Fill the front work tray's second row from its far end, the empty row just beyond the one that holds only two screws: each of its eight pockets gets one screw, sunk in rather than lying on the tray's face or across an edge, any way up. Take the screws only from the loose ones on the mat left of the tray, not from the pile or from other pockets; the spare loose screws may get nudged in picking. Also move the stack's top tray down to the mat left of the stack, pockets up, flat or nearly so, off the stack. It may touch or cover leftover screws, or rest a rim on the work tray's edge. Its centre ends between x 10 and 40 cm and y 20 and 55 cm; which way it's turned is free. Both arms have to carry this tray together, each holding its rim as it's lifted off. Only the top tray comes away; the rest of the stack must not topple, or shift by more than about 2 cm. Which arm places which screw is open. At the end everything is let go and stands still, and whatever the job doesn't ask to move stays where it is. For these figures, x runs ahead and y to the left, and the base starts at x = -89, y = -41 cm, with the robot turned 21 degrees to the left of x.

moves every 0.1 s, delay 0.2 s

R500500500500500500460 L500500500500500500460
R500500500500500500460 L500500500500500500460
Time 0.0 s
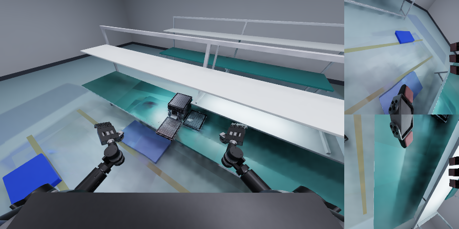C544 R618696381482564575598506518117e619650262 L374692381516561577599494485122e379650263 E500545

R500500500500500500460 L500500500500500500460
R500500501500500500460 L499500500500500500460
R500500501500500500474 L499500500500500500475
R500500500500500500472 L500500500500500500468
R500500500500500500508 L500500500500500500508
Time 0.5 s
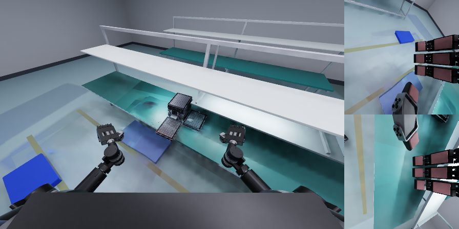C544 R618696381482564575598506518019e619650262 L374692381516561577599494485021e379650263 E500545

hold
hold
hold
hold
hold
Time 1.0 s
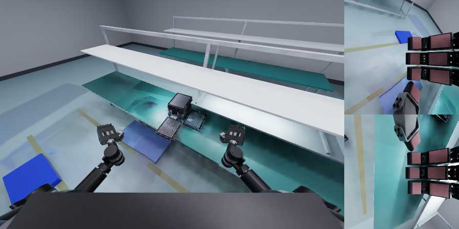C544 R618696381482564575598506518008e619651261 L374692381516561577599494485008e379650263 E500545

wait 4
R485505497498496500500e498501497
R444519486493484500500e494504487
R393534467488470501500e489507476
R353538442486460503500e485508467
R407521459492475502500e490505479
R397514443494472503500e490504475
R342508401493455506500e485504463
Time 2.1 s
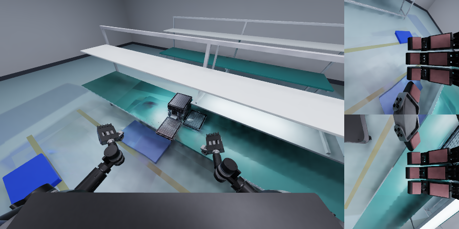C544 R574709365454574549582513556008e615653251 L374692381516561577599494485008e379650263 E500545

R397501430496471506500e490502474
R409488426498474507500e490501476
R380473395499464510500e487500469
R426480431499479508500e492500480
R452480448500486507500e494499486
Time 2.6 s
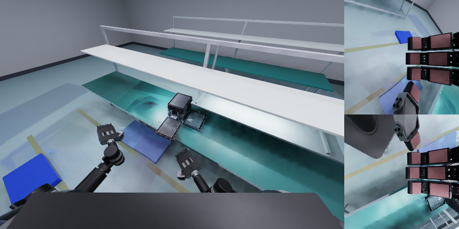C544 R513708323429570507532524592008e609654238 L374692381516561577599494485008e379650263 E500545

R456478451502486506500e495499487
R478489475500494503500e497499493
R496498495
hold
hold
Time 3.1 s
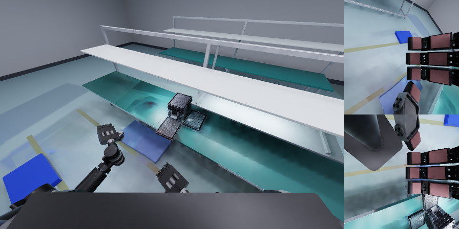C544 R491699300423563490508526596008e606654231 L374692381516561577599494485008e379650263 E500545

hold
L500502497e499501496
L500507492502503500500e494503487
L501514484504507499500e488505474
L503520474505510499500e483506462
L507525465504513498500e479504454
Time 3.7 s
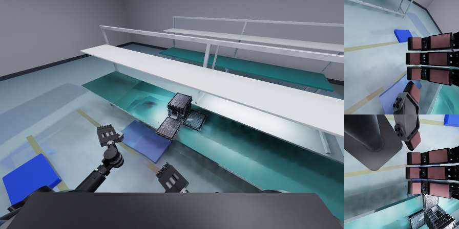C544 R491699300423563490509526596008e606654231 L374694379519559578598494481008e377650258 E500545

L513529456503516497500e476501448
L518530448501517496500e476497445
L523531441499518495500e476493445
L526529437497518493500e476489447
L526526437495517493500e478487452
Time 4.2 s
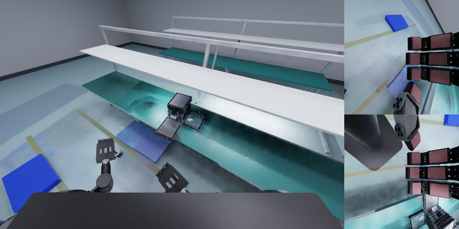C544 R491699300423563490508526596008e606654231 L382707358545551573588489454008e366651234 E500545

L523522442495515494500e482487461
L518516453495511495500e486488471
L511509471496506497500e492493483
L504503489e498497494
hold
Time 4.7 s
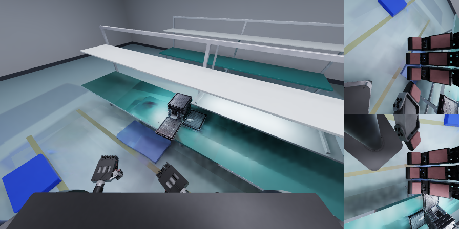C544 R491699300423563490508526596008e606654231 L395718329569549554570474434008e357645214 E500545

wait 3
B505500496
B510501494
B515501491
B518501490
B520502489
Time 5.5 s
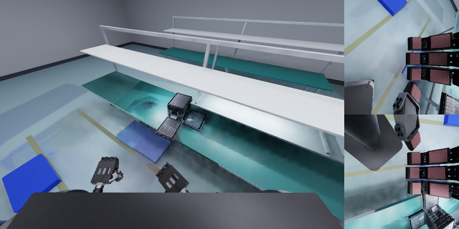C544 R491699301423563490509526596008e606654231 L396719329569549553570474433008e356645213 E500545

B521502489
B521503488
B521503488
B521503488
B521503488
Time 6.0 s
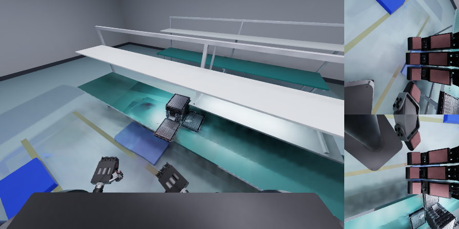C545 R493702299423563491510526596008e607657228 L398721329570549552569474433008e357647213 E500545

B521504488
B521504488
B521504488
B521504488
B521504488
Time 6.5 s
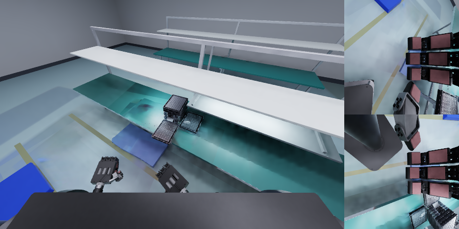C545 R490706300423563491510526596008e604661229 L396725330570549552569474432008e354652214 E500545

B521504488
B521504488
B521504488
B521504488
B521504488
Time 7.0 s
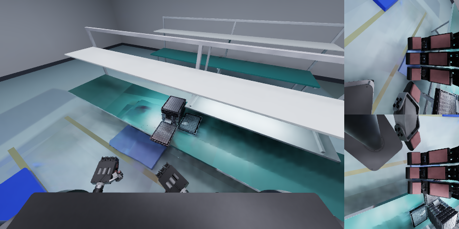C545 R490703298423563491509526596008e605657228 L395722327570549553569474433008e355648212 E500545

B521504488
B521504488
B521504488
B521504488
B521504488
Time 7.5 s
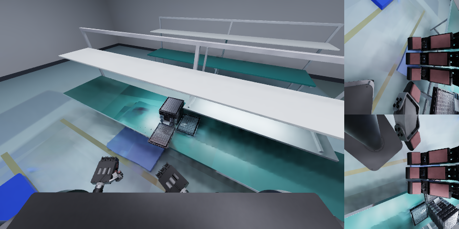C545 R491704298423563491509526596008e606658228 L396723327570549553569474433008e356649211 E500545

B521504488
B521504488
B521504488
B521504488
B521504488
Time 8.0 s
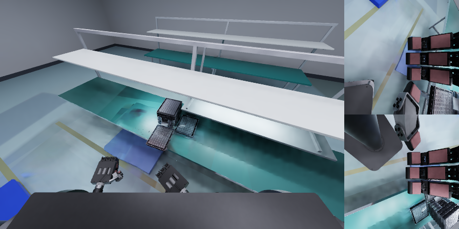C545 R491701298423563491509526596008e606655228 L396720327569549553569474433008e356646211 E500545

B521504488
B521503488
B521503488
B521503488
B521503488
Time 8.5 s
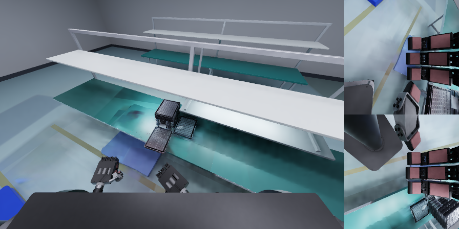C545 R493705298423563491509526596008e608660228 L398725327569549553569474433008e358651211 E500545

B521502488
B521502488
B522502488
B522502488
B522501488
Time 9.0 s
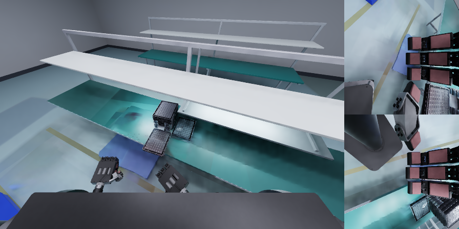C545 R494702302423563491509526596008e608657232 L399721331570549553569474433008e358648216 E500545

B522501488
B521500488
B521500488
B521500488
B522500488
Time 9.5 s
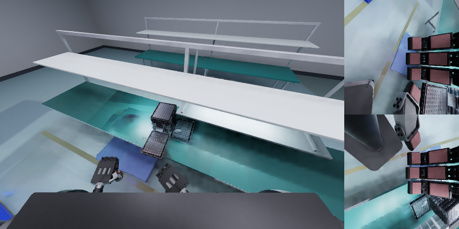C545 R492703300423563491510526596008e606657229 L397722329570549552569474433008e356648214 E500545

B522500488
B522499488
B522499488
B522499488
B522499488
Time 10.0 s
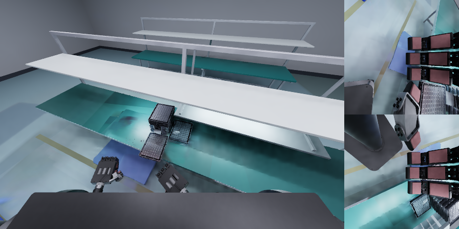C545 R490705299423563491510526596008e604660229 L395724329570549553569474433008e354650213 E500545

B522500488
B522500488
B521500488
B521500488
B521499488
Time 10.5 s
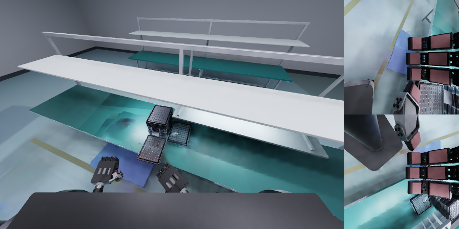C545 R497703298423563491509526596008e612657228 L402722327570549553569474433008e362648211 E500545

B522499488
B522499488
B522500488
B522500488
B522500488
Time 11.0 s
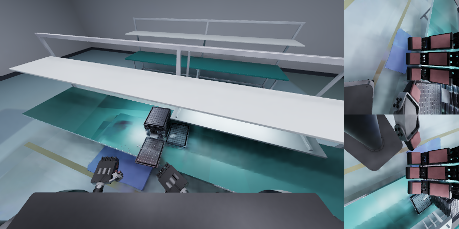C545 R493703298423563490509526596008e608657229 L398722327569549553570474433008e358648211 E500545

B522500488
B522500488
B522499488
B522499488
B522499488
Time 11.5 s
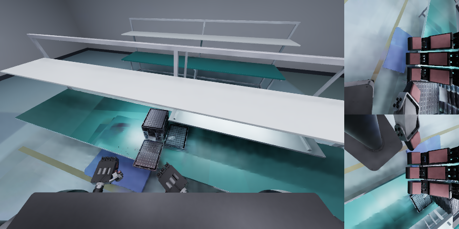C544 R494703300423563491510526596008e608658230 L399722330570549552569474433008e358649214 E500545

B522500488
B522500488
B522500488
B522500488
B522500488
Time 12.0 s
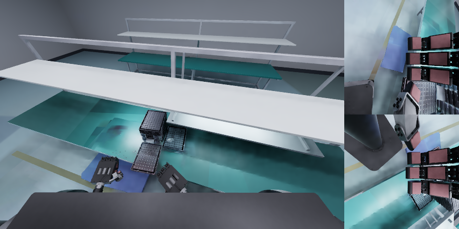C545 R494702296423563490509526596008e609657227 L399722325569549553570474433008e359648209 E500545

B522500488
B522500488
B522499488
B522499488
B522499488
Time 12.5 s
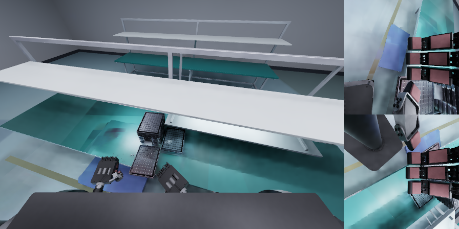C545 R491703297423563490509526596008e606658227 L396722326569549553570474433008e356648210 E500545

B522500488
B522500488
B522500488
B522500488
B522500488
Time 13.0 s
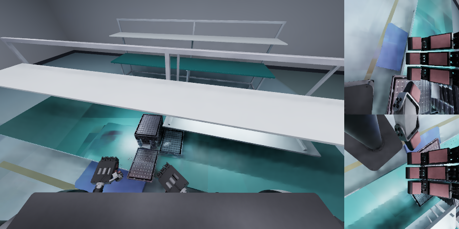C545 R493703299423563491509526596008e608658229 L399722328570549553569474433008e358649212 E500545

B522500488
B522500488
B522500488
B522500488
B522500488
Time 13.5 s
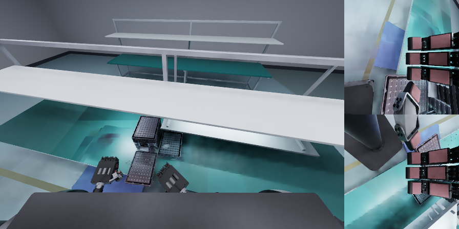C545 R492704298423563491510526596008e607658228 L398723327570549552569474433008e357649212 E500545

B522499488
B522499488
B522499488
B522500488
B522500488
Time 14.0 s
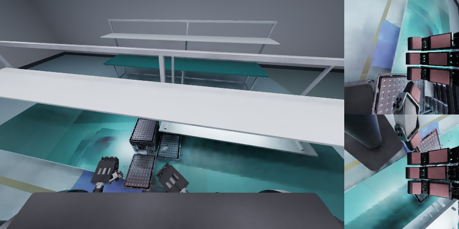C545 R491704299423563491510526596008e605659228 L396723328570549552569474432008e355650213 E500545

B522500488
B522500488
B522500488
B522500488
B522500488
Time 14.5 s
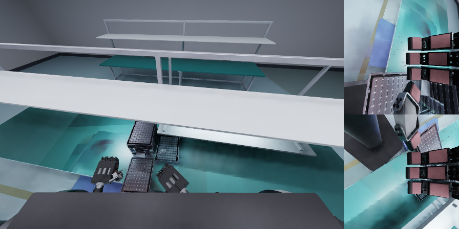C545 R495702297423563491509526596008e610657227 L400722326570549553569474433008e360648211 E500545

B522500488
B522500488
B522500488
B522500488
B522500488
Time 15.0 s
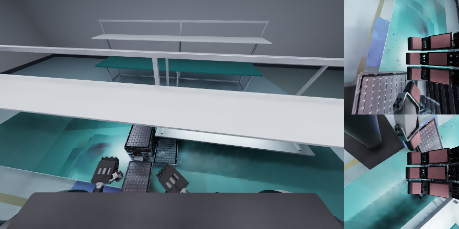C545 R492704298423563491509526596008e607658227 L397723327570549553569474433008e357649211 E500545

B522500488
B517499491
B512499494
B508499496
hold
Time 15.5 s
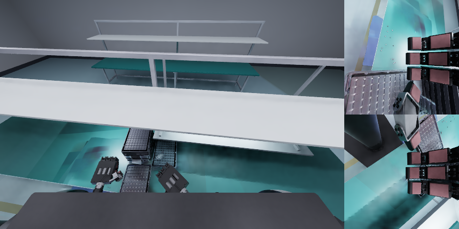C545 R492707302423563491509526596008e607661232 L397726331569549553569474433008e357652215 E500545

hold
hold
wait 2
L497502500e501501501
L489507500501498500500e501501502
L479513499502495501500e503502504
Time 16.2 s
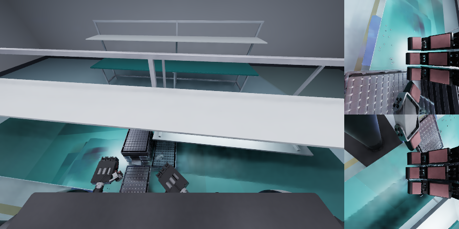C545 R491702297423563491510526596008e606657226 L396722326570549552569474433008e356648211 E500545

L472518498502494501500e504503505
L466519497503493501500e504503506
L461518495505493501500e505504507
L460515495507495501500e506504507
L460510494509497502500e506504508
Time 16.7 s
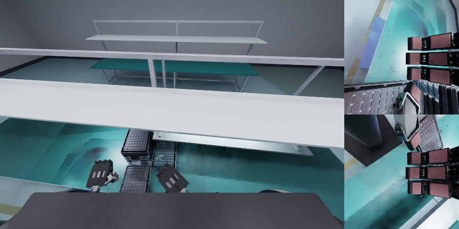C545 R491702297423563491510526596008e606657226 L382729325564546562576477439008e357649213 E500545

L463504493510499503500e506504508
L469499493510502503500e506504508
L476494492510505502500e505504508
L482491491509507502500e505503508
L489490491508508502500e505503507
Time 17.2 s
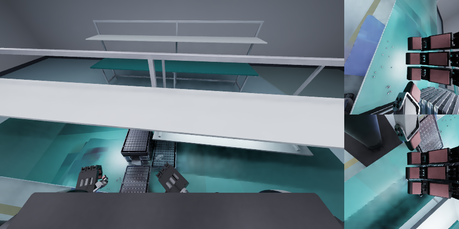C545 R491702297423563491510526596008e606657226 L363731322562534570577490437008e360651217 E500545

L494490490507510501500e505503508
L499491490505510501500e504503507
L501493491503509501500e504502504
L501494493502507500500e503502504
L500497496502503501500e501501503
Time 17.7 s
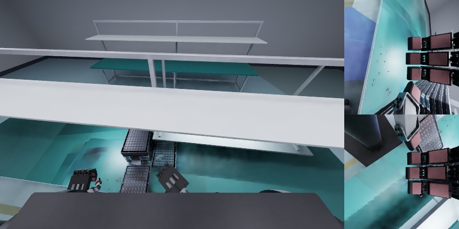C545 R491702297423563491510526596008e605657226 L359726316573526563565499424008e363653220 E500545

Le500501502
L502500500
hold
hold
hold
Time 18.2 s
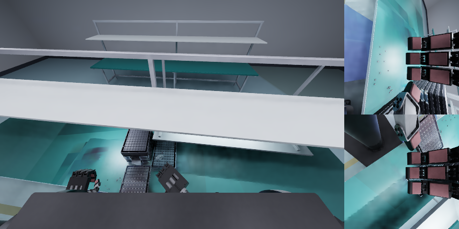C545 R491702297423563491510526596008e606657226 L360725315576525560562501421008e364653222 E500545

L500506501
L500512501
L503513503
L501516500499501499500
L500515500e510517505
L500515501e512518506
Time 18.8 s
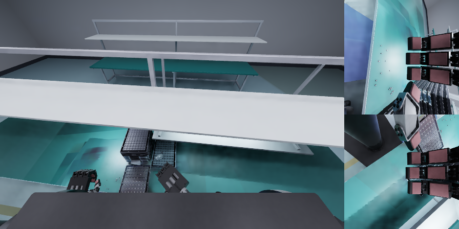C545 R490703297423563491510526596008e605661227 L359730315576525560562501421008e368659225 E500545

R500498500 L500516501
R500497500 L500516500
R500496499 L500515500
R500496499 L500515501
R500495499 L501514501
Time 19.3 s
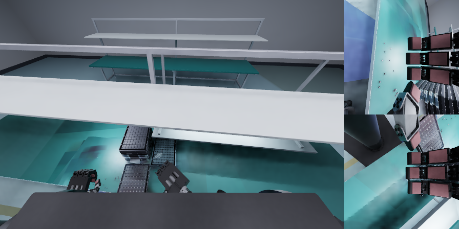C544 R492694299423563490509526596008e609657234 L361727316576525560562500422008e373656228 E500545

R500495499 L501512500
R500495499 L500510500
R500495499 L500510500
R500496499 L500509500
R500496500 L500508500
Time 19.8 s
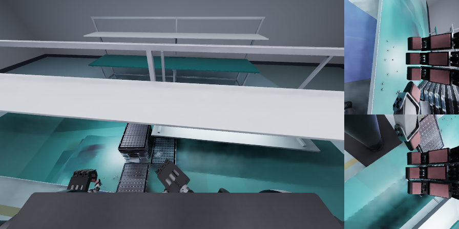C545 R493690298423563491509526596008e610660234 L362729315576525560562500421008e374658227 E500545

R500496500 L501507501
R500497500 L501508501
R500497500 L501507500
L500506500e491501498
R500498499 L501504500
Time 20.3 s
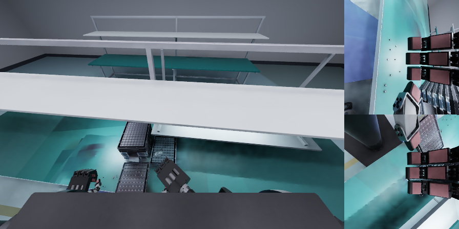C545 R489683298423563491510526596008e605656235 L358727317577525559561500421008e368655229 E500545

R500498499 L501505500
L500505500
L501504500
L500504500
L500504500
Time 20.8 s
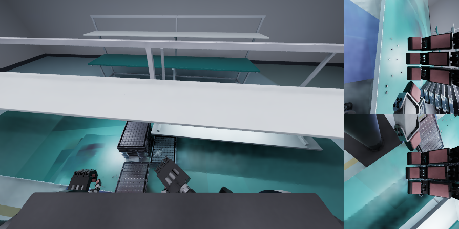C545 R489681298423563491510526596008e604657236 L358727317577525559561500421008e366655229 E500545

L500503500
L500504500
L500504500
L501503500
L501503500
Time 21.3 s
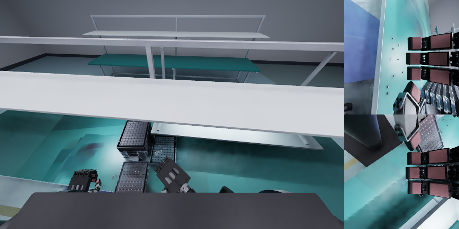C545 R492682298423563490509526596008e608658238 L361729315576525560562500422008e371657226 E500545

L500504500
L500503500
L500503500
L500504500
L500503500
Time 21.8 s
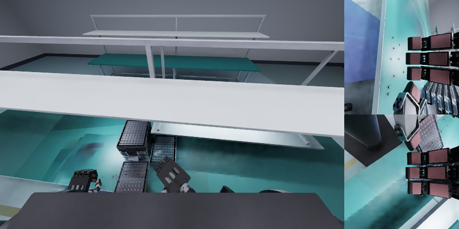C544 R489679298423563491510526596008e604657237 L358728317577525559561500421008e366655229 E500545

hold
hold
hold
hold
L499502500e498500499
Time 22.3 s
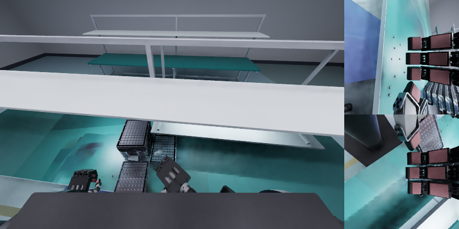C544 R489678298423563491510526596008e603657237 L358727317577525559561500421008e365655228 E500545

L497506500498499500500e493499498
L493510499496497500500e487497495
L491513499494496499500e481495493
L490514499493497499500e478494492
L491514499492497500500e474492492
L494512499492498500500e471489490
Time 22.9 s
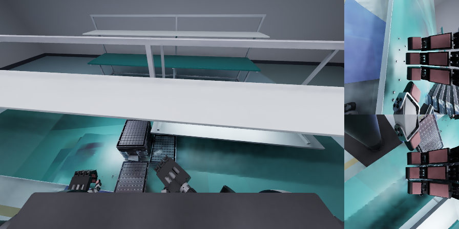C544 R489678298423563491510526596008e603657237 L355732317574529560564494423008e360653226 E500545

L497506499492499499500e470488489
L501502499492501500500e470486488
L503497500493502501500e472485489
L506494500494503501500e475486491
L507492500495503501500e478486492
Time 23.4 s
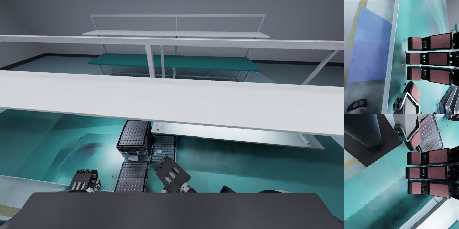C544 R489678298423563491510526596008e603657237 L354736317573540555565483426008e344646220 E500545

L507491501496503501500e482488494
L506491501498503500500e487491496
L504495500e492495498
Le497498499
hold
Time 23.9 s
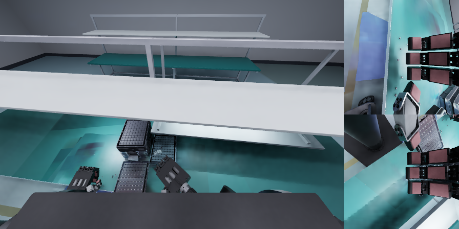C544 R489678298423563491510526596008e603657237 L358732317575544549562479424008e336641217 E500545

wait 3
L500505501497500501500e502501497
L500515501493500501500e508503493
L499516499493500501500e510504494
L499508499497500501500e505502497
hold
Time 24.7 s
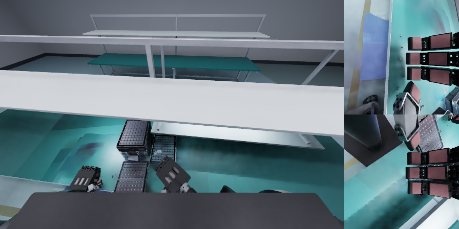C544 R489678298423563491510526596008e603657237 L358736317575548546562475425008e337641216 E500545

hold
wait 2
L500502500
L500503500
L500504500
L500504500
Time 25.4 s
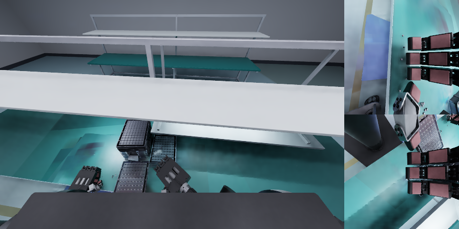C544 R489678298423563491510526596008e603657237 L358737317575549545562474426008e338642215 E500545

L500503500
L500503500e508504497
L500503500e509504496
L500504499
L500503499
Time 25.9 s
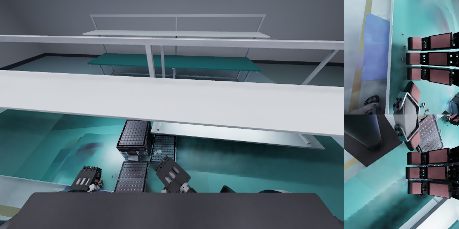C544 R489678298423563491510526596008e603657237 L358738317575549545562474426008e340643216 E500545

L500503499
L500503500
L500503500
L500503500
L500504500
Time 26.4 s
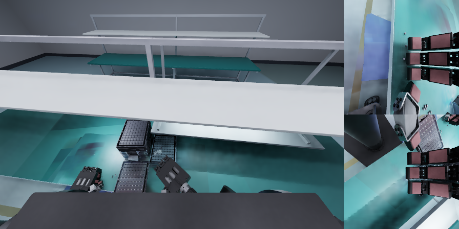C544 R489678298423563491510526596008e603657237 L358740317575549545562474426008e341644216 E500545

L500503500
hold
hold
hold
hold
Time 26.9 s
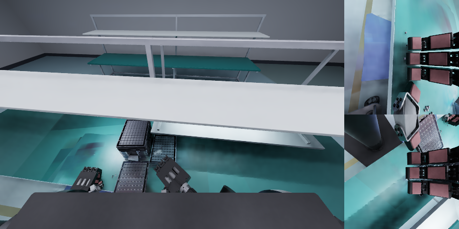C544 R489678298423563491510526596008e603657237 L358741317575549545562474426008e342644216 E500545

L501501500
L501502501
L501503501
L501502501
L500502500
L500503500
L500504500e507504499
L500503500e508504498
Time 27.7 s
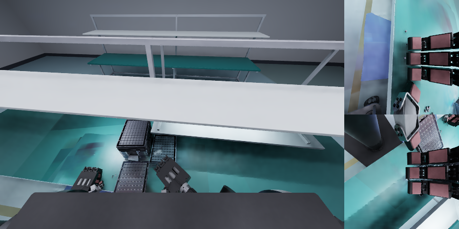C544 R489678298423563491510526596008e603657237 L358741317575549545562474426007e343645217 E500545

L500503499
L500502499
hold
hold
hold
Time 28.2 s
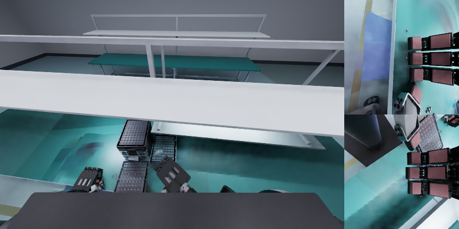C544 R489678298423563491510526596008e603657237 L358742317575549545562474426007e345646217 E500545

L499499500
L499497500
L500494500
L500492500
L500490500
L500488500
L499493500
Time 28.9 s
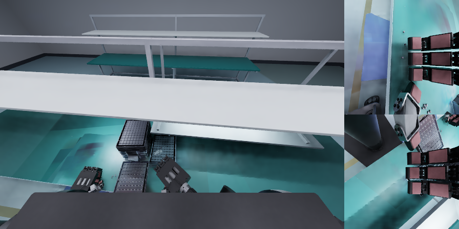C544 R489678298423563491510526596008e603657237 L358739317575549545562474426007e343644215 E500545

hold
hold
hold
L506499502
L511497503
L513496503
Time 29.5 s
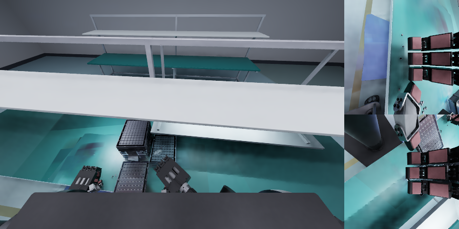C544 R489678298423563491510526596008e603657237 L358736317575549545562474426007e341642213 E500545

L513496504
L513496504
L513496504
L513497503
L513497503
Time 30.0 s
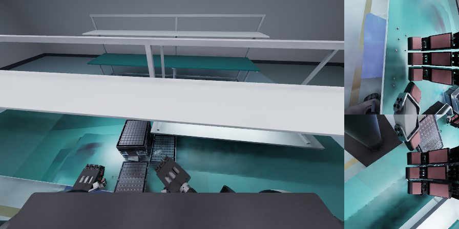C544 R489678298423563491510526596008e603657237 L365734319574549545562475426007e343643211 E500545

L513497504
L513497504
L513496504
L513496504
L513497504
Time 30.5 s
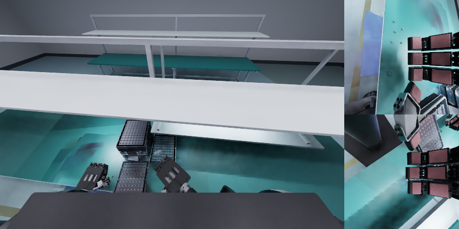C544 R489678298423563491510526596008e603657237 L373732321574549545562475426008e346644210 E500545

L513497504
L508498502
L509498502
L512498503
L513497504
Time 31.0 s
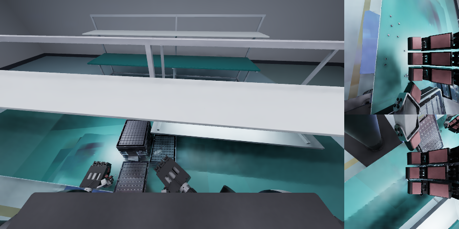C544 R489678298423563491510526596008e603657237 L378730323574549545562475426008e350645209 E500545

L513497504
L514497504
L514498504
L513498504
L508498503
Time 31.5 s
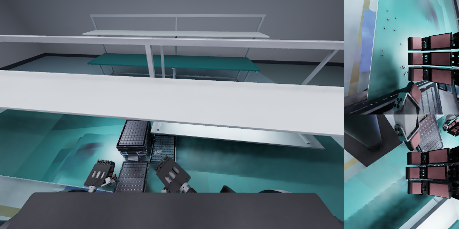C544 R489678298423563491510526596008e603657237 L385729324574549545562475426008e353646209 E500545

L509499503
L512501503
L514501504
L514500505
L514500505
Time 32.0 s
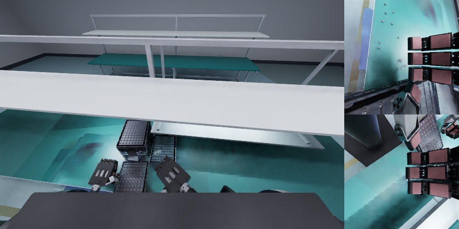C544 R489678298423563491510526596008e603657237 L390728326575549545562474426008e357648209 E500545

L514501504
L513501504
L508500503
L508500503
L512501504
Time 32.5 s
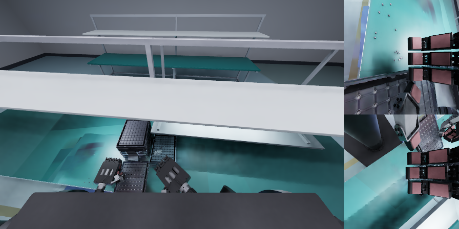C544 R489678298423563491510526596008e603657237 L397728328575549545562474426008e362650210 E500545

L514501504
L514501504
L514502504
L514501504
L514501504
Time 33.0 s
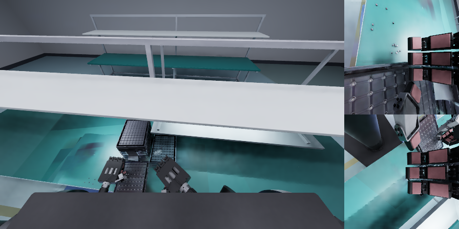C544 R489678298423563491510526596008e603657237 L403729330575549545562474426008e367651212 E500545

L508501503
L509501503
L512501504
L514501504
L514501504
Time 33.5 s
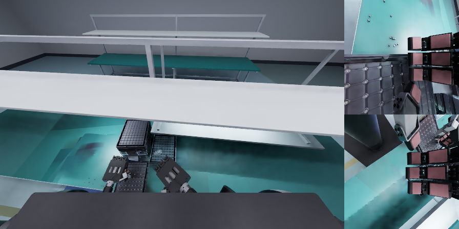C544 R489678298423563491510526596008e603657237 L410729332575549545562474426008e372653213 E500545

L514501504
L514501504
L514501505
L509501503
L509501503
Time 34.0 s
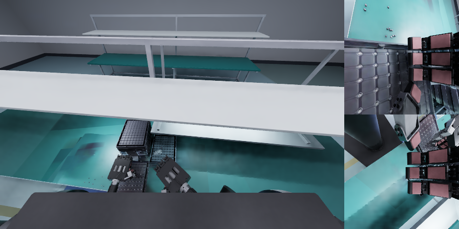C544 R489678298423563491510526596008e603657237 L416729333575549545562474426008e377654215 E500545

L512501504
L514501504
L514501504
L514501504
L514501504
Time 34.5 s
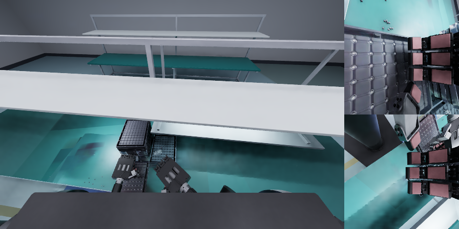C544 R489678298423563491510526596008e603657237 L422730335575549545562474426008e381654218 E500545

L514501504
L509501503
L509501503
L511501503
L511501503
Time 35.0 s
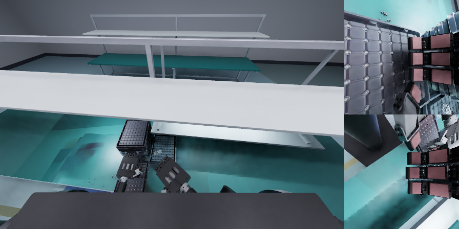C544 R489678298423563491510526596008e603657237 L428730337575549545562474426008e386655220 E500545

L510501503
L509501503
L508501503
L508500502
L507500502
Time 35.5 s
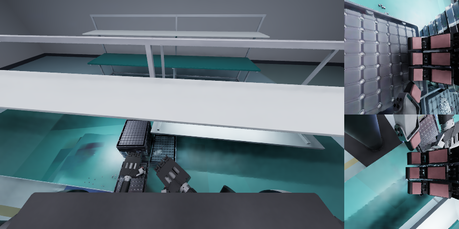C544 R489678298423563491510526596008e603657237 L434730338575549545562474426008e390655222 E500545

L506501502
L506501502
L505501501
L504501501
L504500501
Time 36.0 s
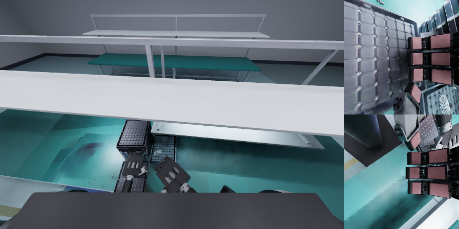C544 R489678298423563491510526596008e603657237 L437730339575549545562474426008e392655224 E500545

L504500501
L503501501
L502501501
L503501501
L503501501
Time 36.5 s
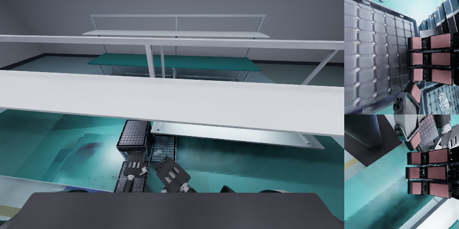C544 R489678298423563491510526596008e603657237 L438731340575549545562474426008e394655224 E500545

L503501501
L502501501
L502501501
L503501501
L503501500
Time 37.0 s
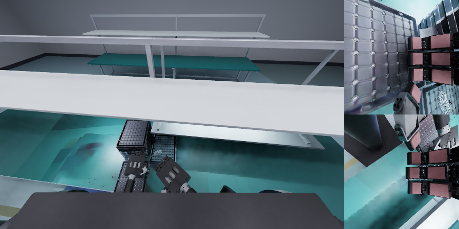C544 R489678298423563491510526596008e603657237 L440731340575549545562474426008e395655225 E500545

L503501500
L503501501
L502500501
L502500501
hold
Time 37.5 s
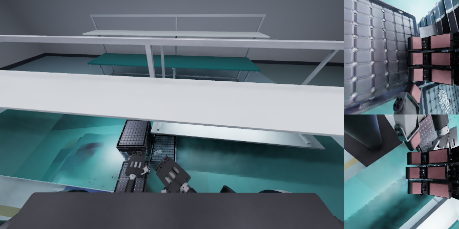C544 R489678298423563491510526596008e603657237 L441731340575549545562474426008e396655226 E500545

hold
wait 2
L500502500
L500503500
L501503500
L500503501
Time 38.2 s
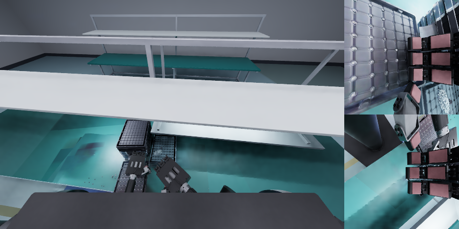C544 R489678298423563491510526596008e603657237 L441731341575549545562474426008e396655226 E500545

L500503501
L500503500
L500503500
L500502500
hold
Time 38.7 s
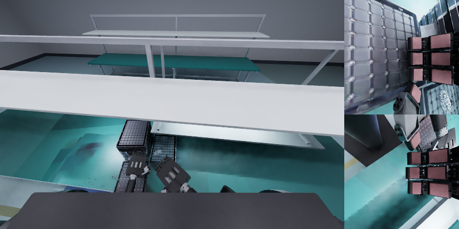C544 R489678298423563491510526596008e603657237 L441733341575549545562474426008e396656227 E500545

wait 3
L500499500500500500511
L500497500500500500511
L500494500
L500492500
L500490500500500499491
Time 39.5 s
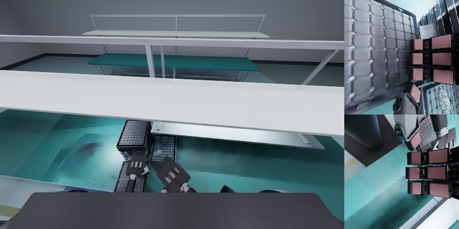C544 R489678298423563491510526596008e603657237 L441732341575549545562474426018e396655227 E500545

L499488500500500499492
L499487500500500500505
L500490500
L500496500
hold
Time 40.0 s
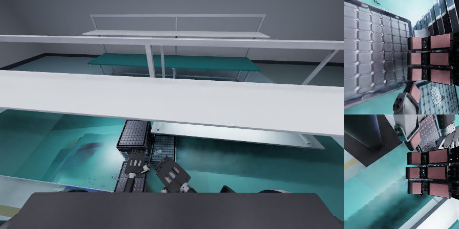C544 R489678298423563491510526596008e603657237 L441725341575549545561474425009e395655222 E500545

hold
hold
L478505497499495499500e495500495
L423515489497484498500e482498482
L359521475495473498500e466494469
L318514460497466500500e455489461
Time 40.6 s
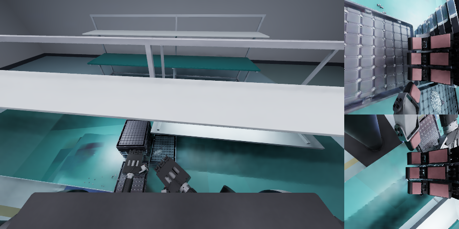C544 R489678298423563491510526596008e603657237 L427727339570548552569472433009e391654218 E500545

L388504472499479501500e472493476
L394494469501481502500e473490477
L366482461503477503500e466486473
L397482467502483504500e473488479
L460492486501494502500e489495492
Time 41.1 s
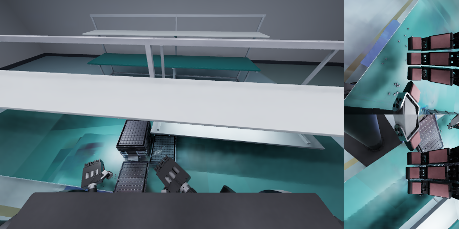C544 R489678298423563491510526596008e603657237 L352727322538549578592472473009e376650205 E500545

L493499497
hold
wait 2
L495510499500499500500e500503506
L484527496500496499500e497507517
L476536495499495500500e495510525
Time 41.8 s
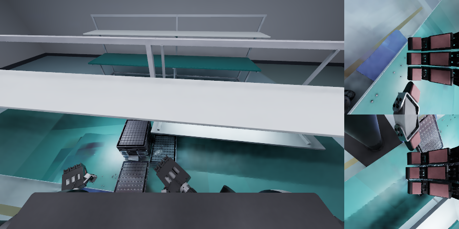C544 R489678298423563491510526596008e603657237 L341725319533549581594474478008e371647202 E500545

L478527496499497501500e495508521
L490511499e498504510
L498502500
hold
hold
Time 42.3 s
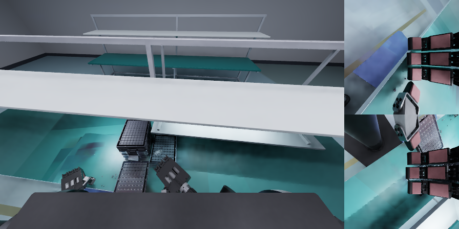C544 R489678298423563491510526596008e603657237 L333737317529549582595474483009e369650210 E500545

hold
L503499505501503500500e496500501
L511497514502512501500e484499502
L519497519502521501500e470496503
L521500514500525501500e464493503
L518504506498523501500e466492503
L510504500498514501500e477494502
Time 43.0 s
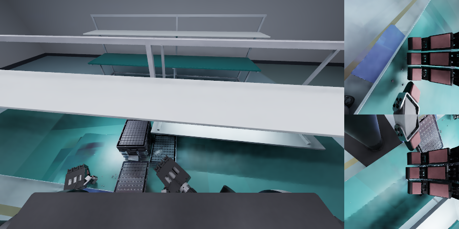C544 R489678298423563491510526596008e603657237 L341736323550547573587474457009e361649211 E500545

L503502499499505501500e491498501
hold
hold
hold
hold
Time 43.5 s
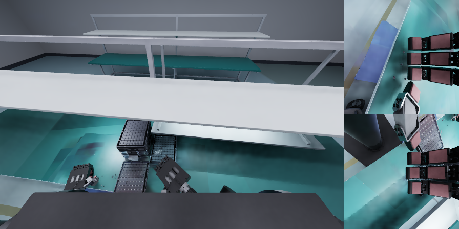C544 R489678298423563491510526596008e603657237 L343737323558549565581474447008e353647211 E500545

L500501492e498498495
L500501478e497495486
L499501475e498494484
L499501487e499497492
L500501497
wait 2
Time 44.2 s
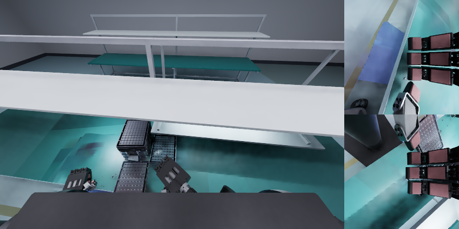C544 R489678298423563491510526596008e603657237 L343737315558549565581474447008e352645207 E500545

hold
L500502500
L500503500
L500503500
L501503500
L501503500
L500503500
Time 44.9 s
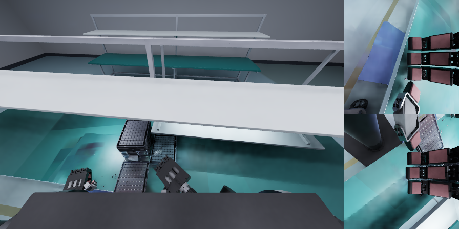C544 R489678298423563491510526596008e603657237 L343738315558549565581474447008e353645207 E500545

L500503500
L501503500
L501503500
L500503500
L500503500
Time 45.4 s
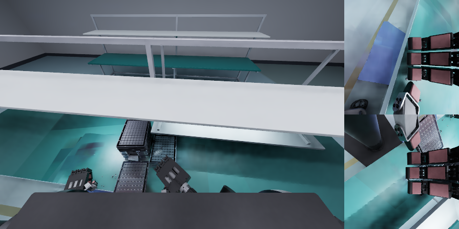C544 R489678298423563491510526596008e603657237 L344739315558549565581474447008e353646208 E500545

L500503500
L500503499
L501503500
L501502500
hold
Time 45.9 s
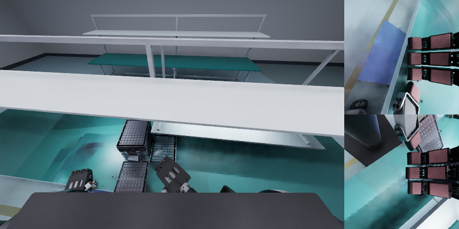C544 R489678298423563491510526596008e603657237 L344740315558549565581474447008e354646209 E500545

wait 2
L500502500
L500503500
L500503500
L500502500
L500502500
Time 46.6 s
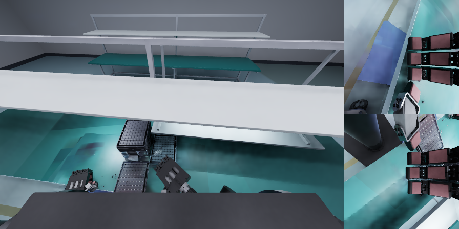C544 R489678298423563491510526596008e603657237 L344741315558549565581474447008e354647210 E500545

L500503500
L500503501
L500503500
L500503500
L500502500
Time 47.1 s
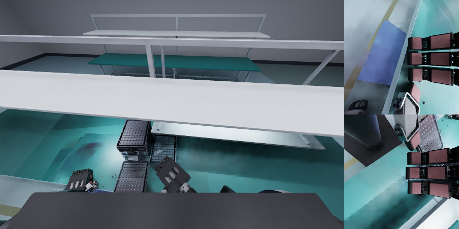C544 R489678298423563491510526596008e603657237 L344742315558549565581474447008e355647211 E500545

hold
L500500500 B500500500
hold
hold
hold
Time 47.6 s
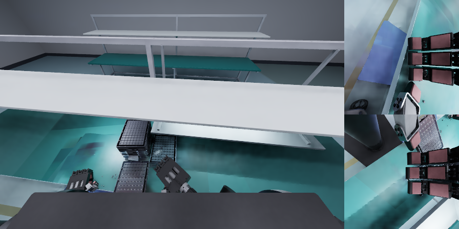C544 R489678298423563491510526596008e603657237 L344741315558549565581474447009e354647210 E500545

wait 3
L500499500
L500497500
L500494500
L500491500
L500489500
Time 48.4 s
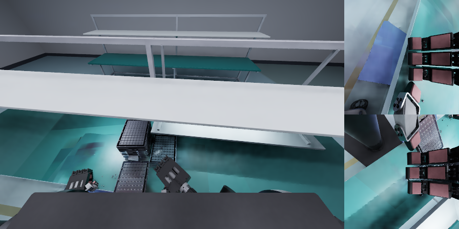C544 R489678298423563491510526596008e603657237 L344739315558549565581474447009e354646208 E500545

L500488500
L500493499
hold
hold
hold
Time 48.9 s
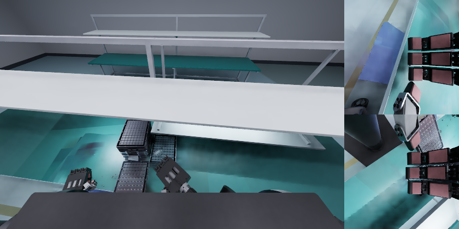C544 R489678298423563491510526596008e603657237 L344735315558549565581474447009e352644205 E500545

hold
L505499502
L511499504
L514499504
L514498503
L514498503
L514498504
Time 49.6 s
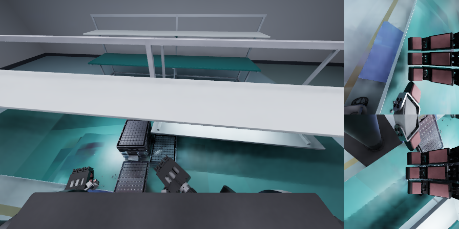C544 R489678298423563491510526596008e603657237 L348735316558549565581474447009e354645205 E500545

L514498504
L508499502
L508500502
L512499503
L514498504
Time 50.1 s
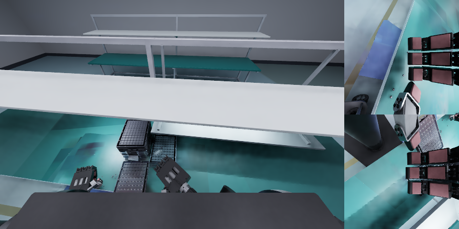C544 R489678298423563491510526596008e603657237 L354734318558549565581474447009e358646204 E500545

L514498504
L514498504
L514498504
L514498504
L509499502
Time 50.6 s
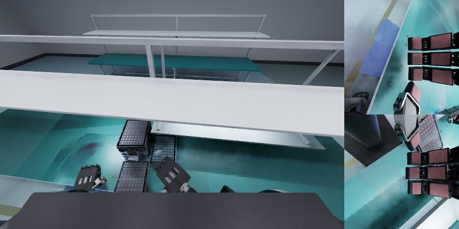C544 R489678298423563491510526596008e603657237 L361732320558549565581474447009e362647204 E500545

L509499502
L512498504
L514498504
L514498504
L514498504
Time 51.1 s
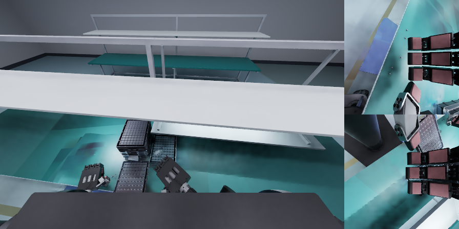C544 R489678298423563491510526596008e603657237 L367731321558549565581474447009e366648204 E500545

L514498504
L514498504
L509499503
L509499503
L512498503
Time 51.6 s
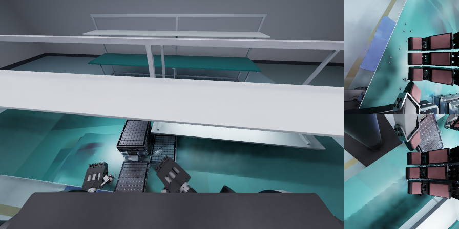C544 R489678298423563491510526596008e603657237 L374730323558549565581474447009e370649204 E500545

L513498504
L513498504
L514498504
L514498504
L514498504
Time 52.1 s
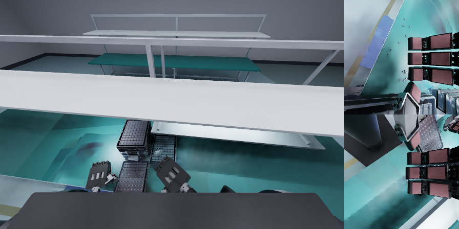C544 R489678298423563491510526596008e603657237 L380729324558549565581474447009e374649204 E500545

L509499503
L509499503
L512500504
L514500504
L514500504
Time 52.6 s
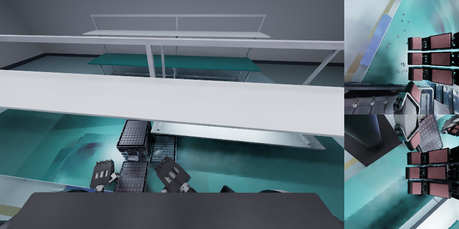C544 R489678298423563491510526596008e603657237 L386729326558549565581474447009e379650205 E500545

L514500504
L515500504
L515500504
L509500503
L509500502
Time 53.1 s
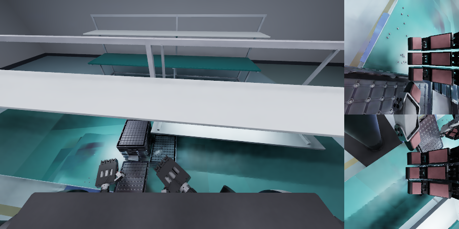C544 R489678298423563491510526596008e603657237 L394728328558549565581474448008e384651207 E500545

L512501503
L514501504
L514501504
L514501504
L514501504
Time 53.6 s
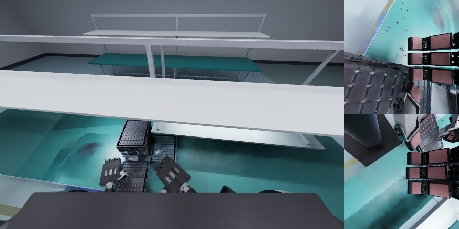C544 R489678298423563491510526596008e603657237 L399729330558549565581474448008e388652209 E500545

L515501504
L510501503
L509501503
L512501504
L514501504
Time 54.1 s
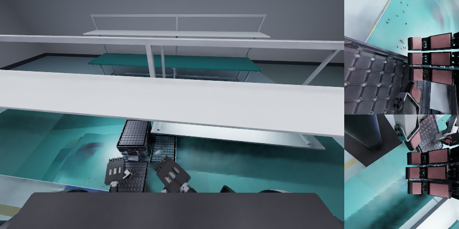C544 R489678298423563491510526596008e603657237 L406729331558549565581474448008e392652212 E500545

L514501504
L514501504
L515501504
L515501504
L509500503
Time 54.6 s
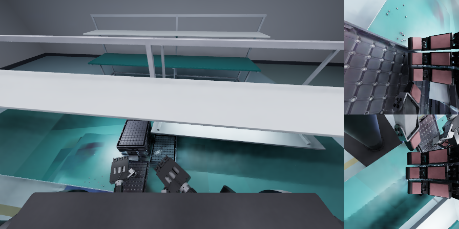C544 R489678298423563491510526596008e603657237 L413730333558549565581474448008e397653214 E500545

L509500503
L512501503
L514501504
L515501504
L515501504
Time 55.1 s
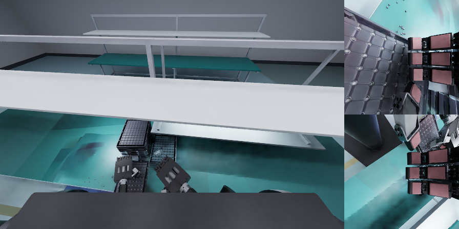C544 R489678298423563491510526596008e603657237 L419730335558549565581474448008e401653217 E500545

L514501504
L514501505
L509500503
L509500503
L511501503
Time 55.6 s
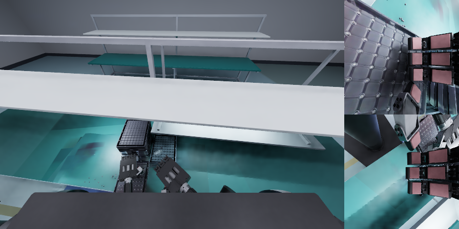C544 R489678298423563491510526596008e603657237 L426730336558549565581474447008e406652221 E500545

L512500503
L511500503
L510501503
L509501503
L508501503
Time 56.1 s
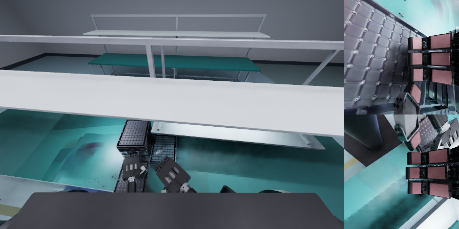C544 R489678298423563491510526596008e603657237 L431731338558549565581474448009e409652224 E500545

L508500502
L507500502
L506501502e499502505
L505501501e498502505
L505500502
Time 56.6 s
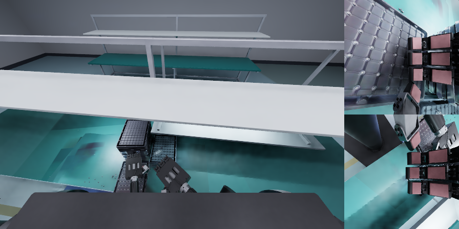C544 R489678298423563491510526596008e603657237 L435731339558549565581474448008e412652227 E500545

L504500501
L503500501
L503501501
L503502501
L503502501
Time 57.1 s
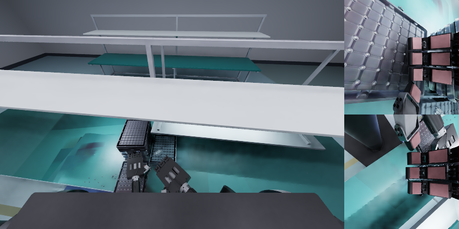C544 R489678298423563491510526596008e603657237 L437731339558549565581474447008e412652228 E500545

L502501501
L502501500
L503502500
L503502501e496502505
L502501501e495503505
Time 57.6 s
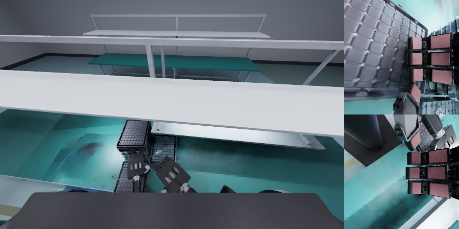C544 R489678298423563491510526596008e603657237 L438732340558549565581474447008e413652230 E500545

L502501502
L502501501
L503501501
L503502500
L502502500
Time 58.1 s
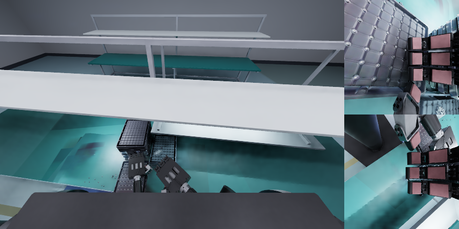C544 R489678298423563491510526596008e603657237 L439732340558549565581474447008e412652232 E500545

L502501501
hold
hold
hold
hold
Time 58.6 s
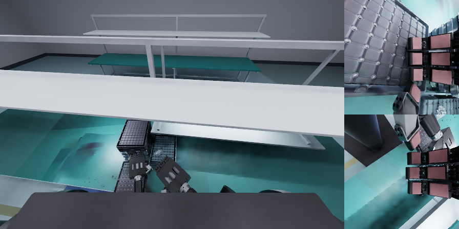C544 R489678298423563491510526596008e603657237 L439733340558549565581474447008e413652232 E500545

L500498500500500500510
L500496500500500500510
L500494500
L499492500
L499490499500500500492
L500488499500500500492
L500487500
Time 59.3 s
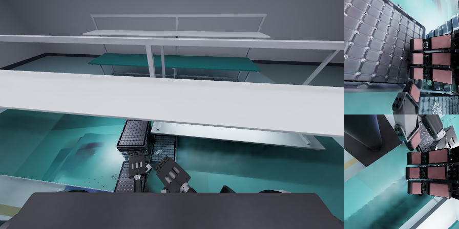C544 R489678298423563491510526596008e603657237 L439729340558549565581474447007e412652229 E500545

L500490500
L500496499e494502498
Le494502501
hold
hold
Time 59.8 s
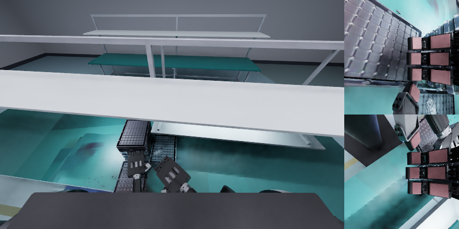C544 R489678298423563491510526596008e603657237 L440725340558549565581474447008e411652226 E500545

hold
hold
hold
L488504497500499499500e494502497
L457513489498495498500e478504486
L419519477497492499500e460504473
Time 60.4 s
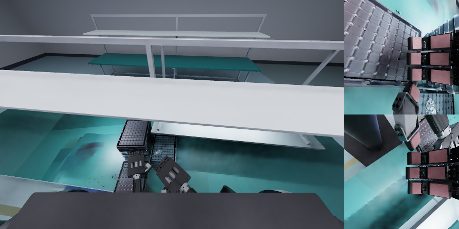C544 R489678298423563491510526596008e603657237 L439725340558549565581474448008e408652225 E500545

L391516468497491499500e444501462
L376506463498490500500e435494455
L376490464501492502500e433487456
L392478470502495503500e438481460
L418474478502498503500e451481469
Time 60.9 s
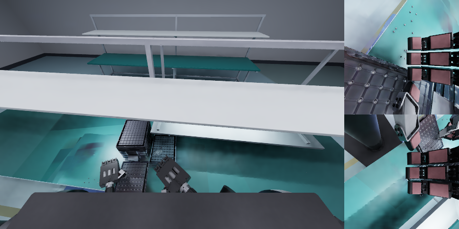C544 R489678298423563491510526596008e603657237 L389729327549549572587471461008e385652210 E500545

L452481487e470486481
L482493495e488494493
L497499499
hold
hold
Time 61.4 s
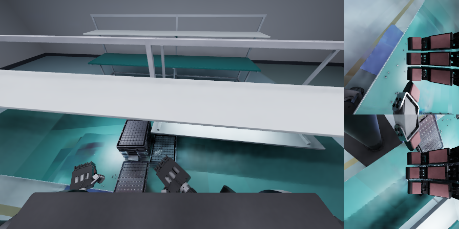C544 R489678298423563491510526596008e603657237 L360721319545549575589474463008e366645199 E500545

hold
L499506499e499502503
L495520498500499499500e499505510
L489533497e498508517
L485535496e497509520
L484529497500499502500e497508519
L488518499e498506514
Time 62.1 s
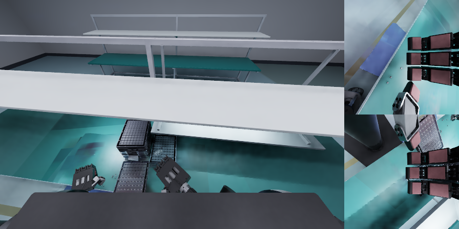C544 R489678298423563491510526596008e603657237 L357730318545548575589473464008e365647203 E500545

L496507501e499502505
hold
hold
hold
hold
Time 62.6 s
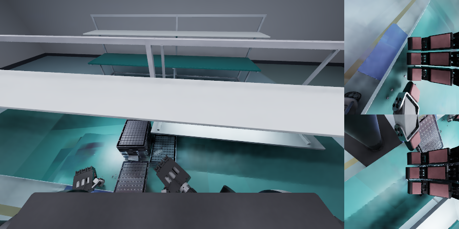C544 R489678298423563491510526596008e603657237 L353737318544549576590474465008e365649208 E500545

L500502500
L499503499
L499503500
L500503500
L500503500
L500503500
L499502500
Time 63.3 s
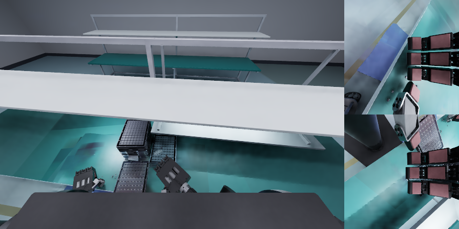C544 R489678298423563491510526596008e603657237 L352738317544549576590474465008e365649209 E500545

L499502500
L500503500
L500503500
L500502500
L500502500
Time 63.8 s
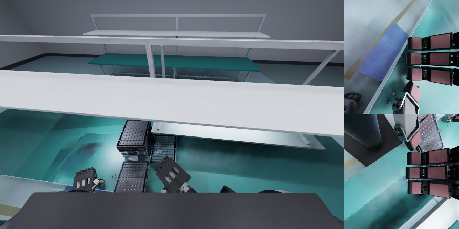C544 R489678298423563491510526596008e603657237 L352739317544549576590474465008e365650210 E500545

L499503500
L499502500
hold
hold
hold
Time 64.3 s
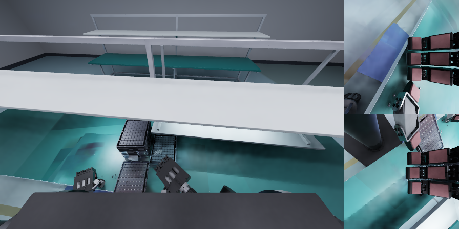C544 R489678298423563491510526596008e603657237 L352740317544549576590474465008e365650210 E500545

hold
L500502500
L500503500
L501503500
hold
L500502500
L500502500
L500502500
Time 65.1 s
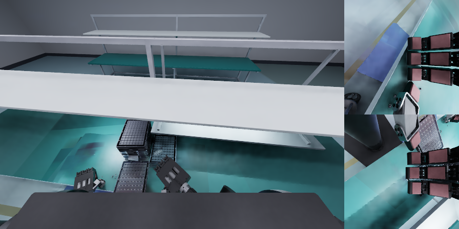C544 R489678298423563491510526596008e603657237 L352741317544549576590474465008e366651211 E500545

L500503500
L500503500
hold
hold
L500500500
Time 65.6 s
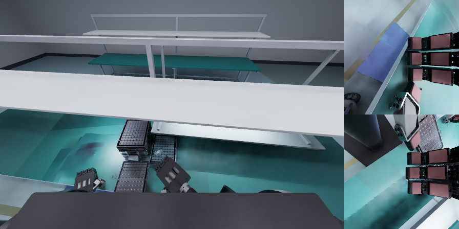C544 R489678298423563491510526596008e603657237 L352741317544549576590474464008e366651212 E500545

L500500500
hold
hold
hold
hold
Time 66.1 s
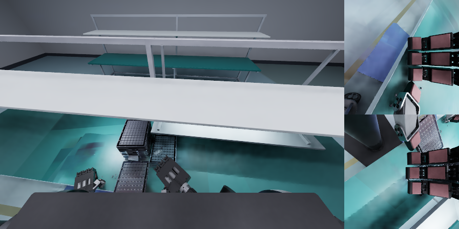C544 R489678298423563491510526596008e603657237 L352741317544549576590474464008e366650211 E500545

L500498500
L500496500
L500494500
L500492500
L500490500
L500488499
L500493499
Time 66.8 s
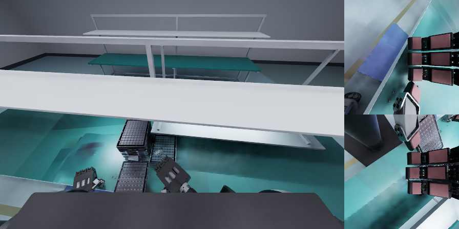C544 R489678298423563491510526596008e603657237 L352738317544549576590474465008e365649209 E500545

hold
hold
hold
L505500502
L509500503
L510500503
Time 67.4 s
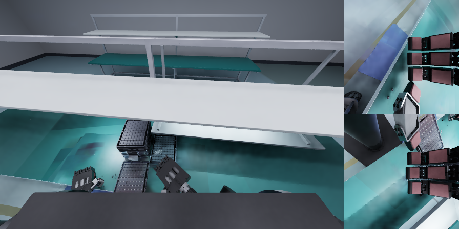C544 R489678298423563491510526596008e603657237 L353735317544549576590474465008e364648206 E500545

L509500503
L508500503
L508500503
L506500502
L505500502
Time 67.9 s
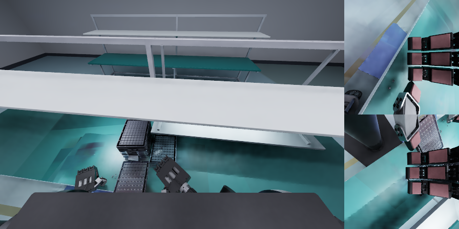C544 R489678298423563491510526596008e603657237 L357735318544549576590474465008e367649207 E500545

L505500502
L505500502
L505500502
L505500502
L504500501
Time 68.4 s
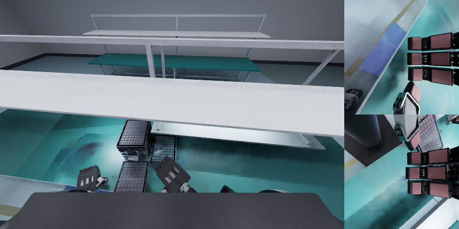C544 R489678298423563491510526596008e603657237 L360735319544549576590474465008e369650207 E500545

L503500501
L503500501
L503500501
L503500501
L503500501
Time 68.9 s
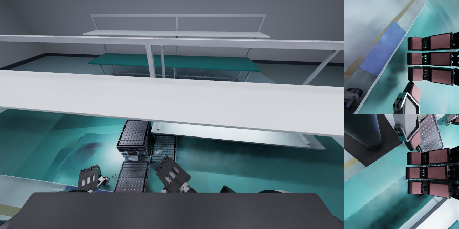C544 R489678298423563491510526596008e603657237 L362735320544549576590474465008e370650208 E500545

L503500501
L503500501
L503500501
L503500501
L502500501
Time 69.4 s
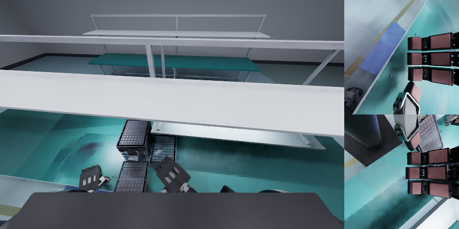C544 R489678298423563491510526596008e603657237 L363735320544549576590474465008e371650208 E500545

L502500501
L503500501
L503500501
hold
hold
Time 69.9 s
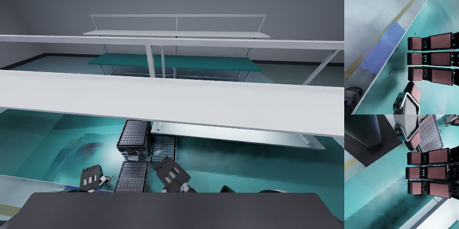C544 R489678298423563491510526596008e603657237 L364735320544549576590474465008e372651208 E500545

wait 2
L505498502
L511496504
L513495504
L513495504
L510497503
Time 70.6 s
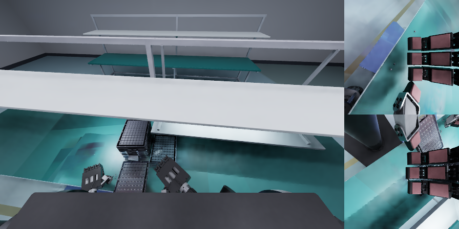C544 R489678298423563491510526596008e603657237 L367734322544549576590474465008e373651208 E500545

L510497503
L512496504
L513495504
L513495504
L512497504
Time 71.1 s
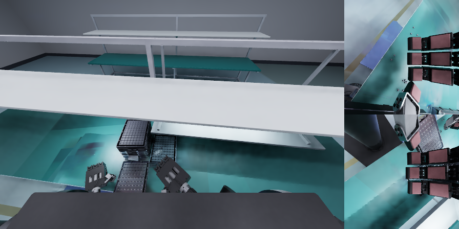C544 R489678298423563491510526596008e603657237 L373731323544549576590474465008e377651208 E500545

L512497504
L512497504
L513497505
L513497505
L512498504
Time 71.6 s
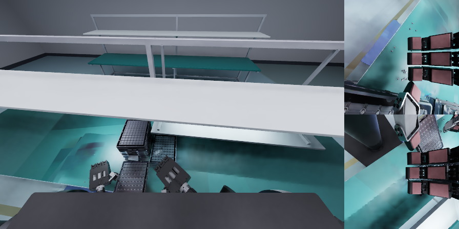C544 R489678298423563491510526596008e603657237 L381729326544549575590474465008e382652209 E500545

L512499504
L513499504
L514499504
L514500505
L512500504
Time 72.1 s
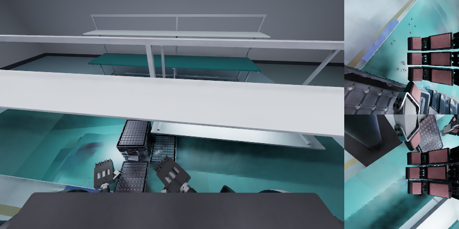C544 R489678298423563491510526596008e603657237 L386728327544549576590474465008e386652210 E500545

L512500504
L513501504
L514502505
L514502505
L512501504
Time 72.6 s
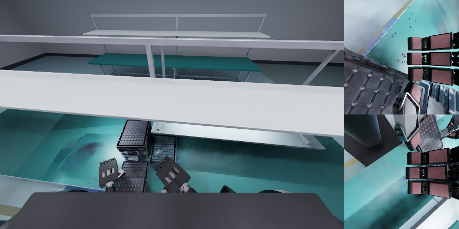C544 R489678298423563491510526596008e603657237 L393728329544549576590474465008e390653213 E500545

L512501504
L513501504
L514501505
L514501505
L512501504
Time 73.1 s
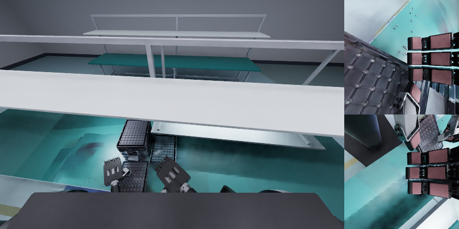C544 R489678298423563491510526596008e603657237 L400729332544549576590474465008e395653216 E500545

L512501504
L513501505
L514501505
L514501504
L512501504
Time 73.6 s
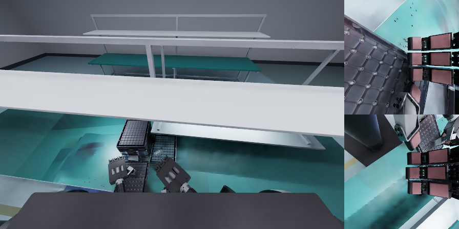C544 R489678298423563491510526596008e603657237 L407729334544549576590474465008e400653220 E500545

L512501504
L513501504
L514502505
L513502505
L512501504
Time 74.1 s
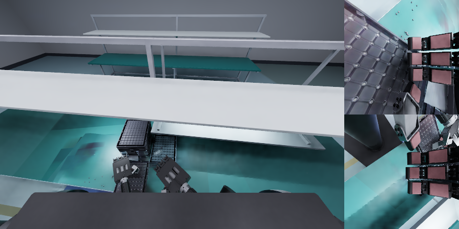C544 R489678298423563491510526596008e603657237 L413730336544549576590474465008e404653224 E500545

L507500502
L507500502
L508501503
L509501503
L508501503
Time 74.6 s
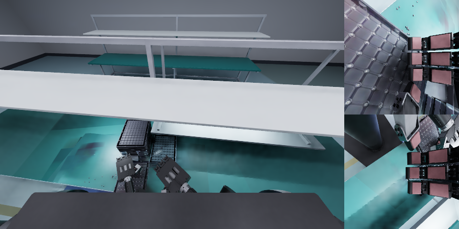C544 R489678298423563491510526596008e603657237 L418730337544549576590474465008e408653227 E500545

L507501503
L506500502
L506500502
L505501502
L505501501e498502506
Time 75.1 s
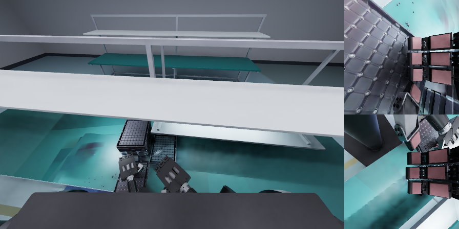C544 R489678298423563491510526596008e603657237 L422730339544549576590474465008e411652230 E500545

L504501501e497502505
L503500502
L503501501
L503502501
L502502501
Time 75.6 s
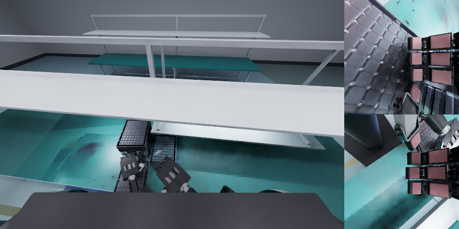C544 R489678298423563491510526596008e603657237 L424731339544549576590474465008e411653232 E500545

L502501501
L502501501
L502502500
L502502500
L503501501
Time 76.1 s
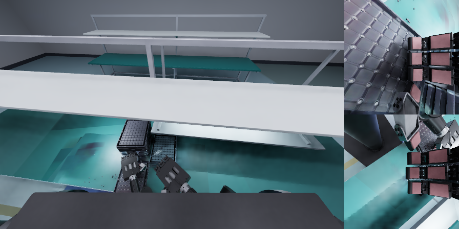C544 R489678298423563491510526596008e603657237 L425731340544549576590474465008e412652233 E500545

L503501501
L502502501e496502505
L502502501e496502505
L502501502
L502501501
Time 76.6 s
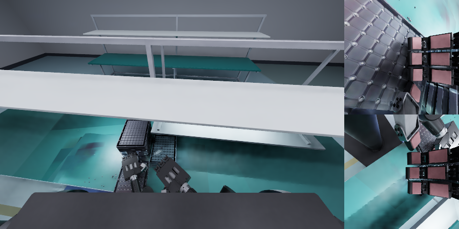C544 R489678298423563491510526596008e603657237 L426732340544549576590474465008e412652235 E500545

L501501500
hold
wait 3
L500499500500500500511
L500496500500500500511
L500494500
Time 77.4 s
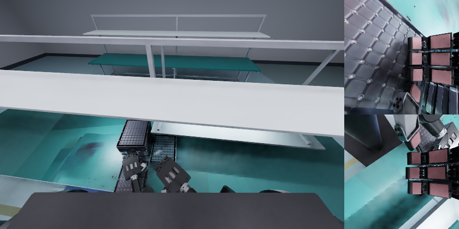C544 R489678298423563491510526596008e603657237 L427732340544549576590474465011e412652236 E500545

L500492500
L500489500500500500492
L499488499500500500492
L499487499
L500490500
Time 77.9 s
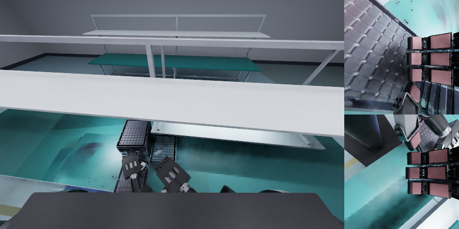C544 R489678298423563491510526596008e603657237 L427728340544549575590475464008e411653233 E500545

L500496500
Le495502502
Le495502502
hold
hold
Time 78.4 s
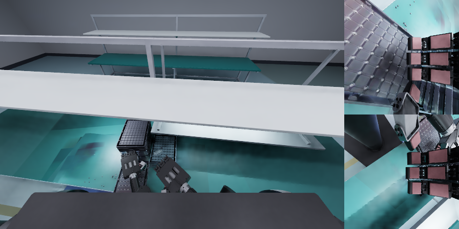C544 R489678298423563491510526596008e603657237 L427724340544549575590474465008e409653230 E500545

hold
hold
hold
L495502499
L490503499
L489504498
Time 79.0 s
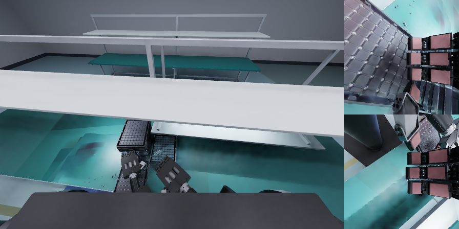C544 R489678298423563491510526596008e603657237 L427724340544549576590474464008e409653230 E500545

L490503498
L491503499
L492503499
L494502499
L495502499
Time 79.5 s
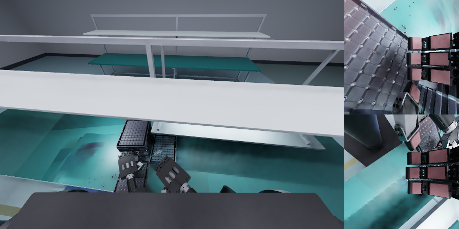C544 R489678298423563491510526596008e603657237 L422726339544549576590474464008e405654229 E500545

L495502499
L494502499
L495502499
L496501499
L496501499
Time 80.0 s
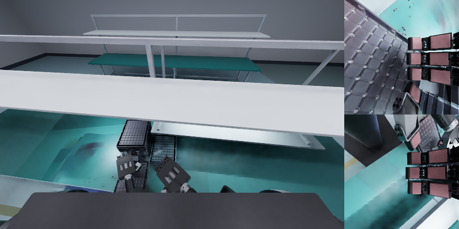C544 R489678298423563491510526596008e603657237 L419727339544549576590474464008e403654228 E500545

L496502500
L497501500
L497501500
L497501499
L497501499
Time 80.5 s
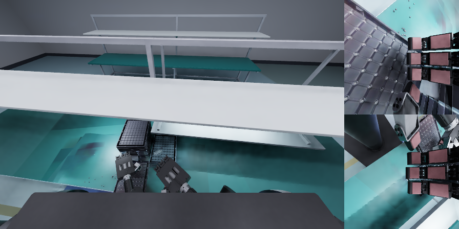C544 R489678298423563491510526596008e603657237 L417727339544549576590474464008e402655228 E500545

L498501500
L498501500
L498501500
L497501499
L497501499
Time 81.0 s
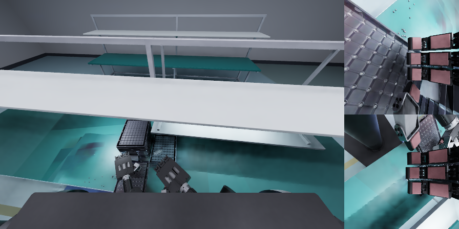C544 R489678298423563491510526596008e603657237 L416727339544549575590474464008e401655227 E500545

L498501500
L498501500
L498501500
L498501500
hold
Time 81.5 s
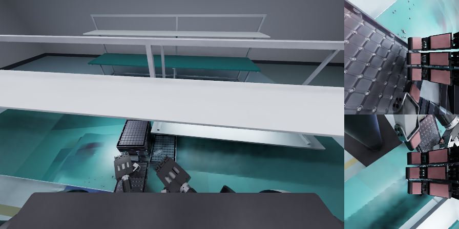C544 R489678298423563491510526596008e603657237 L414728338544549576590474464008e400655227 E500545

hold
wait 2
L500502500
L500503500
L500503500
L500503500
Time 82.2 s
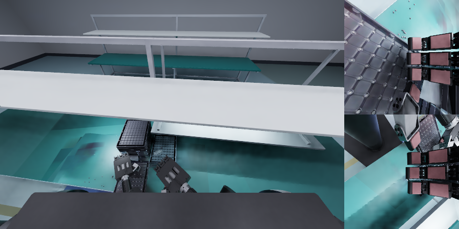C544 R489678298423563491510526596008e603657237 L414728338544549576590474465008e400655227 E500545

L501503500
L501502500
L500502501
L500503501
L500503500
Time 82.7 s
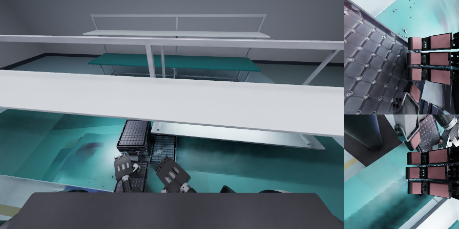C544 R489678298423563491510526596008e603657237 L414730338544549576590474465008e400655228 E500545

L500502500
L500502500
L501503500
L501503500
hold
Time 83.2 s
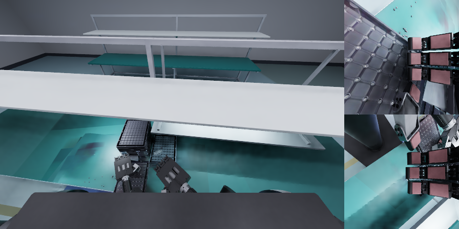C544 R489678298423563491510526596008e603657237 L414731338544549576590474465008e401655229 E500545

hold
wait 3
L500501501
L500502501
L500503501
L500502501
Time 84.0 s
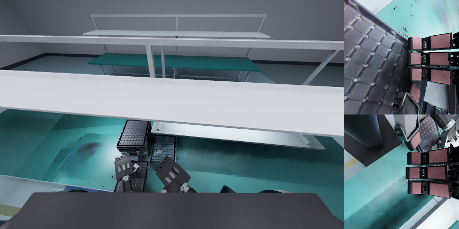C544 R489678298423563491510526596008e603657237 L414732339544549576590474465008e401655230 E500545

L500501500
L500502500
L500502500
L500502500
hold
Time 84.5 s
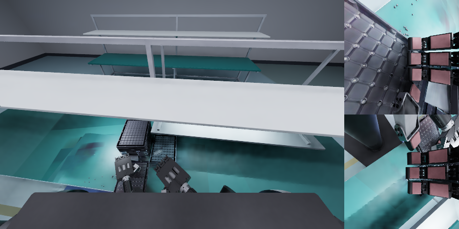C544 R489678298423563491510526596008e603657237 L414732339544549576590474465008e401655230 E500545

L500502500
hold
hold
hold
hold
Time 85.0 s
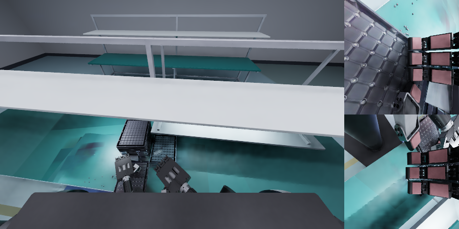C544 R489678298423563491510526596008e603657237 L414733339544549576590474464008e401655231 E500545

hold
L500502500
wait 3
L500500500
hold
hold
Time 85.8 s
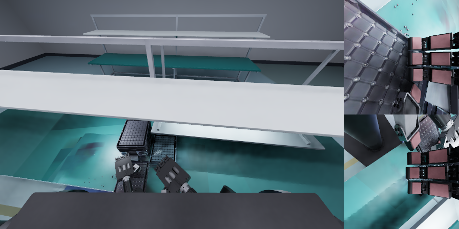C544 R489678298423563491510526596008e603657237 L415732338544549576590474464008e401655230 E500545

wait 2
L500499500
L500497500
L500495500
L500493500
L500496500
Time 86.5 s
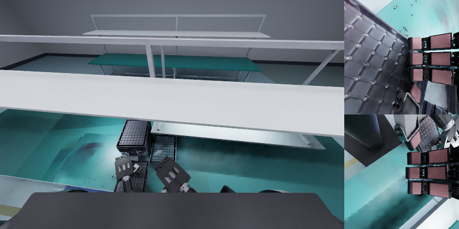C544 R489678298423563491510526596008e603657237 L415731338544549575590474464008e401655230 E500545

hold
hold
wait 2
L500501500
hold
hold
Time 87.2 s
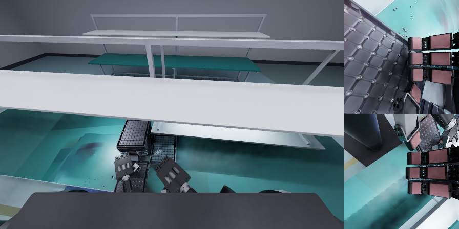C544 R489678298423563491510526596008e603657237 L414730338544549576590474465008e401655229 E500545

L500501501
L500502502
L500503502
L500503502
L501502502
L501502502
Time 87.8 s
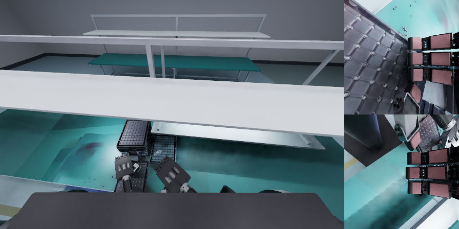C544 R489678298423563491510526596008e603657237 L414731339544549576590474464008e401655230 E500545

L500502502
L500502502
L500502501
L500502501
L500502502
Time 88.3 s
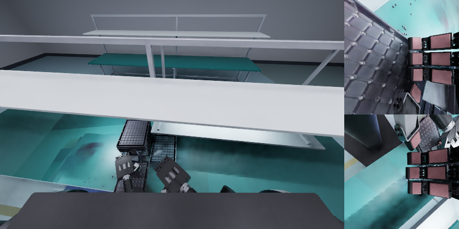C544 R489678298423563491510526596008e603657237 L415732340544549576590474464008e402655231 E500545

L500502502
L500502502
L501502502
hold
hold
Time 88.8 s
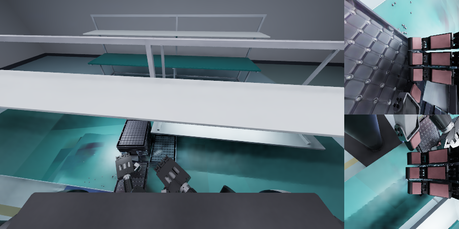C544 R489678298423563491510526596008e603657237 L415732341544549575590474464008e402655232 E500545

hold
hold
L499500499
L499500498
hold
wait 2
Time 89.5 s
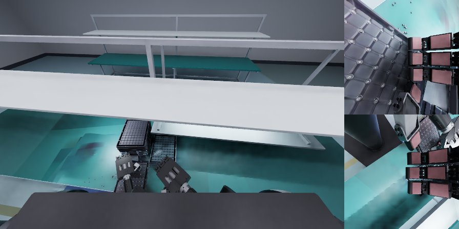C544 R489678298423563491510526596008e603657237 L415732340544549575590474464008e402655232 E500545

hold
L500499500500500499510
L500497500500500499510
L500494499
L500492499
L500489500500500500492
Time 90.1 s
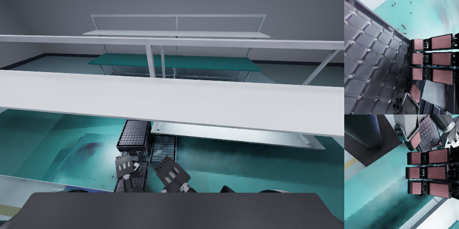C544 R489678298423563491510526596008e603657237 L415731340544549575590474464018e401655231 E500545

L500487500500500500492
L500487500
L500490500
L499496499
hold
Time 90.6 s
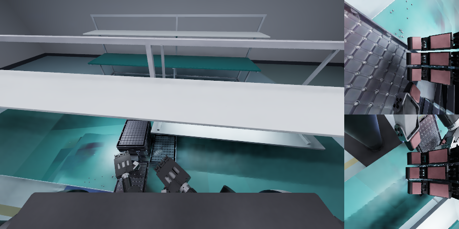C544 R489678298423563491510526596008e603657237 L415725341544549575590474464007e400655227 E500545

hold
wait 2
L496502501501501500500e496501501
L483505502502503501500e484503500
L465509502504505502500e467504498
L449513501505508502500e452504497
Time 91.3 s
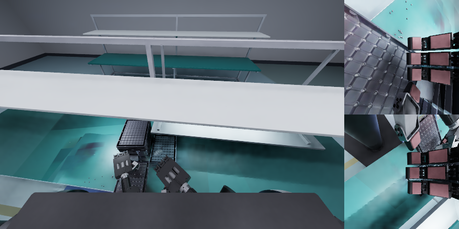C544 R489678298423563491510526596008e603657237 L413725341545548575589474463008e396655226 E500545

L436515498504510502500e440500495
L426515493503511502500e432495494
L420513488501512503500e429489493
L416511483498512503500e429483492
L417508478496511502500e433478491
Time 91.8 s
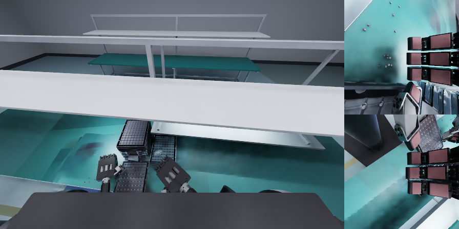C544 R489678298423563491510526596008e603657237 L382731340558542570581478446008e369654224 E500545

L422504476495509502500e441475492
L432500477495507502500e452476493
L448498482496504501500e465480495
L469499489497502501500e479487497
L488500496e492495499
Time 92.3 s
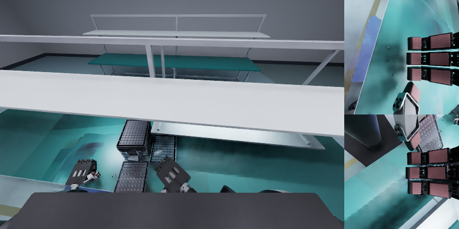C544 R489678298423563491510526596008e603657237 L344734329568547556572475435007e339643220 E500545

L498500499
hold
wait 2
L492504499e500501503
L480510496500503500500e502504509
L479510496500504500500e503504510
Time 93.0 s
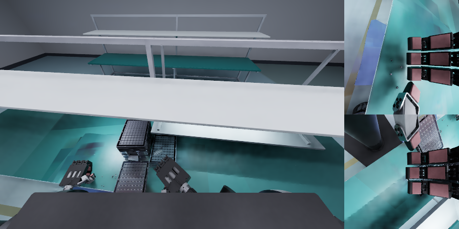C544 R489678298423563491510526596008e603657237 L338734327568549555571474435007e335641220 E500545

L489505498e502503505
L498501500
hold
hold
hold
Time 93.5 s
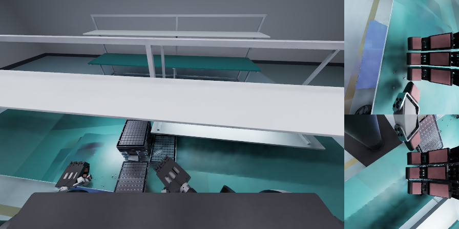C544 R489678298423563491510526596008e603657237 L332737326570549552569474432008e335642223 E500545

L500502500
L500503500
L500503500
L501503500
L501503500
L500503500
L500503500
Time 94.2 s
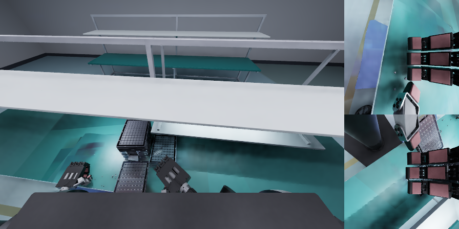C544 R489678298423563491510526596008e603657237 L332738326570549552569474432008e336643224 E500545

L501502500e508504498
L501502500e508504498
L499503499
L500503500
L501503500
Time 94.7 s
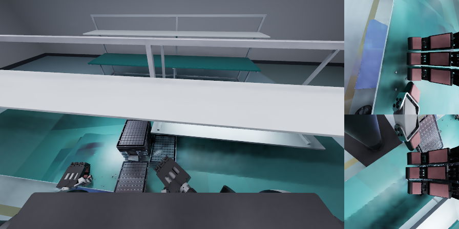C544 R489678298423563491510526596008e603657237 L332739326570549552569474432008e339644224 E500545

L501503500
hold
hold
hold
hold
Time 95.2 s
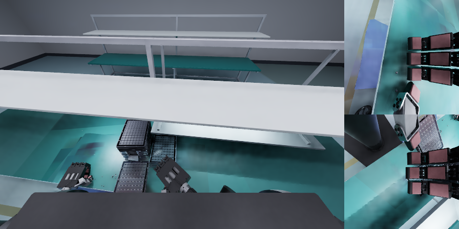C544 R489678298423563491510526596008e603657237 L332740326570549552569474432008e340645225 E500545

hold
L500501500
L500502500
L500503500
L500502500
L500502500
L500502500
L500503500
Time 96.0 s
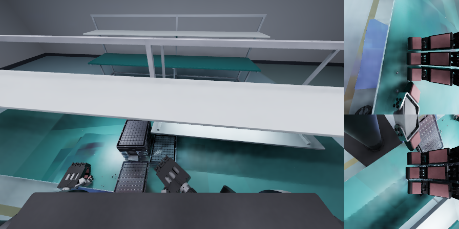C544 R489678298423563491510526596008e603657237 L332741326570549552569474432007e341645225 E500545

L500503500
L500502500
Le506503499
Le506503498
hold
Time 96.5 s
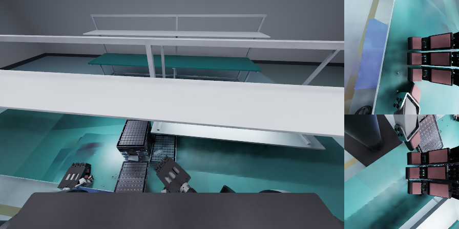C544 R489678298423563491510526596008e603657237 L332742326570548552569474432007e342646226 E500545

hold
hold
hold
L500502500
hold
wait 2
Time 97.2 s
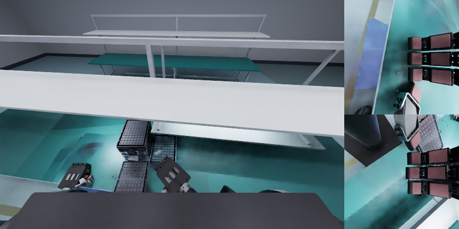C544 R489678298423563491510526596008e603657237 L332742326570548552569474432007e343647226 E500545

hold
L499499500
L499497500
L500494500
L500491500
L499489500
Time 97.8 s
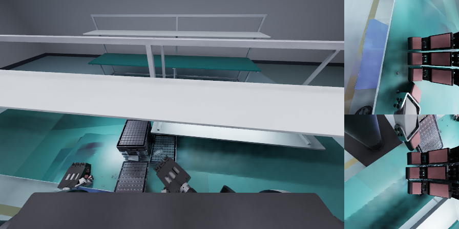C544 R489678298423563491510526596008e603657237 L332741326570549552569474432007e342646225 E500545

L499488500
L500493499
hold
hold
hold
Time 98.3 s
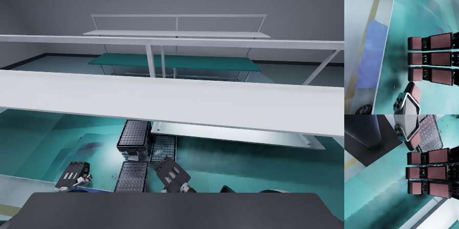C544 R489678298423563491510526596008e603657237 L332736326570549552569474432007e339643221 E500545

hold
L505500503
L511500505
L514500505
L514500504
L514500504
L514500505
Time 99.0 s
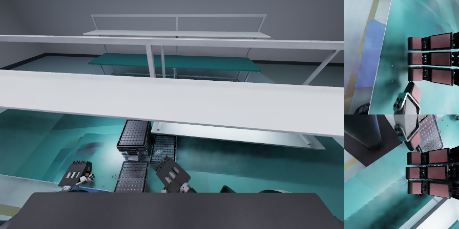C544 R489678298423563491510526596008e603657237 L337736328570549552569474432007e340644220 E500545

L514500505
L514500505
L508500503
L508500503
L512500504
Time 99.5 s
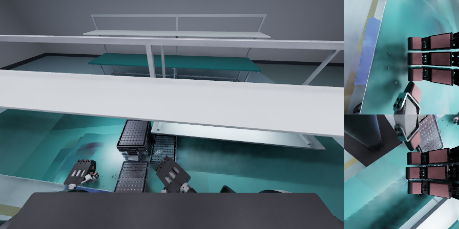C544 R489678298423563491510526596008e603657237 L343736330570549552569474432007e343645220 E500545

L514500504
L514500504
L514500505
L514500505
L514500505
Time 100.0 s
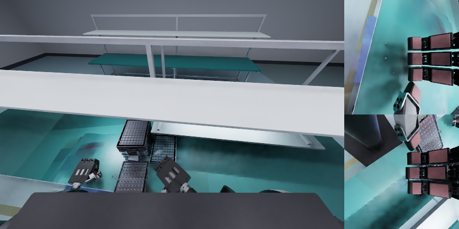C544 R489678298423563491510526596008e603657237 L350736332570549552569474432007e345646220 E500545

L513500504
L508500503
L508500503
L510500503
L510500503
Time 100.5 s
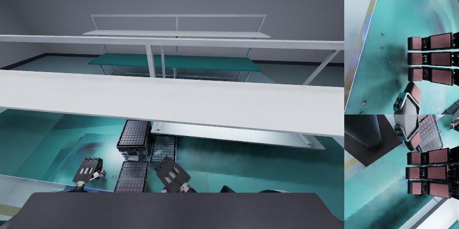C544 R489678298423563491510526596008e603657237 L355736334570549552569474432007e348647220 E500545

L509500503
L508500503
L507500503
L506500503
L506500502
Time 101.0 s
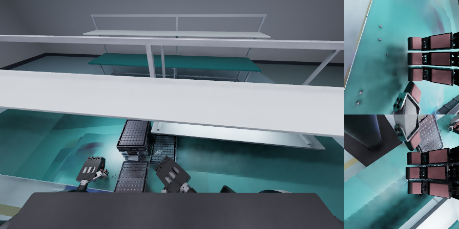C544 R489678298423563491510526596008e603657237 L360736335570549552569474432007e351649220 E500545

L506500502
L505501502
L504501502
L504500501
L504500501
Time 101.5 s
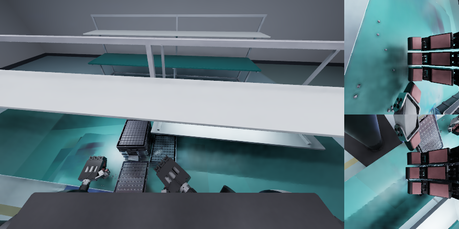C544 R489678298423563491510526596008e603657237 L363736336570549552569474432007e352649220 E500545

L504500501
L503500501
L503500501
L503500501
L502501501
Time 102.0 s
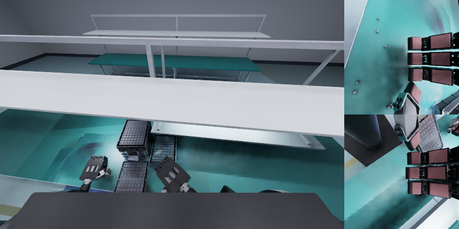C544 R489678298423563491510526596008e603657237 L364736337570549552569474432007e353650220 E500545

L502501501
L503500501
L503500501
L503500501
L503500501
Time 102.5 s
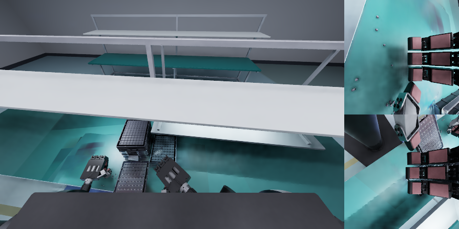C544 R489678298423563491510526596008e603657237 L366736337570549552569474432007e354650220 E500545

L503500501
L502501501
hold
hold
hold
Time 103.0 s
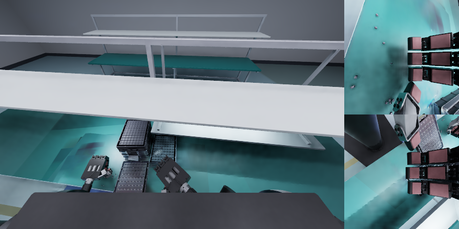C544 R489678298423563491510526596008e603657237 L366736337570549552569474432007e355650220 E500545

hold
L506497500
L511495501
L513494501
L513494501
L513495500
L513495501
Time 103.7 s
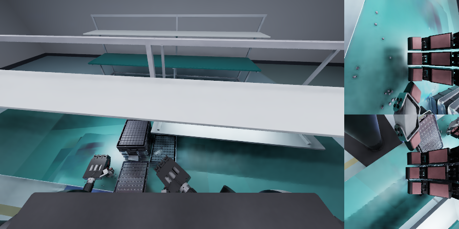C544 R489678298423563491510526596008e603657237 L371733338570549552569474432007e357650219 E500545

L512495501
L512495501
L513496501
L514497501
L514497501
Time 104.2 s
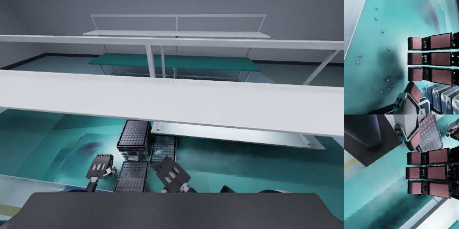C544 R489678298423563491510526596008e603657237 L377731338570549552569474432007e360651217 E500545

L514496501
L514496501
L513497501
L513498501
L514499501
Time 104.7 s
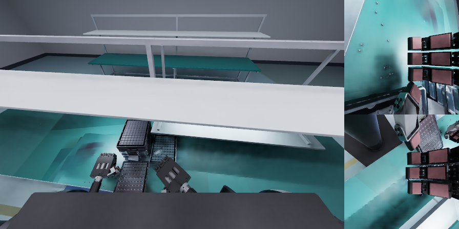C544 R489678298423563491510526596008e603657237 L385729338570549552569474432007e366652215 E500545

L514500501
L514500501
L514500501
L515500501
L514500501
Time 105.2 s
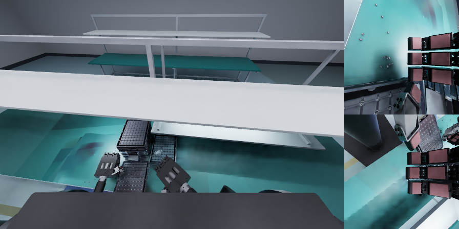C544 R489678298423563491510526596008e603657237 L393728339570549552569474432007e371653215 E500545

L514500501
L514501501
L514501501
L514501501
L514501501
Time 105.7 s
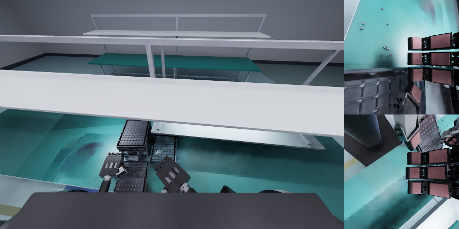C544 R489678298423563491510526596008e603657237 L400728339570549552569474432007e376653216 E500545

L515501501
L515501501
L514501502
L514501502
L514501501
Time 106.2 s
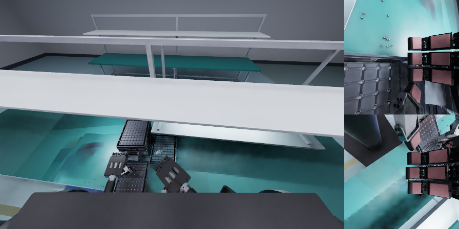C544 R489678298423563491510526596008e603657237 L407729339570549552569474432007e381654217 E500545

L515501501
L515501501
L514501501
L514501501
L514501501
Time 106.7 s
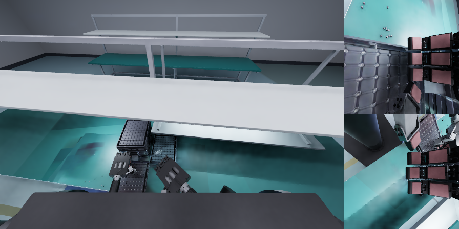C544 R489678298423563491510526596008e603657237 L415729340570549552569474432007e387654218 E500545

L515501501
L515501501
L514501501
L514501501
L515501502
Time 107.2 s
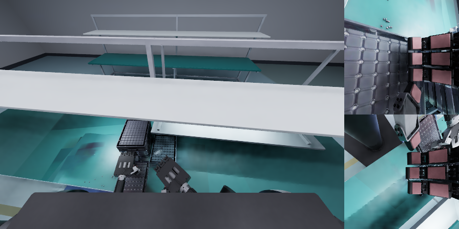C544 R489678298423563491510526596008e603657237 L422730340570549552569474432007e391654220 E500545

L515501502
L514501501
L513501501
L512501501
L510501501
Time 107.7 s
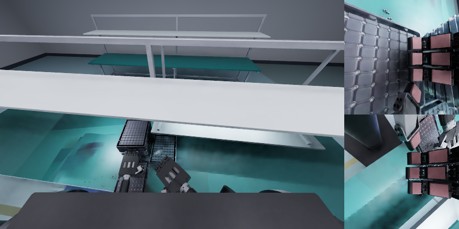C544 R489678298423563491510526596008e603657237 L429730341570549552569474432007e396654222 E500545

L509500501
L509500501
L508501500
L507501500
L507501501
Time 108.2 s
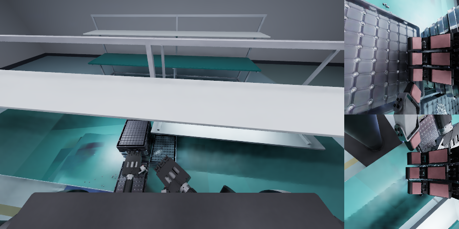C544 R489678298423563491510526596008e603657237 L434730341570549552569474432007e400654223 E500545

L506500501
L505500501
L505501500
L504501500
L502500500
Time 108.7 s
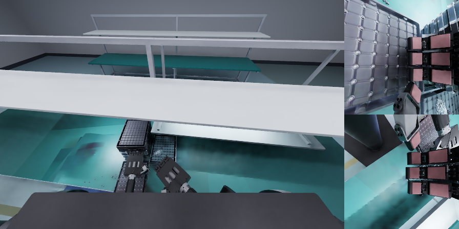C544 R489678298423563491510526596008e603657237 L437731341570549552569474432007e402654224 E500545

L502501501
L503502501
L503501500
L503501500
L502502500
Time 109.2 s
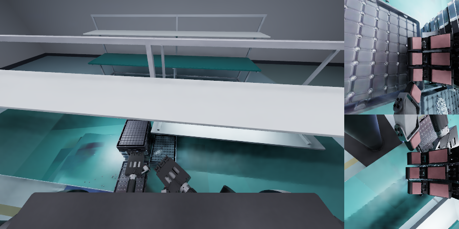C544 R489678298423563491510526596008e603657237 L438731341570549552569474432007e403654225 E500545

L502502500
L502502500
L503501501
L503501501
L502501500
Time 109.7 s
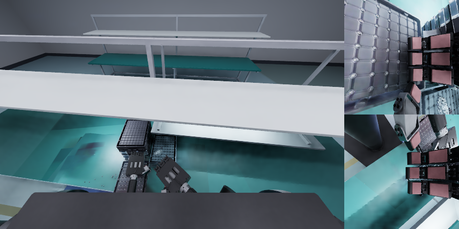C544 R489678298423563491510526596008e603657237 L439732341570549552569474432007e404654226 E500545

L502502500
L502502500
L502501500
L502501500
hold
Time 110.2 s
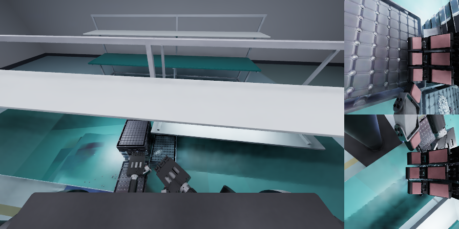C544 R489678298423563491510526596008e603657237 L441732341570549552569474432007e405654227 E500545

hold
hold
hold
L500498501500500500511
L500496501500500500511
L500494500
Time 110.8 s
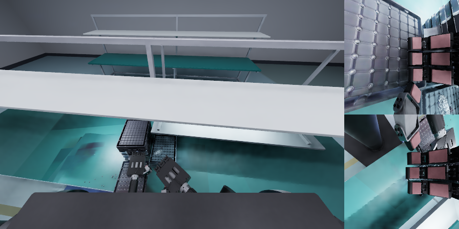C544 R489678298423563491510526596008e603657237 L441732341570549552569474432011e405654227 E500545

L499492499
L499489499500500500492
L500488500500500500492
L500487500
L500490500
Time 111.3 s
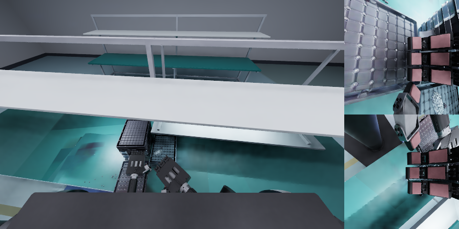C544 R489678298423563491510526596008e603657237 L441728341570549552569474432008e404653224 E500545

L500496499
hold
hold
hold
hold
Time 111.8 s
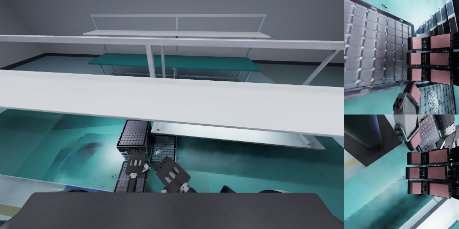C544 R489678298423563491510526596008e603657237 L441724341570549552569474432008e404653221 E500545

L476505500499494500500e497500499
L418514497498481499500e488501494
L356520486498467499500e477501488
L325517469499460500500e471500486
L398508477500477501500e483500491
L416501475501482502500e485499493
L417499474501481502500e485499493
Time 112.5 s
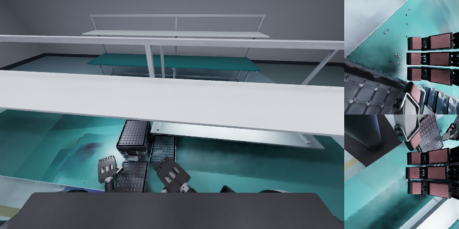C544 R489678298423563491510526596008e603657237 L384731334540549577591472470008e396653217 E500545

L457500485500491501500e492500496
L493500497
hold
hold
hold
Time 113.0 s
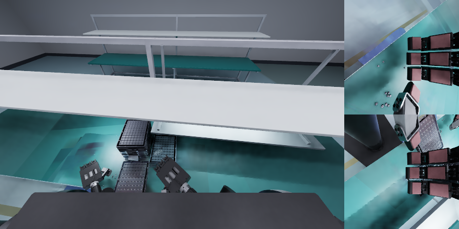C544 R489678298423563491510526596008e603657237 L360731328525549583596474487008e391652215 E500545

L493507499500498500500e498502506
L479519496500495500500e494505516
L477519496500495500500e494505518
L488509499e497503509
L497502500
hold
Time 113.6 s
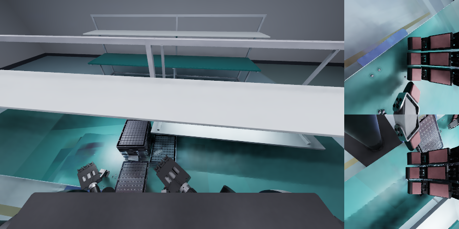C544 R489678298423563491510526596008e603657237 L354736326520549585596474492008e390654219 E500545

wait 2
L500502500500498500500
L500503500500497500500
L500503500500497500500
L500503500500497500500
L500503500500497500500
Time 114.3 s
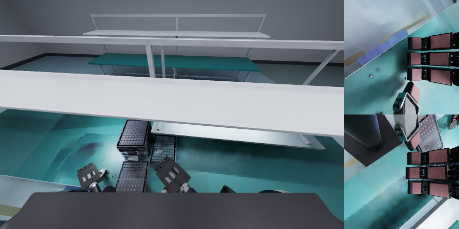C544 R489678298423563491510526596008e603657237 L353737326517549585596474496008e391654221 E500545

L500502500500497500500
hold
L500502500500498500500
L500503500500497500500
L500503500500497500500
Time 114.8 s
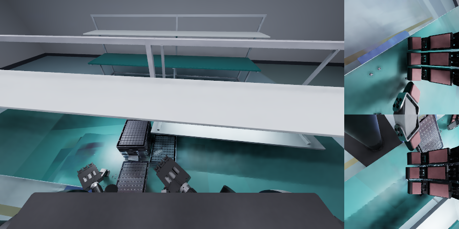C544 R489678298423563491510526596008e603657237 L353738326513549586597474500008e393654224 E500545

L500502500500497500500
L500502500500497500500
L500503500500497500500
L500503500
L500502500500499500500
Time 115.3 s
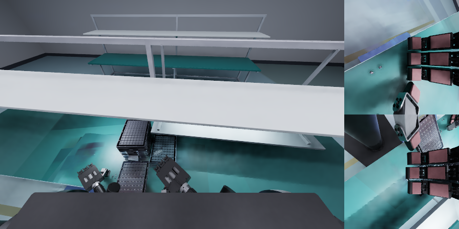C544 R489678298423563491510526596008e603657237 L353740326508549587596474505008e395654227 E500545

hold
hold
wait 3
L500502500
L500503501
L500502501
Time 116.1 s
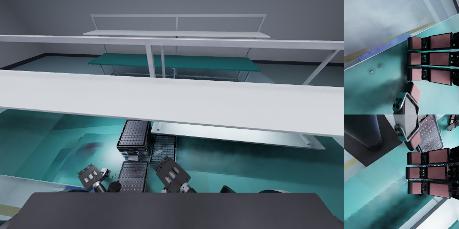C544 R489678298423563491510526596008e603657237 L353740326507549587596474507008e396654229 E500545

L500501500
L500502500
L500503500
L500503500
L500502500
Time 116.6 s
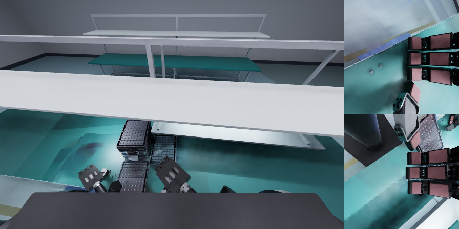C544 R489678298423563491510526596008e603657237 L353741326507549587596474507008e396655230 E500545

hold
L500500500
hold
hold
hold
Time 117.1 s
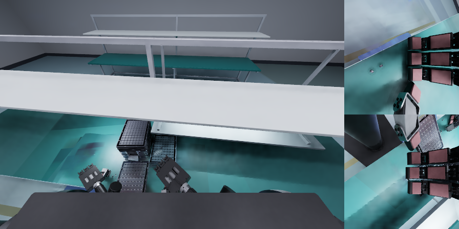C544 R489678298423563491510526596008e603657237 L353741326507549587596474507007e396655230 E500545

L500498500
L500496500
L500494500
L500492499
L500490499
L500488500
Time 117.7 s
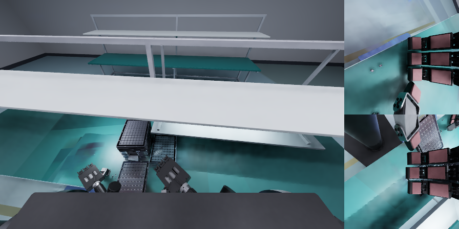C544 R489678298423563491510526596008e603657237 L353738326507549587596474507007e396654228 E500545

L500493500
hold
hold
hold
L505499502
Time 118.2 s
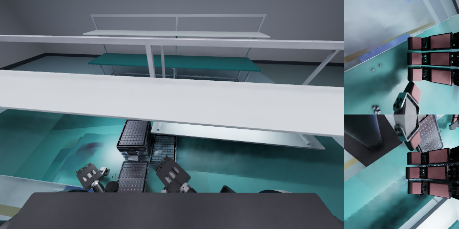C544 R489678298423563491510526596008e603657237 L353735326507549587596474507007e397654225 E500545

L511498503
L514497504
L514497505
L513497505
L513497505
L513497505
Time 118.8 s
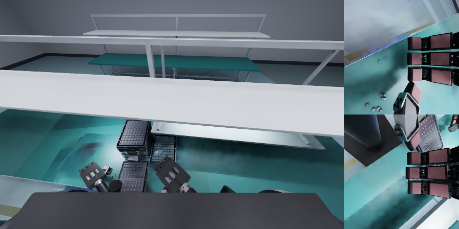C544 R489678298423563491510526596008e603657237 L359734328507549587596474507007e400653226 E500545

L509498503
L510498503
L512497504
L513497505
L513497505
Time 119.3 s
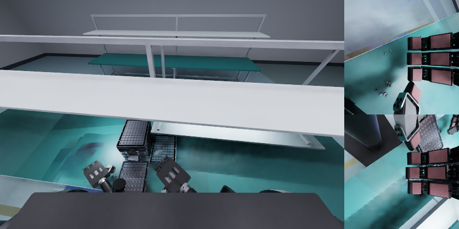C544 R489678298423563491510526596008e603657237 L365732330507549587596474507007e404653227 E500545

L514497505
L514497505
L513497504
L509498503
L510498504
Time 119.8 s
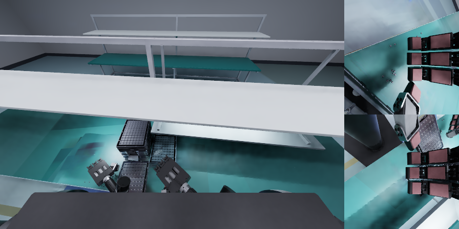C544 R489678298423563491510526596008e603657237 L372731332507549587596474507007e408652229 E500545

L512497504
L513497505
L513498505
L514497505
L514497505
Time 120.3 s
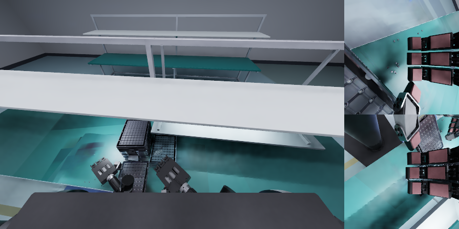C544 R489678298423563491510526596008e603657237 L378729334507549587596474507007e411651231 E500545

L514498505e501501505
L510498503e498502504
L509499504
L511500504
L512500505
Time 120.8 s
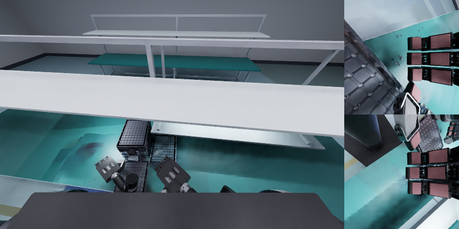C544 R489678298423563491510526596008e603657237 L384728335507549587596474507007e413651234 E500545

L511501504
L510501504
L509500504
L508500503
L507500503
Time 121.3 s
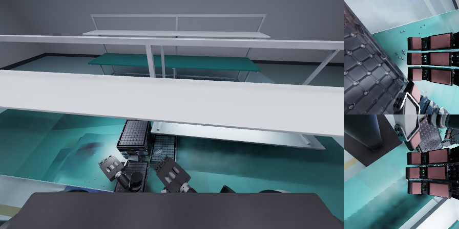C544 R489678298423563491510526596008e603657237 L390728337507549587596474507007e416650238 E500545

L507500503e497502505
L506500502e496502505
L505500503
L504501502
L503500501
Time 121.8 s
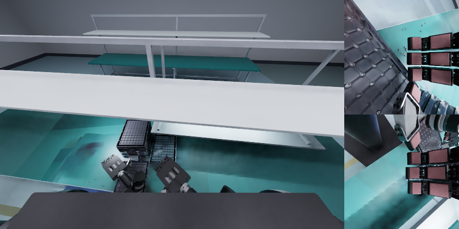C544 R489678298423563491510526596008e603657237 L393728338507549587596474507007e416650240 E500545

L502501501
L501503501
L501504501
L501503500
L501502500
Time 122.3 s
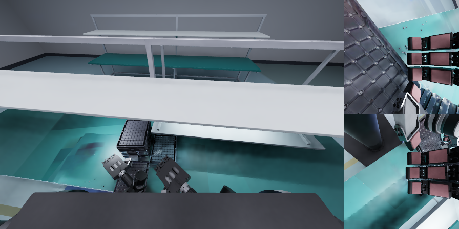C544 R489678298423563491510526596008e603657237 L394729339507549587596474507007e417650242 E500545

L501502500e495503504
L501503501e494503504
L501502502
L501502501
L501502500
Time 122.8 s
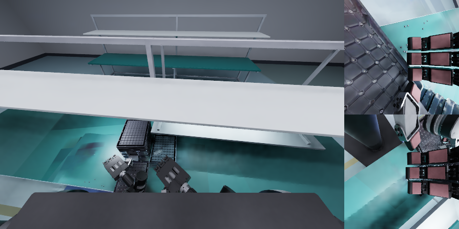C544 R489678298423563491510526596008e603657237 L395731339507549587596474507007e416650244 E500545

L500502500
L500502501
L501502501
L501503500
L501502500
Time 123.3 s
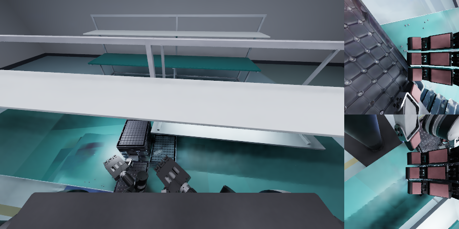C544 R489678298423563491510526596008e603657237 L395732339507549587596474507007e416650245 E500545

hold
hold
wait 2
L500502500
L499502500
L499501500
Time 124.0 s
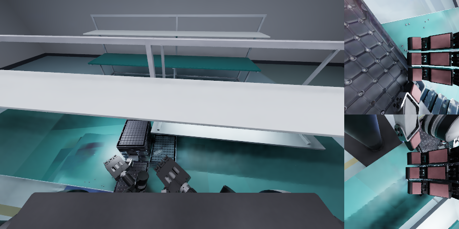C544 R489678298423563491510526596008e603657237 L395733339507549587596474507007e416650246 E500545

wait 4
L500499500500500500511
L500497500500500500511
L499494500
L499492500
L500490499501500500491
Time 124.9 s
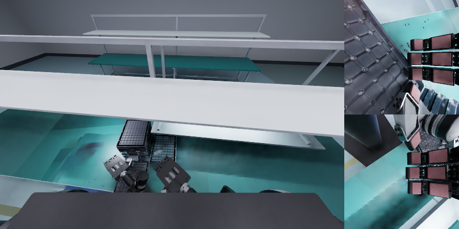C544 R489678298423563491510526596008e603657237 L395732339507549587596474507018e416650245 E500545

L500487499501500500492
L499487499
L499490499
L500496500e494503497
Le494503501
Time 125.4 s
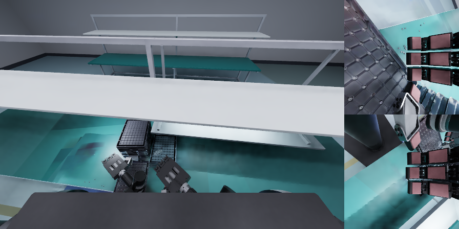C544 R489678298423563491510526596008e603657237 L395725339507548587596474506007e415651240 E500545

hold
hold
hold
L487506496e492503496
L456519486e473508485
L420529473499500500500e450511472
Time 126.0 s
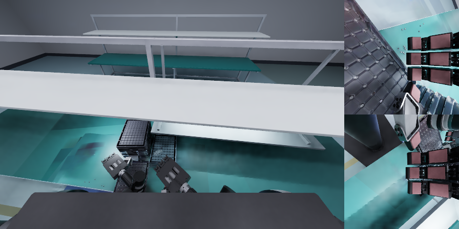C544 R489678298423563491510526596008e603657237 L394725339507548587596474506007e411652238 E500545

L398528464499501500500e435509462
L395519461499503501500e432503458
L411509465499503502500e441497464
L444502477e462495477
L478500491e485498490
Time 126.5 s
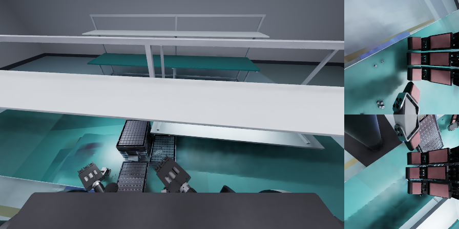C544 R489678298423563491510526596008e603657237 L347737323511549587596474503007e385655224 E500545

L496500498
hold
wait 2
L499502500
L499503500
L500503500500499500500
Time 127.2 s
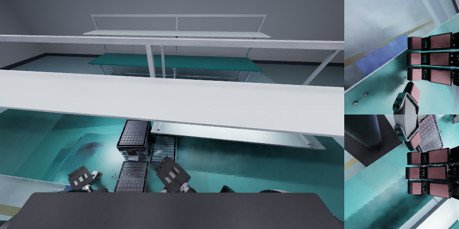C544 R489678298423563491510526596008e603657237 L341737321510549587597474503007e378654220 E500545

L500502500
L500502501500498500500
L500503500
L500503500
L500502500500499500500
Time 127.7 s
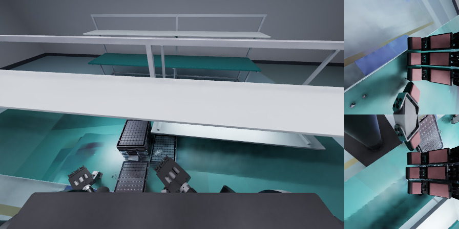C544 R489678298423563491510526596008e603657237 L341738321508549587597474505007e379654221 E500545

L500502500500498500500
L500503500
L500503501500498500500
L500503501
L500502500
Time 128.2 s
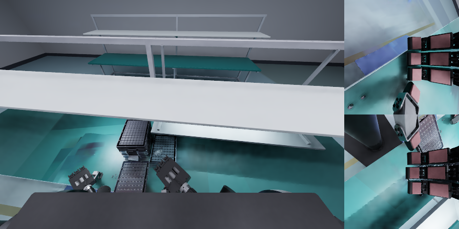C544 R489678298423563491510526596008e603657237 L341739321506549587596474507007e380655223 E500545

hold
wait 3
L500502500
L500503501
L500502501
hold
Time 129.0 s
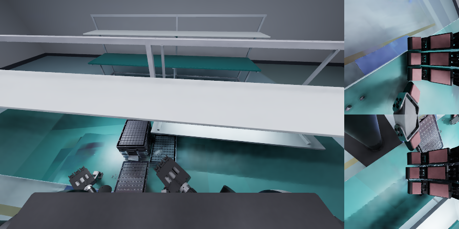C544 R489678298423563491510526596008e603657237 L341740321505549587596474508007e381655225 E500545

L500502500
L500503500
L501503500
L501503500
hold
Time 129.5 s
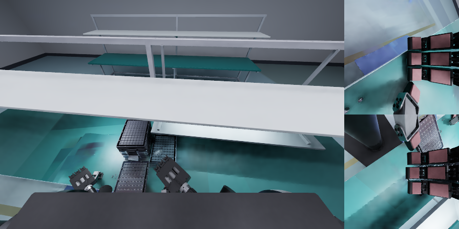C544 R489678298423563491510526596008e603657237 L340741321505549587596474508007e381655226 E500545

hold
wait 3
L500499500
L500497500
L500493500
L500491500
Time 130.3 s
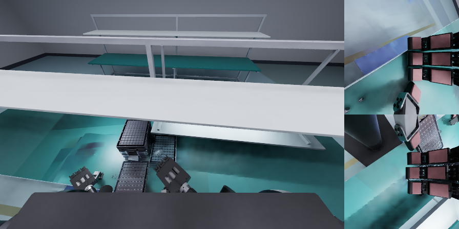C544 R489678298423563491510526596008e603657237 L341741321505549587596474508007e381655226 E500545

L500490500
L500489500
L500493500
hold
hold
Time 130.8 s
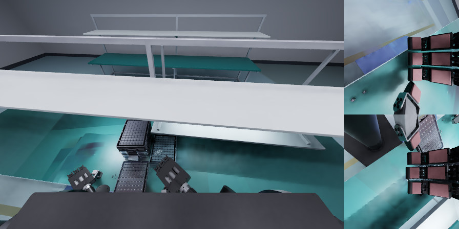C544 R489678298423563491510526596008e603657237 L341736321505549587596474508007e380654222 E500545

hold
L505500502
L511500504
L513500506
L513500506
L514500506500501500500
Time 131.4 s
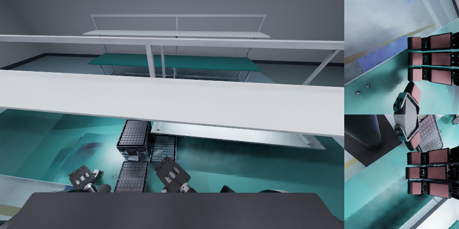C544 R489678298423563491510526596008e603657237 L344736322505549587596474508007e382655223 E500545

L513500505
L512500505
L513500506500501499500
L513500506
L512500505
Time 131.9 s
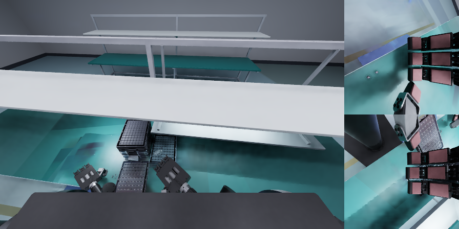C544 R489678298423563491510526596008e603657237 L351736325507549587596474507007e386655225 E500545

L512500505500501500500
L511500505
L508500504
L508500503
L508500503
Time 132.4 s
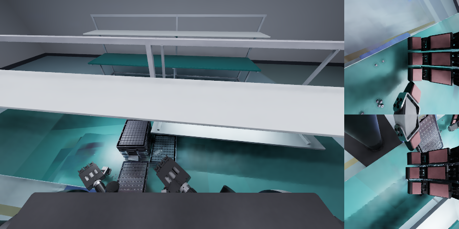C544 R489678298423563491510526596008e603657237 L356736327508549587596474506007e389655226 E500545

L507500503500501500500
L506500503
L506500503
L505500503
L505500502
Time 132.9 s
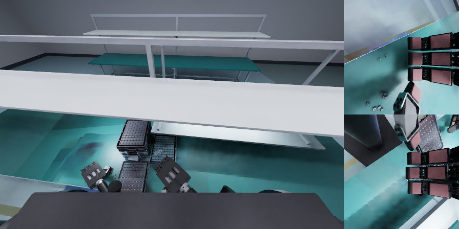C544 R489678298423563491510526596008e603657237 L360736328508549587596474505007e391655228 E500545

L504500502
L504500502
L504500501
L503500501500501500500
L503500501
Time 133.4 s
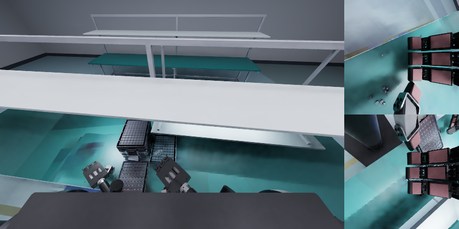C544 R489678298423563491510526596008e603657237 L362735329508549587596474505007e392655229 E500545

L502500501
L502500501
L503500501
L503500501
L502500502
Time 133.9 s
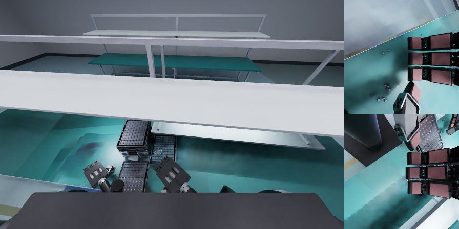C544 R489678298423563491510526596008e603657237 L363735330509549587596474505007e392655229 E500545

L502501502
L503501501
L503500501
L503500501
L502500501
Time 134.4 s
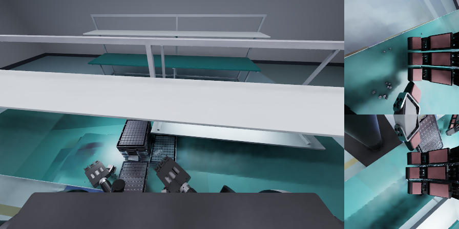C544 R489678298423563491510526596008e603657237 L364735330509549587596474505007e393655230 E500545

hold
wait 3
L506497502
L511494503
L512493503
L511493502
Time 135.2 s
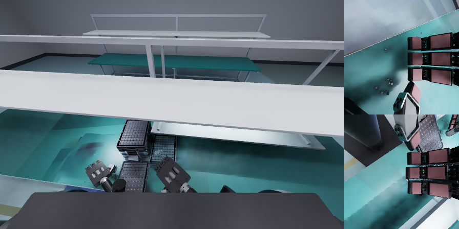C544 R489678298423563491510526596008e603657237 L366734331509549587596474505007e394655230 E500545

L512493502
L511494503
L512495503
L513496503
L514497504
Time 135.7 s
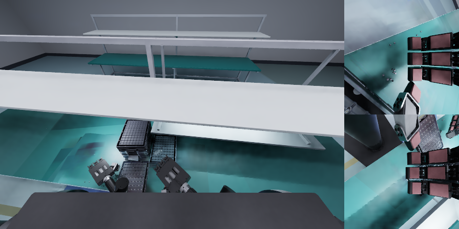C544 R489678298423563491510526596008e603657237 L373730332509549587596474505007e398655230 E500545

L513497504
L513497503
L514497503
L509498502
L509499503
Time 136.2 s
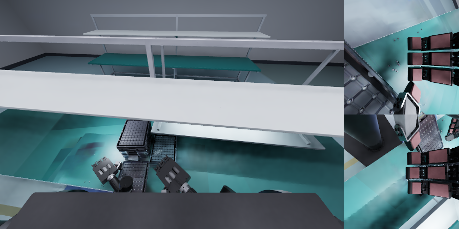C544 R489678298423563491510526596008e603657237 L379729334509549587596474505007e402654231 E500545

L512500503
L514500504
L514499504
L514499504
L513500504
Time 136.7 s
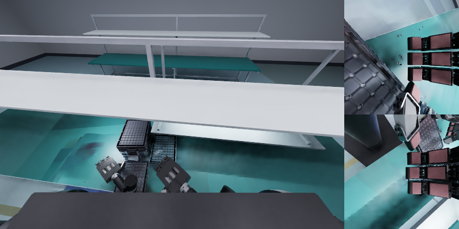C544 R489678298423563491510526596008e603657237 L385728335509549587596474505007e406653234 E500545

L508500502
L508501502
L510502503
L511502503
L509502503
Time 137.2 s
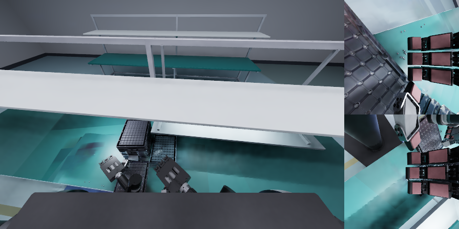C544 R489678298423563491510526596008e603657237 L391728337509549587596474505007e410653237 E500545

L508502503
L508501502
L507501502
L506501502e498501506
L506501501e497501505
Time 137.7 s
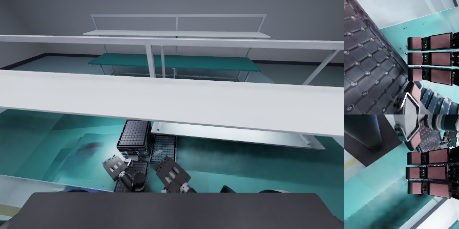C544 R489678298423563491510526596008e603657237 L396729338509549587596474505007e413652241 E500545

L505501502
L504501502
L503501501
L503502501
L503502501
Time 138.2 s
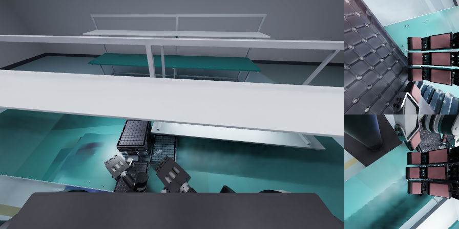C544 R489678298423563491510526596008e603657237 L398730338509549587596474505007e413652243 E500545

L502502501
L502502500
L502502500
L502502501
L502502501
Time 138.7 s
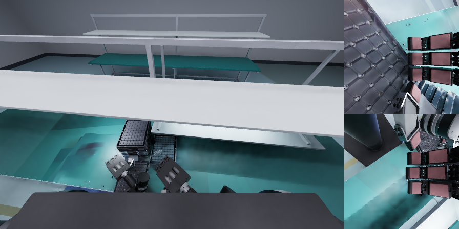C544 R489678298423563491510526596008e603657237 L399731339509549587596474505007e414651245 E500545

L502502500
L502502500e496502503
L502502501e496502504
L501501502
L501502501
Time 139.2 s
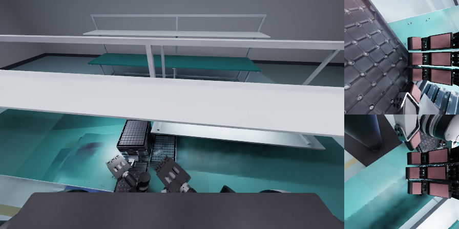C544 R489678298423563491510526596008e603657237 L400732339509549587596474505007e415651247 E500545

L502502500
L502501500
L501501500
hold
hold
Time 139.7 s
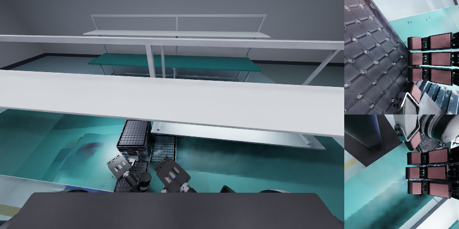C544 R489678298423563491510526596008e603657237 L401732339509549587596474505007e415651248 E500545

hold
hold
L501501500
L501502500
hold
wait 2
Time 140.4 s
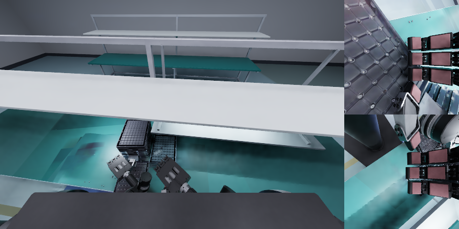C544 R489678298423563491510526596008e603657237 L401733339509549587596474505007e415651248 E500545

hold
L500499500500501500511
L500497500500501500511
L499494500
L499492500
L500489499500500500491
L500487499500500500492
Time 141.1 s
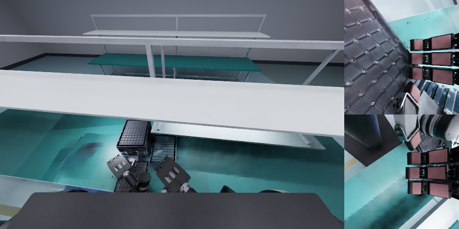C544 R489678298423563491510526596008e603657237 L401730339510549587596474504017e414651245 E500545

L500487500
L500491500
L499497500
L499500500e496502502
hold
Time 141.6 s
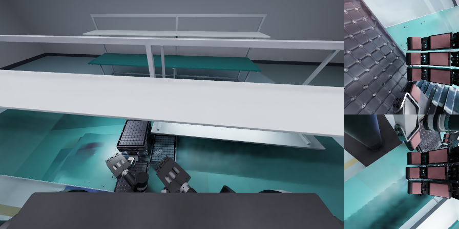C544 R489678298423563491510526596008e603657237 L401725339510549587596474504007e412652241 E500545

hold
hold
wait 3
L491504497e495502498
L464516490e477507490
L431527480e456510479
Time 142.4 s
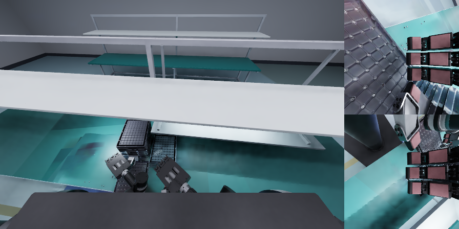C544 R489678298423563491510526596008e603657237 L401725339510549587596474504007e409653240 E500545

L407530470e439509469
L394525462500501501500e429504461
L394514461500503501500e427496457
L405504463499504501500e432489460
L426497471499504501500e446486469
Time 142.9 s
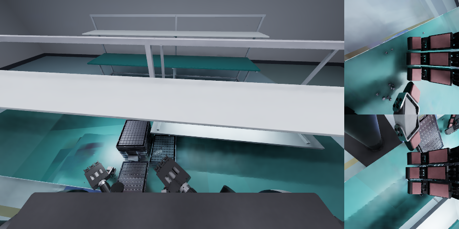C544 R489678298423563491510526596008e603657237 L359737326512548587596473502007e384656228 E500545

L455496482e467490482
L482498493e488496493
L497500499
hold
hold
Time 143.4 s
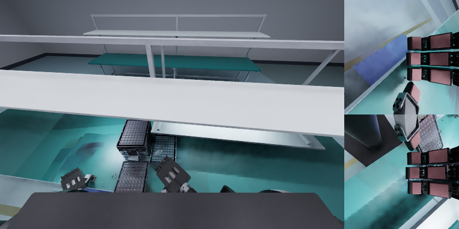C544 R489678298423563491510526596008e603657237 L333737317515549586597474498007e363651216 E500545

hold
L500502500
L500503499500498500500
L500503500500497500500
L500503500500497500500
L499503500
L500502500500498500500
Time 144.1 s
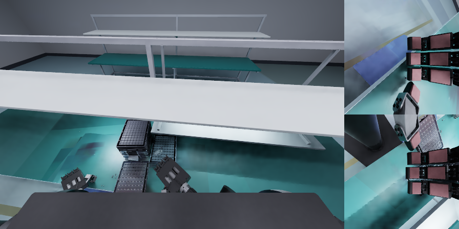C544 R489678298423563491510526596008e603657237 L333738317513549586597474501007e365652217 E500545

L500502500500497500500
L500503500
L500503500500498500500
L500503500500497500500
L500502500
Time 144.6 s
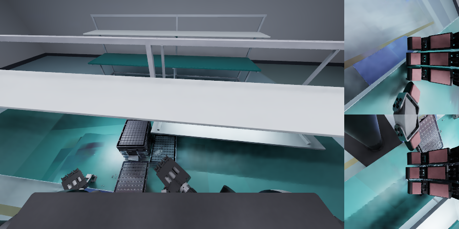C544 R489678298423563491510526596008e603657237 L332739316509549587596474505007e367653220 E500545

L500502500500498500500
L500503500500497500500
hold
hold
hold
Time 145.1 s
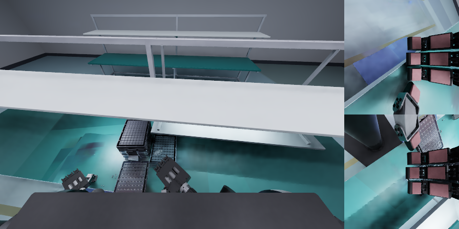C544 R489678298423563491510526596008e603657237 L332740316505549587596474509007e370654222 E500545

hold
L499501500
L499502500
L500503500
L501502500
L500502501
L500502501
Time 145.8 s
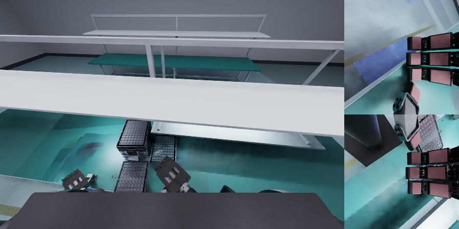C544 R489678298423563491510526596008e603657237 L332741316505549587596474509007e370654223 E500545

L500502500
L500503500
L500503500
hold
hold
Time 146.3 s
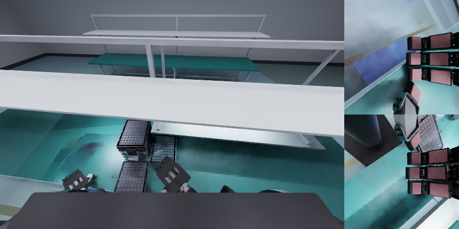C544 R489678298423563491510526596008e603657237 L332742316505549587596474509006e370654223 E500545

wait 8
L500502500
L500502500
hold
L500500500
L500500500
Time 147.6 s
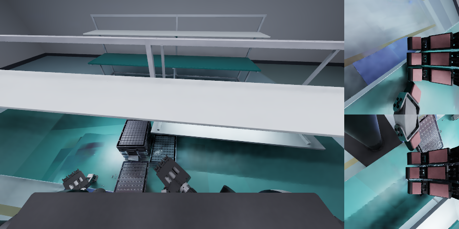C544 R489678298423563491510526596008e603657237 L332741316505549587596474509007e370654223 E500545

hold
hold
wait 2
L500498500
L500496500
L500494500
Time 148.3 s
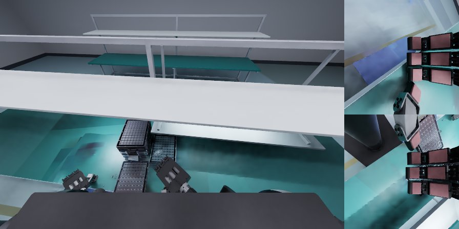C544 R489678298423563491510526596008e603657237 L332741316505549587596474509007e370654222 E500545

L500492500
L500490500
L500488499
L500493499
hold
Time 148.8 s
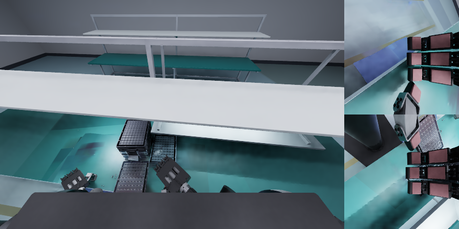C544 R489678298423563491510526596008e603657237 L332737317505549587596474509007e369653220 E500545

hold
hold
L505500503500502500500
L511500506500503500500
L513500507500503500500
L513500507500503500500
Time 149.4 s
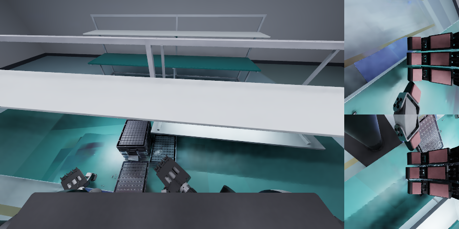C544 R489678298423563491510526596008e603657237 L334735317507549587596474507007e368653219 E500545

L512501507500503500500
L512501507500504500500
L509500505
L509500505500502500500
L512500506500503500500
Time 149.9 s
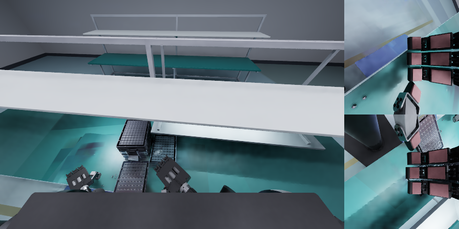C544 R489678298423563491510526596008e603657237 L340735320512549586597474502007e370653219 E500545

L513500506500504500500
L513500507500504500500
L512500507500503500500
L512501507501503500500
L509501505
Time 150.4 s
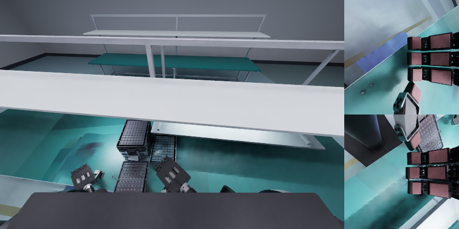C544 R489678298423563491510526596008e603657237 L346735324517549586597474496007e371654220 E500545

L509500505500503500500
L512500506500504500500
L512500506500503500500
L513500507500503500500
L512500507500503500500
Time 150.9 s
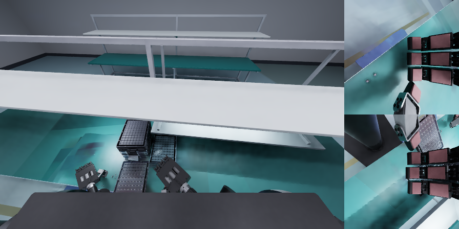C544 R489678298423563491510526596008e603657237 L352735327521548585596474491007e372654221 E500545

L510501506500503500500
L510501505500503500500
L506500503
L505500502
L506500503500502500500
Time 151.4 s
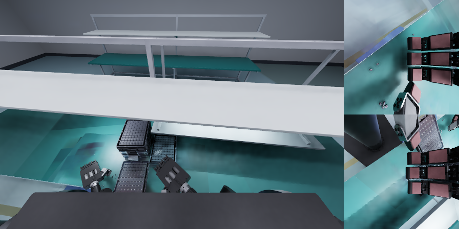C544 R489678298423563491510526596008e603657237 L357735329526548584595474486007e373655222 E500545

L507500504
L506500504500502500500
L506500503
L505500503
L505500503500501500500
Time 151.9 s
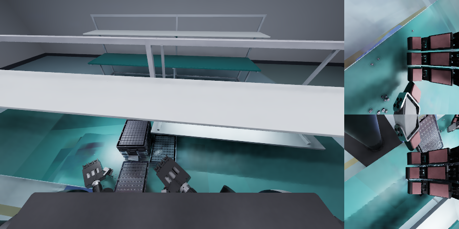C544 R489678298423563491510526596008e603657237 L360735331528549583595474483007e373655223 E500545

L504500502
L504501502500502500500
L504501502
L503500502
L503500502
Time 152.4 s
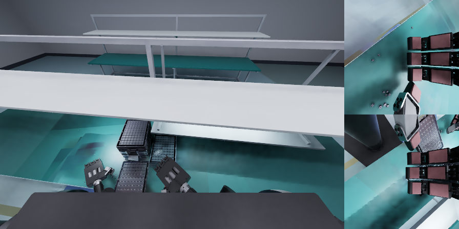C544 R489678298423563491510526596008e603657237 L363735332530549582595474481007e374655224 E500545

L503500501
L502500501500501500500
L502500501
L502500501
L503501501
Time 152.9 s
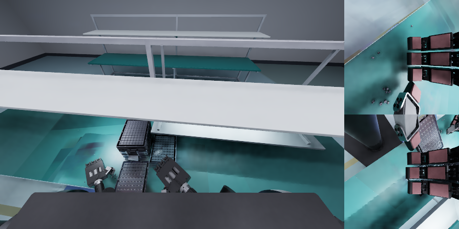C544 R489678298423563491510526596008e603657237 L364735333531549582594474480007e374655224 E500545

L502501501500501500500
L502500501
L502500501
L503500502
L503500502500501500500
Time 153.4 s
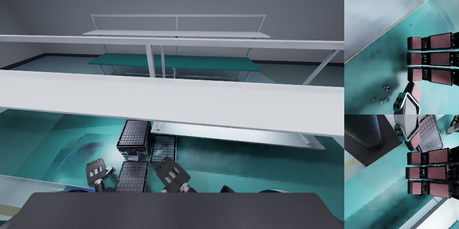C544 R489678298423563491510526596008e603657237 L365735333532549582594474479007e374655224 E500545

L502500501
hold
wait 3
L505498501
L511495501
L513493501
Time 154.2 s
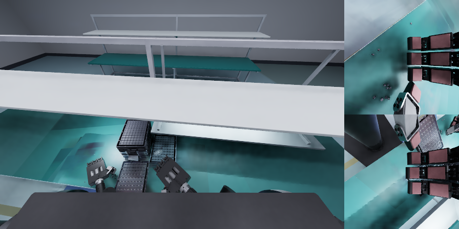C544 R489678298423563491510526596008e603657237 L366735334532549581594474478007e375655224 E500545

L512493502
L512493502
L512493502
L512494501
L512496501
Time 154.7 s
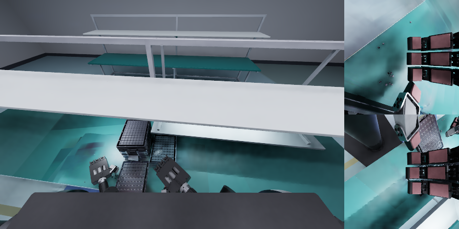C544 R489678298423563491510526596008e603657237 L373731335532549581594474478007e378655223 E500545

L513497502
L514497502
L514497502
L514497502
L514497502
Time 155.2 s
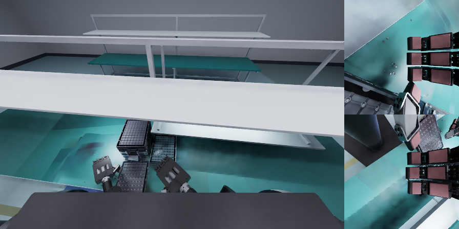C544 R489678298423563491510526596008e603657237 L379729335532549581594474478007e382655223 E500545

L514498502
L509499502
L509500502
L512500502
L515501502
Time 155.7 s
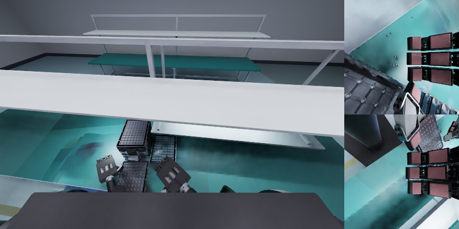C544 R489678298423563491510526596008e603657237 L385728336532549581594474478007e386656225 E500545

L515501502
L514501502
L514501502
L514501502
L509500502
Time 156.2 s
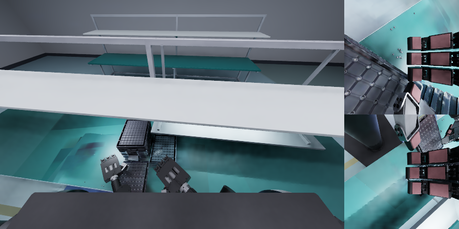C544 R489678298423563491510526596008e603657237 L393729337532549581594474478007e391656227 E500545

L509500502
L512501502
L515502502
L515502502
L514501502
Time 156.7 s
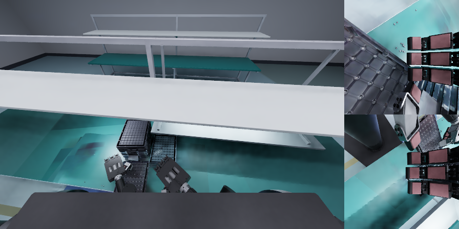C544 R489678298423563491510526596008e603657237 L399729338532549581594474478007e395656229 E500545

L514501502
L514501502
L509501502
L509501502
L511501502
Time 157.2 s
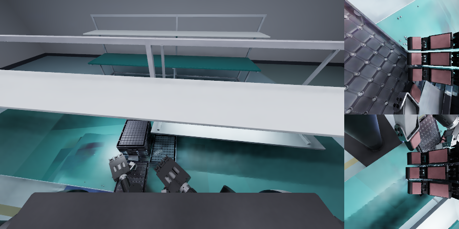C544 R489678298423563491510526596008e603657237 L406730338532549581594474478007e401655232 E500545

L512501502
L511501501
L510501501
L509501502
L508501502
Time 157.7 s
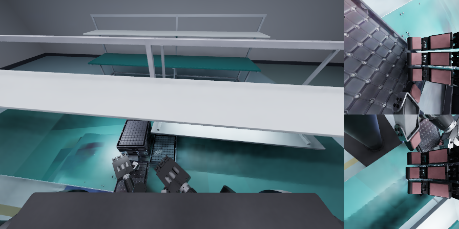C544 R489678298423563491510526596008e603657237 L411730339532549581594474478007e405654235 E500545

L507500501
L506500501
L506501501
L505501501
L505500501
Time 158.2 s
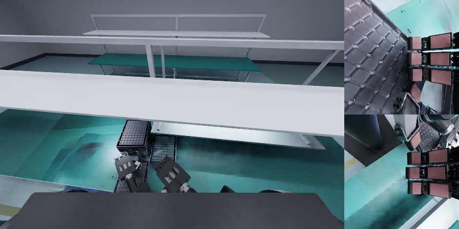C544 R489678298423563491510526596008e603657237 L415730340532549581594474478007e408654237 E500545

L504500501
L503501500
L502501500
L502501501
L503502501
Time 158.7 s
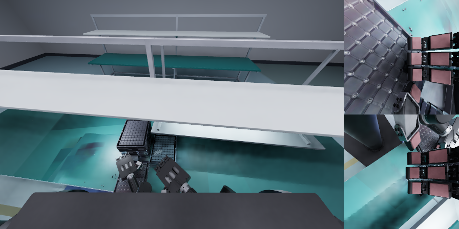C544 R489678298423563491510526596008e603657237 L417731340532549581594474478007e410653238 E500545

L503502500e498501506
L502501500e497501505
L502501502
L502502501
L502501500
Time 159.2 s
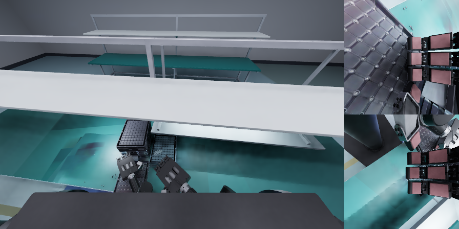C544 R489678298423563491510526596008e603657237 L418731340532549581594474478007e410653240 E500545

L502501500
L502502501
L502502501
L502501500
L502501500
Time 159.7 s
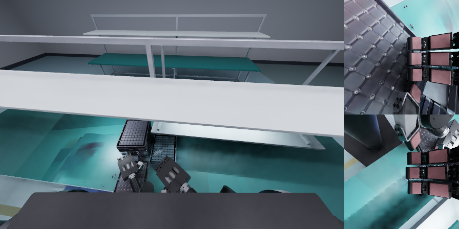C544 R489678298423563491510526596008e603657237 L419732340532549581594474478007e412653241 E500545

L502501500
hold
hold
hold
hold
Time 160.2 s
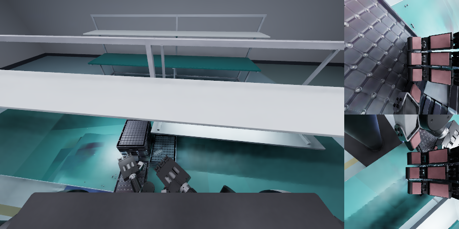C544 R489678298423563491510526596008e603657237 L420732340532549581594474478007e413653242 E500545

L501501501
hold
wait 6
L500498500500500500512
L500496500500500500512
L500494499
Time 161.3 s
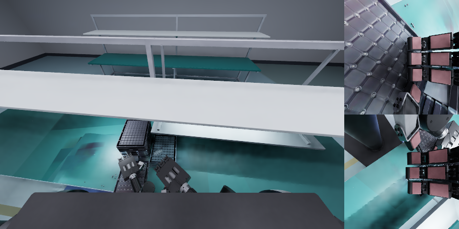C544 R489678298423563491510526596008e603657237 L420732340532549581594474478010e413652242 E500545

L500493499
L500490500500500500491
L500487500500500500492
L499487499
L499491499
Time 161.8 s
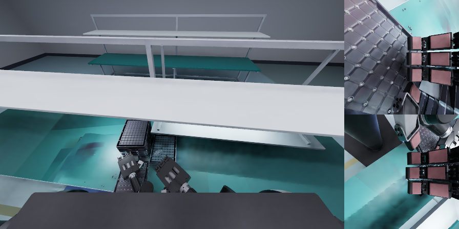C544 R489678298423563491510526596008e603657237 L420728340532549581594474478007e411653239 E500545

L500496500
hold
Le496502503
Le496502503
hold
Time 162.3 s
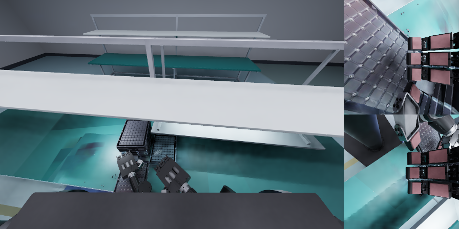C544 R489678298423563491510526596008e603657237 L420725340532549581594474478008e409654236 E500545

hold
hold
hold
hold
hold
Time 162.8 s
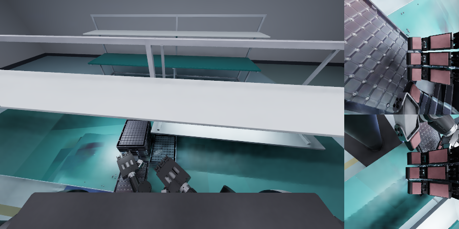C544 R489678298423563491510526596008e603657237 L420725340532549581594474478008e408654237 E500545

hold
L480506496499496500500e493502498
L428518484497486499500e475505492
L371524468496475499500e454507485
L336517455497468500500e440505480
L400506471499481501500e463502488
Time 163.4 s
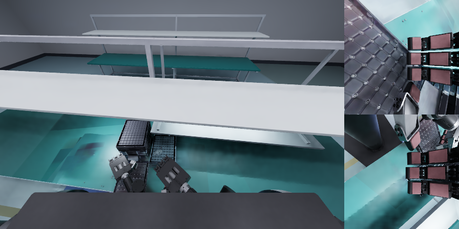C544 R489678298423563491510526596008e603657237 L398729336520551584596472493008e401655235 E500545

L406495471501483502500e464499487
L382487463503478502500e454497484
L408486470503483502500e464496488
L465493488502494501500e486498495
L494499498
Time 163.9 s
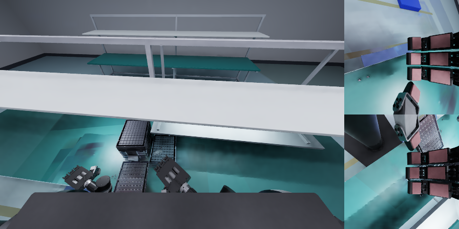C544 R489678298423563491510526596008e603657237 L336729318484550585591474532008e378655228 E500545

hold
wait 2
L495506499500499500500e500501504
L485519496499497500500e500502513
L478527494499495500500e499502520
L481521494500496500500e499502517
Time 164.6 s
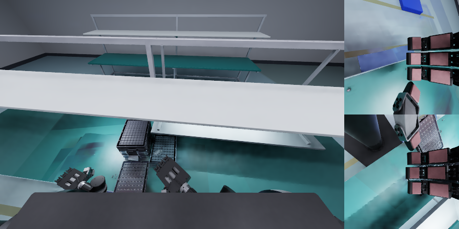C544 R489678298423563491510526596008e603657237 L329730316480549585590474536008e375655228 E500545

L491508498e500501507
L498501500
hold
hold
hold
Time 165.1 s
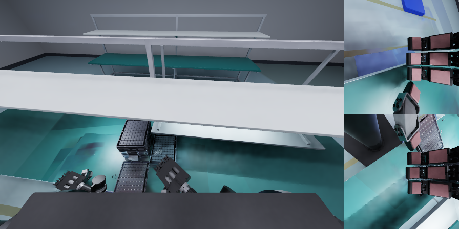C544 R489678298423563491510526596008e603657237 L323737314477549584588474540008e375655233 E500545

L500502499
L500503499500499500500
L500503500500498500500
L500503501
L500503501500499500500
L500502500500498500500
L500502500
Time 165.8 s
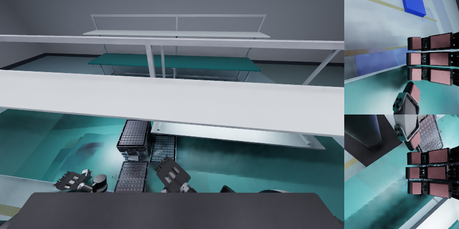C544 R489678298423563491510526596008e603657237 L323738314475549584587474542008e376656235 E500545

L500503500
L500503500500498500500
L500502500
L500502501
L499503500500499500500
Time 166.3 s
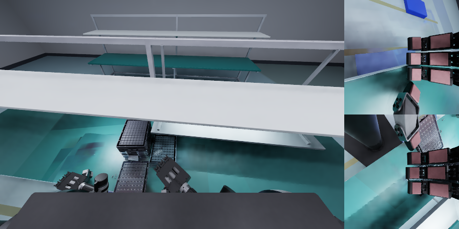C544 R489678298423563491510526596008e603657237 L323739314473549583586474544008e377656238 E500545

L500503500
hold
hold
hold
hold
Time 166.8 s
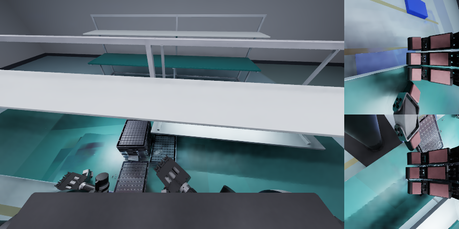C544 R489678298423563491510526596008e603657237 L323740314472549583585474545008e378656239 E500545

L500501500
L500502500
L500503500
L500502500
L500502501
L500503501
L500503500
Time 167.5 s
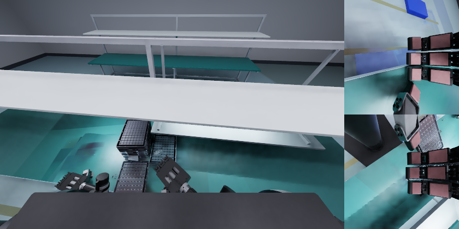C544 R489678298423563491510526596008e603657237 L323741314472549583585474545008e378656240 E500545

L500502500
L500502500
hold
L500500500
L500500500
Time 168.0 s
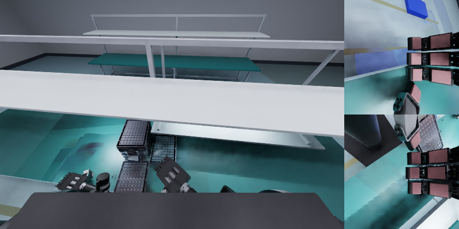C544 R489678298423563491510526596008e603657237 L323741314472549583585474545008e378656241 E500545

hold
hold
hold
hold
L500498500
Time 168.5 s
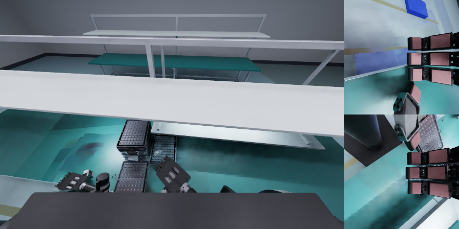C544 R489678298423563491510526596008e603657237 L323741314472549583585474545008e378656240 E500545

L500496500
L500494500
L500492500
L500490500
L500488500
L499493499
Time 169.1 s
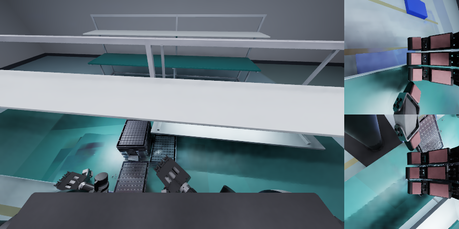C544 R489678298423563491510526596008e603657237 L323738314472549582586474545008e377656237 E500545

hold
hold
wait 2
L506500503500502500500
L511500505500504500500
L513501506500505500500
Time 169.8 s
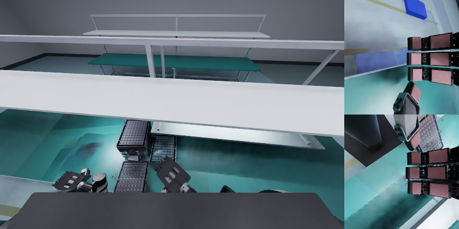C544 R489678298423563491510526596008e603657237 L323735314472549583586474544008e376656235 E500545

L513501506500505500500
L513500506500505500500
L513500506500505500500
L509501503500503500500
L509501503500503500500
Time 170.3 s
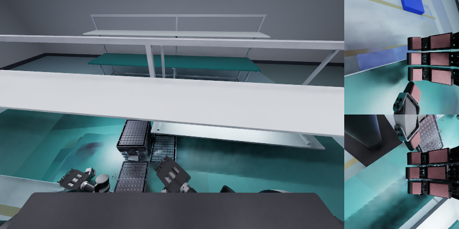C544 R489678298423563491510526596008e603657237 L330735317480549585589474537008e378656233 E500545

L511500505500504500500
L513500506500505500500
L513501506500505500500
L513501506500505500500
L513500506500505500500
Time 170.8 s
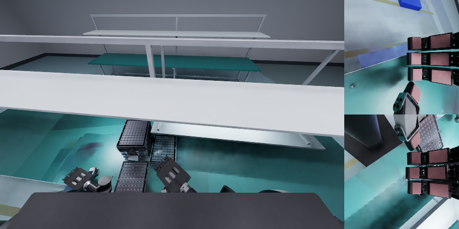C544 R489678298423563491510526596008e603657237 L336735320486549586592474530008e378656232 E500545

L508500504500503500500
L508500503500503500500
L512500505500504500500
L513501506500505500500
L513501506500505500500
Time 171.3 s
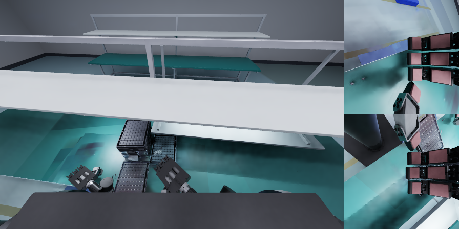C544 R489678298423563491510526596008e603657237 L341735322492549587594474523008e379656231 E500545

L513500506500505500500
L513500506500505500500
L508500503500503500500
L509500504500503500500
L512501505500504500500
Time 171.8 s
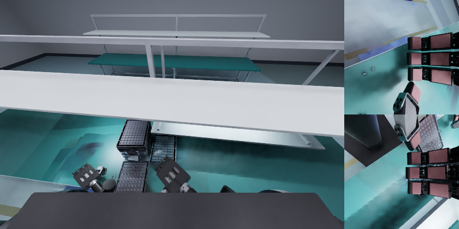C544 R489678298423563491510526596008e603657237 L348735325500548587595474515008e380656230 E500545

L513501506500505500500
L512500506500505500500
L511500505500504500500
L511500505500504501500
L510500505500504501500
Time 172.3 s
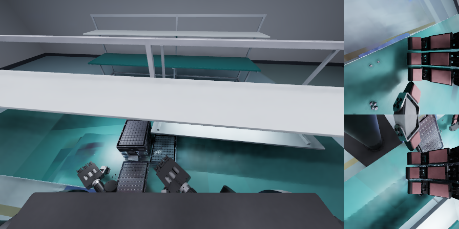C544 R489678298423563491510526596008e603657237 L354735328507548587596474507008e380656229 E500545

L508501504500503500500
L507501503500503500500
L507500503500503500500
L507500503
L506500503500502500500
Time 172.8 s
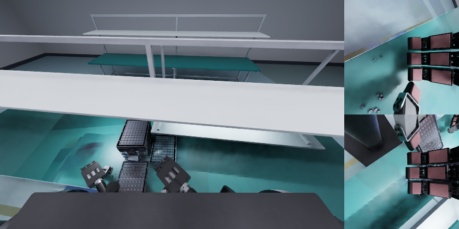C544 R489678298423563491510526596008e603657237 L358735330512548587597474501008e380656230 E500545

L505500502
L504500502500502500500
L505500502
L504500501500502500500
L504501502
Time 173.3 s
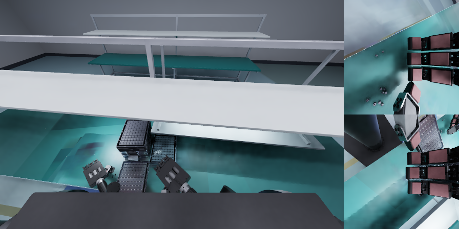C544 R489678298423563491510526596008e603657237 L361735332515548586597474498008e380656229 E500545

L503501501
L503500501500501500500
L502500501
L502500501
L502500501499501500500
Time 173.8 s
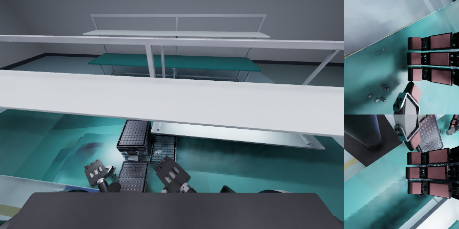C544 R489678298423563491510526596008e603657237 L363735332517548586596474496008e381656229 E500545

L502500501
L502501501500501500500
L503501501
L502500501
L502500501500501500500
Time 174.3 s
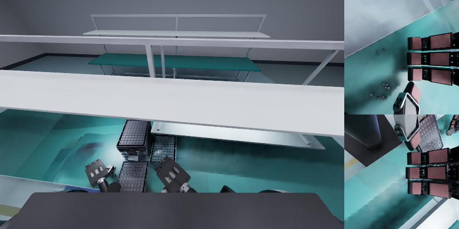C544 R489678298423563491510526596008e603657237 L364735333518549585596474494008e380656229 E500545

L502500501
L502500501
L502500501500501500500
hold
hold
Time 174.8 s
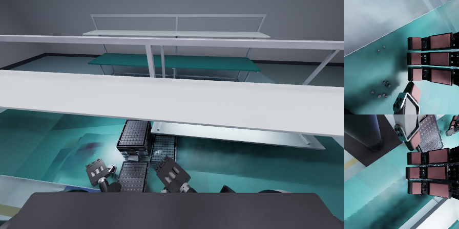C544 R489678298423563491510526596008e603657237 L365735333519549585596474493008e381656229 E500545

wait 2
L505498501
L510494502
L513493502
L513493502
L512493502
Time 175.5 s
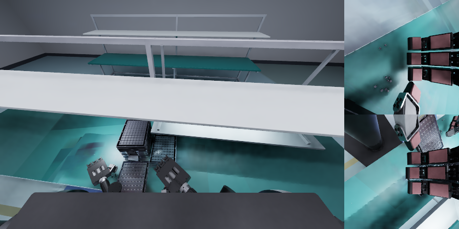C544 R489678298423563491510526596008e603657237 L368734334520549585596474493008e382656229 E500545

L512494502
L511494502
L512495502
L513497502
L514498502
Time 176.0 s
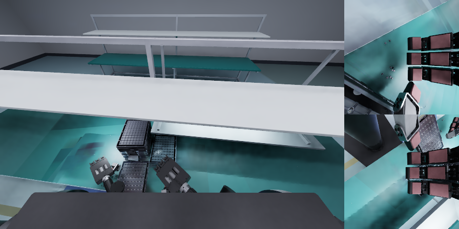C544 R489678298423563491510526596008e603657237 L375730335520549585596474493008e385656229 E500545

L514498502
L514497503
L514497503
L514497503
L514499502
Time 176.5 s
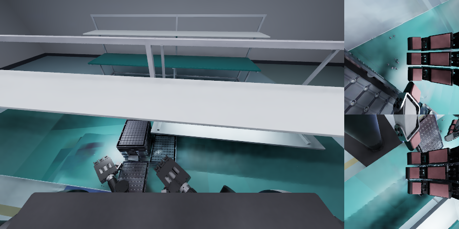C544 R489678298423563491510526596008e603657237 L382728336520549585596474493008e390656230 E500545

L514501502
L514501503
L514500503
L514500503
L514501503
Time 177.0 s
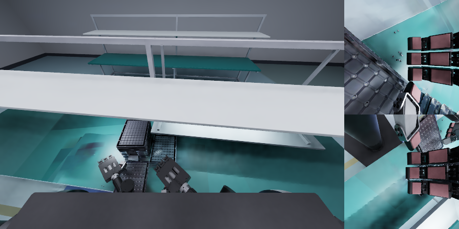C544 R489678298423563491510526596008e603657237 L389728337520549585596474493008e395656233 E500545

L514501503
L514501502
L513502502
L512502502
L511502502
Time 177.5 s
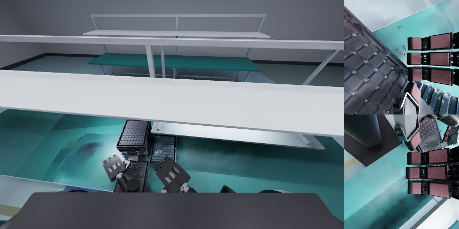C544 R489678298423563491510526596008e603657237 L396729338520549585596474493008e401655236 E500545

L509502502
L508501502
L508501502
L507501502
L506501501
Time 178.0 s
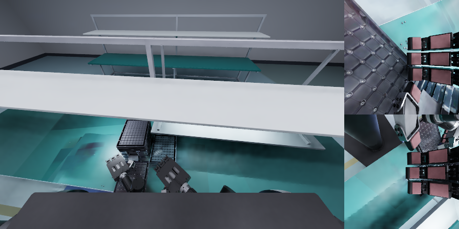C544 R489678298423563491510526596008e603657237 L401730339520549585596474493008e404655239 E500545

L506501501
L505501501
L505501501
L504501501
L503501501
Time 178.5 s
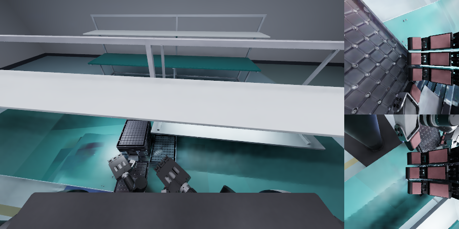C544 R489678298423563491510526596008e603657237 L404730339520549585596474493008e407654240 E500545

L503502500
L503502500
L502502501
L502502501
L502501500
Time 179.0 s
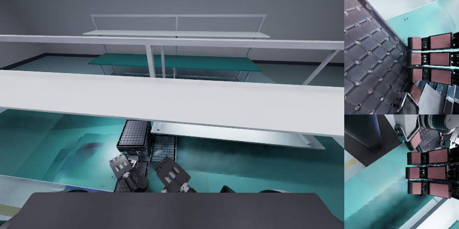C544 R489678298423563491510526596008e603657237 L405731339520549585596474493008e409653242 E500545

L502501500
L502502501
L502502501
L502501500
L502501500e498501506
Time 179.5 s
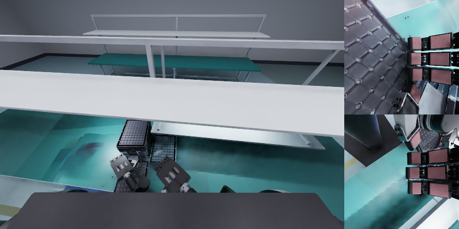C544 R489678298423563491510526596008e603657237 L406732340520549585596474493008e410653243 E500545

L502502501e498501507
L502501502
L502501500
hold
hold
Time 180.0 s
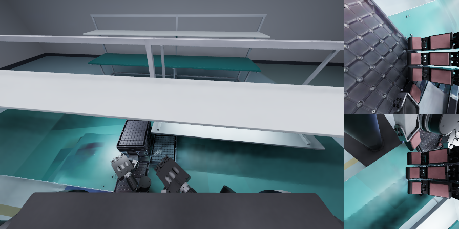C544 R489678298423563491510526596008e603657237 L407732340520549585596474493008e410653245 E500545

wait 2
L500498500500500500510
L500496500500500500510
L500494500
L500493500
L500490500500500500492
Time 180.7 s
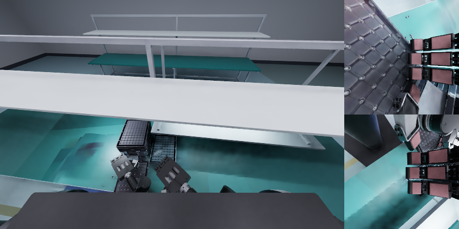C544 R489678298423563491510526596008e603657237 L408731340520549585596474493017e409653244 E500545

L499487500500500500493
L499486500501500500505
L500490499
L500497499
hold
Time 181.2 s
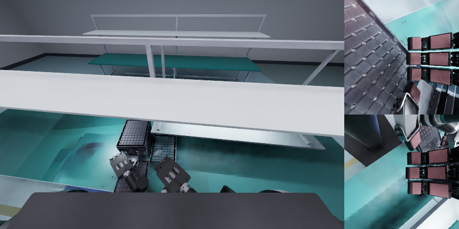C544 R489678298423563491510526596008e603657237 L408725340520549585596474492008e406654240 E500545

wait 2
L495500503501502500500e494502499
L482501511504507501500e476506495
L468503516507514502500e454508490
L461505513507521503500e434507484
L459508503504525504500e422502479
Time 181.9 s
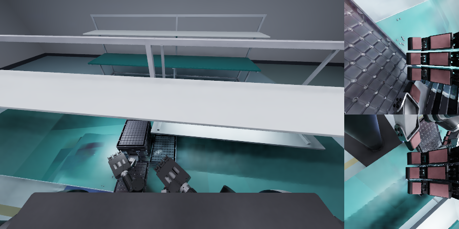C544 R489678298423563491510526596008e603657237 L403725343527544586595475483008e398655238 E500545

L462512490500527503500e417493476
L467515475496527502500e420485474
L472517465493524502500e430480476
L478516465492519502500e446480482
L485511476494511502500e468486489
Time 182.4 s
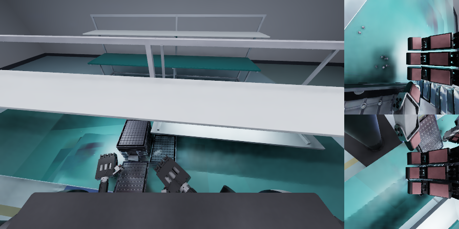C544 R489678298423563491510526596008e603657237 L384731337565545561575476438008e359653227 E500545

L493504490497504501500e488494495
L499501498
hold
hold
hold
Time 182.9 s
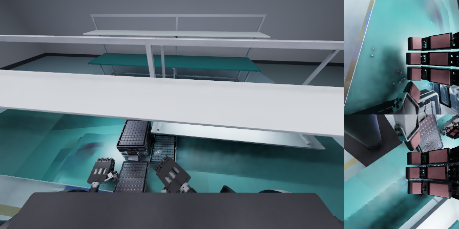C544 R489678298423563491510526596008e603657237 L381734331570549552569474432008e347648223 E500545

L499499501e501501500
L498497504502502500500e500500501
L496495507504504500500e499500503
L495494509505506501500e498500504
L496494509505509502500e498500504
L498495508504511502500e497500505
L499497506503512501500e496500506
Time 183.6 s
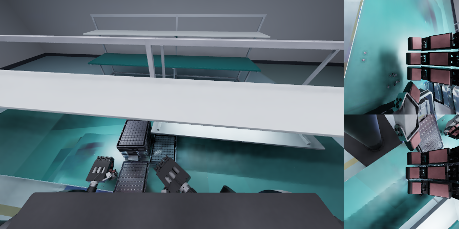C544 R489678298423563491510526596008e603657237 L380731335574546549563478425008e346648224 E500545

L500501502502513501500e497500506
L501505498500513502500e497500506
L502508494498513502500e496499505
L502510491496513502500e496499505
L501512490495511502500e497499504
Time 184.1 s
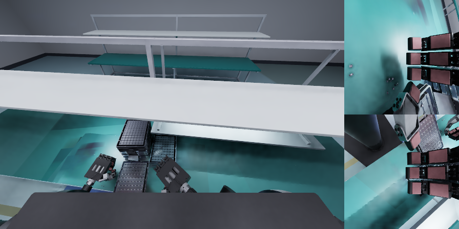C544 R489678298423563491510526596008e603657237 L381731335584545529541480411008e345647227 E500545

L499512490495509502500e498500504
L499510491496507502500e498500503
L498506495498504501500e499500502
L499502498e500500501
hold
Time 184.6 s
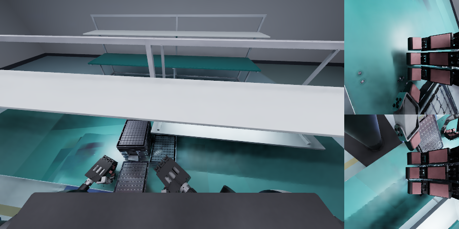C544 R489678298423563491510526596008e603657237 L381736330586549513528474408008e343647228 E500545

hold
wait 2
L501505500500500500510
L502510499500500500510
L502509500
L501507500
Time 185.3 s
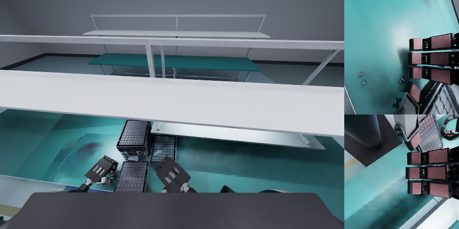C544 R489678298423563491510526596008e603657237 L381738330586549512528474407017e344648229 E500545

L498504495
L495501490
L494500490
L494501490e502500491
L494501489e502500491
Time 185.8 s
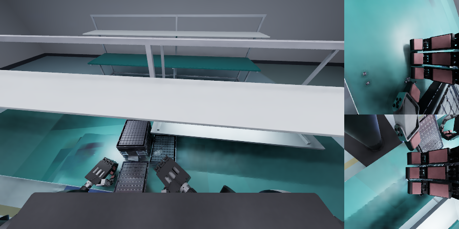C544 R489678298423563491510526596008e603657237 L380740327586549512527474407018e346648229 E500545

L494501490
L497500494
L497500494
L496501493
L497501494
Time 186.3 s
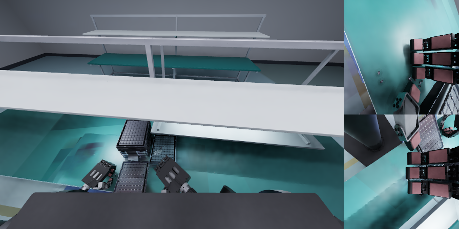C544 R489678298423563491510526596008e603657237 L378740323586549512527474407018e345648226 E500545

L499495498
L500489501
L498491500500492500500
L496495499500485500500
L498497497500484499500
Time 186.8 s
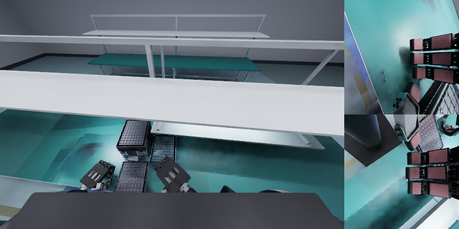C544 R489678298423563491510526596008e603657237 L376738322586549514530474408018e344646222 E500545

L497497497500484499500
L497496497500483499492
L497496498500483499492
L498497498499484499500
L498497498500484499500
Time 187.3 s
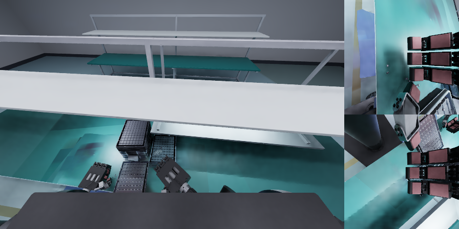C544 R489678298423563491510526596008e603657237 L374735321577550540556475421007e355647210 E500545

L499498498500490499500
hold
hold
hold
hold
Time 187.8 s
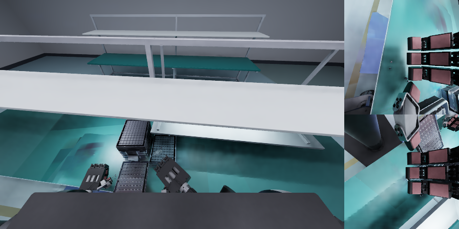C544 R489678298423563491510526596008e603657237 L373734321570549552569474432007e365648205 E500545

L501503501
L501505501500501500500
L501504501
L500504501
L501504501
L501504502500501500500
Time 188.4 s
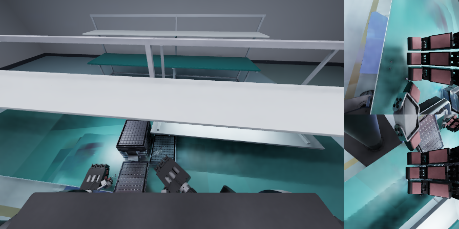C544 R489678298423563491510526596008e603657237 L373736321570549552569474432007e365649206 E500545

L501503501
L500502501
L501503501
L501503501
L501502501
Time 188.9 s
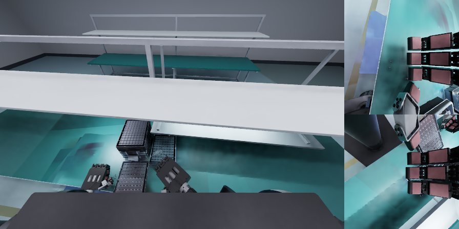C544 R489678298423563491510526596008e603657237 L374738322570549551568474431007e365649208 E500545

L500502501
L500503500500501500500
L501503500
L501502501
L501502501
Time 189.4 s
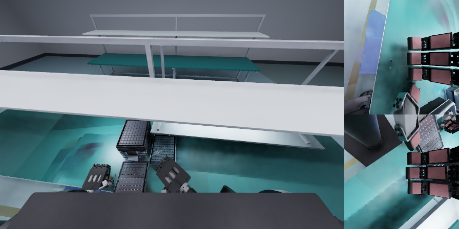C544 R489678298423563491510526596008e603657237 L374739322571549551567474431007e365650209 E500545

L500502501
L500502501
hold
hold
hold
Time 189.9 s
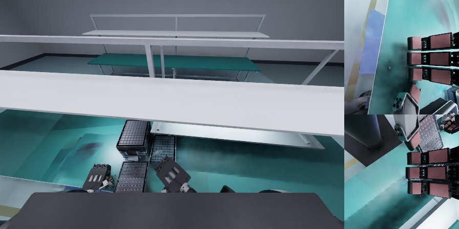C544 R489678298423563491510526596008e603657237 L374740322571549551567474431007e366650210 E500545

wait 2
L500502500
L500503500
L501503500
hold
L500502500
L500502500
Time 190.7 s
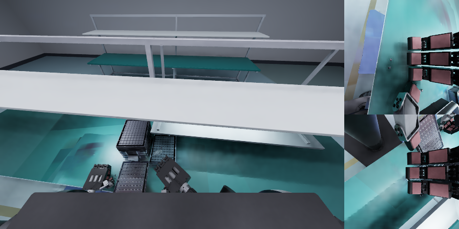C544 R489678298423563491510526596008e603657237 L374741322571549551567474431007e366651211 E500545

L500502500
L500503500
L500502500
hold
L500500500
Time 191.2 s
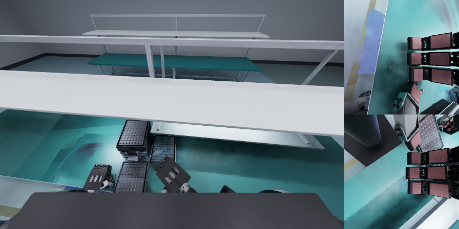C544 R489678298423563491510526596008e603657237 L374741322571549551567474431007e366651212 E500545

hold
hold
hold
L500498500
L500496500
L499494499
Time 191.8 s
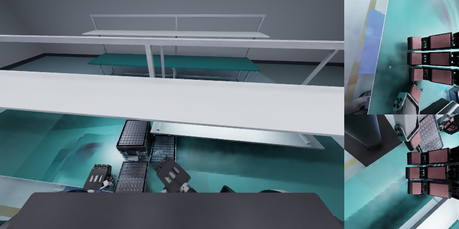C544 R489678298423563491510526596008e603657237 L375741322571549550567474431007e366651211 E500545

L499492499
L500490500
L500488500
L500493500
L500498499
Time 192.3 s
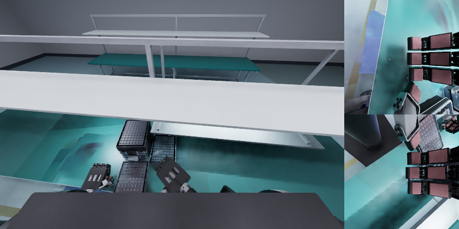C544 R489678298423563491510526596008e603657237 L375736322571549550567474431007e365649208 E500545

hold
hold
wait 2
L498500506
L498501512
L498500513
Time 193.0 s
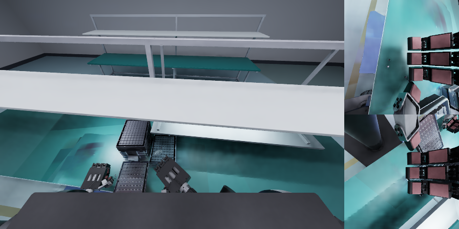C544 R489678298423563491510526596008e603657237 L374735323571549550567474431007e365649207 E500545

L499500511
L498500510
L498500509
L499500507
L500500506
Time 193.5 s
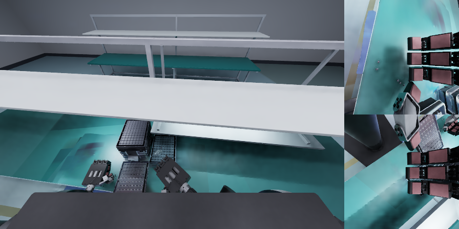C544 R489678298423563491510526596008e603657237 L373735328571549551567474431007e365650211 E500545

L500500506
L499501506
L499501506
L499500505
L500500504
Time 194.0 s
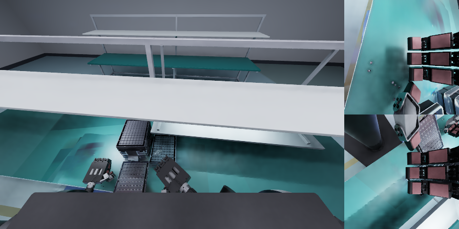C544 R489678298423563491510526596008e603657237 L373735332571549551567474431007e365651214 E500545

L500500504
L500500504
L499500503
L499500503
L500501503
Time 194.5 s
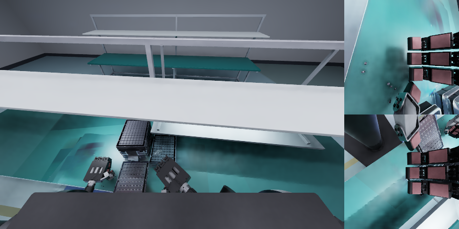C544 R489678298423563491510526596008e603657237 L373735334571549551567474431007e365651215 E500545

L500501503
L500500502
L500500502
L500500502
L500500502
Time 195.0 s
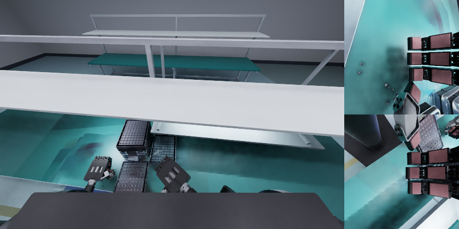C544 R489678298423563491510526596008e603657237 L373735335571549551567474431007e365652216 E500545

L500500503
L500500503
L500500502
L499501502
L499501502
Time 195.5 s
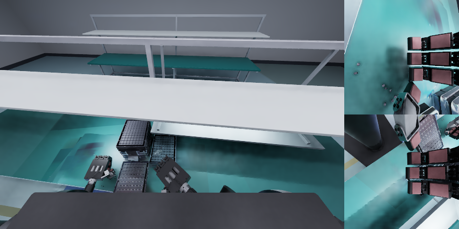C544 R489678298423563491510526596008e603657237 L372735337571549550567474431007e365652217 E500545

hold
hold
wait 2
L500496500
L499492499
L504492500
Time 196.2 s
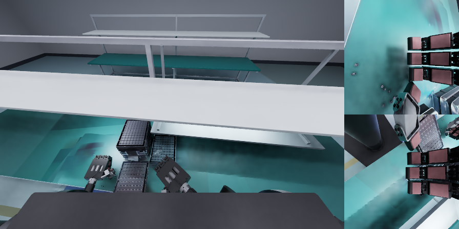C544 R489678298423563491510526596008e603657237 L372735337571549550567474431007e365652218 E500545

L511494501
L513494501
L513494500
L513495501
L511496501
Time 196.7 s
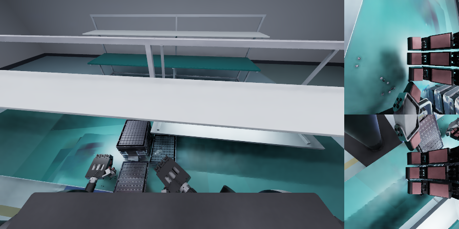C544 R489678298423563491510526596008e603657237 L376731337571549550567474431007e367652215 E500545

L511497501
L513497501
L514497501
L514498501
L514498501
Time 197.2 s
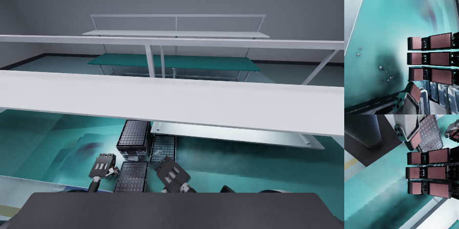C544 R489678298423563491510526596008e603657237 L383729338571549550567474431007e372652213 E500545

L514497501
L513497501
L513499501
L514501501
L514501501
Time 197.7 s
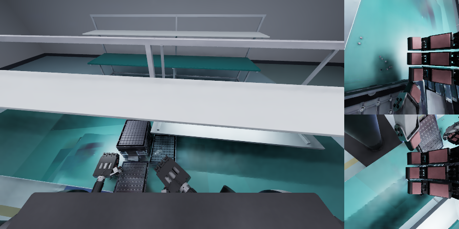C544 R489678298423563491510526596008e603657237 L390728338571549550567474431007e377652213 E500545

L514500502
L515500502
L515501501
L514501501
L514501501
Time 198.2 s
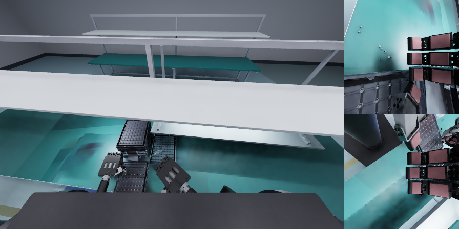C544 R489678298423563491510526596008e603657237 L398728339571549550567474431007e382653213 E500545

L514501501
L514501501
L514501502
L515501502
L515501501
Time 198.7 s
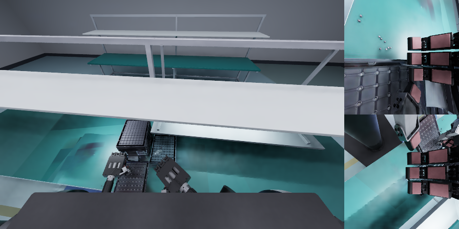C544 R489678298423563491510526596008e603657237 L405729339571549551567474431007e388653215 E500545

L514501501
L508500501
L509500501
L512501501
L514501501
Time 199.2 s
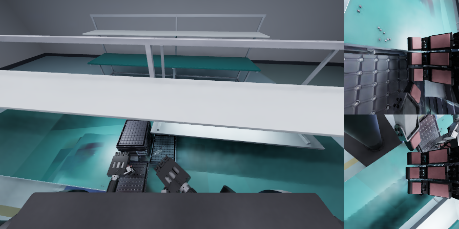C544 R489678298423563491510526596008e603657237 L411729340571549550567474431007e392653216 E500545

L515501501
L515501502
L514501502
L514501501
L509501500
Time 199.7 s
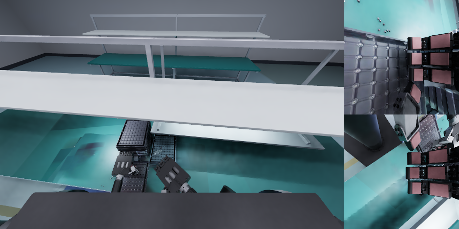C544 R489678298423563491510526596008e603657237 L419730340571549551567474431007e397653217 E500545

L508500501
L511500501
L512501501
L511501501
L509501501
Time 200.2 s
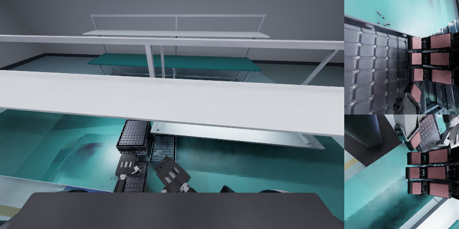C544 R489678298423563491510526596008e603657237 L424730341571549551567474431007e400653219 E500545

L508501501
L508500501
L508500501
L507501501
L506501501
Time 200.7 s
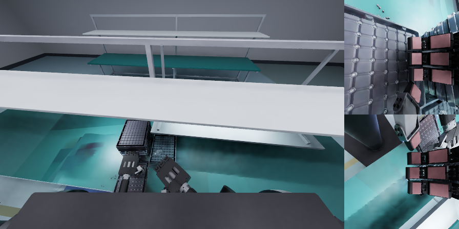C544 R489678298423563491510526596008e603657237 L428730341571549550567474431007e403652220 E500545

L505500500
L504500500
L504500500
L503500500
L502501500
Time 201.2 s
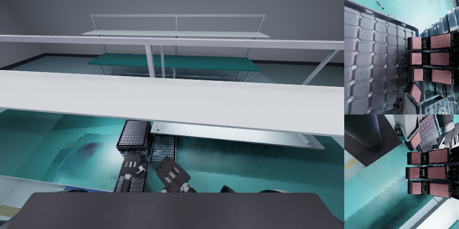C544 R489678298423563491510526596008e603657237 L431731341571549550567474431007e405652221 E500545

L502502501
L503502501
L503501500
L502501500
L502501500
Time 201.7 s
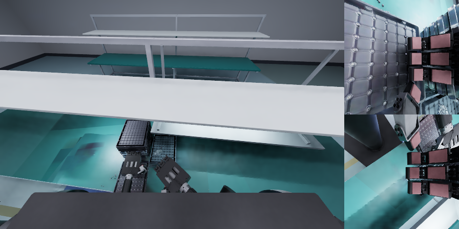C544 R489678298423563491510526596008e603657237 L432731341571549550567474431007e406652222 E500545

L502501500
L502502501
L502502501
L503501500
L503501500
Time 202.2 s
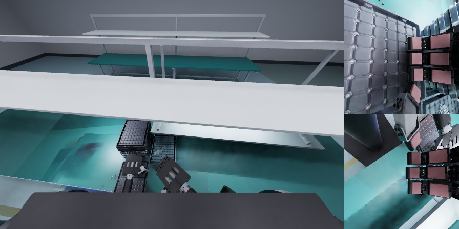C544 R489678298423563491510526596008e603657237 L433732341571549550567474431007e407652223 E500545

L502501500
L502501500
hold
hold
hold
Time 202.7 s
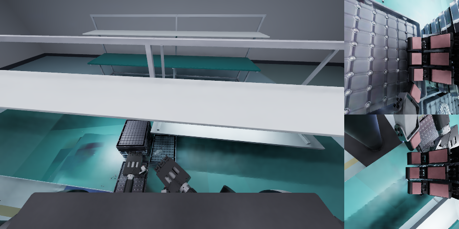C544 R489678298423563491510526596008e603657237 L434732341571549550567474431007e407652223 E500545

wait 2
L500499500500500499511
L500497500500500499511
L500494500
L500492500
L500489500500500500492
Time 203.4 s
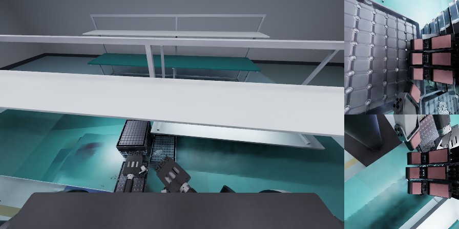C544 R489678298423563491510526596008e603657237 L435731342571549550567474431018e407652223 E500545

L499487500500500500492
L499486499
L500490499
L500496500
hold
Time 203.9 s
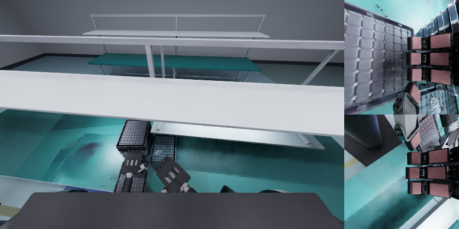C544 R489678298423563491510526596008e603657237 L435725342571549550567474430007e408651218 E500545

hold
hold
L496501500501500501500e495502500
L485503499502502501500e481505499
L470505498503505500500e464508498
L457507496504508501500e448509497
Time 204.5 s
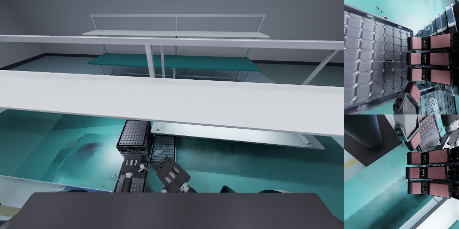C544 R489678298423563491510526596008e603657237 L433725342572548551567475430007e405651218 E500545

L448508492504510502500e435506497
L442509486503511502500e428501497
L439509481501512502500e425494496
L438508477498512502500e426488496
L440507474496511502500e432483496
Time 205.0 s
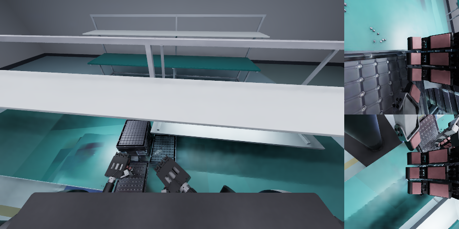C544 R489678298423563491510526596008e603657237 L409728337580545541554479418007e375653217 E500545

L447505474496509502500e443481496
L458503479496506502500e458483497
L474502487497504501500e476489499
L490501495e491496500
L498501499
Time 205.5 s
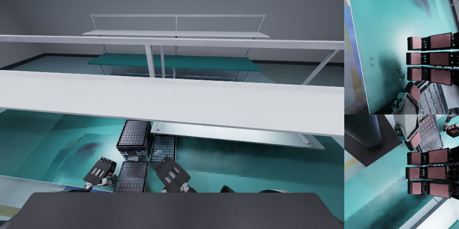C544 R489678298423563491510526596008e603657237 L382730325584548523540474412007e346645215 E500545

hold
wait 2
L496507498e500502505
L487519495500502500500e499504514
L484519496500503500500e499505517
L491509499e500503509
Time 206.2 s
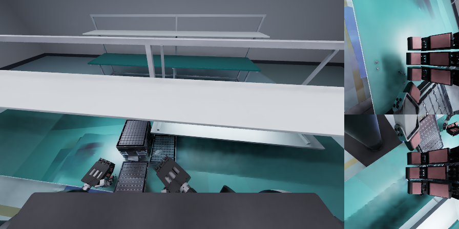C544 R489678298423563491510526596008e603657237 L380733324584548523539474412007e344645216 E500545

L498502500
hold
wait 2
L500502500
L500503500
L501503500
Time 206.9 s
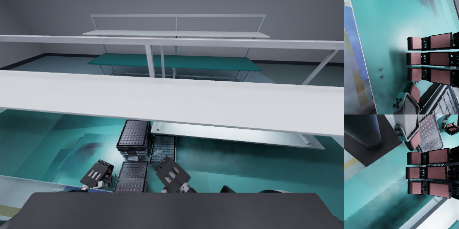C544 R489678298423563491510526596008e603657237 L377737323585549521537474411007e344646220 E500545

L501503500
L500503500
L500502500
L500502500
L500503500
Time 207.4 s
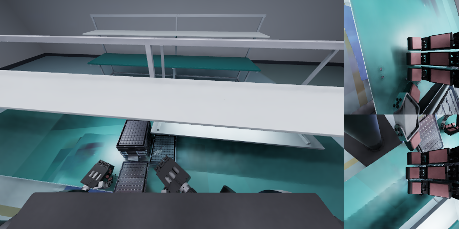C544 R489678298423563491510526596008e603657237 L377738323585549521537474411007e345647221 E500545

L500503500
L500502500
L500502500
L501503500
L501503500
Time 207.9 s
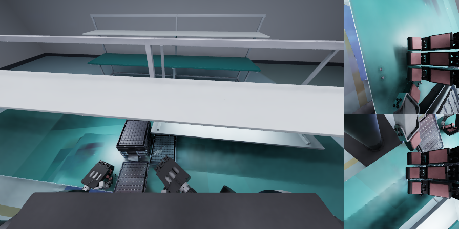C544 R489678298423563491510526596008e603657237 L377739323585549521537474411007e346647222 E500545

hold
hold
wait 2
L500501500
L500502500
L500502501
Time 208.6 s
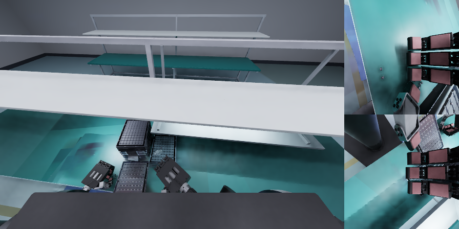C544 R489678298423563491510526596008e603657237 L377740323585549521537474411007e347648222 E500545

L500502501
L500502500
L500503500
L500503500
L500502500
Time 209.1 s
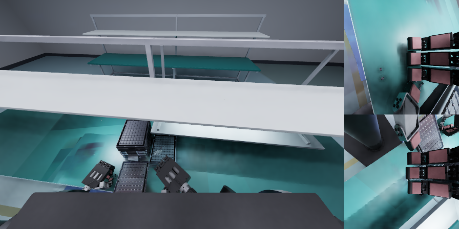C544 R489678298423563491510526596008e603657237 L377741324585549521537474411007e347648223 E500545

L500502500
hold
hold
hold
hold
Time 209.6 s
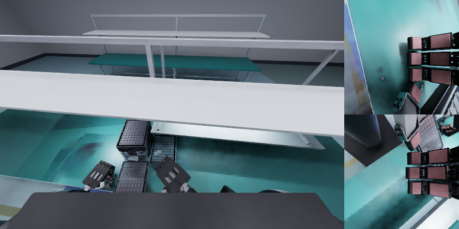C544 R489678298423563491510526596008e603657237 L377742324585548521537474411007e348649224 E500545

hold
L499502500
hold
hold
hold
hold
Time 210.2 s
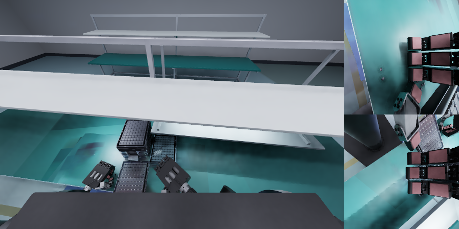C544 R489678298423563491510526596008e603657237 L377742324585548521537474411007e348649224 E500545

L500498500
L500496500
L499494500
L499492500
L500489500
L500488500
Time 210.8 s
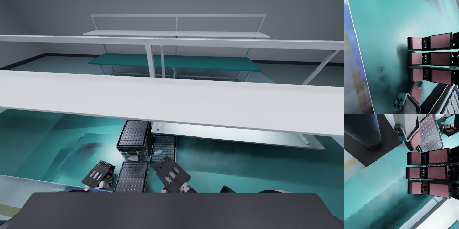C544 R489678298423563491510526596008e603657237 L377740324585549521537474411007e347648222 E500545

L499493499
hold
hold
hold
hold
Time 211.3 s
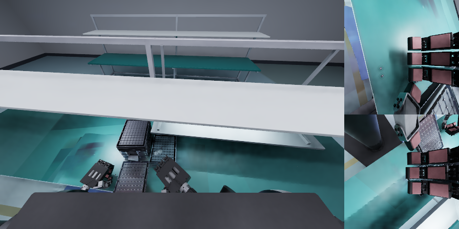C544 R489678298423563491510526596008e603657237 L377736323585549521537474411007e344646219 E500545

L498500506500496500500
L497500511500493500500
L498499511500492500500
L498499510500493500500
L499500509500494499500
L498500508500494500500
L498499507500494500500
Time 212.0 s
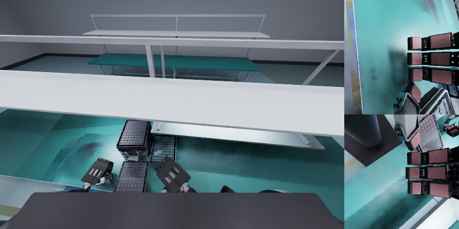C544 R489678298423563491510526596008e603657237 L375736329581549531548474416007e349648218 E500545

L499499507500495499500
L499500506500496499500
L499500505500496500500
L499500504
L500500504500497500500
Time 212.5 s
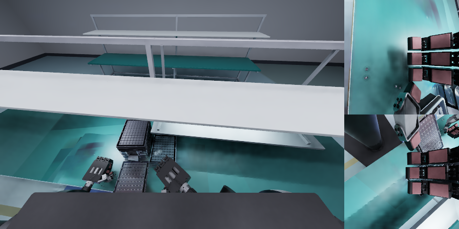C544 R489678298423563491510526596008e603657237 L374736332578549539556474421007e354649218 E500545

L499500504500497500500
L500500504500497499500
L499500504
L500500503500498500500
L499500503
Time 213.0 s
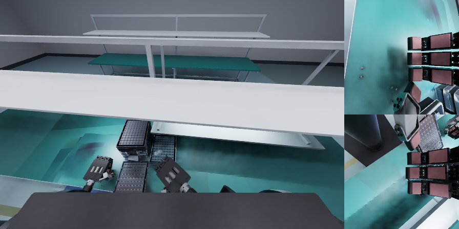C544 R489678298423563491510526596008e603657237 L374736334576549542559474424007e357650218 E500545

L500500502500498500500
L499500502
L500500502500498499500
L500500503
L500500503500498500500
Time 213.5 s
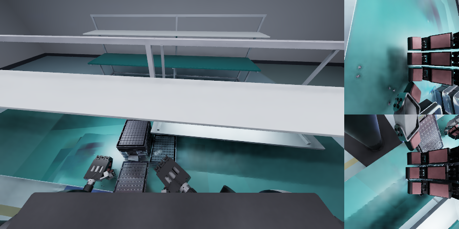C544 R489678298423563491510526596008e603657237 L373736336575549545562474426007e359651218 E500545

L499500502
L500500502
L500500502500498500500
L500500502
L500500502500498499500
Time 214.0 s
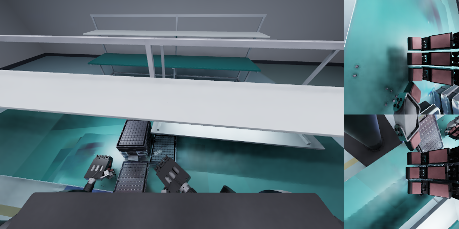C544 R489678298423563491510526596008e603657237 L373735337573549547564474428007e360651219 E500545

L499500502
hold
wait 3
L500495500
L499491499
L504492499
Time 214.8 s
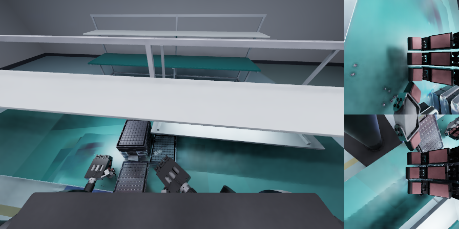C544 R489678298423563491510526596008e603657237 L373735338572549549565474429007e362652218 E500545

L511494501
L514494501
L513494501
L513495501
L513495501
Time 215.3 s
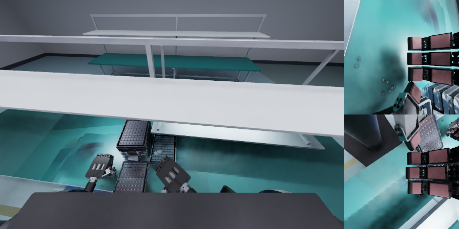C544 R489678298423563491510526596008e603657237 L377731338572549549565474429007e364651215 E500545

L508497500
L508498500
L512499501
L514499501
L514498501
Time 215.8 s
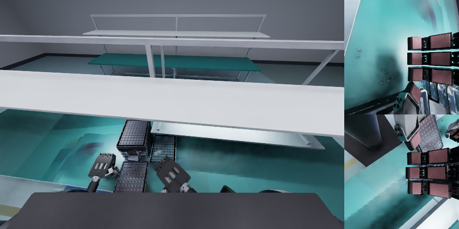C544 R489678298423563491510526596008e603657237 L383729338572549549565474429007e368652214 E500545

L514498501
L514498501
L514498502
L512499501
L512500501
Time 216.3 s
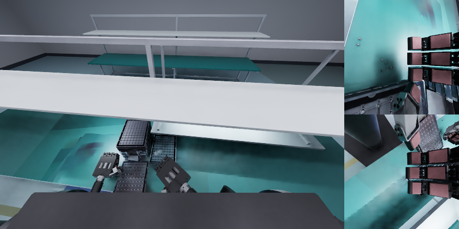C544 R489678298423563491510526596008e603657237 L390728339572549549565474429007e373652214 E500545

L513501501
L514501501
L514501501
L515501502
L515501502
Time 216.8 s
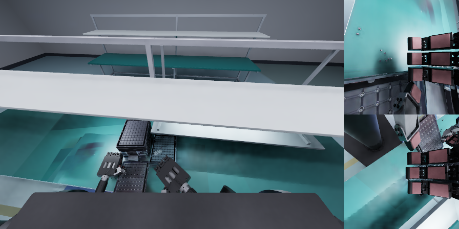C544 R489678298423563491510526596008e603657237 L397728339572549549565474429007e378653214 E500545

L514501501
L512501501
L512501501
L513501501
L514501501
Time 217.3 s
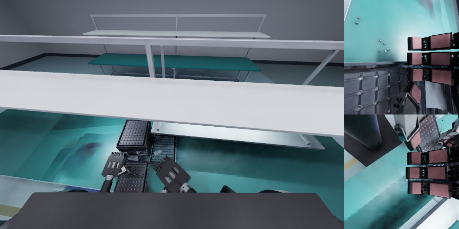C544 R489678298423563491510526596008e603657237 L404729340572549549565474429007e383653215 E500545

L515501502
L515501502
L515501501
L514501501
L512501501
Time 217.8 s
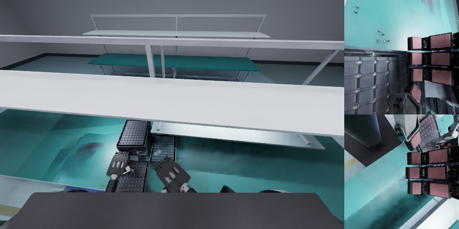C544 R489678298423563491510526596008e603657237 L411729340572549549565474429007e388654216 E500545

L512501501
L513501501
L513501501
L511501501
L510501501
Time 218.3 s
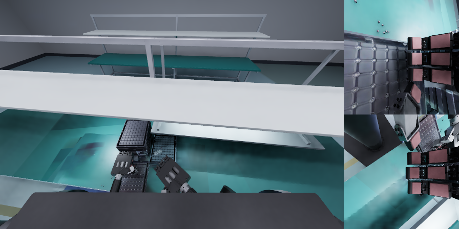C544 R489678298423563491510526596008e603657237 L418730341572549549565474429007e393654218 E500545

L510501501
L509501501
L507500501
L507500501
L506501500
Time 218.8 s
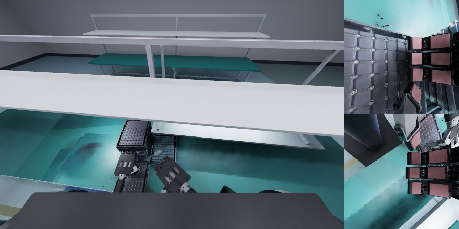C544 R489678298423563491510526596008e603657237 L422730341572549549565473429007e396654219 E500545

L506501500
L505500501
L504500501
L503500500
L503501500
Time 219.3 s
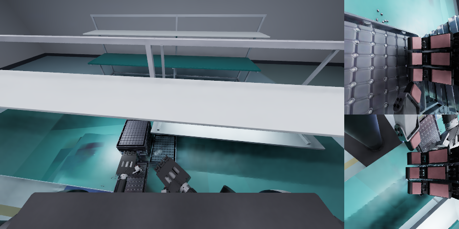C544 R489678298423563491510526596008e603657237 L425730341572549549565473429007e398653220 E500545

L503502500
L503502501
L503501501
L503501500
L502501500
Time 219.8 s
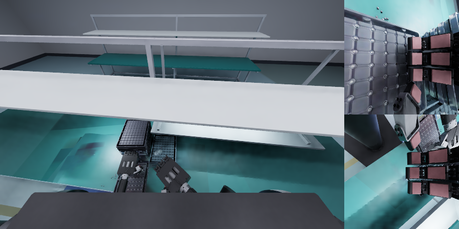C544 R489678298423563491510526596008e603657237 L427731341572549549565474429007e399654221 E500545

L502501500
L503502500
L503502500
L502501500
L502501500
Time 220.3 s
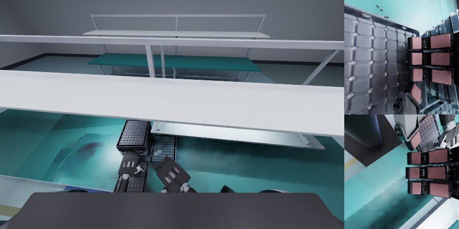C544 R489678298423563491510526596008e603657237 L428732341572549549565474429007e400654221 E500545

L502501501
L502501501
L502501500
hold
hold
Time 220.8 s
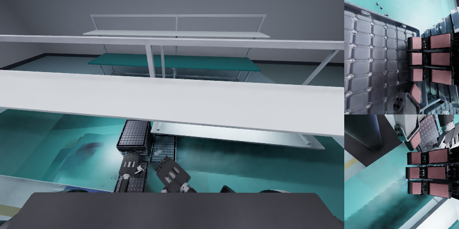C544 R489678298423563491510526596008e603657237 L429732341572549549565474429007e400654222 E500545

hold
hold
L501501500
L501502501
hold
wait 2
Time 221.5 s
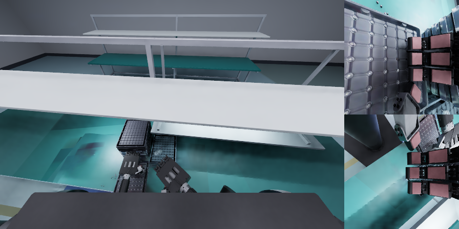C544 R489678298423563491510526596008e603657237 L429733342572549549565474429007e401654222 E500545

hold
L500498500500500500511
L500496500500500500511
L500494499
L500492499
L500489500500500500492
L500487500500500500493
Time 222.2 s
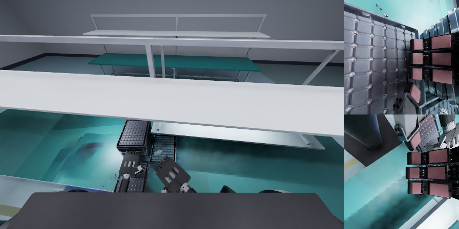C544 R489678298423563491510526596008e603657237 L429730342572549549565474429017e401653221 E500545

L500487500
L499490500
L499496500
hold
hold
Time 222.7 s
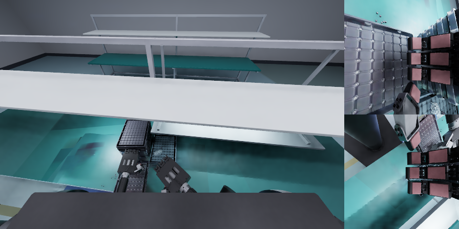C544 R489678298423563491510526596008e603657237 L429725342573549549565474429008e401652217 E500545

hold
B502501505
B503501510
B505502516
B506503519
B507503522
B507503523
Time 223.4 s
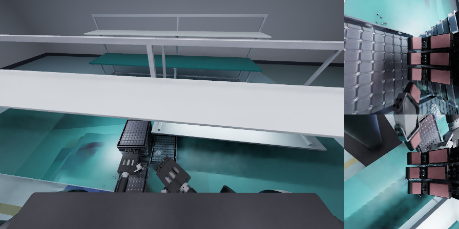C544 R489678298423563491510526596008e603657238 L429725342572549549566474429008e401652217 E500545

B507503524
B508503524
B508503525
B508503525
B508503525
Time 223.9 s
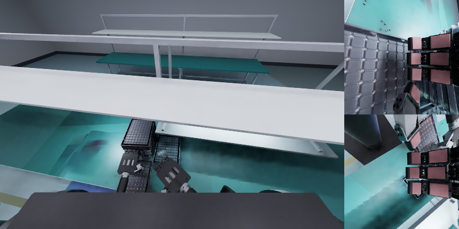C545 R488678295423563490509526596008e604657235 L428724337572549549566474430008e402652212 E500545

B508503525
B508503525
B507503525
B507502525
B507502525
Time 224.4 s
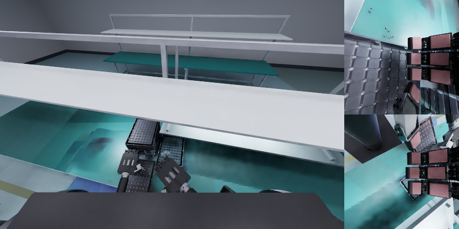C546 R492682295423563490509526596008e607661236 L431729338572549549566474430008e405656213 E500545

B507503525
B508503525
B508503525
B508503525
B508503525
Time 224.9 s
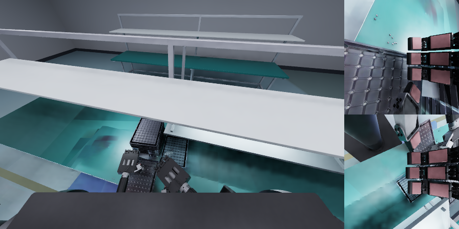C544 R492677297423563490509526596008e607656237 L432723340572549549566474430008e406651215 E500545

B507503525
B507503525
B507503525
B507504525
B507504525
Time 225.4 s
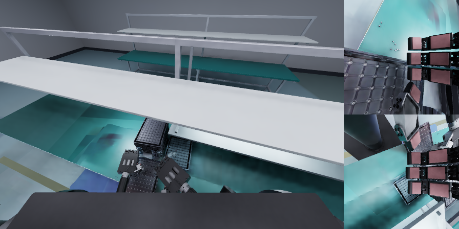C544 R493677297423563491510526596008e607656237 L432723340572549549566474429008e406651215 E500545

B508504525
B507504525
B507505525
B507505525
B507505526
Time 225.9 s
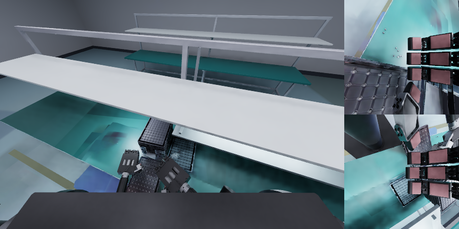C546 R491682296423563491509526596008e606661236 L430728339572549549566474430008e404656214 E500545

B507505526
B507505525
B507505525
B507505525
B507505525
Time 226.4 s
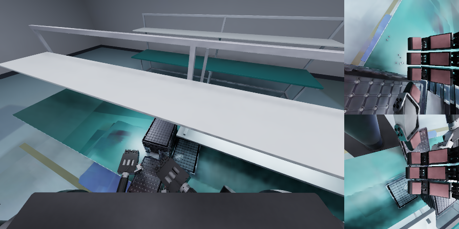C545 R491679297423563490508526596008e606658239 L430725340572549550567474430008e405653214 E500545

B508505525
B508506525
B508506525
B507506525
B507505525
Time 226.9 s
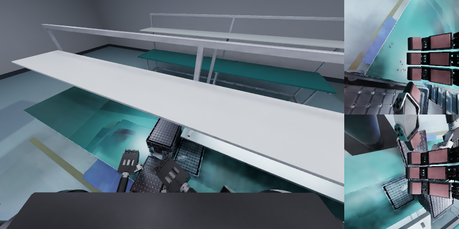C544 R494679296423563490508526596008e609658238 L433725339571549550567474430008e408653213 E500545

B507505525
B507505526
B507505526
B507505526
B508505525
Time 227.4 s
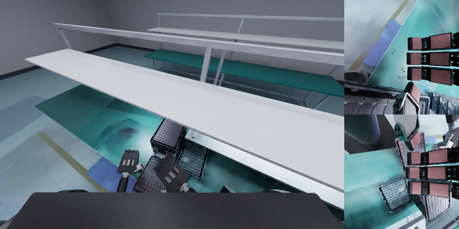C545 R491679300423563490508526596008e607658241 L431726342572549550567474430008e405653217 E500545

B508505525
B508505525
B508505525
B507505525
B507505525
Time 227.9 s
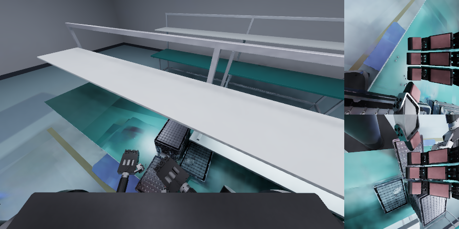C545 R491675301423563489508526596008e606654243 L430721343571549550567474431008e405649218 E500545

B507505525
B507505525
B508506525
B508506525
B508506525
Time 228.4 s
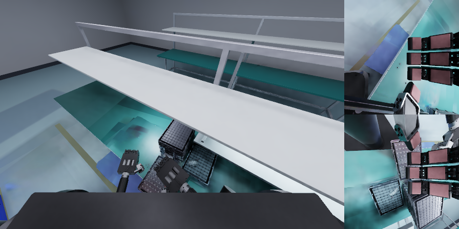C544 R492676299423563490508526596008e608655241 L432723342571549550567474430008e407650216 E500545

B508505525
B508505525
B508505525
B506504520
B504504514
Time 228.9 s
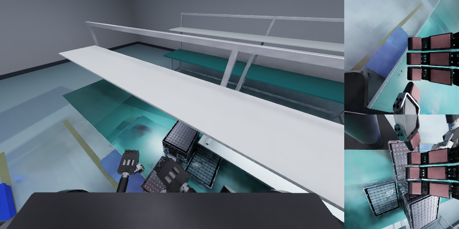C545 R489680295423563489508526596008e605659237 L428726337571549550567474431008e404654212 E500545

B503503509
B502502505
hold
hold
hold
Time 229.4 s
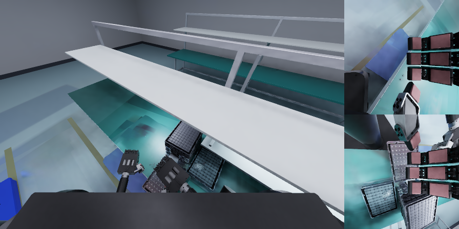C545 R489680295423563490508526596008e605659237 L429726338571549550567474431008e404654212 E500545

hold
L501499501e501500501
L502497505501499499500e501501504
L503493511502498498500e501502508
L505490516503497497500e502502511
L507487520504496496500e503503515
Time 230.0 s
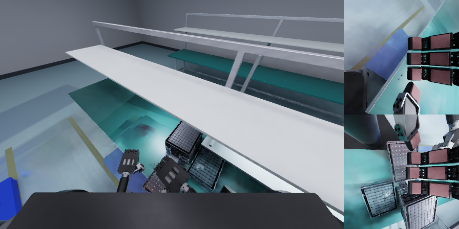C545 R489680295423563490508526596008e605659237 L429725340571547552568474431008e404654215 E500545

L508484524504495496500e503503518
L510481528504495495500e503503521
L511480530504495494500e504503524
L512479531503494493500e504502526
L514478531502493493500e505501528
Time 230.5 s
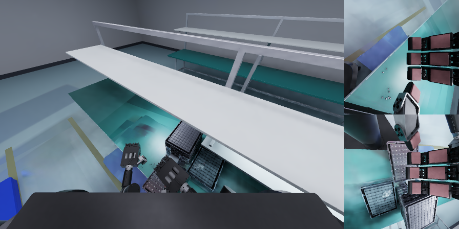C545 R489680295423563490508526596008e605659237 L433717351570538561571473435008e406655223 E500545

L515478531502494493500e505500531
L517479531501494492500e505499532
L518480530500494492500e505498534
L521480528499495492500e505496535
L523482526497496493500e505495535
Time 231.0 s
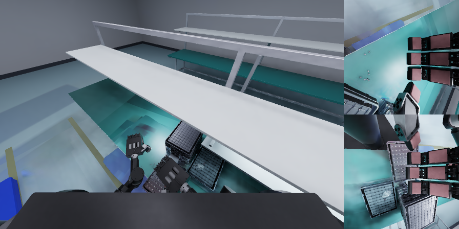C545 R489680295423563490508526596008e605659237 L440707367566528570575465444008e408655239 E500545

L525483523495497493500e506493536
L527484520495498494500e506491536
L529485518494498495500e506489536
L530486514492500496500e506488536
L531487511492501496500e505487533
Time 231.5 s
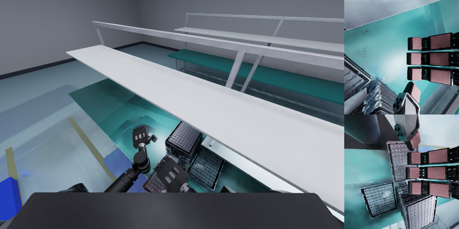C545 R489680295423563490508526596008e605659237 L453698379564526572573451453008e410652257 E500545

L530488507492502497500e505486532
L530489503491503498500e504485531
L529489501491503498500e505484529
L528489498491504500500e505484527
L525490495491505501500e504484525
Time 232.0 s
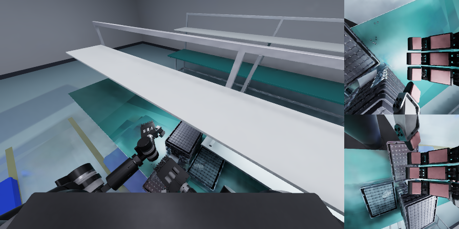C545 R489680295423563490508526596008e605659237 L468693382567535565569440460008e413644274 E500545

L523491494492505501500e503485522
L520492493492505501500e503486520
L517492492493505501500e502487517
L514493493494504501500e502488515
L511494493495504502500e502489512
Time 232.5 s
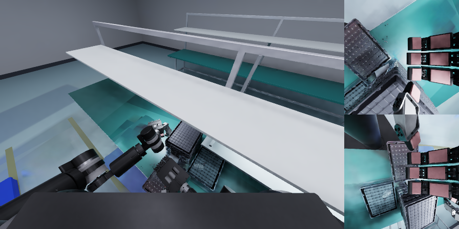C545 R489680295423563490508526596008e605659237 L481689378572547551567435465008e415636287 E500545

L508495494496504502500e502492510
L506497496497502501500e501494507
L504498498e501496504
Le500499501
hold
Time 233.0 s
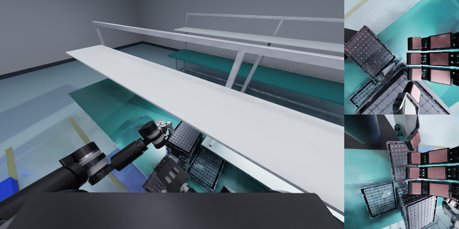C545 R489680295423563490508526596008e605659236 L485687376573552544567434466008e416632292 E500545

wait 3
R500500499e500500495
R499500496500498500500e497500480
R498501493e493498464
R501501494e490496456
R504501497e490494459
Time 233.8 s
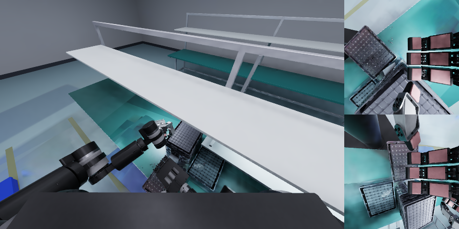C545 R489679294423563489506525597008e604658232 L485686376573552544567434466008e416631292 E500545

R504502499499502501500e493495472
R502502499e497498488
hold
hold
hold
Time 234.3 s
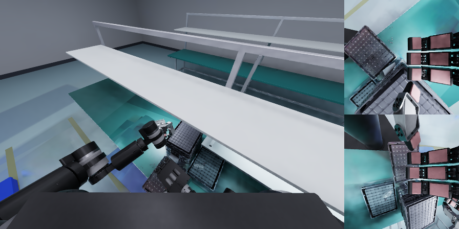C545 R490680293423563489507526596008e601657218 L485686376573552544567434466008e416631292 E500545

hold
R502501505e500500501
R507502519501503499500e497501505
R514504537501506498500e493501511
R521504554502508497500e490501517
R529503568502510496500e487500521
R537502577501512496500e484499526
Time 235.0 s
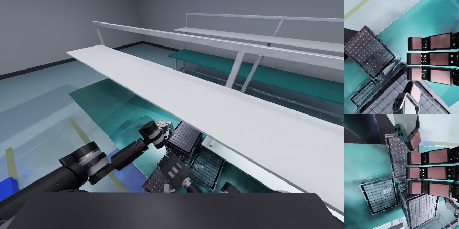C545 R495681305424565495514524596008e599657221 L485686376573552544567434466008e416631292 E500545

R544501583500514498500e483498530
R550500586500515498500e482496533
R555499585499515499500e481494535
R558498582498515501500e481492537
R560498575496516504500e482489538
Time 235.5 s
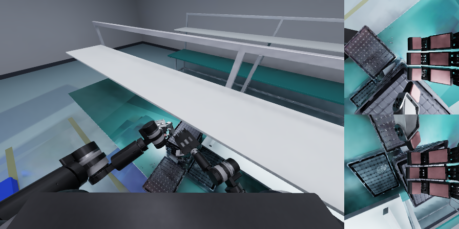C545 R518682348430570514538521590008e590655236 L485686376573552544567434466008e416631292 E500545

R558499567495515506500e482487539
R553501559495514507500e483485538
R545504551494513508500e484483537
R537505543494511510500e485482535
R528506535495509511500e486481532
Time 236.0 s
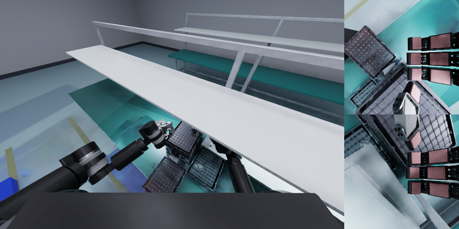C545 R551683388430566528560533573008e580648258 L485686376573552544567434466008e416631292 E500545

R518507528495507512500e488481529
R508507523494506513500e490481527
R501506518495505512500e491482524
R496505515496503511500e492484520
R492504511497503510500e494486516
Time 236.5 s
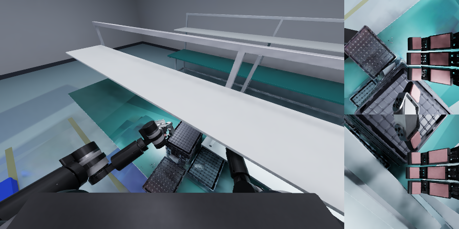C545 R560686402422553531560552561008e574638273 L485686376573552544567434466008e416631292 E500545

R491502508498502508500e495489512
R492502505498501506500e497492509
R495500503498501504500e499495506
R498500501e500498502
hold
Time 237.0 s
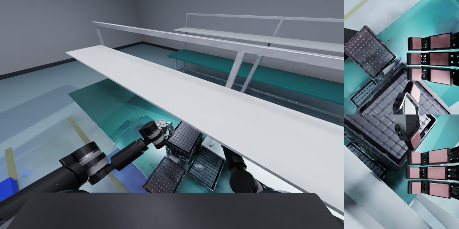C545 R556688406416544532554562557008e572633279 L485686376573552544567434466008e416631292 E500545

hold
hold
hold
R502502499501499500531 L499504501499501500531
R503504498501499500531 L498508502499501500531
R504504498500500500510 L498507502500500500510
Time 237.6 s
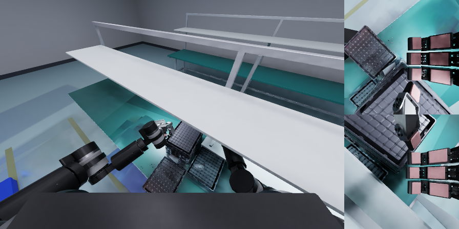C545 R556688406416544532554562557019e572633279 L485687376574552544567434466019e416631292 E500545

R502505499 L499507500
R501506500e512508499 L500507500
R500507499e513509499 L500506500
R502507499 L500506500
R500506500 L500506500
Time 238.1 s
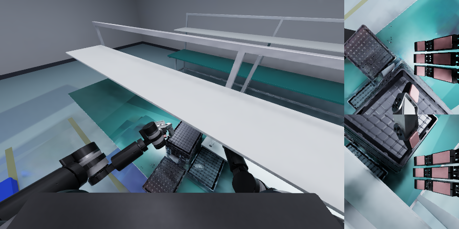C545 R557690406415543532553562557039e576635279 L485690376574552543567434466039e416632291 E500545

R500505500 L500505500
R500504500 L500504500
R500504500 L500504499
R501504500e509505500 L500503499
R501504500e510505500 L500503500
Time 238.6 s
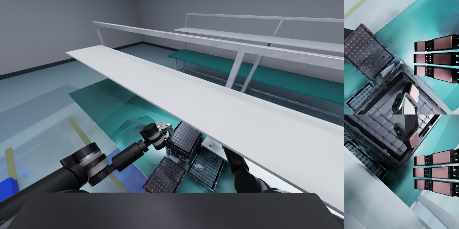C545 R557692405416544531553562557039e579637278 L485693376574552543567434466039e416632291 E500545

R502504500 L500503500e503503495
R500503500 L500503500e503503495
R500503500 L501503499
L500502500
R500502500 L500502500
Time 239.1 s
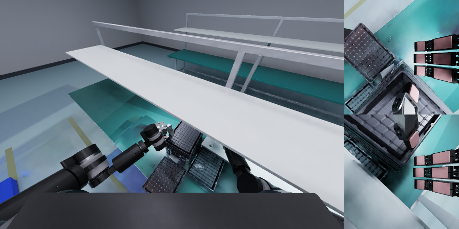C545 R557694405416544531554562557039e581639279 L485694376574552543567434466039e417633289 E500545

R500502500 L500503500
R500502500 L500503500
R500503500 L500502500
R500503500 L500502500
R500503500 L500503500
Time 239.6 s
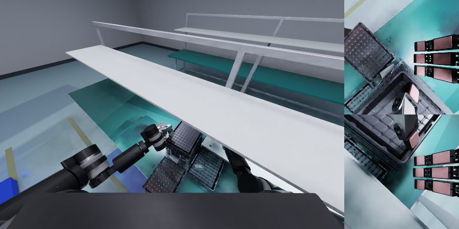C545 R557695405416544531553562557039e583639279 L485695376574552543567434466039e417633289 E500545

R500503500e508503500 L500503499
Re507503500 L500502499
R502501500
hold
hold
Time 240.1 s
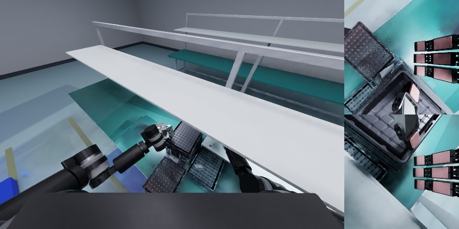C545 R557696406416544532553562557039e585640279 L485696376574552543566433466039e418633289 E500545

hold
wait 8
R500501500500500500470 L499501500500501500470
R500501500500500500470 L499501500500501500470
L499500500499500500505
hold
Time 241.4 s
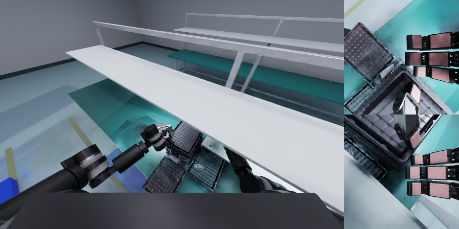C545 R557696406416544532553562557008e585640279 L485696376574552543566434465006e417633289 E500545

hold
hold
hold
R500496500 L500496500
R500492500 L500492500
R500488500 L499489500
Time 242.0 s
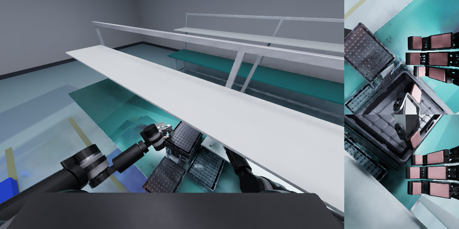C545 R557696405416544531553562557008e584640279 L485695376574552542566433466007e417633290 E500545

R500486500 L499487500
R500486500 L500487501
R500490500 L500491501
R500496501 L500496500
Re504502500
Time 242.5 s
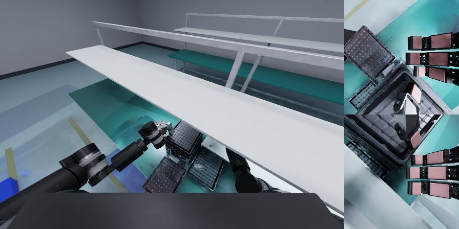C545 R557690405416544531554562557008e579638278 L485689376574552542566433466007e416632291 E500545

hold
hold
hold
hold
B499504506
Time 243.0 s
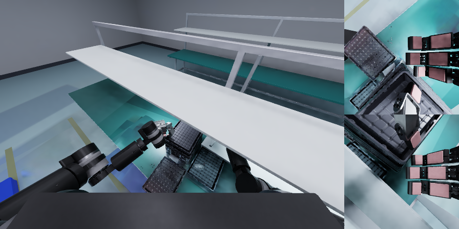C545 R557689405416544531553562557008e579638278 L485689376574552542566433466007e416632291 E500545

B497505512
B496507517
B494508520
B494509522
B493509523
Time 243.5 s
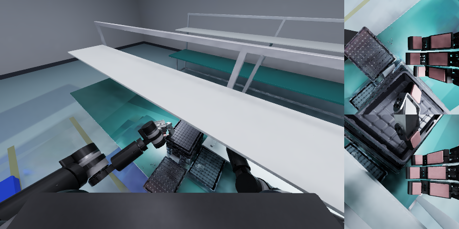C545 R559687409416544531554562557008e581636282 L487686380574552542566433466007e418630294 E500545

B493509524
B493509524
B493509524
B493509525
B493509525
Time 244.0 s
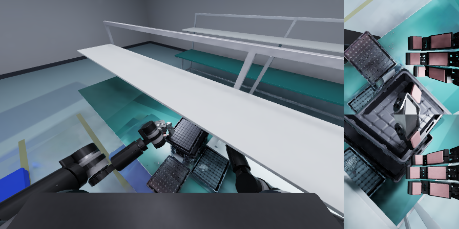C545 R561692404416544532554562557008e583641276 L488692375574552542566433466007e419635290 E500545

B493508525
B493508525
B493508524
B493509524
B493509524
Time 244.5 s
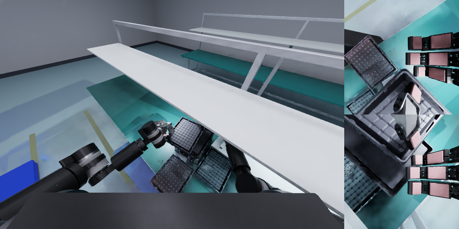C544 R560685409415544531553562558008e584634282 L488684379574552543567433467007e420628293 E500545

B493509524
B494509525
B494509525
B494509525
B493509525
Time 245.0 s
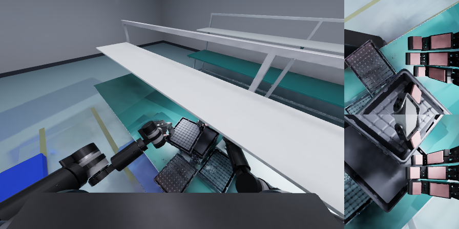C544 R561687406416544532554562557008e583636279 L489687377574552542566433466007e420630292 E500545

B493509524
B493509524
B493509524
B493509524
B494509525
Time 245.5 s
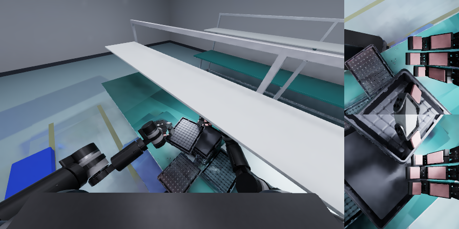C545 R560689410416544532554562557008e582638283 L488688382574552542566433465007e419632297 E500545

B494509525
B494509525
B498509525
B503508525
B507508525
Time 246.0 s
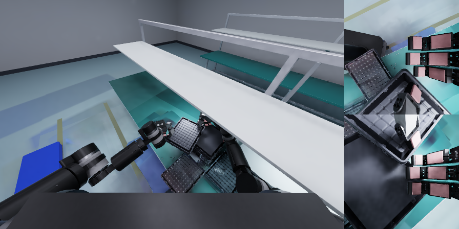C545 R559689405416544532554562557008e581638278 L487688376574552542566433466007e418632292 E500545

B511508525
B513507525
B514507525
B515507525
B515506525
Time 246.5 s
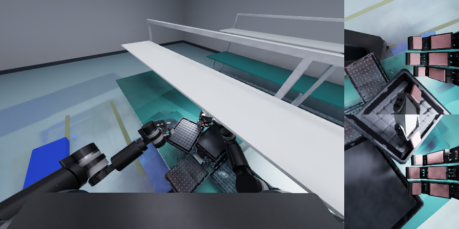C545 R557690410416544531553562557008e580638282 L485689380574552542566433466007e417633295 E500545

B515506525
B515506525
B515507525
B515507525
B515507525
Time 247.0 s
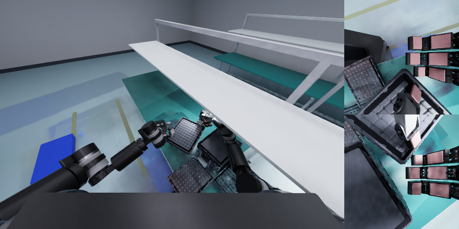C545 R560689404416544532554562557008e582638277 L488689376574552542566433466007e419632291 E500545

B515506525
B514506525
B514506525
B514506525
B515506525
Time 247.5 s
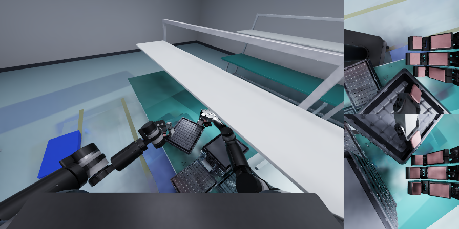C545 R559687406416544531553562558008e582636279 L487687376574552543567433466007e419630291 E500545

B515506525
B515507525
B515507525
B512505519
B509504514
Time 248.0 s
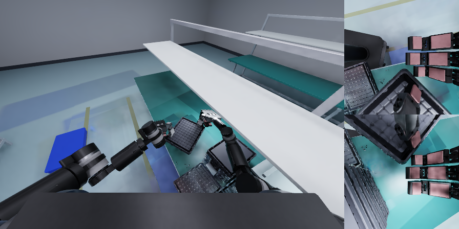C545 R559687407415544531553562558008e583636279 L487686377574552543567433466007e419630291 E500545

B506502509
B504502505
hold
hold
hold
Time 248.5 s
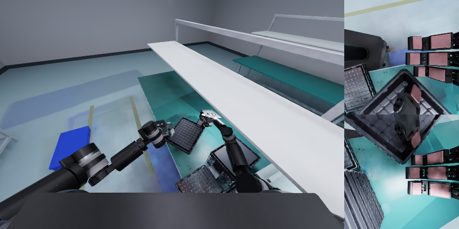C544 R561686409416544533554562556008e582634281 L489685381575552541566433465007e419629297 E500545

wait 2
R498504495500502500500 L496504500500502500500
R497507490500503500500 L493507500500503500500
R495508489500504500500 L491509500500504500500
R495508489500504500500 L492509500500504500500
R495508488500504500500 L492508500500504500500
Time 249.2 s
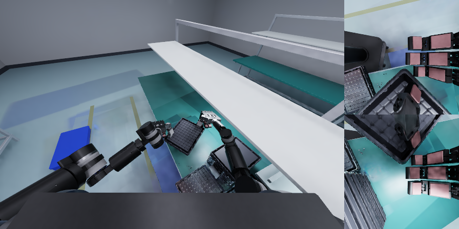C544 R561687407418544536556562555008e580635278 L487687381576552538565433463007e416630297 E500545

R495509488500504500500 L492508500500504500500
R494509489499504500500 L492509500500504500500
R495507491499503500500 L493507500500503500500
R495507491500503501500e497504489 L494507500500503500500
R495508490500504500500e498505488 L494508500500503500500
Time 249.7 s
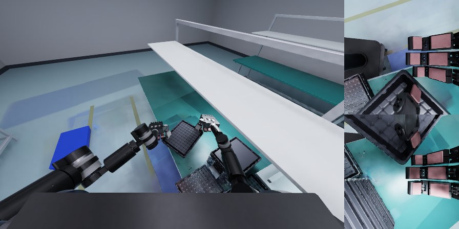C544 R558692401421544542561562550008e573636271 L483691381579552532561434457007e408633296 E500545

R496509489500503499500 L494509500500503500500
R496509489500503499500 L494509500500504500500
R495509489500504500500 L493509499500504500500e490507493
R494509489500504501500 L493509499500504500500e491507492
R494509489500503500500 L493509499500503499500
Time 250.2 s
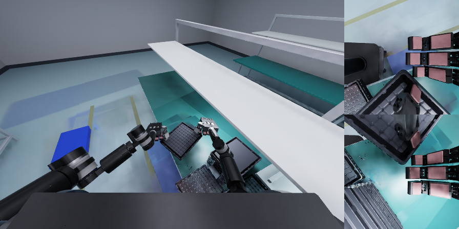C544 R556696395424544548565562545008e571636266 L480695381581553527559434453007e403635295 E500545

R494509489500503500500 L493509500500503499500
R496506493 L496506500
R497507493499502500500 L496507500500502500500
R496510492500503500500 L496509500500503500500
R494511491500503501500 L494511500500503500500
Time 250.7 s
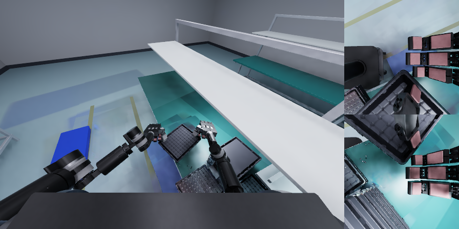C544 R555699391427544552567562542008e567636261 L477699381582552523556433450007e399637294 E500545

R495511491500503500500 L495511500500503500500
R495511491500503500500 L495511500500503500500
R495511490499503500500 L495511499500503500500e497505493
R495511491499503500500 L495511499500503500500e498505493
R496507495e505505497 L497507499
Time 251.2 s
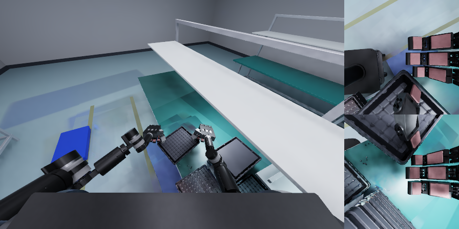C544 R552705387430544556569562538008e566636258 L474704382584552518553434447007e396638293 E500545

R498508496e509507499 L498508500
R498512496501501501500 L498512500500501500500
R498514496 L498513499
R498515496500501499500 L498513500499502500500
R498513497 L499513500
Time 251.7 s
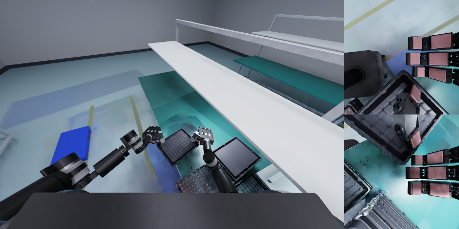C544 R551711384431543558570562536008e568638258 L473710381584552515551434445007e395639291 E500545

R499512498 L499513500e507504493
R500513499 L500514499e509504492
R500514500 L501514499
R500514500 L501513500
R500514500 L500514499
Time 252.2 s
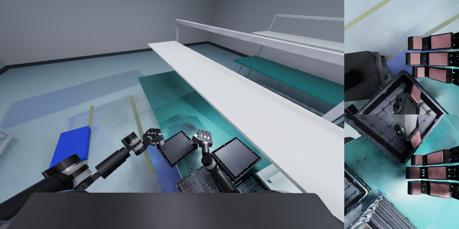C544 R550717383432544559570562535008e571639260 L472717381584552514550433445007e398640289 E500545

R500513500 L500513499
R500512500 L500512500
R500511500 L501510500
R500510501 L501509499
R500509501 L501509499
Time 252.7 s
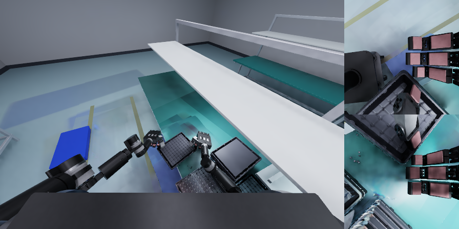C544 R550724383432544559570562535008e576640264 L472724381584552514550433445007e401640289 E500545

R500508500 L500508500
R500507500 L500507500
R500506500 L500506500e508501496
R500505500 L500506500e508501496
R500505500 L501506499
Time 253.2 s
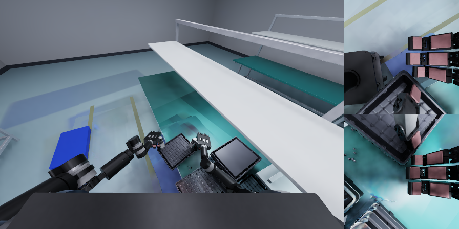C544 R550728383432544559570562535008e578640268 L472728381584552514550433445007e404639289 E500545

R500505500 L501505500
R500505500 L501504500
R500504500 L500504500
R500503500 L500503500
R500503500 L500503500
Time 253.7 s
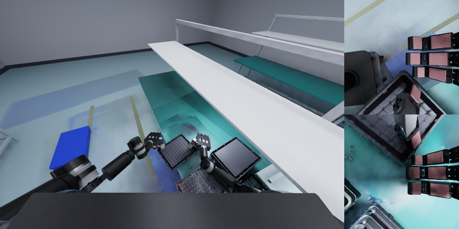C544 R550731383432544559571561535008e580639271 L472730381584552514550433445007e407639288 E500545

R500503500 L500503500
R500502500 L500502500
R500502500 L501502500
R499502500 L501502500
R499502500 L500502499
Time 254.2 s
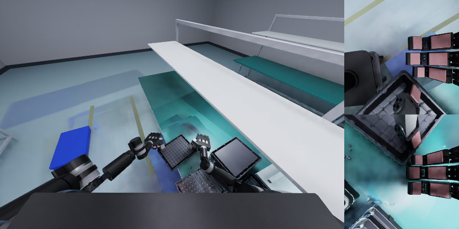C544 R550732383432544559570562535008e581639273 L472732381584552514550433445007e408639288 E500545

R500503500 L500502499
R500503500 L501502500
R500502501 L501502500
R500502501 L500503500
R500502500 L500503500
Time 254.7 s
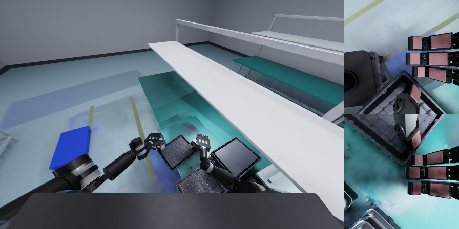C544 R550734383432544559571561535008e582638276 L472733381584552514550433445007e409638288 E500545

R500503500 L500502500
R500503500 L500502500
Re498501499
Re497503496
hold
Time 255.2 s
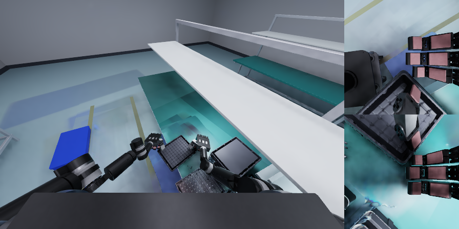C544 R550735383432544559570562535008e584637279 L472734381584552514550433445007e410638289 E500545

hold
hold
hold
hold
R499500500500501500522 L500500500500500500523
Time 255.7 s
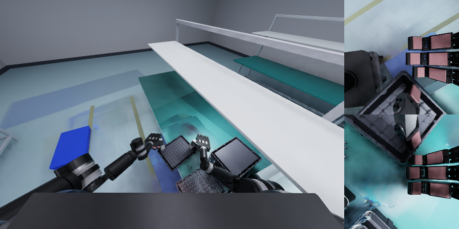C544 R551735383432544559571561535008e583638278 L472734381584552514550433445007e410638289 E500545

R499500500500501500522 L500500500500500500523
R499500500499500501507 L500500500500500500507
hold
hold
hold
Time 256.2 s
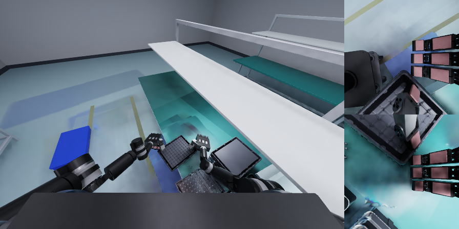C544 R550735383432544559570562534029e583638278 L472734381584552514550433445029e410638289 E500545

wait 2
R501497500 L500497501
R502494501 L499494502
R502491501501500500509 L498490502500500500510
R502488502501500500510 L497488503500500500510
R501492501 L498492502
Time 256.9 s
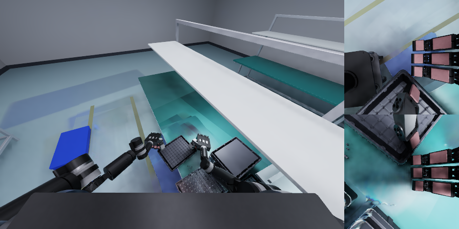C544 R551733384432544559571562535033e582639275 L472732382584552513550434445033e409638289 E500545

R499491500 L499492500
R498487499 L499488499
R497486498 L498487499
R496486498 L498487499
R496486498 L498486498
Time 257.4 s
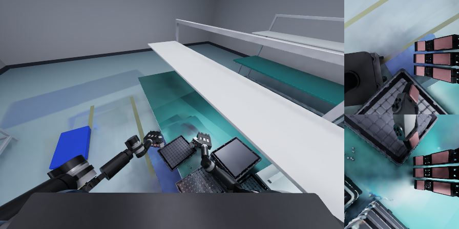C544 R552727384433544559571561535039e579641268 L471726382584553513550434445038e403640288 E500545

R496486498 L498486498
R496486498 L498487499
R496487499 L498488499
R497491500 L497490498
R498495500 L495491497
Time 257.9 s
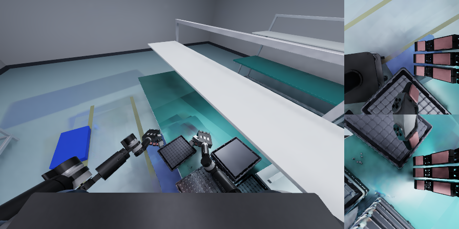C544 R551719383433544559571561535039e574641261 L470718381584552513550434445038e397641287 E500545

R498497500 L495492497
R498497500 L496493497
R498497500 L496494497
R498497500 L496494497
R498497500 L497495498
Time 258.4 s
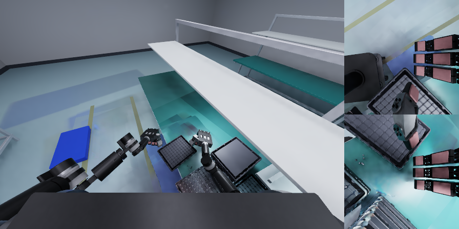C544 R550718383433544559571562535039e573640260 L468715380584552514550434445038e394642286 E500545

R498498500e504503500 L497496498
R498498500e504503500 L497496498
R498498501 L498496498
R498498501 L498496499
R498498500 L498497499
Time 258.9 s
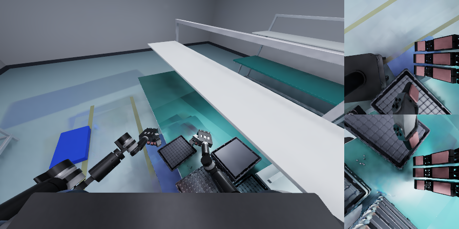C544 R550717383433544559571562535039e574641260 L466712379584552514550434445038e391643285 E500545

R499498500 L498498499
L499498499
L499498499
R499499500 L499498499
R499498500 L499498499
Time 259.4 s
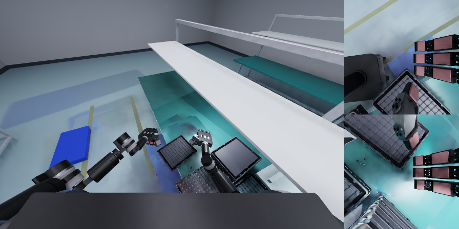C544 R550717383432544559571562535039e573641259 L466710378584552514550433445038e389643285 E500545

L499498499
L498498499
L498498499
R500499500 L499498499
Re505503501
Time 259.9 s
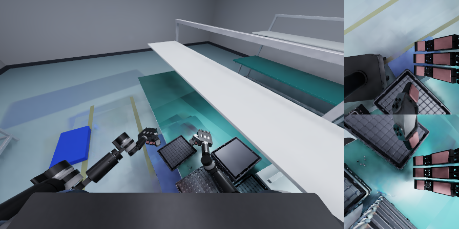C544 R550716383432544559570562535039e573641259 L465709378584552514550433445038e388643285 E500545

Re505503501 L499499500
R499499500 L498498499
L499498499
hold
hold
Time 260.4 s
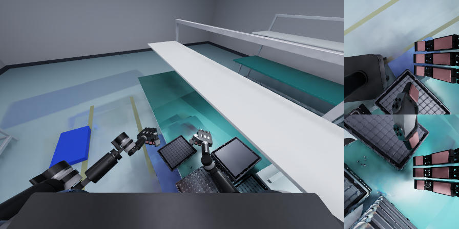C544 R550716383432544559570562535039e574641259 L464708377584552514550433445038e388643285 E500545

hold
hold
hold
L499501500501500500500e499501498
L498503500503501499500e497503494
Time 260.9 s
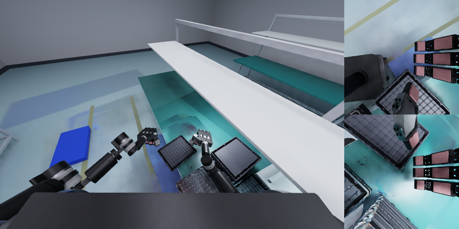C544 R550716383432544559570562535039e574641259 L464708377584552514550433445038e387644284 E500545

L497506500504504499500e494505490
L495509498506505499500e491507486
L494512495508506499500e489508482
L493515491509509499500e487509478
L493516485509511499500e485510475
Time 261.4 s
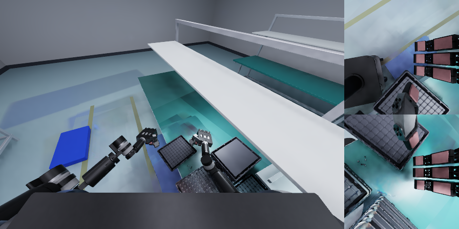C544 R550716383432544559570562535039e574641259 L463711377586549513545438436038e384646279 E500545

L493518478509512499500e484509472
L494519471509513499500e484508470
L494520463508515499500e483507469
L495521456507517500500e483506469
L496521450505517499500e483504469
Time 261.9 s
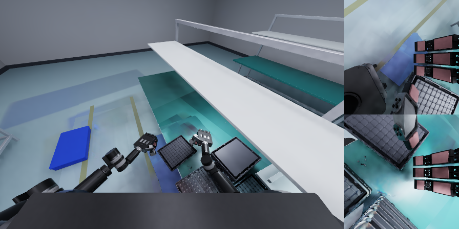C544 R550716383432544559570562535039e574641259 L461719366589546501527450418038e376650266 E500545

L496520445504517499500e484503470
L495519443503516500500e485502471
L495517444502515499500e487500474
L495515448501514499500e489500478
L495512455500511499500e491499482
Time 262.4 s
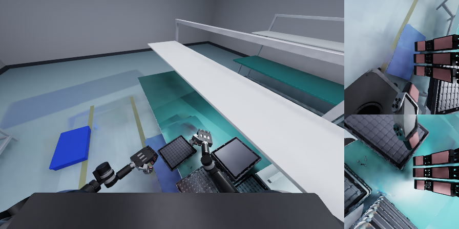C544 R550716383432544559570562535039e574641259 L459728339586545477498457410038e368652251 E500545

L496509466500509500500e493499487
L497506480500505500500e496499493
L499502492e498500497
L500501497
hold
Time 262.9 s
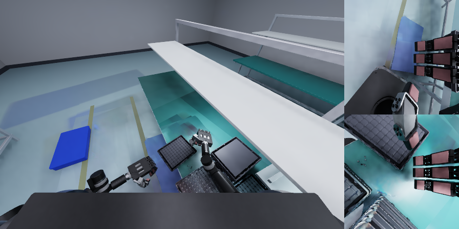C544 R550716383432544559570562535039e574641259 L457733322582544464483458411038e364652243 E500545

hold
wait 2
L500500499500500500540
L500500499500500500540
L500500500500500500540
L500500500500500500539
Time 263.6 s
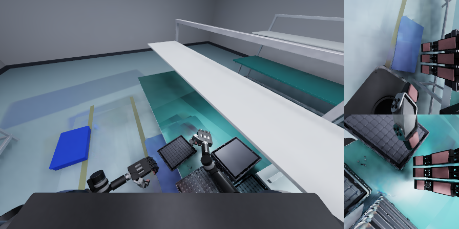C544 R550716383432544559570562535039e574641259 L457733321582544464483458411072e364652243 E500545

L500500500500500500522
L500500500500500500505
hold
hold
hold
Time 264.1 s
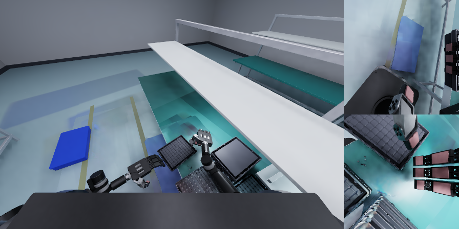C544 R550716383432544559570562535039e574641259 L457733321582544464483458411117e364652243 E500545

L505500504
L510500507
L508500506
L508500506
L510500507
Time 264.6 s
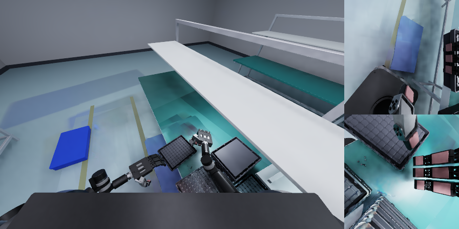C544 R550716383432544559570562535039e574641259 L459733323582544464483458411117e366652245 E500545

L512500508
L512500509
L512500509
L511500509
L511500508
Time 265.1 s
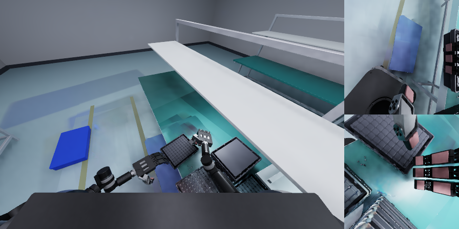C544 R550716383432544559570562535039e574641259 L466733327582544464483458411117e371653249 E500545

L512500508
L512500508
L511499509
L511499509
L512500508
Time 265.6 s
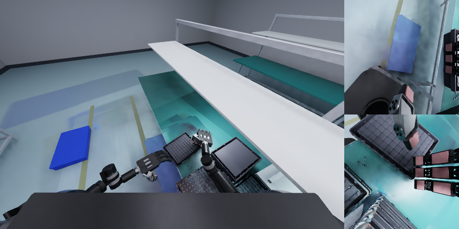C544 R550716383432544559570562535039e574641259 L471733331582544464483458411117e375653253 E500545

L512500508
L512500509
L508500506
L508499506
L510500508
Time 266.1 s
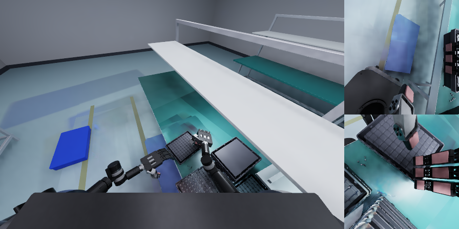C544 R550716383432544559570562535039e574641259 L477733335582544464483458411117e381653258 E500545

L512500509
L512499509
L512499508
L512500508
L512500509
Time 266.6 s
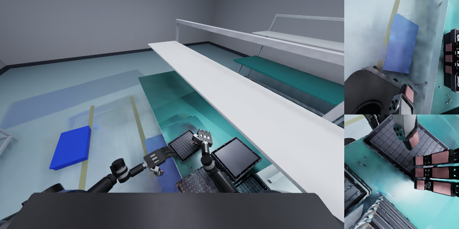C544 R550716383432544559570562535039e574641259 L482733339582544464483458411117e387652262 E500545

L508499507
L507499505
L508500506
L502496501
L494491496
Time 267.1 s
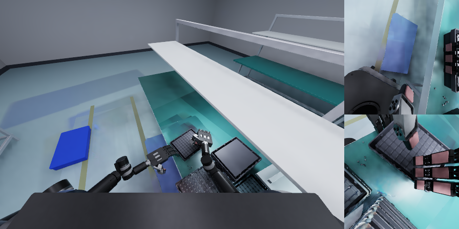C544 R550716383432544559570562535039e574641259 L487733343582544464483458411117e392651266 E500545

L494495496
L497494497
L497489497
L495488497
L495488497
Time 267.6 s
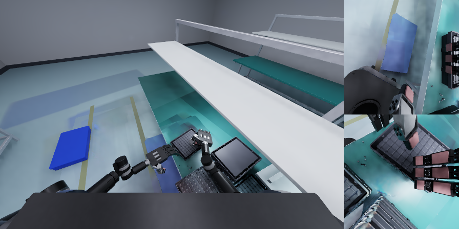C544 R550716383432544559570562535039e574641259 L486729342582544464483458411117e387652264 E500545

L495488497
L496488497
L496487497
L496488497
L497494499
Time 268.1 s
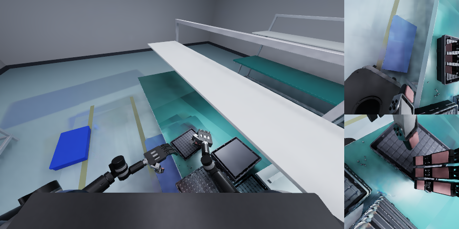C544 R550716383432544559570562535039e574641259 L483722340582544464483458411117e379651264 E500545

hold
hold
hold
hold
hold
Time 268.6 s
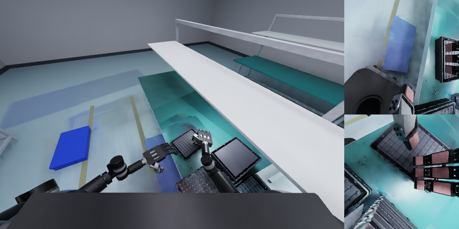C544 R550716383432544559570562535039e574641259 L482720340582544464483458411117e375651265 E500545

hold
hold
hold
hold
hold
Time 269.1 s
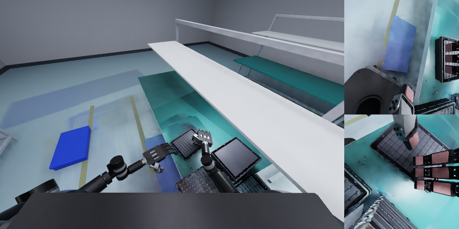C544 R550716383432544559570562535039e574641259 L482720340582544464483458411117e375651265 E500545

hold
hold
hold
hold
hold
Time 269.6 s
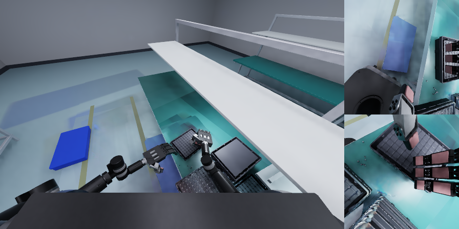C544 R550716383432544559570562535039e574641259 L482720340582544464483458411117e375651265 E500545

done
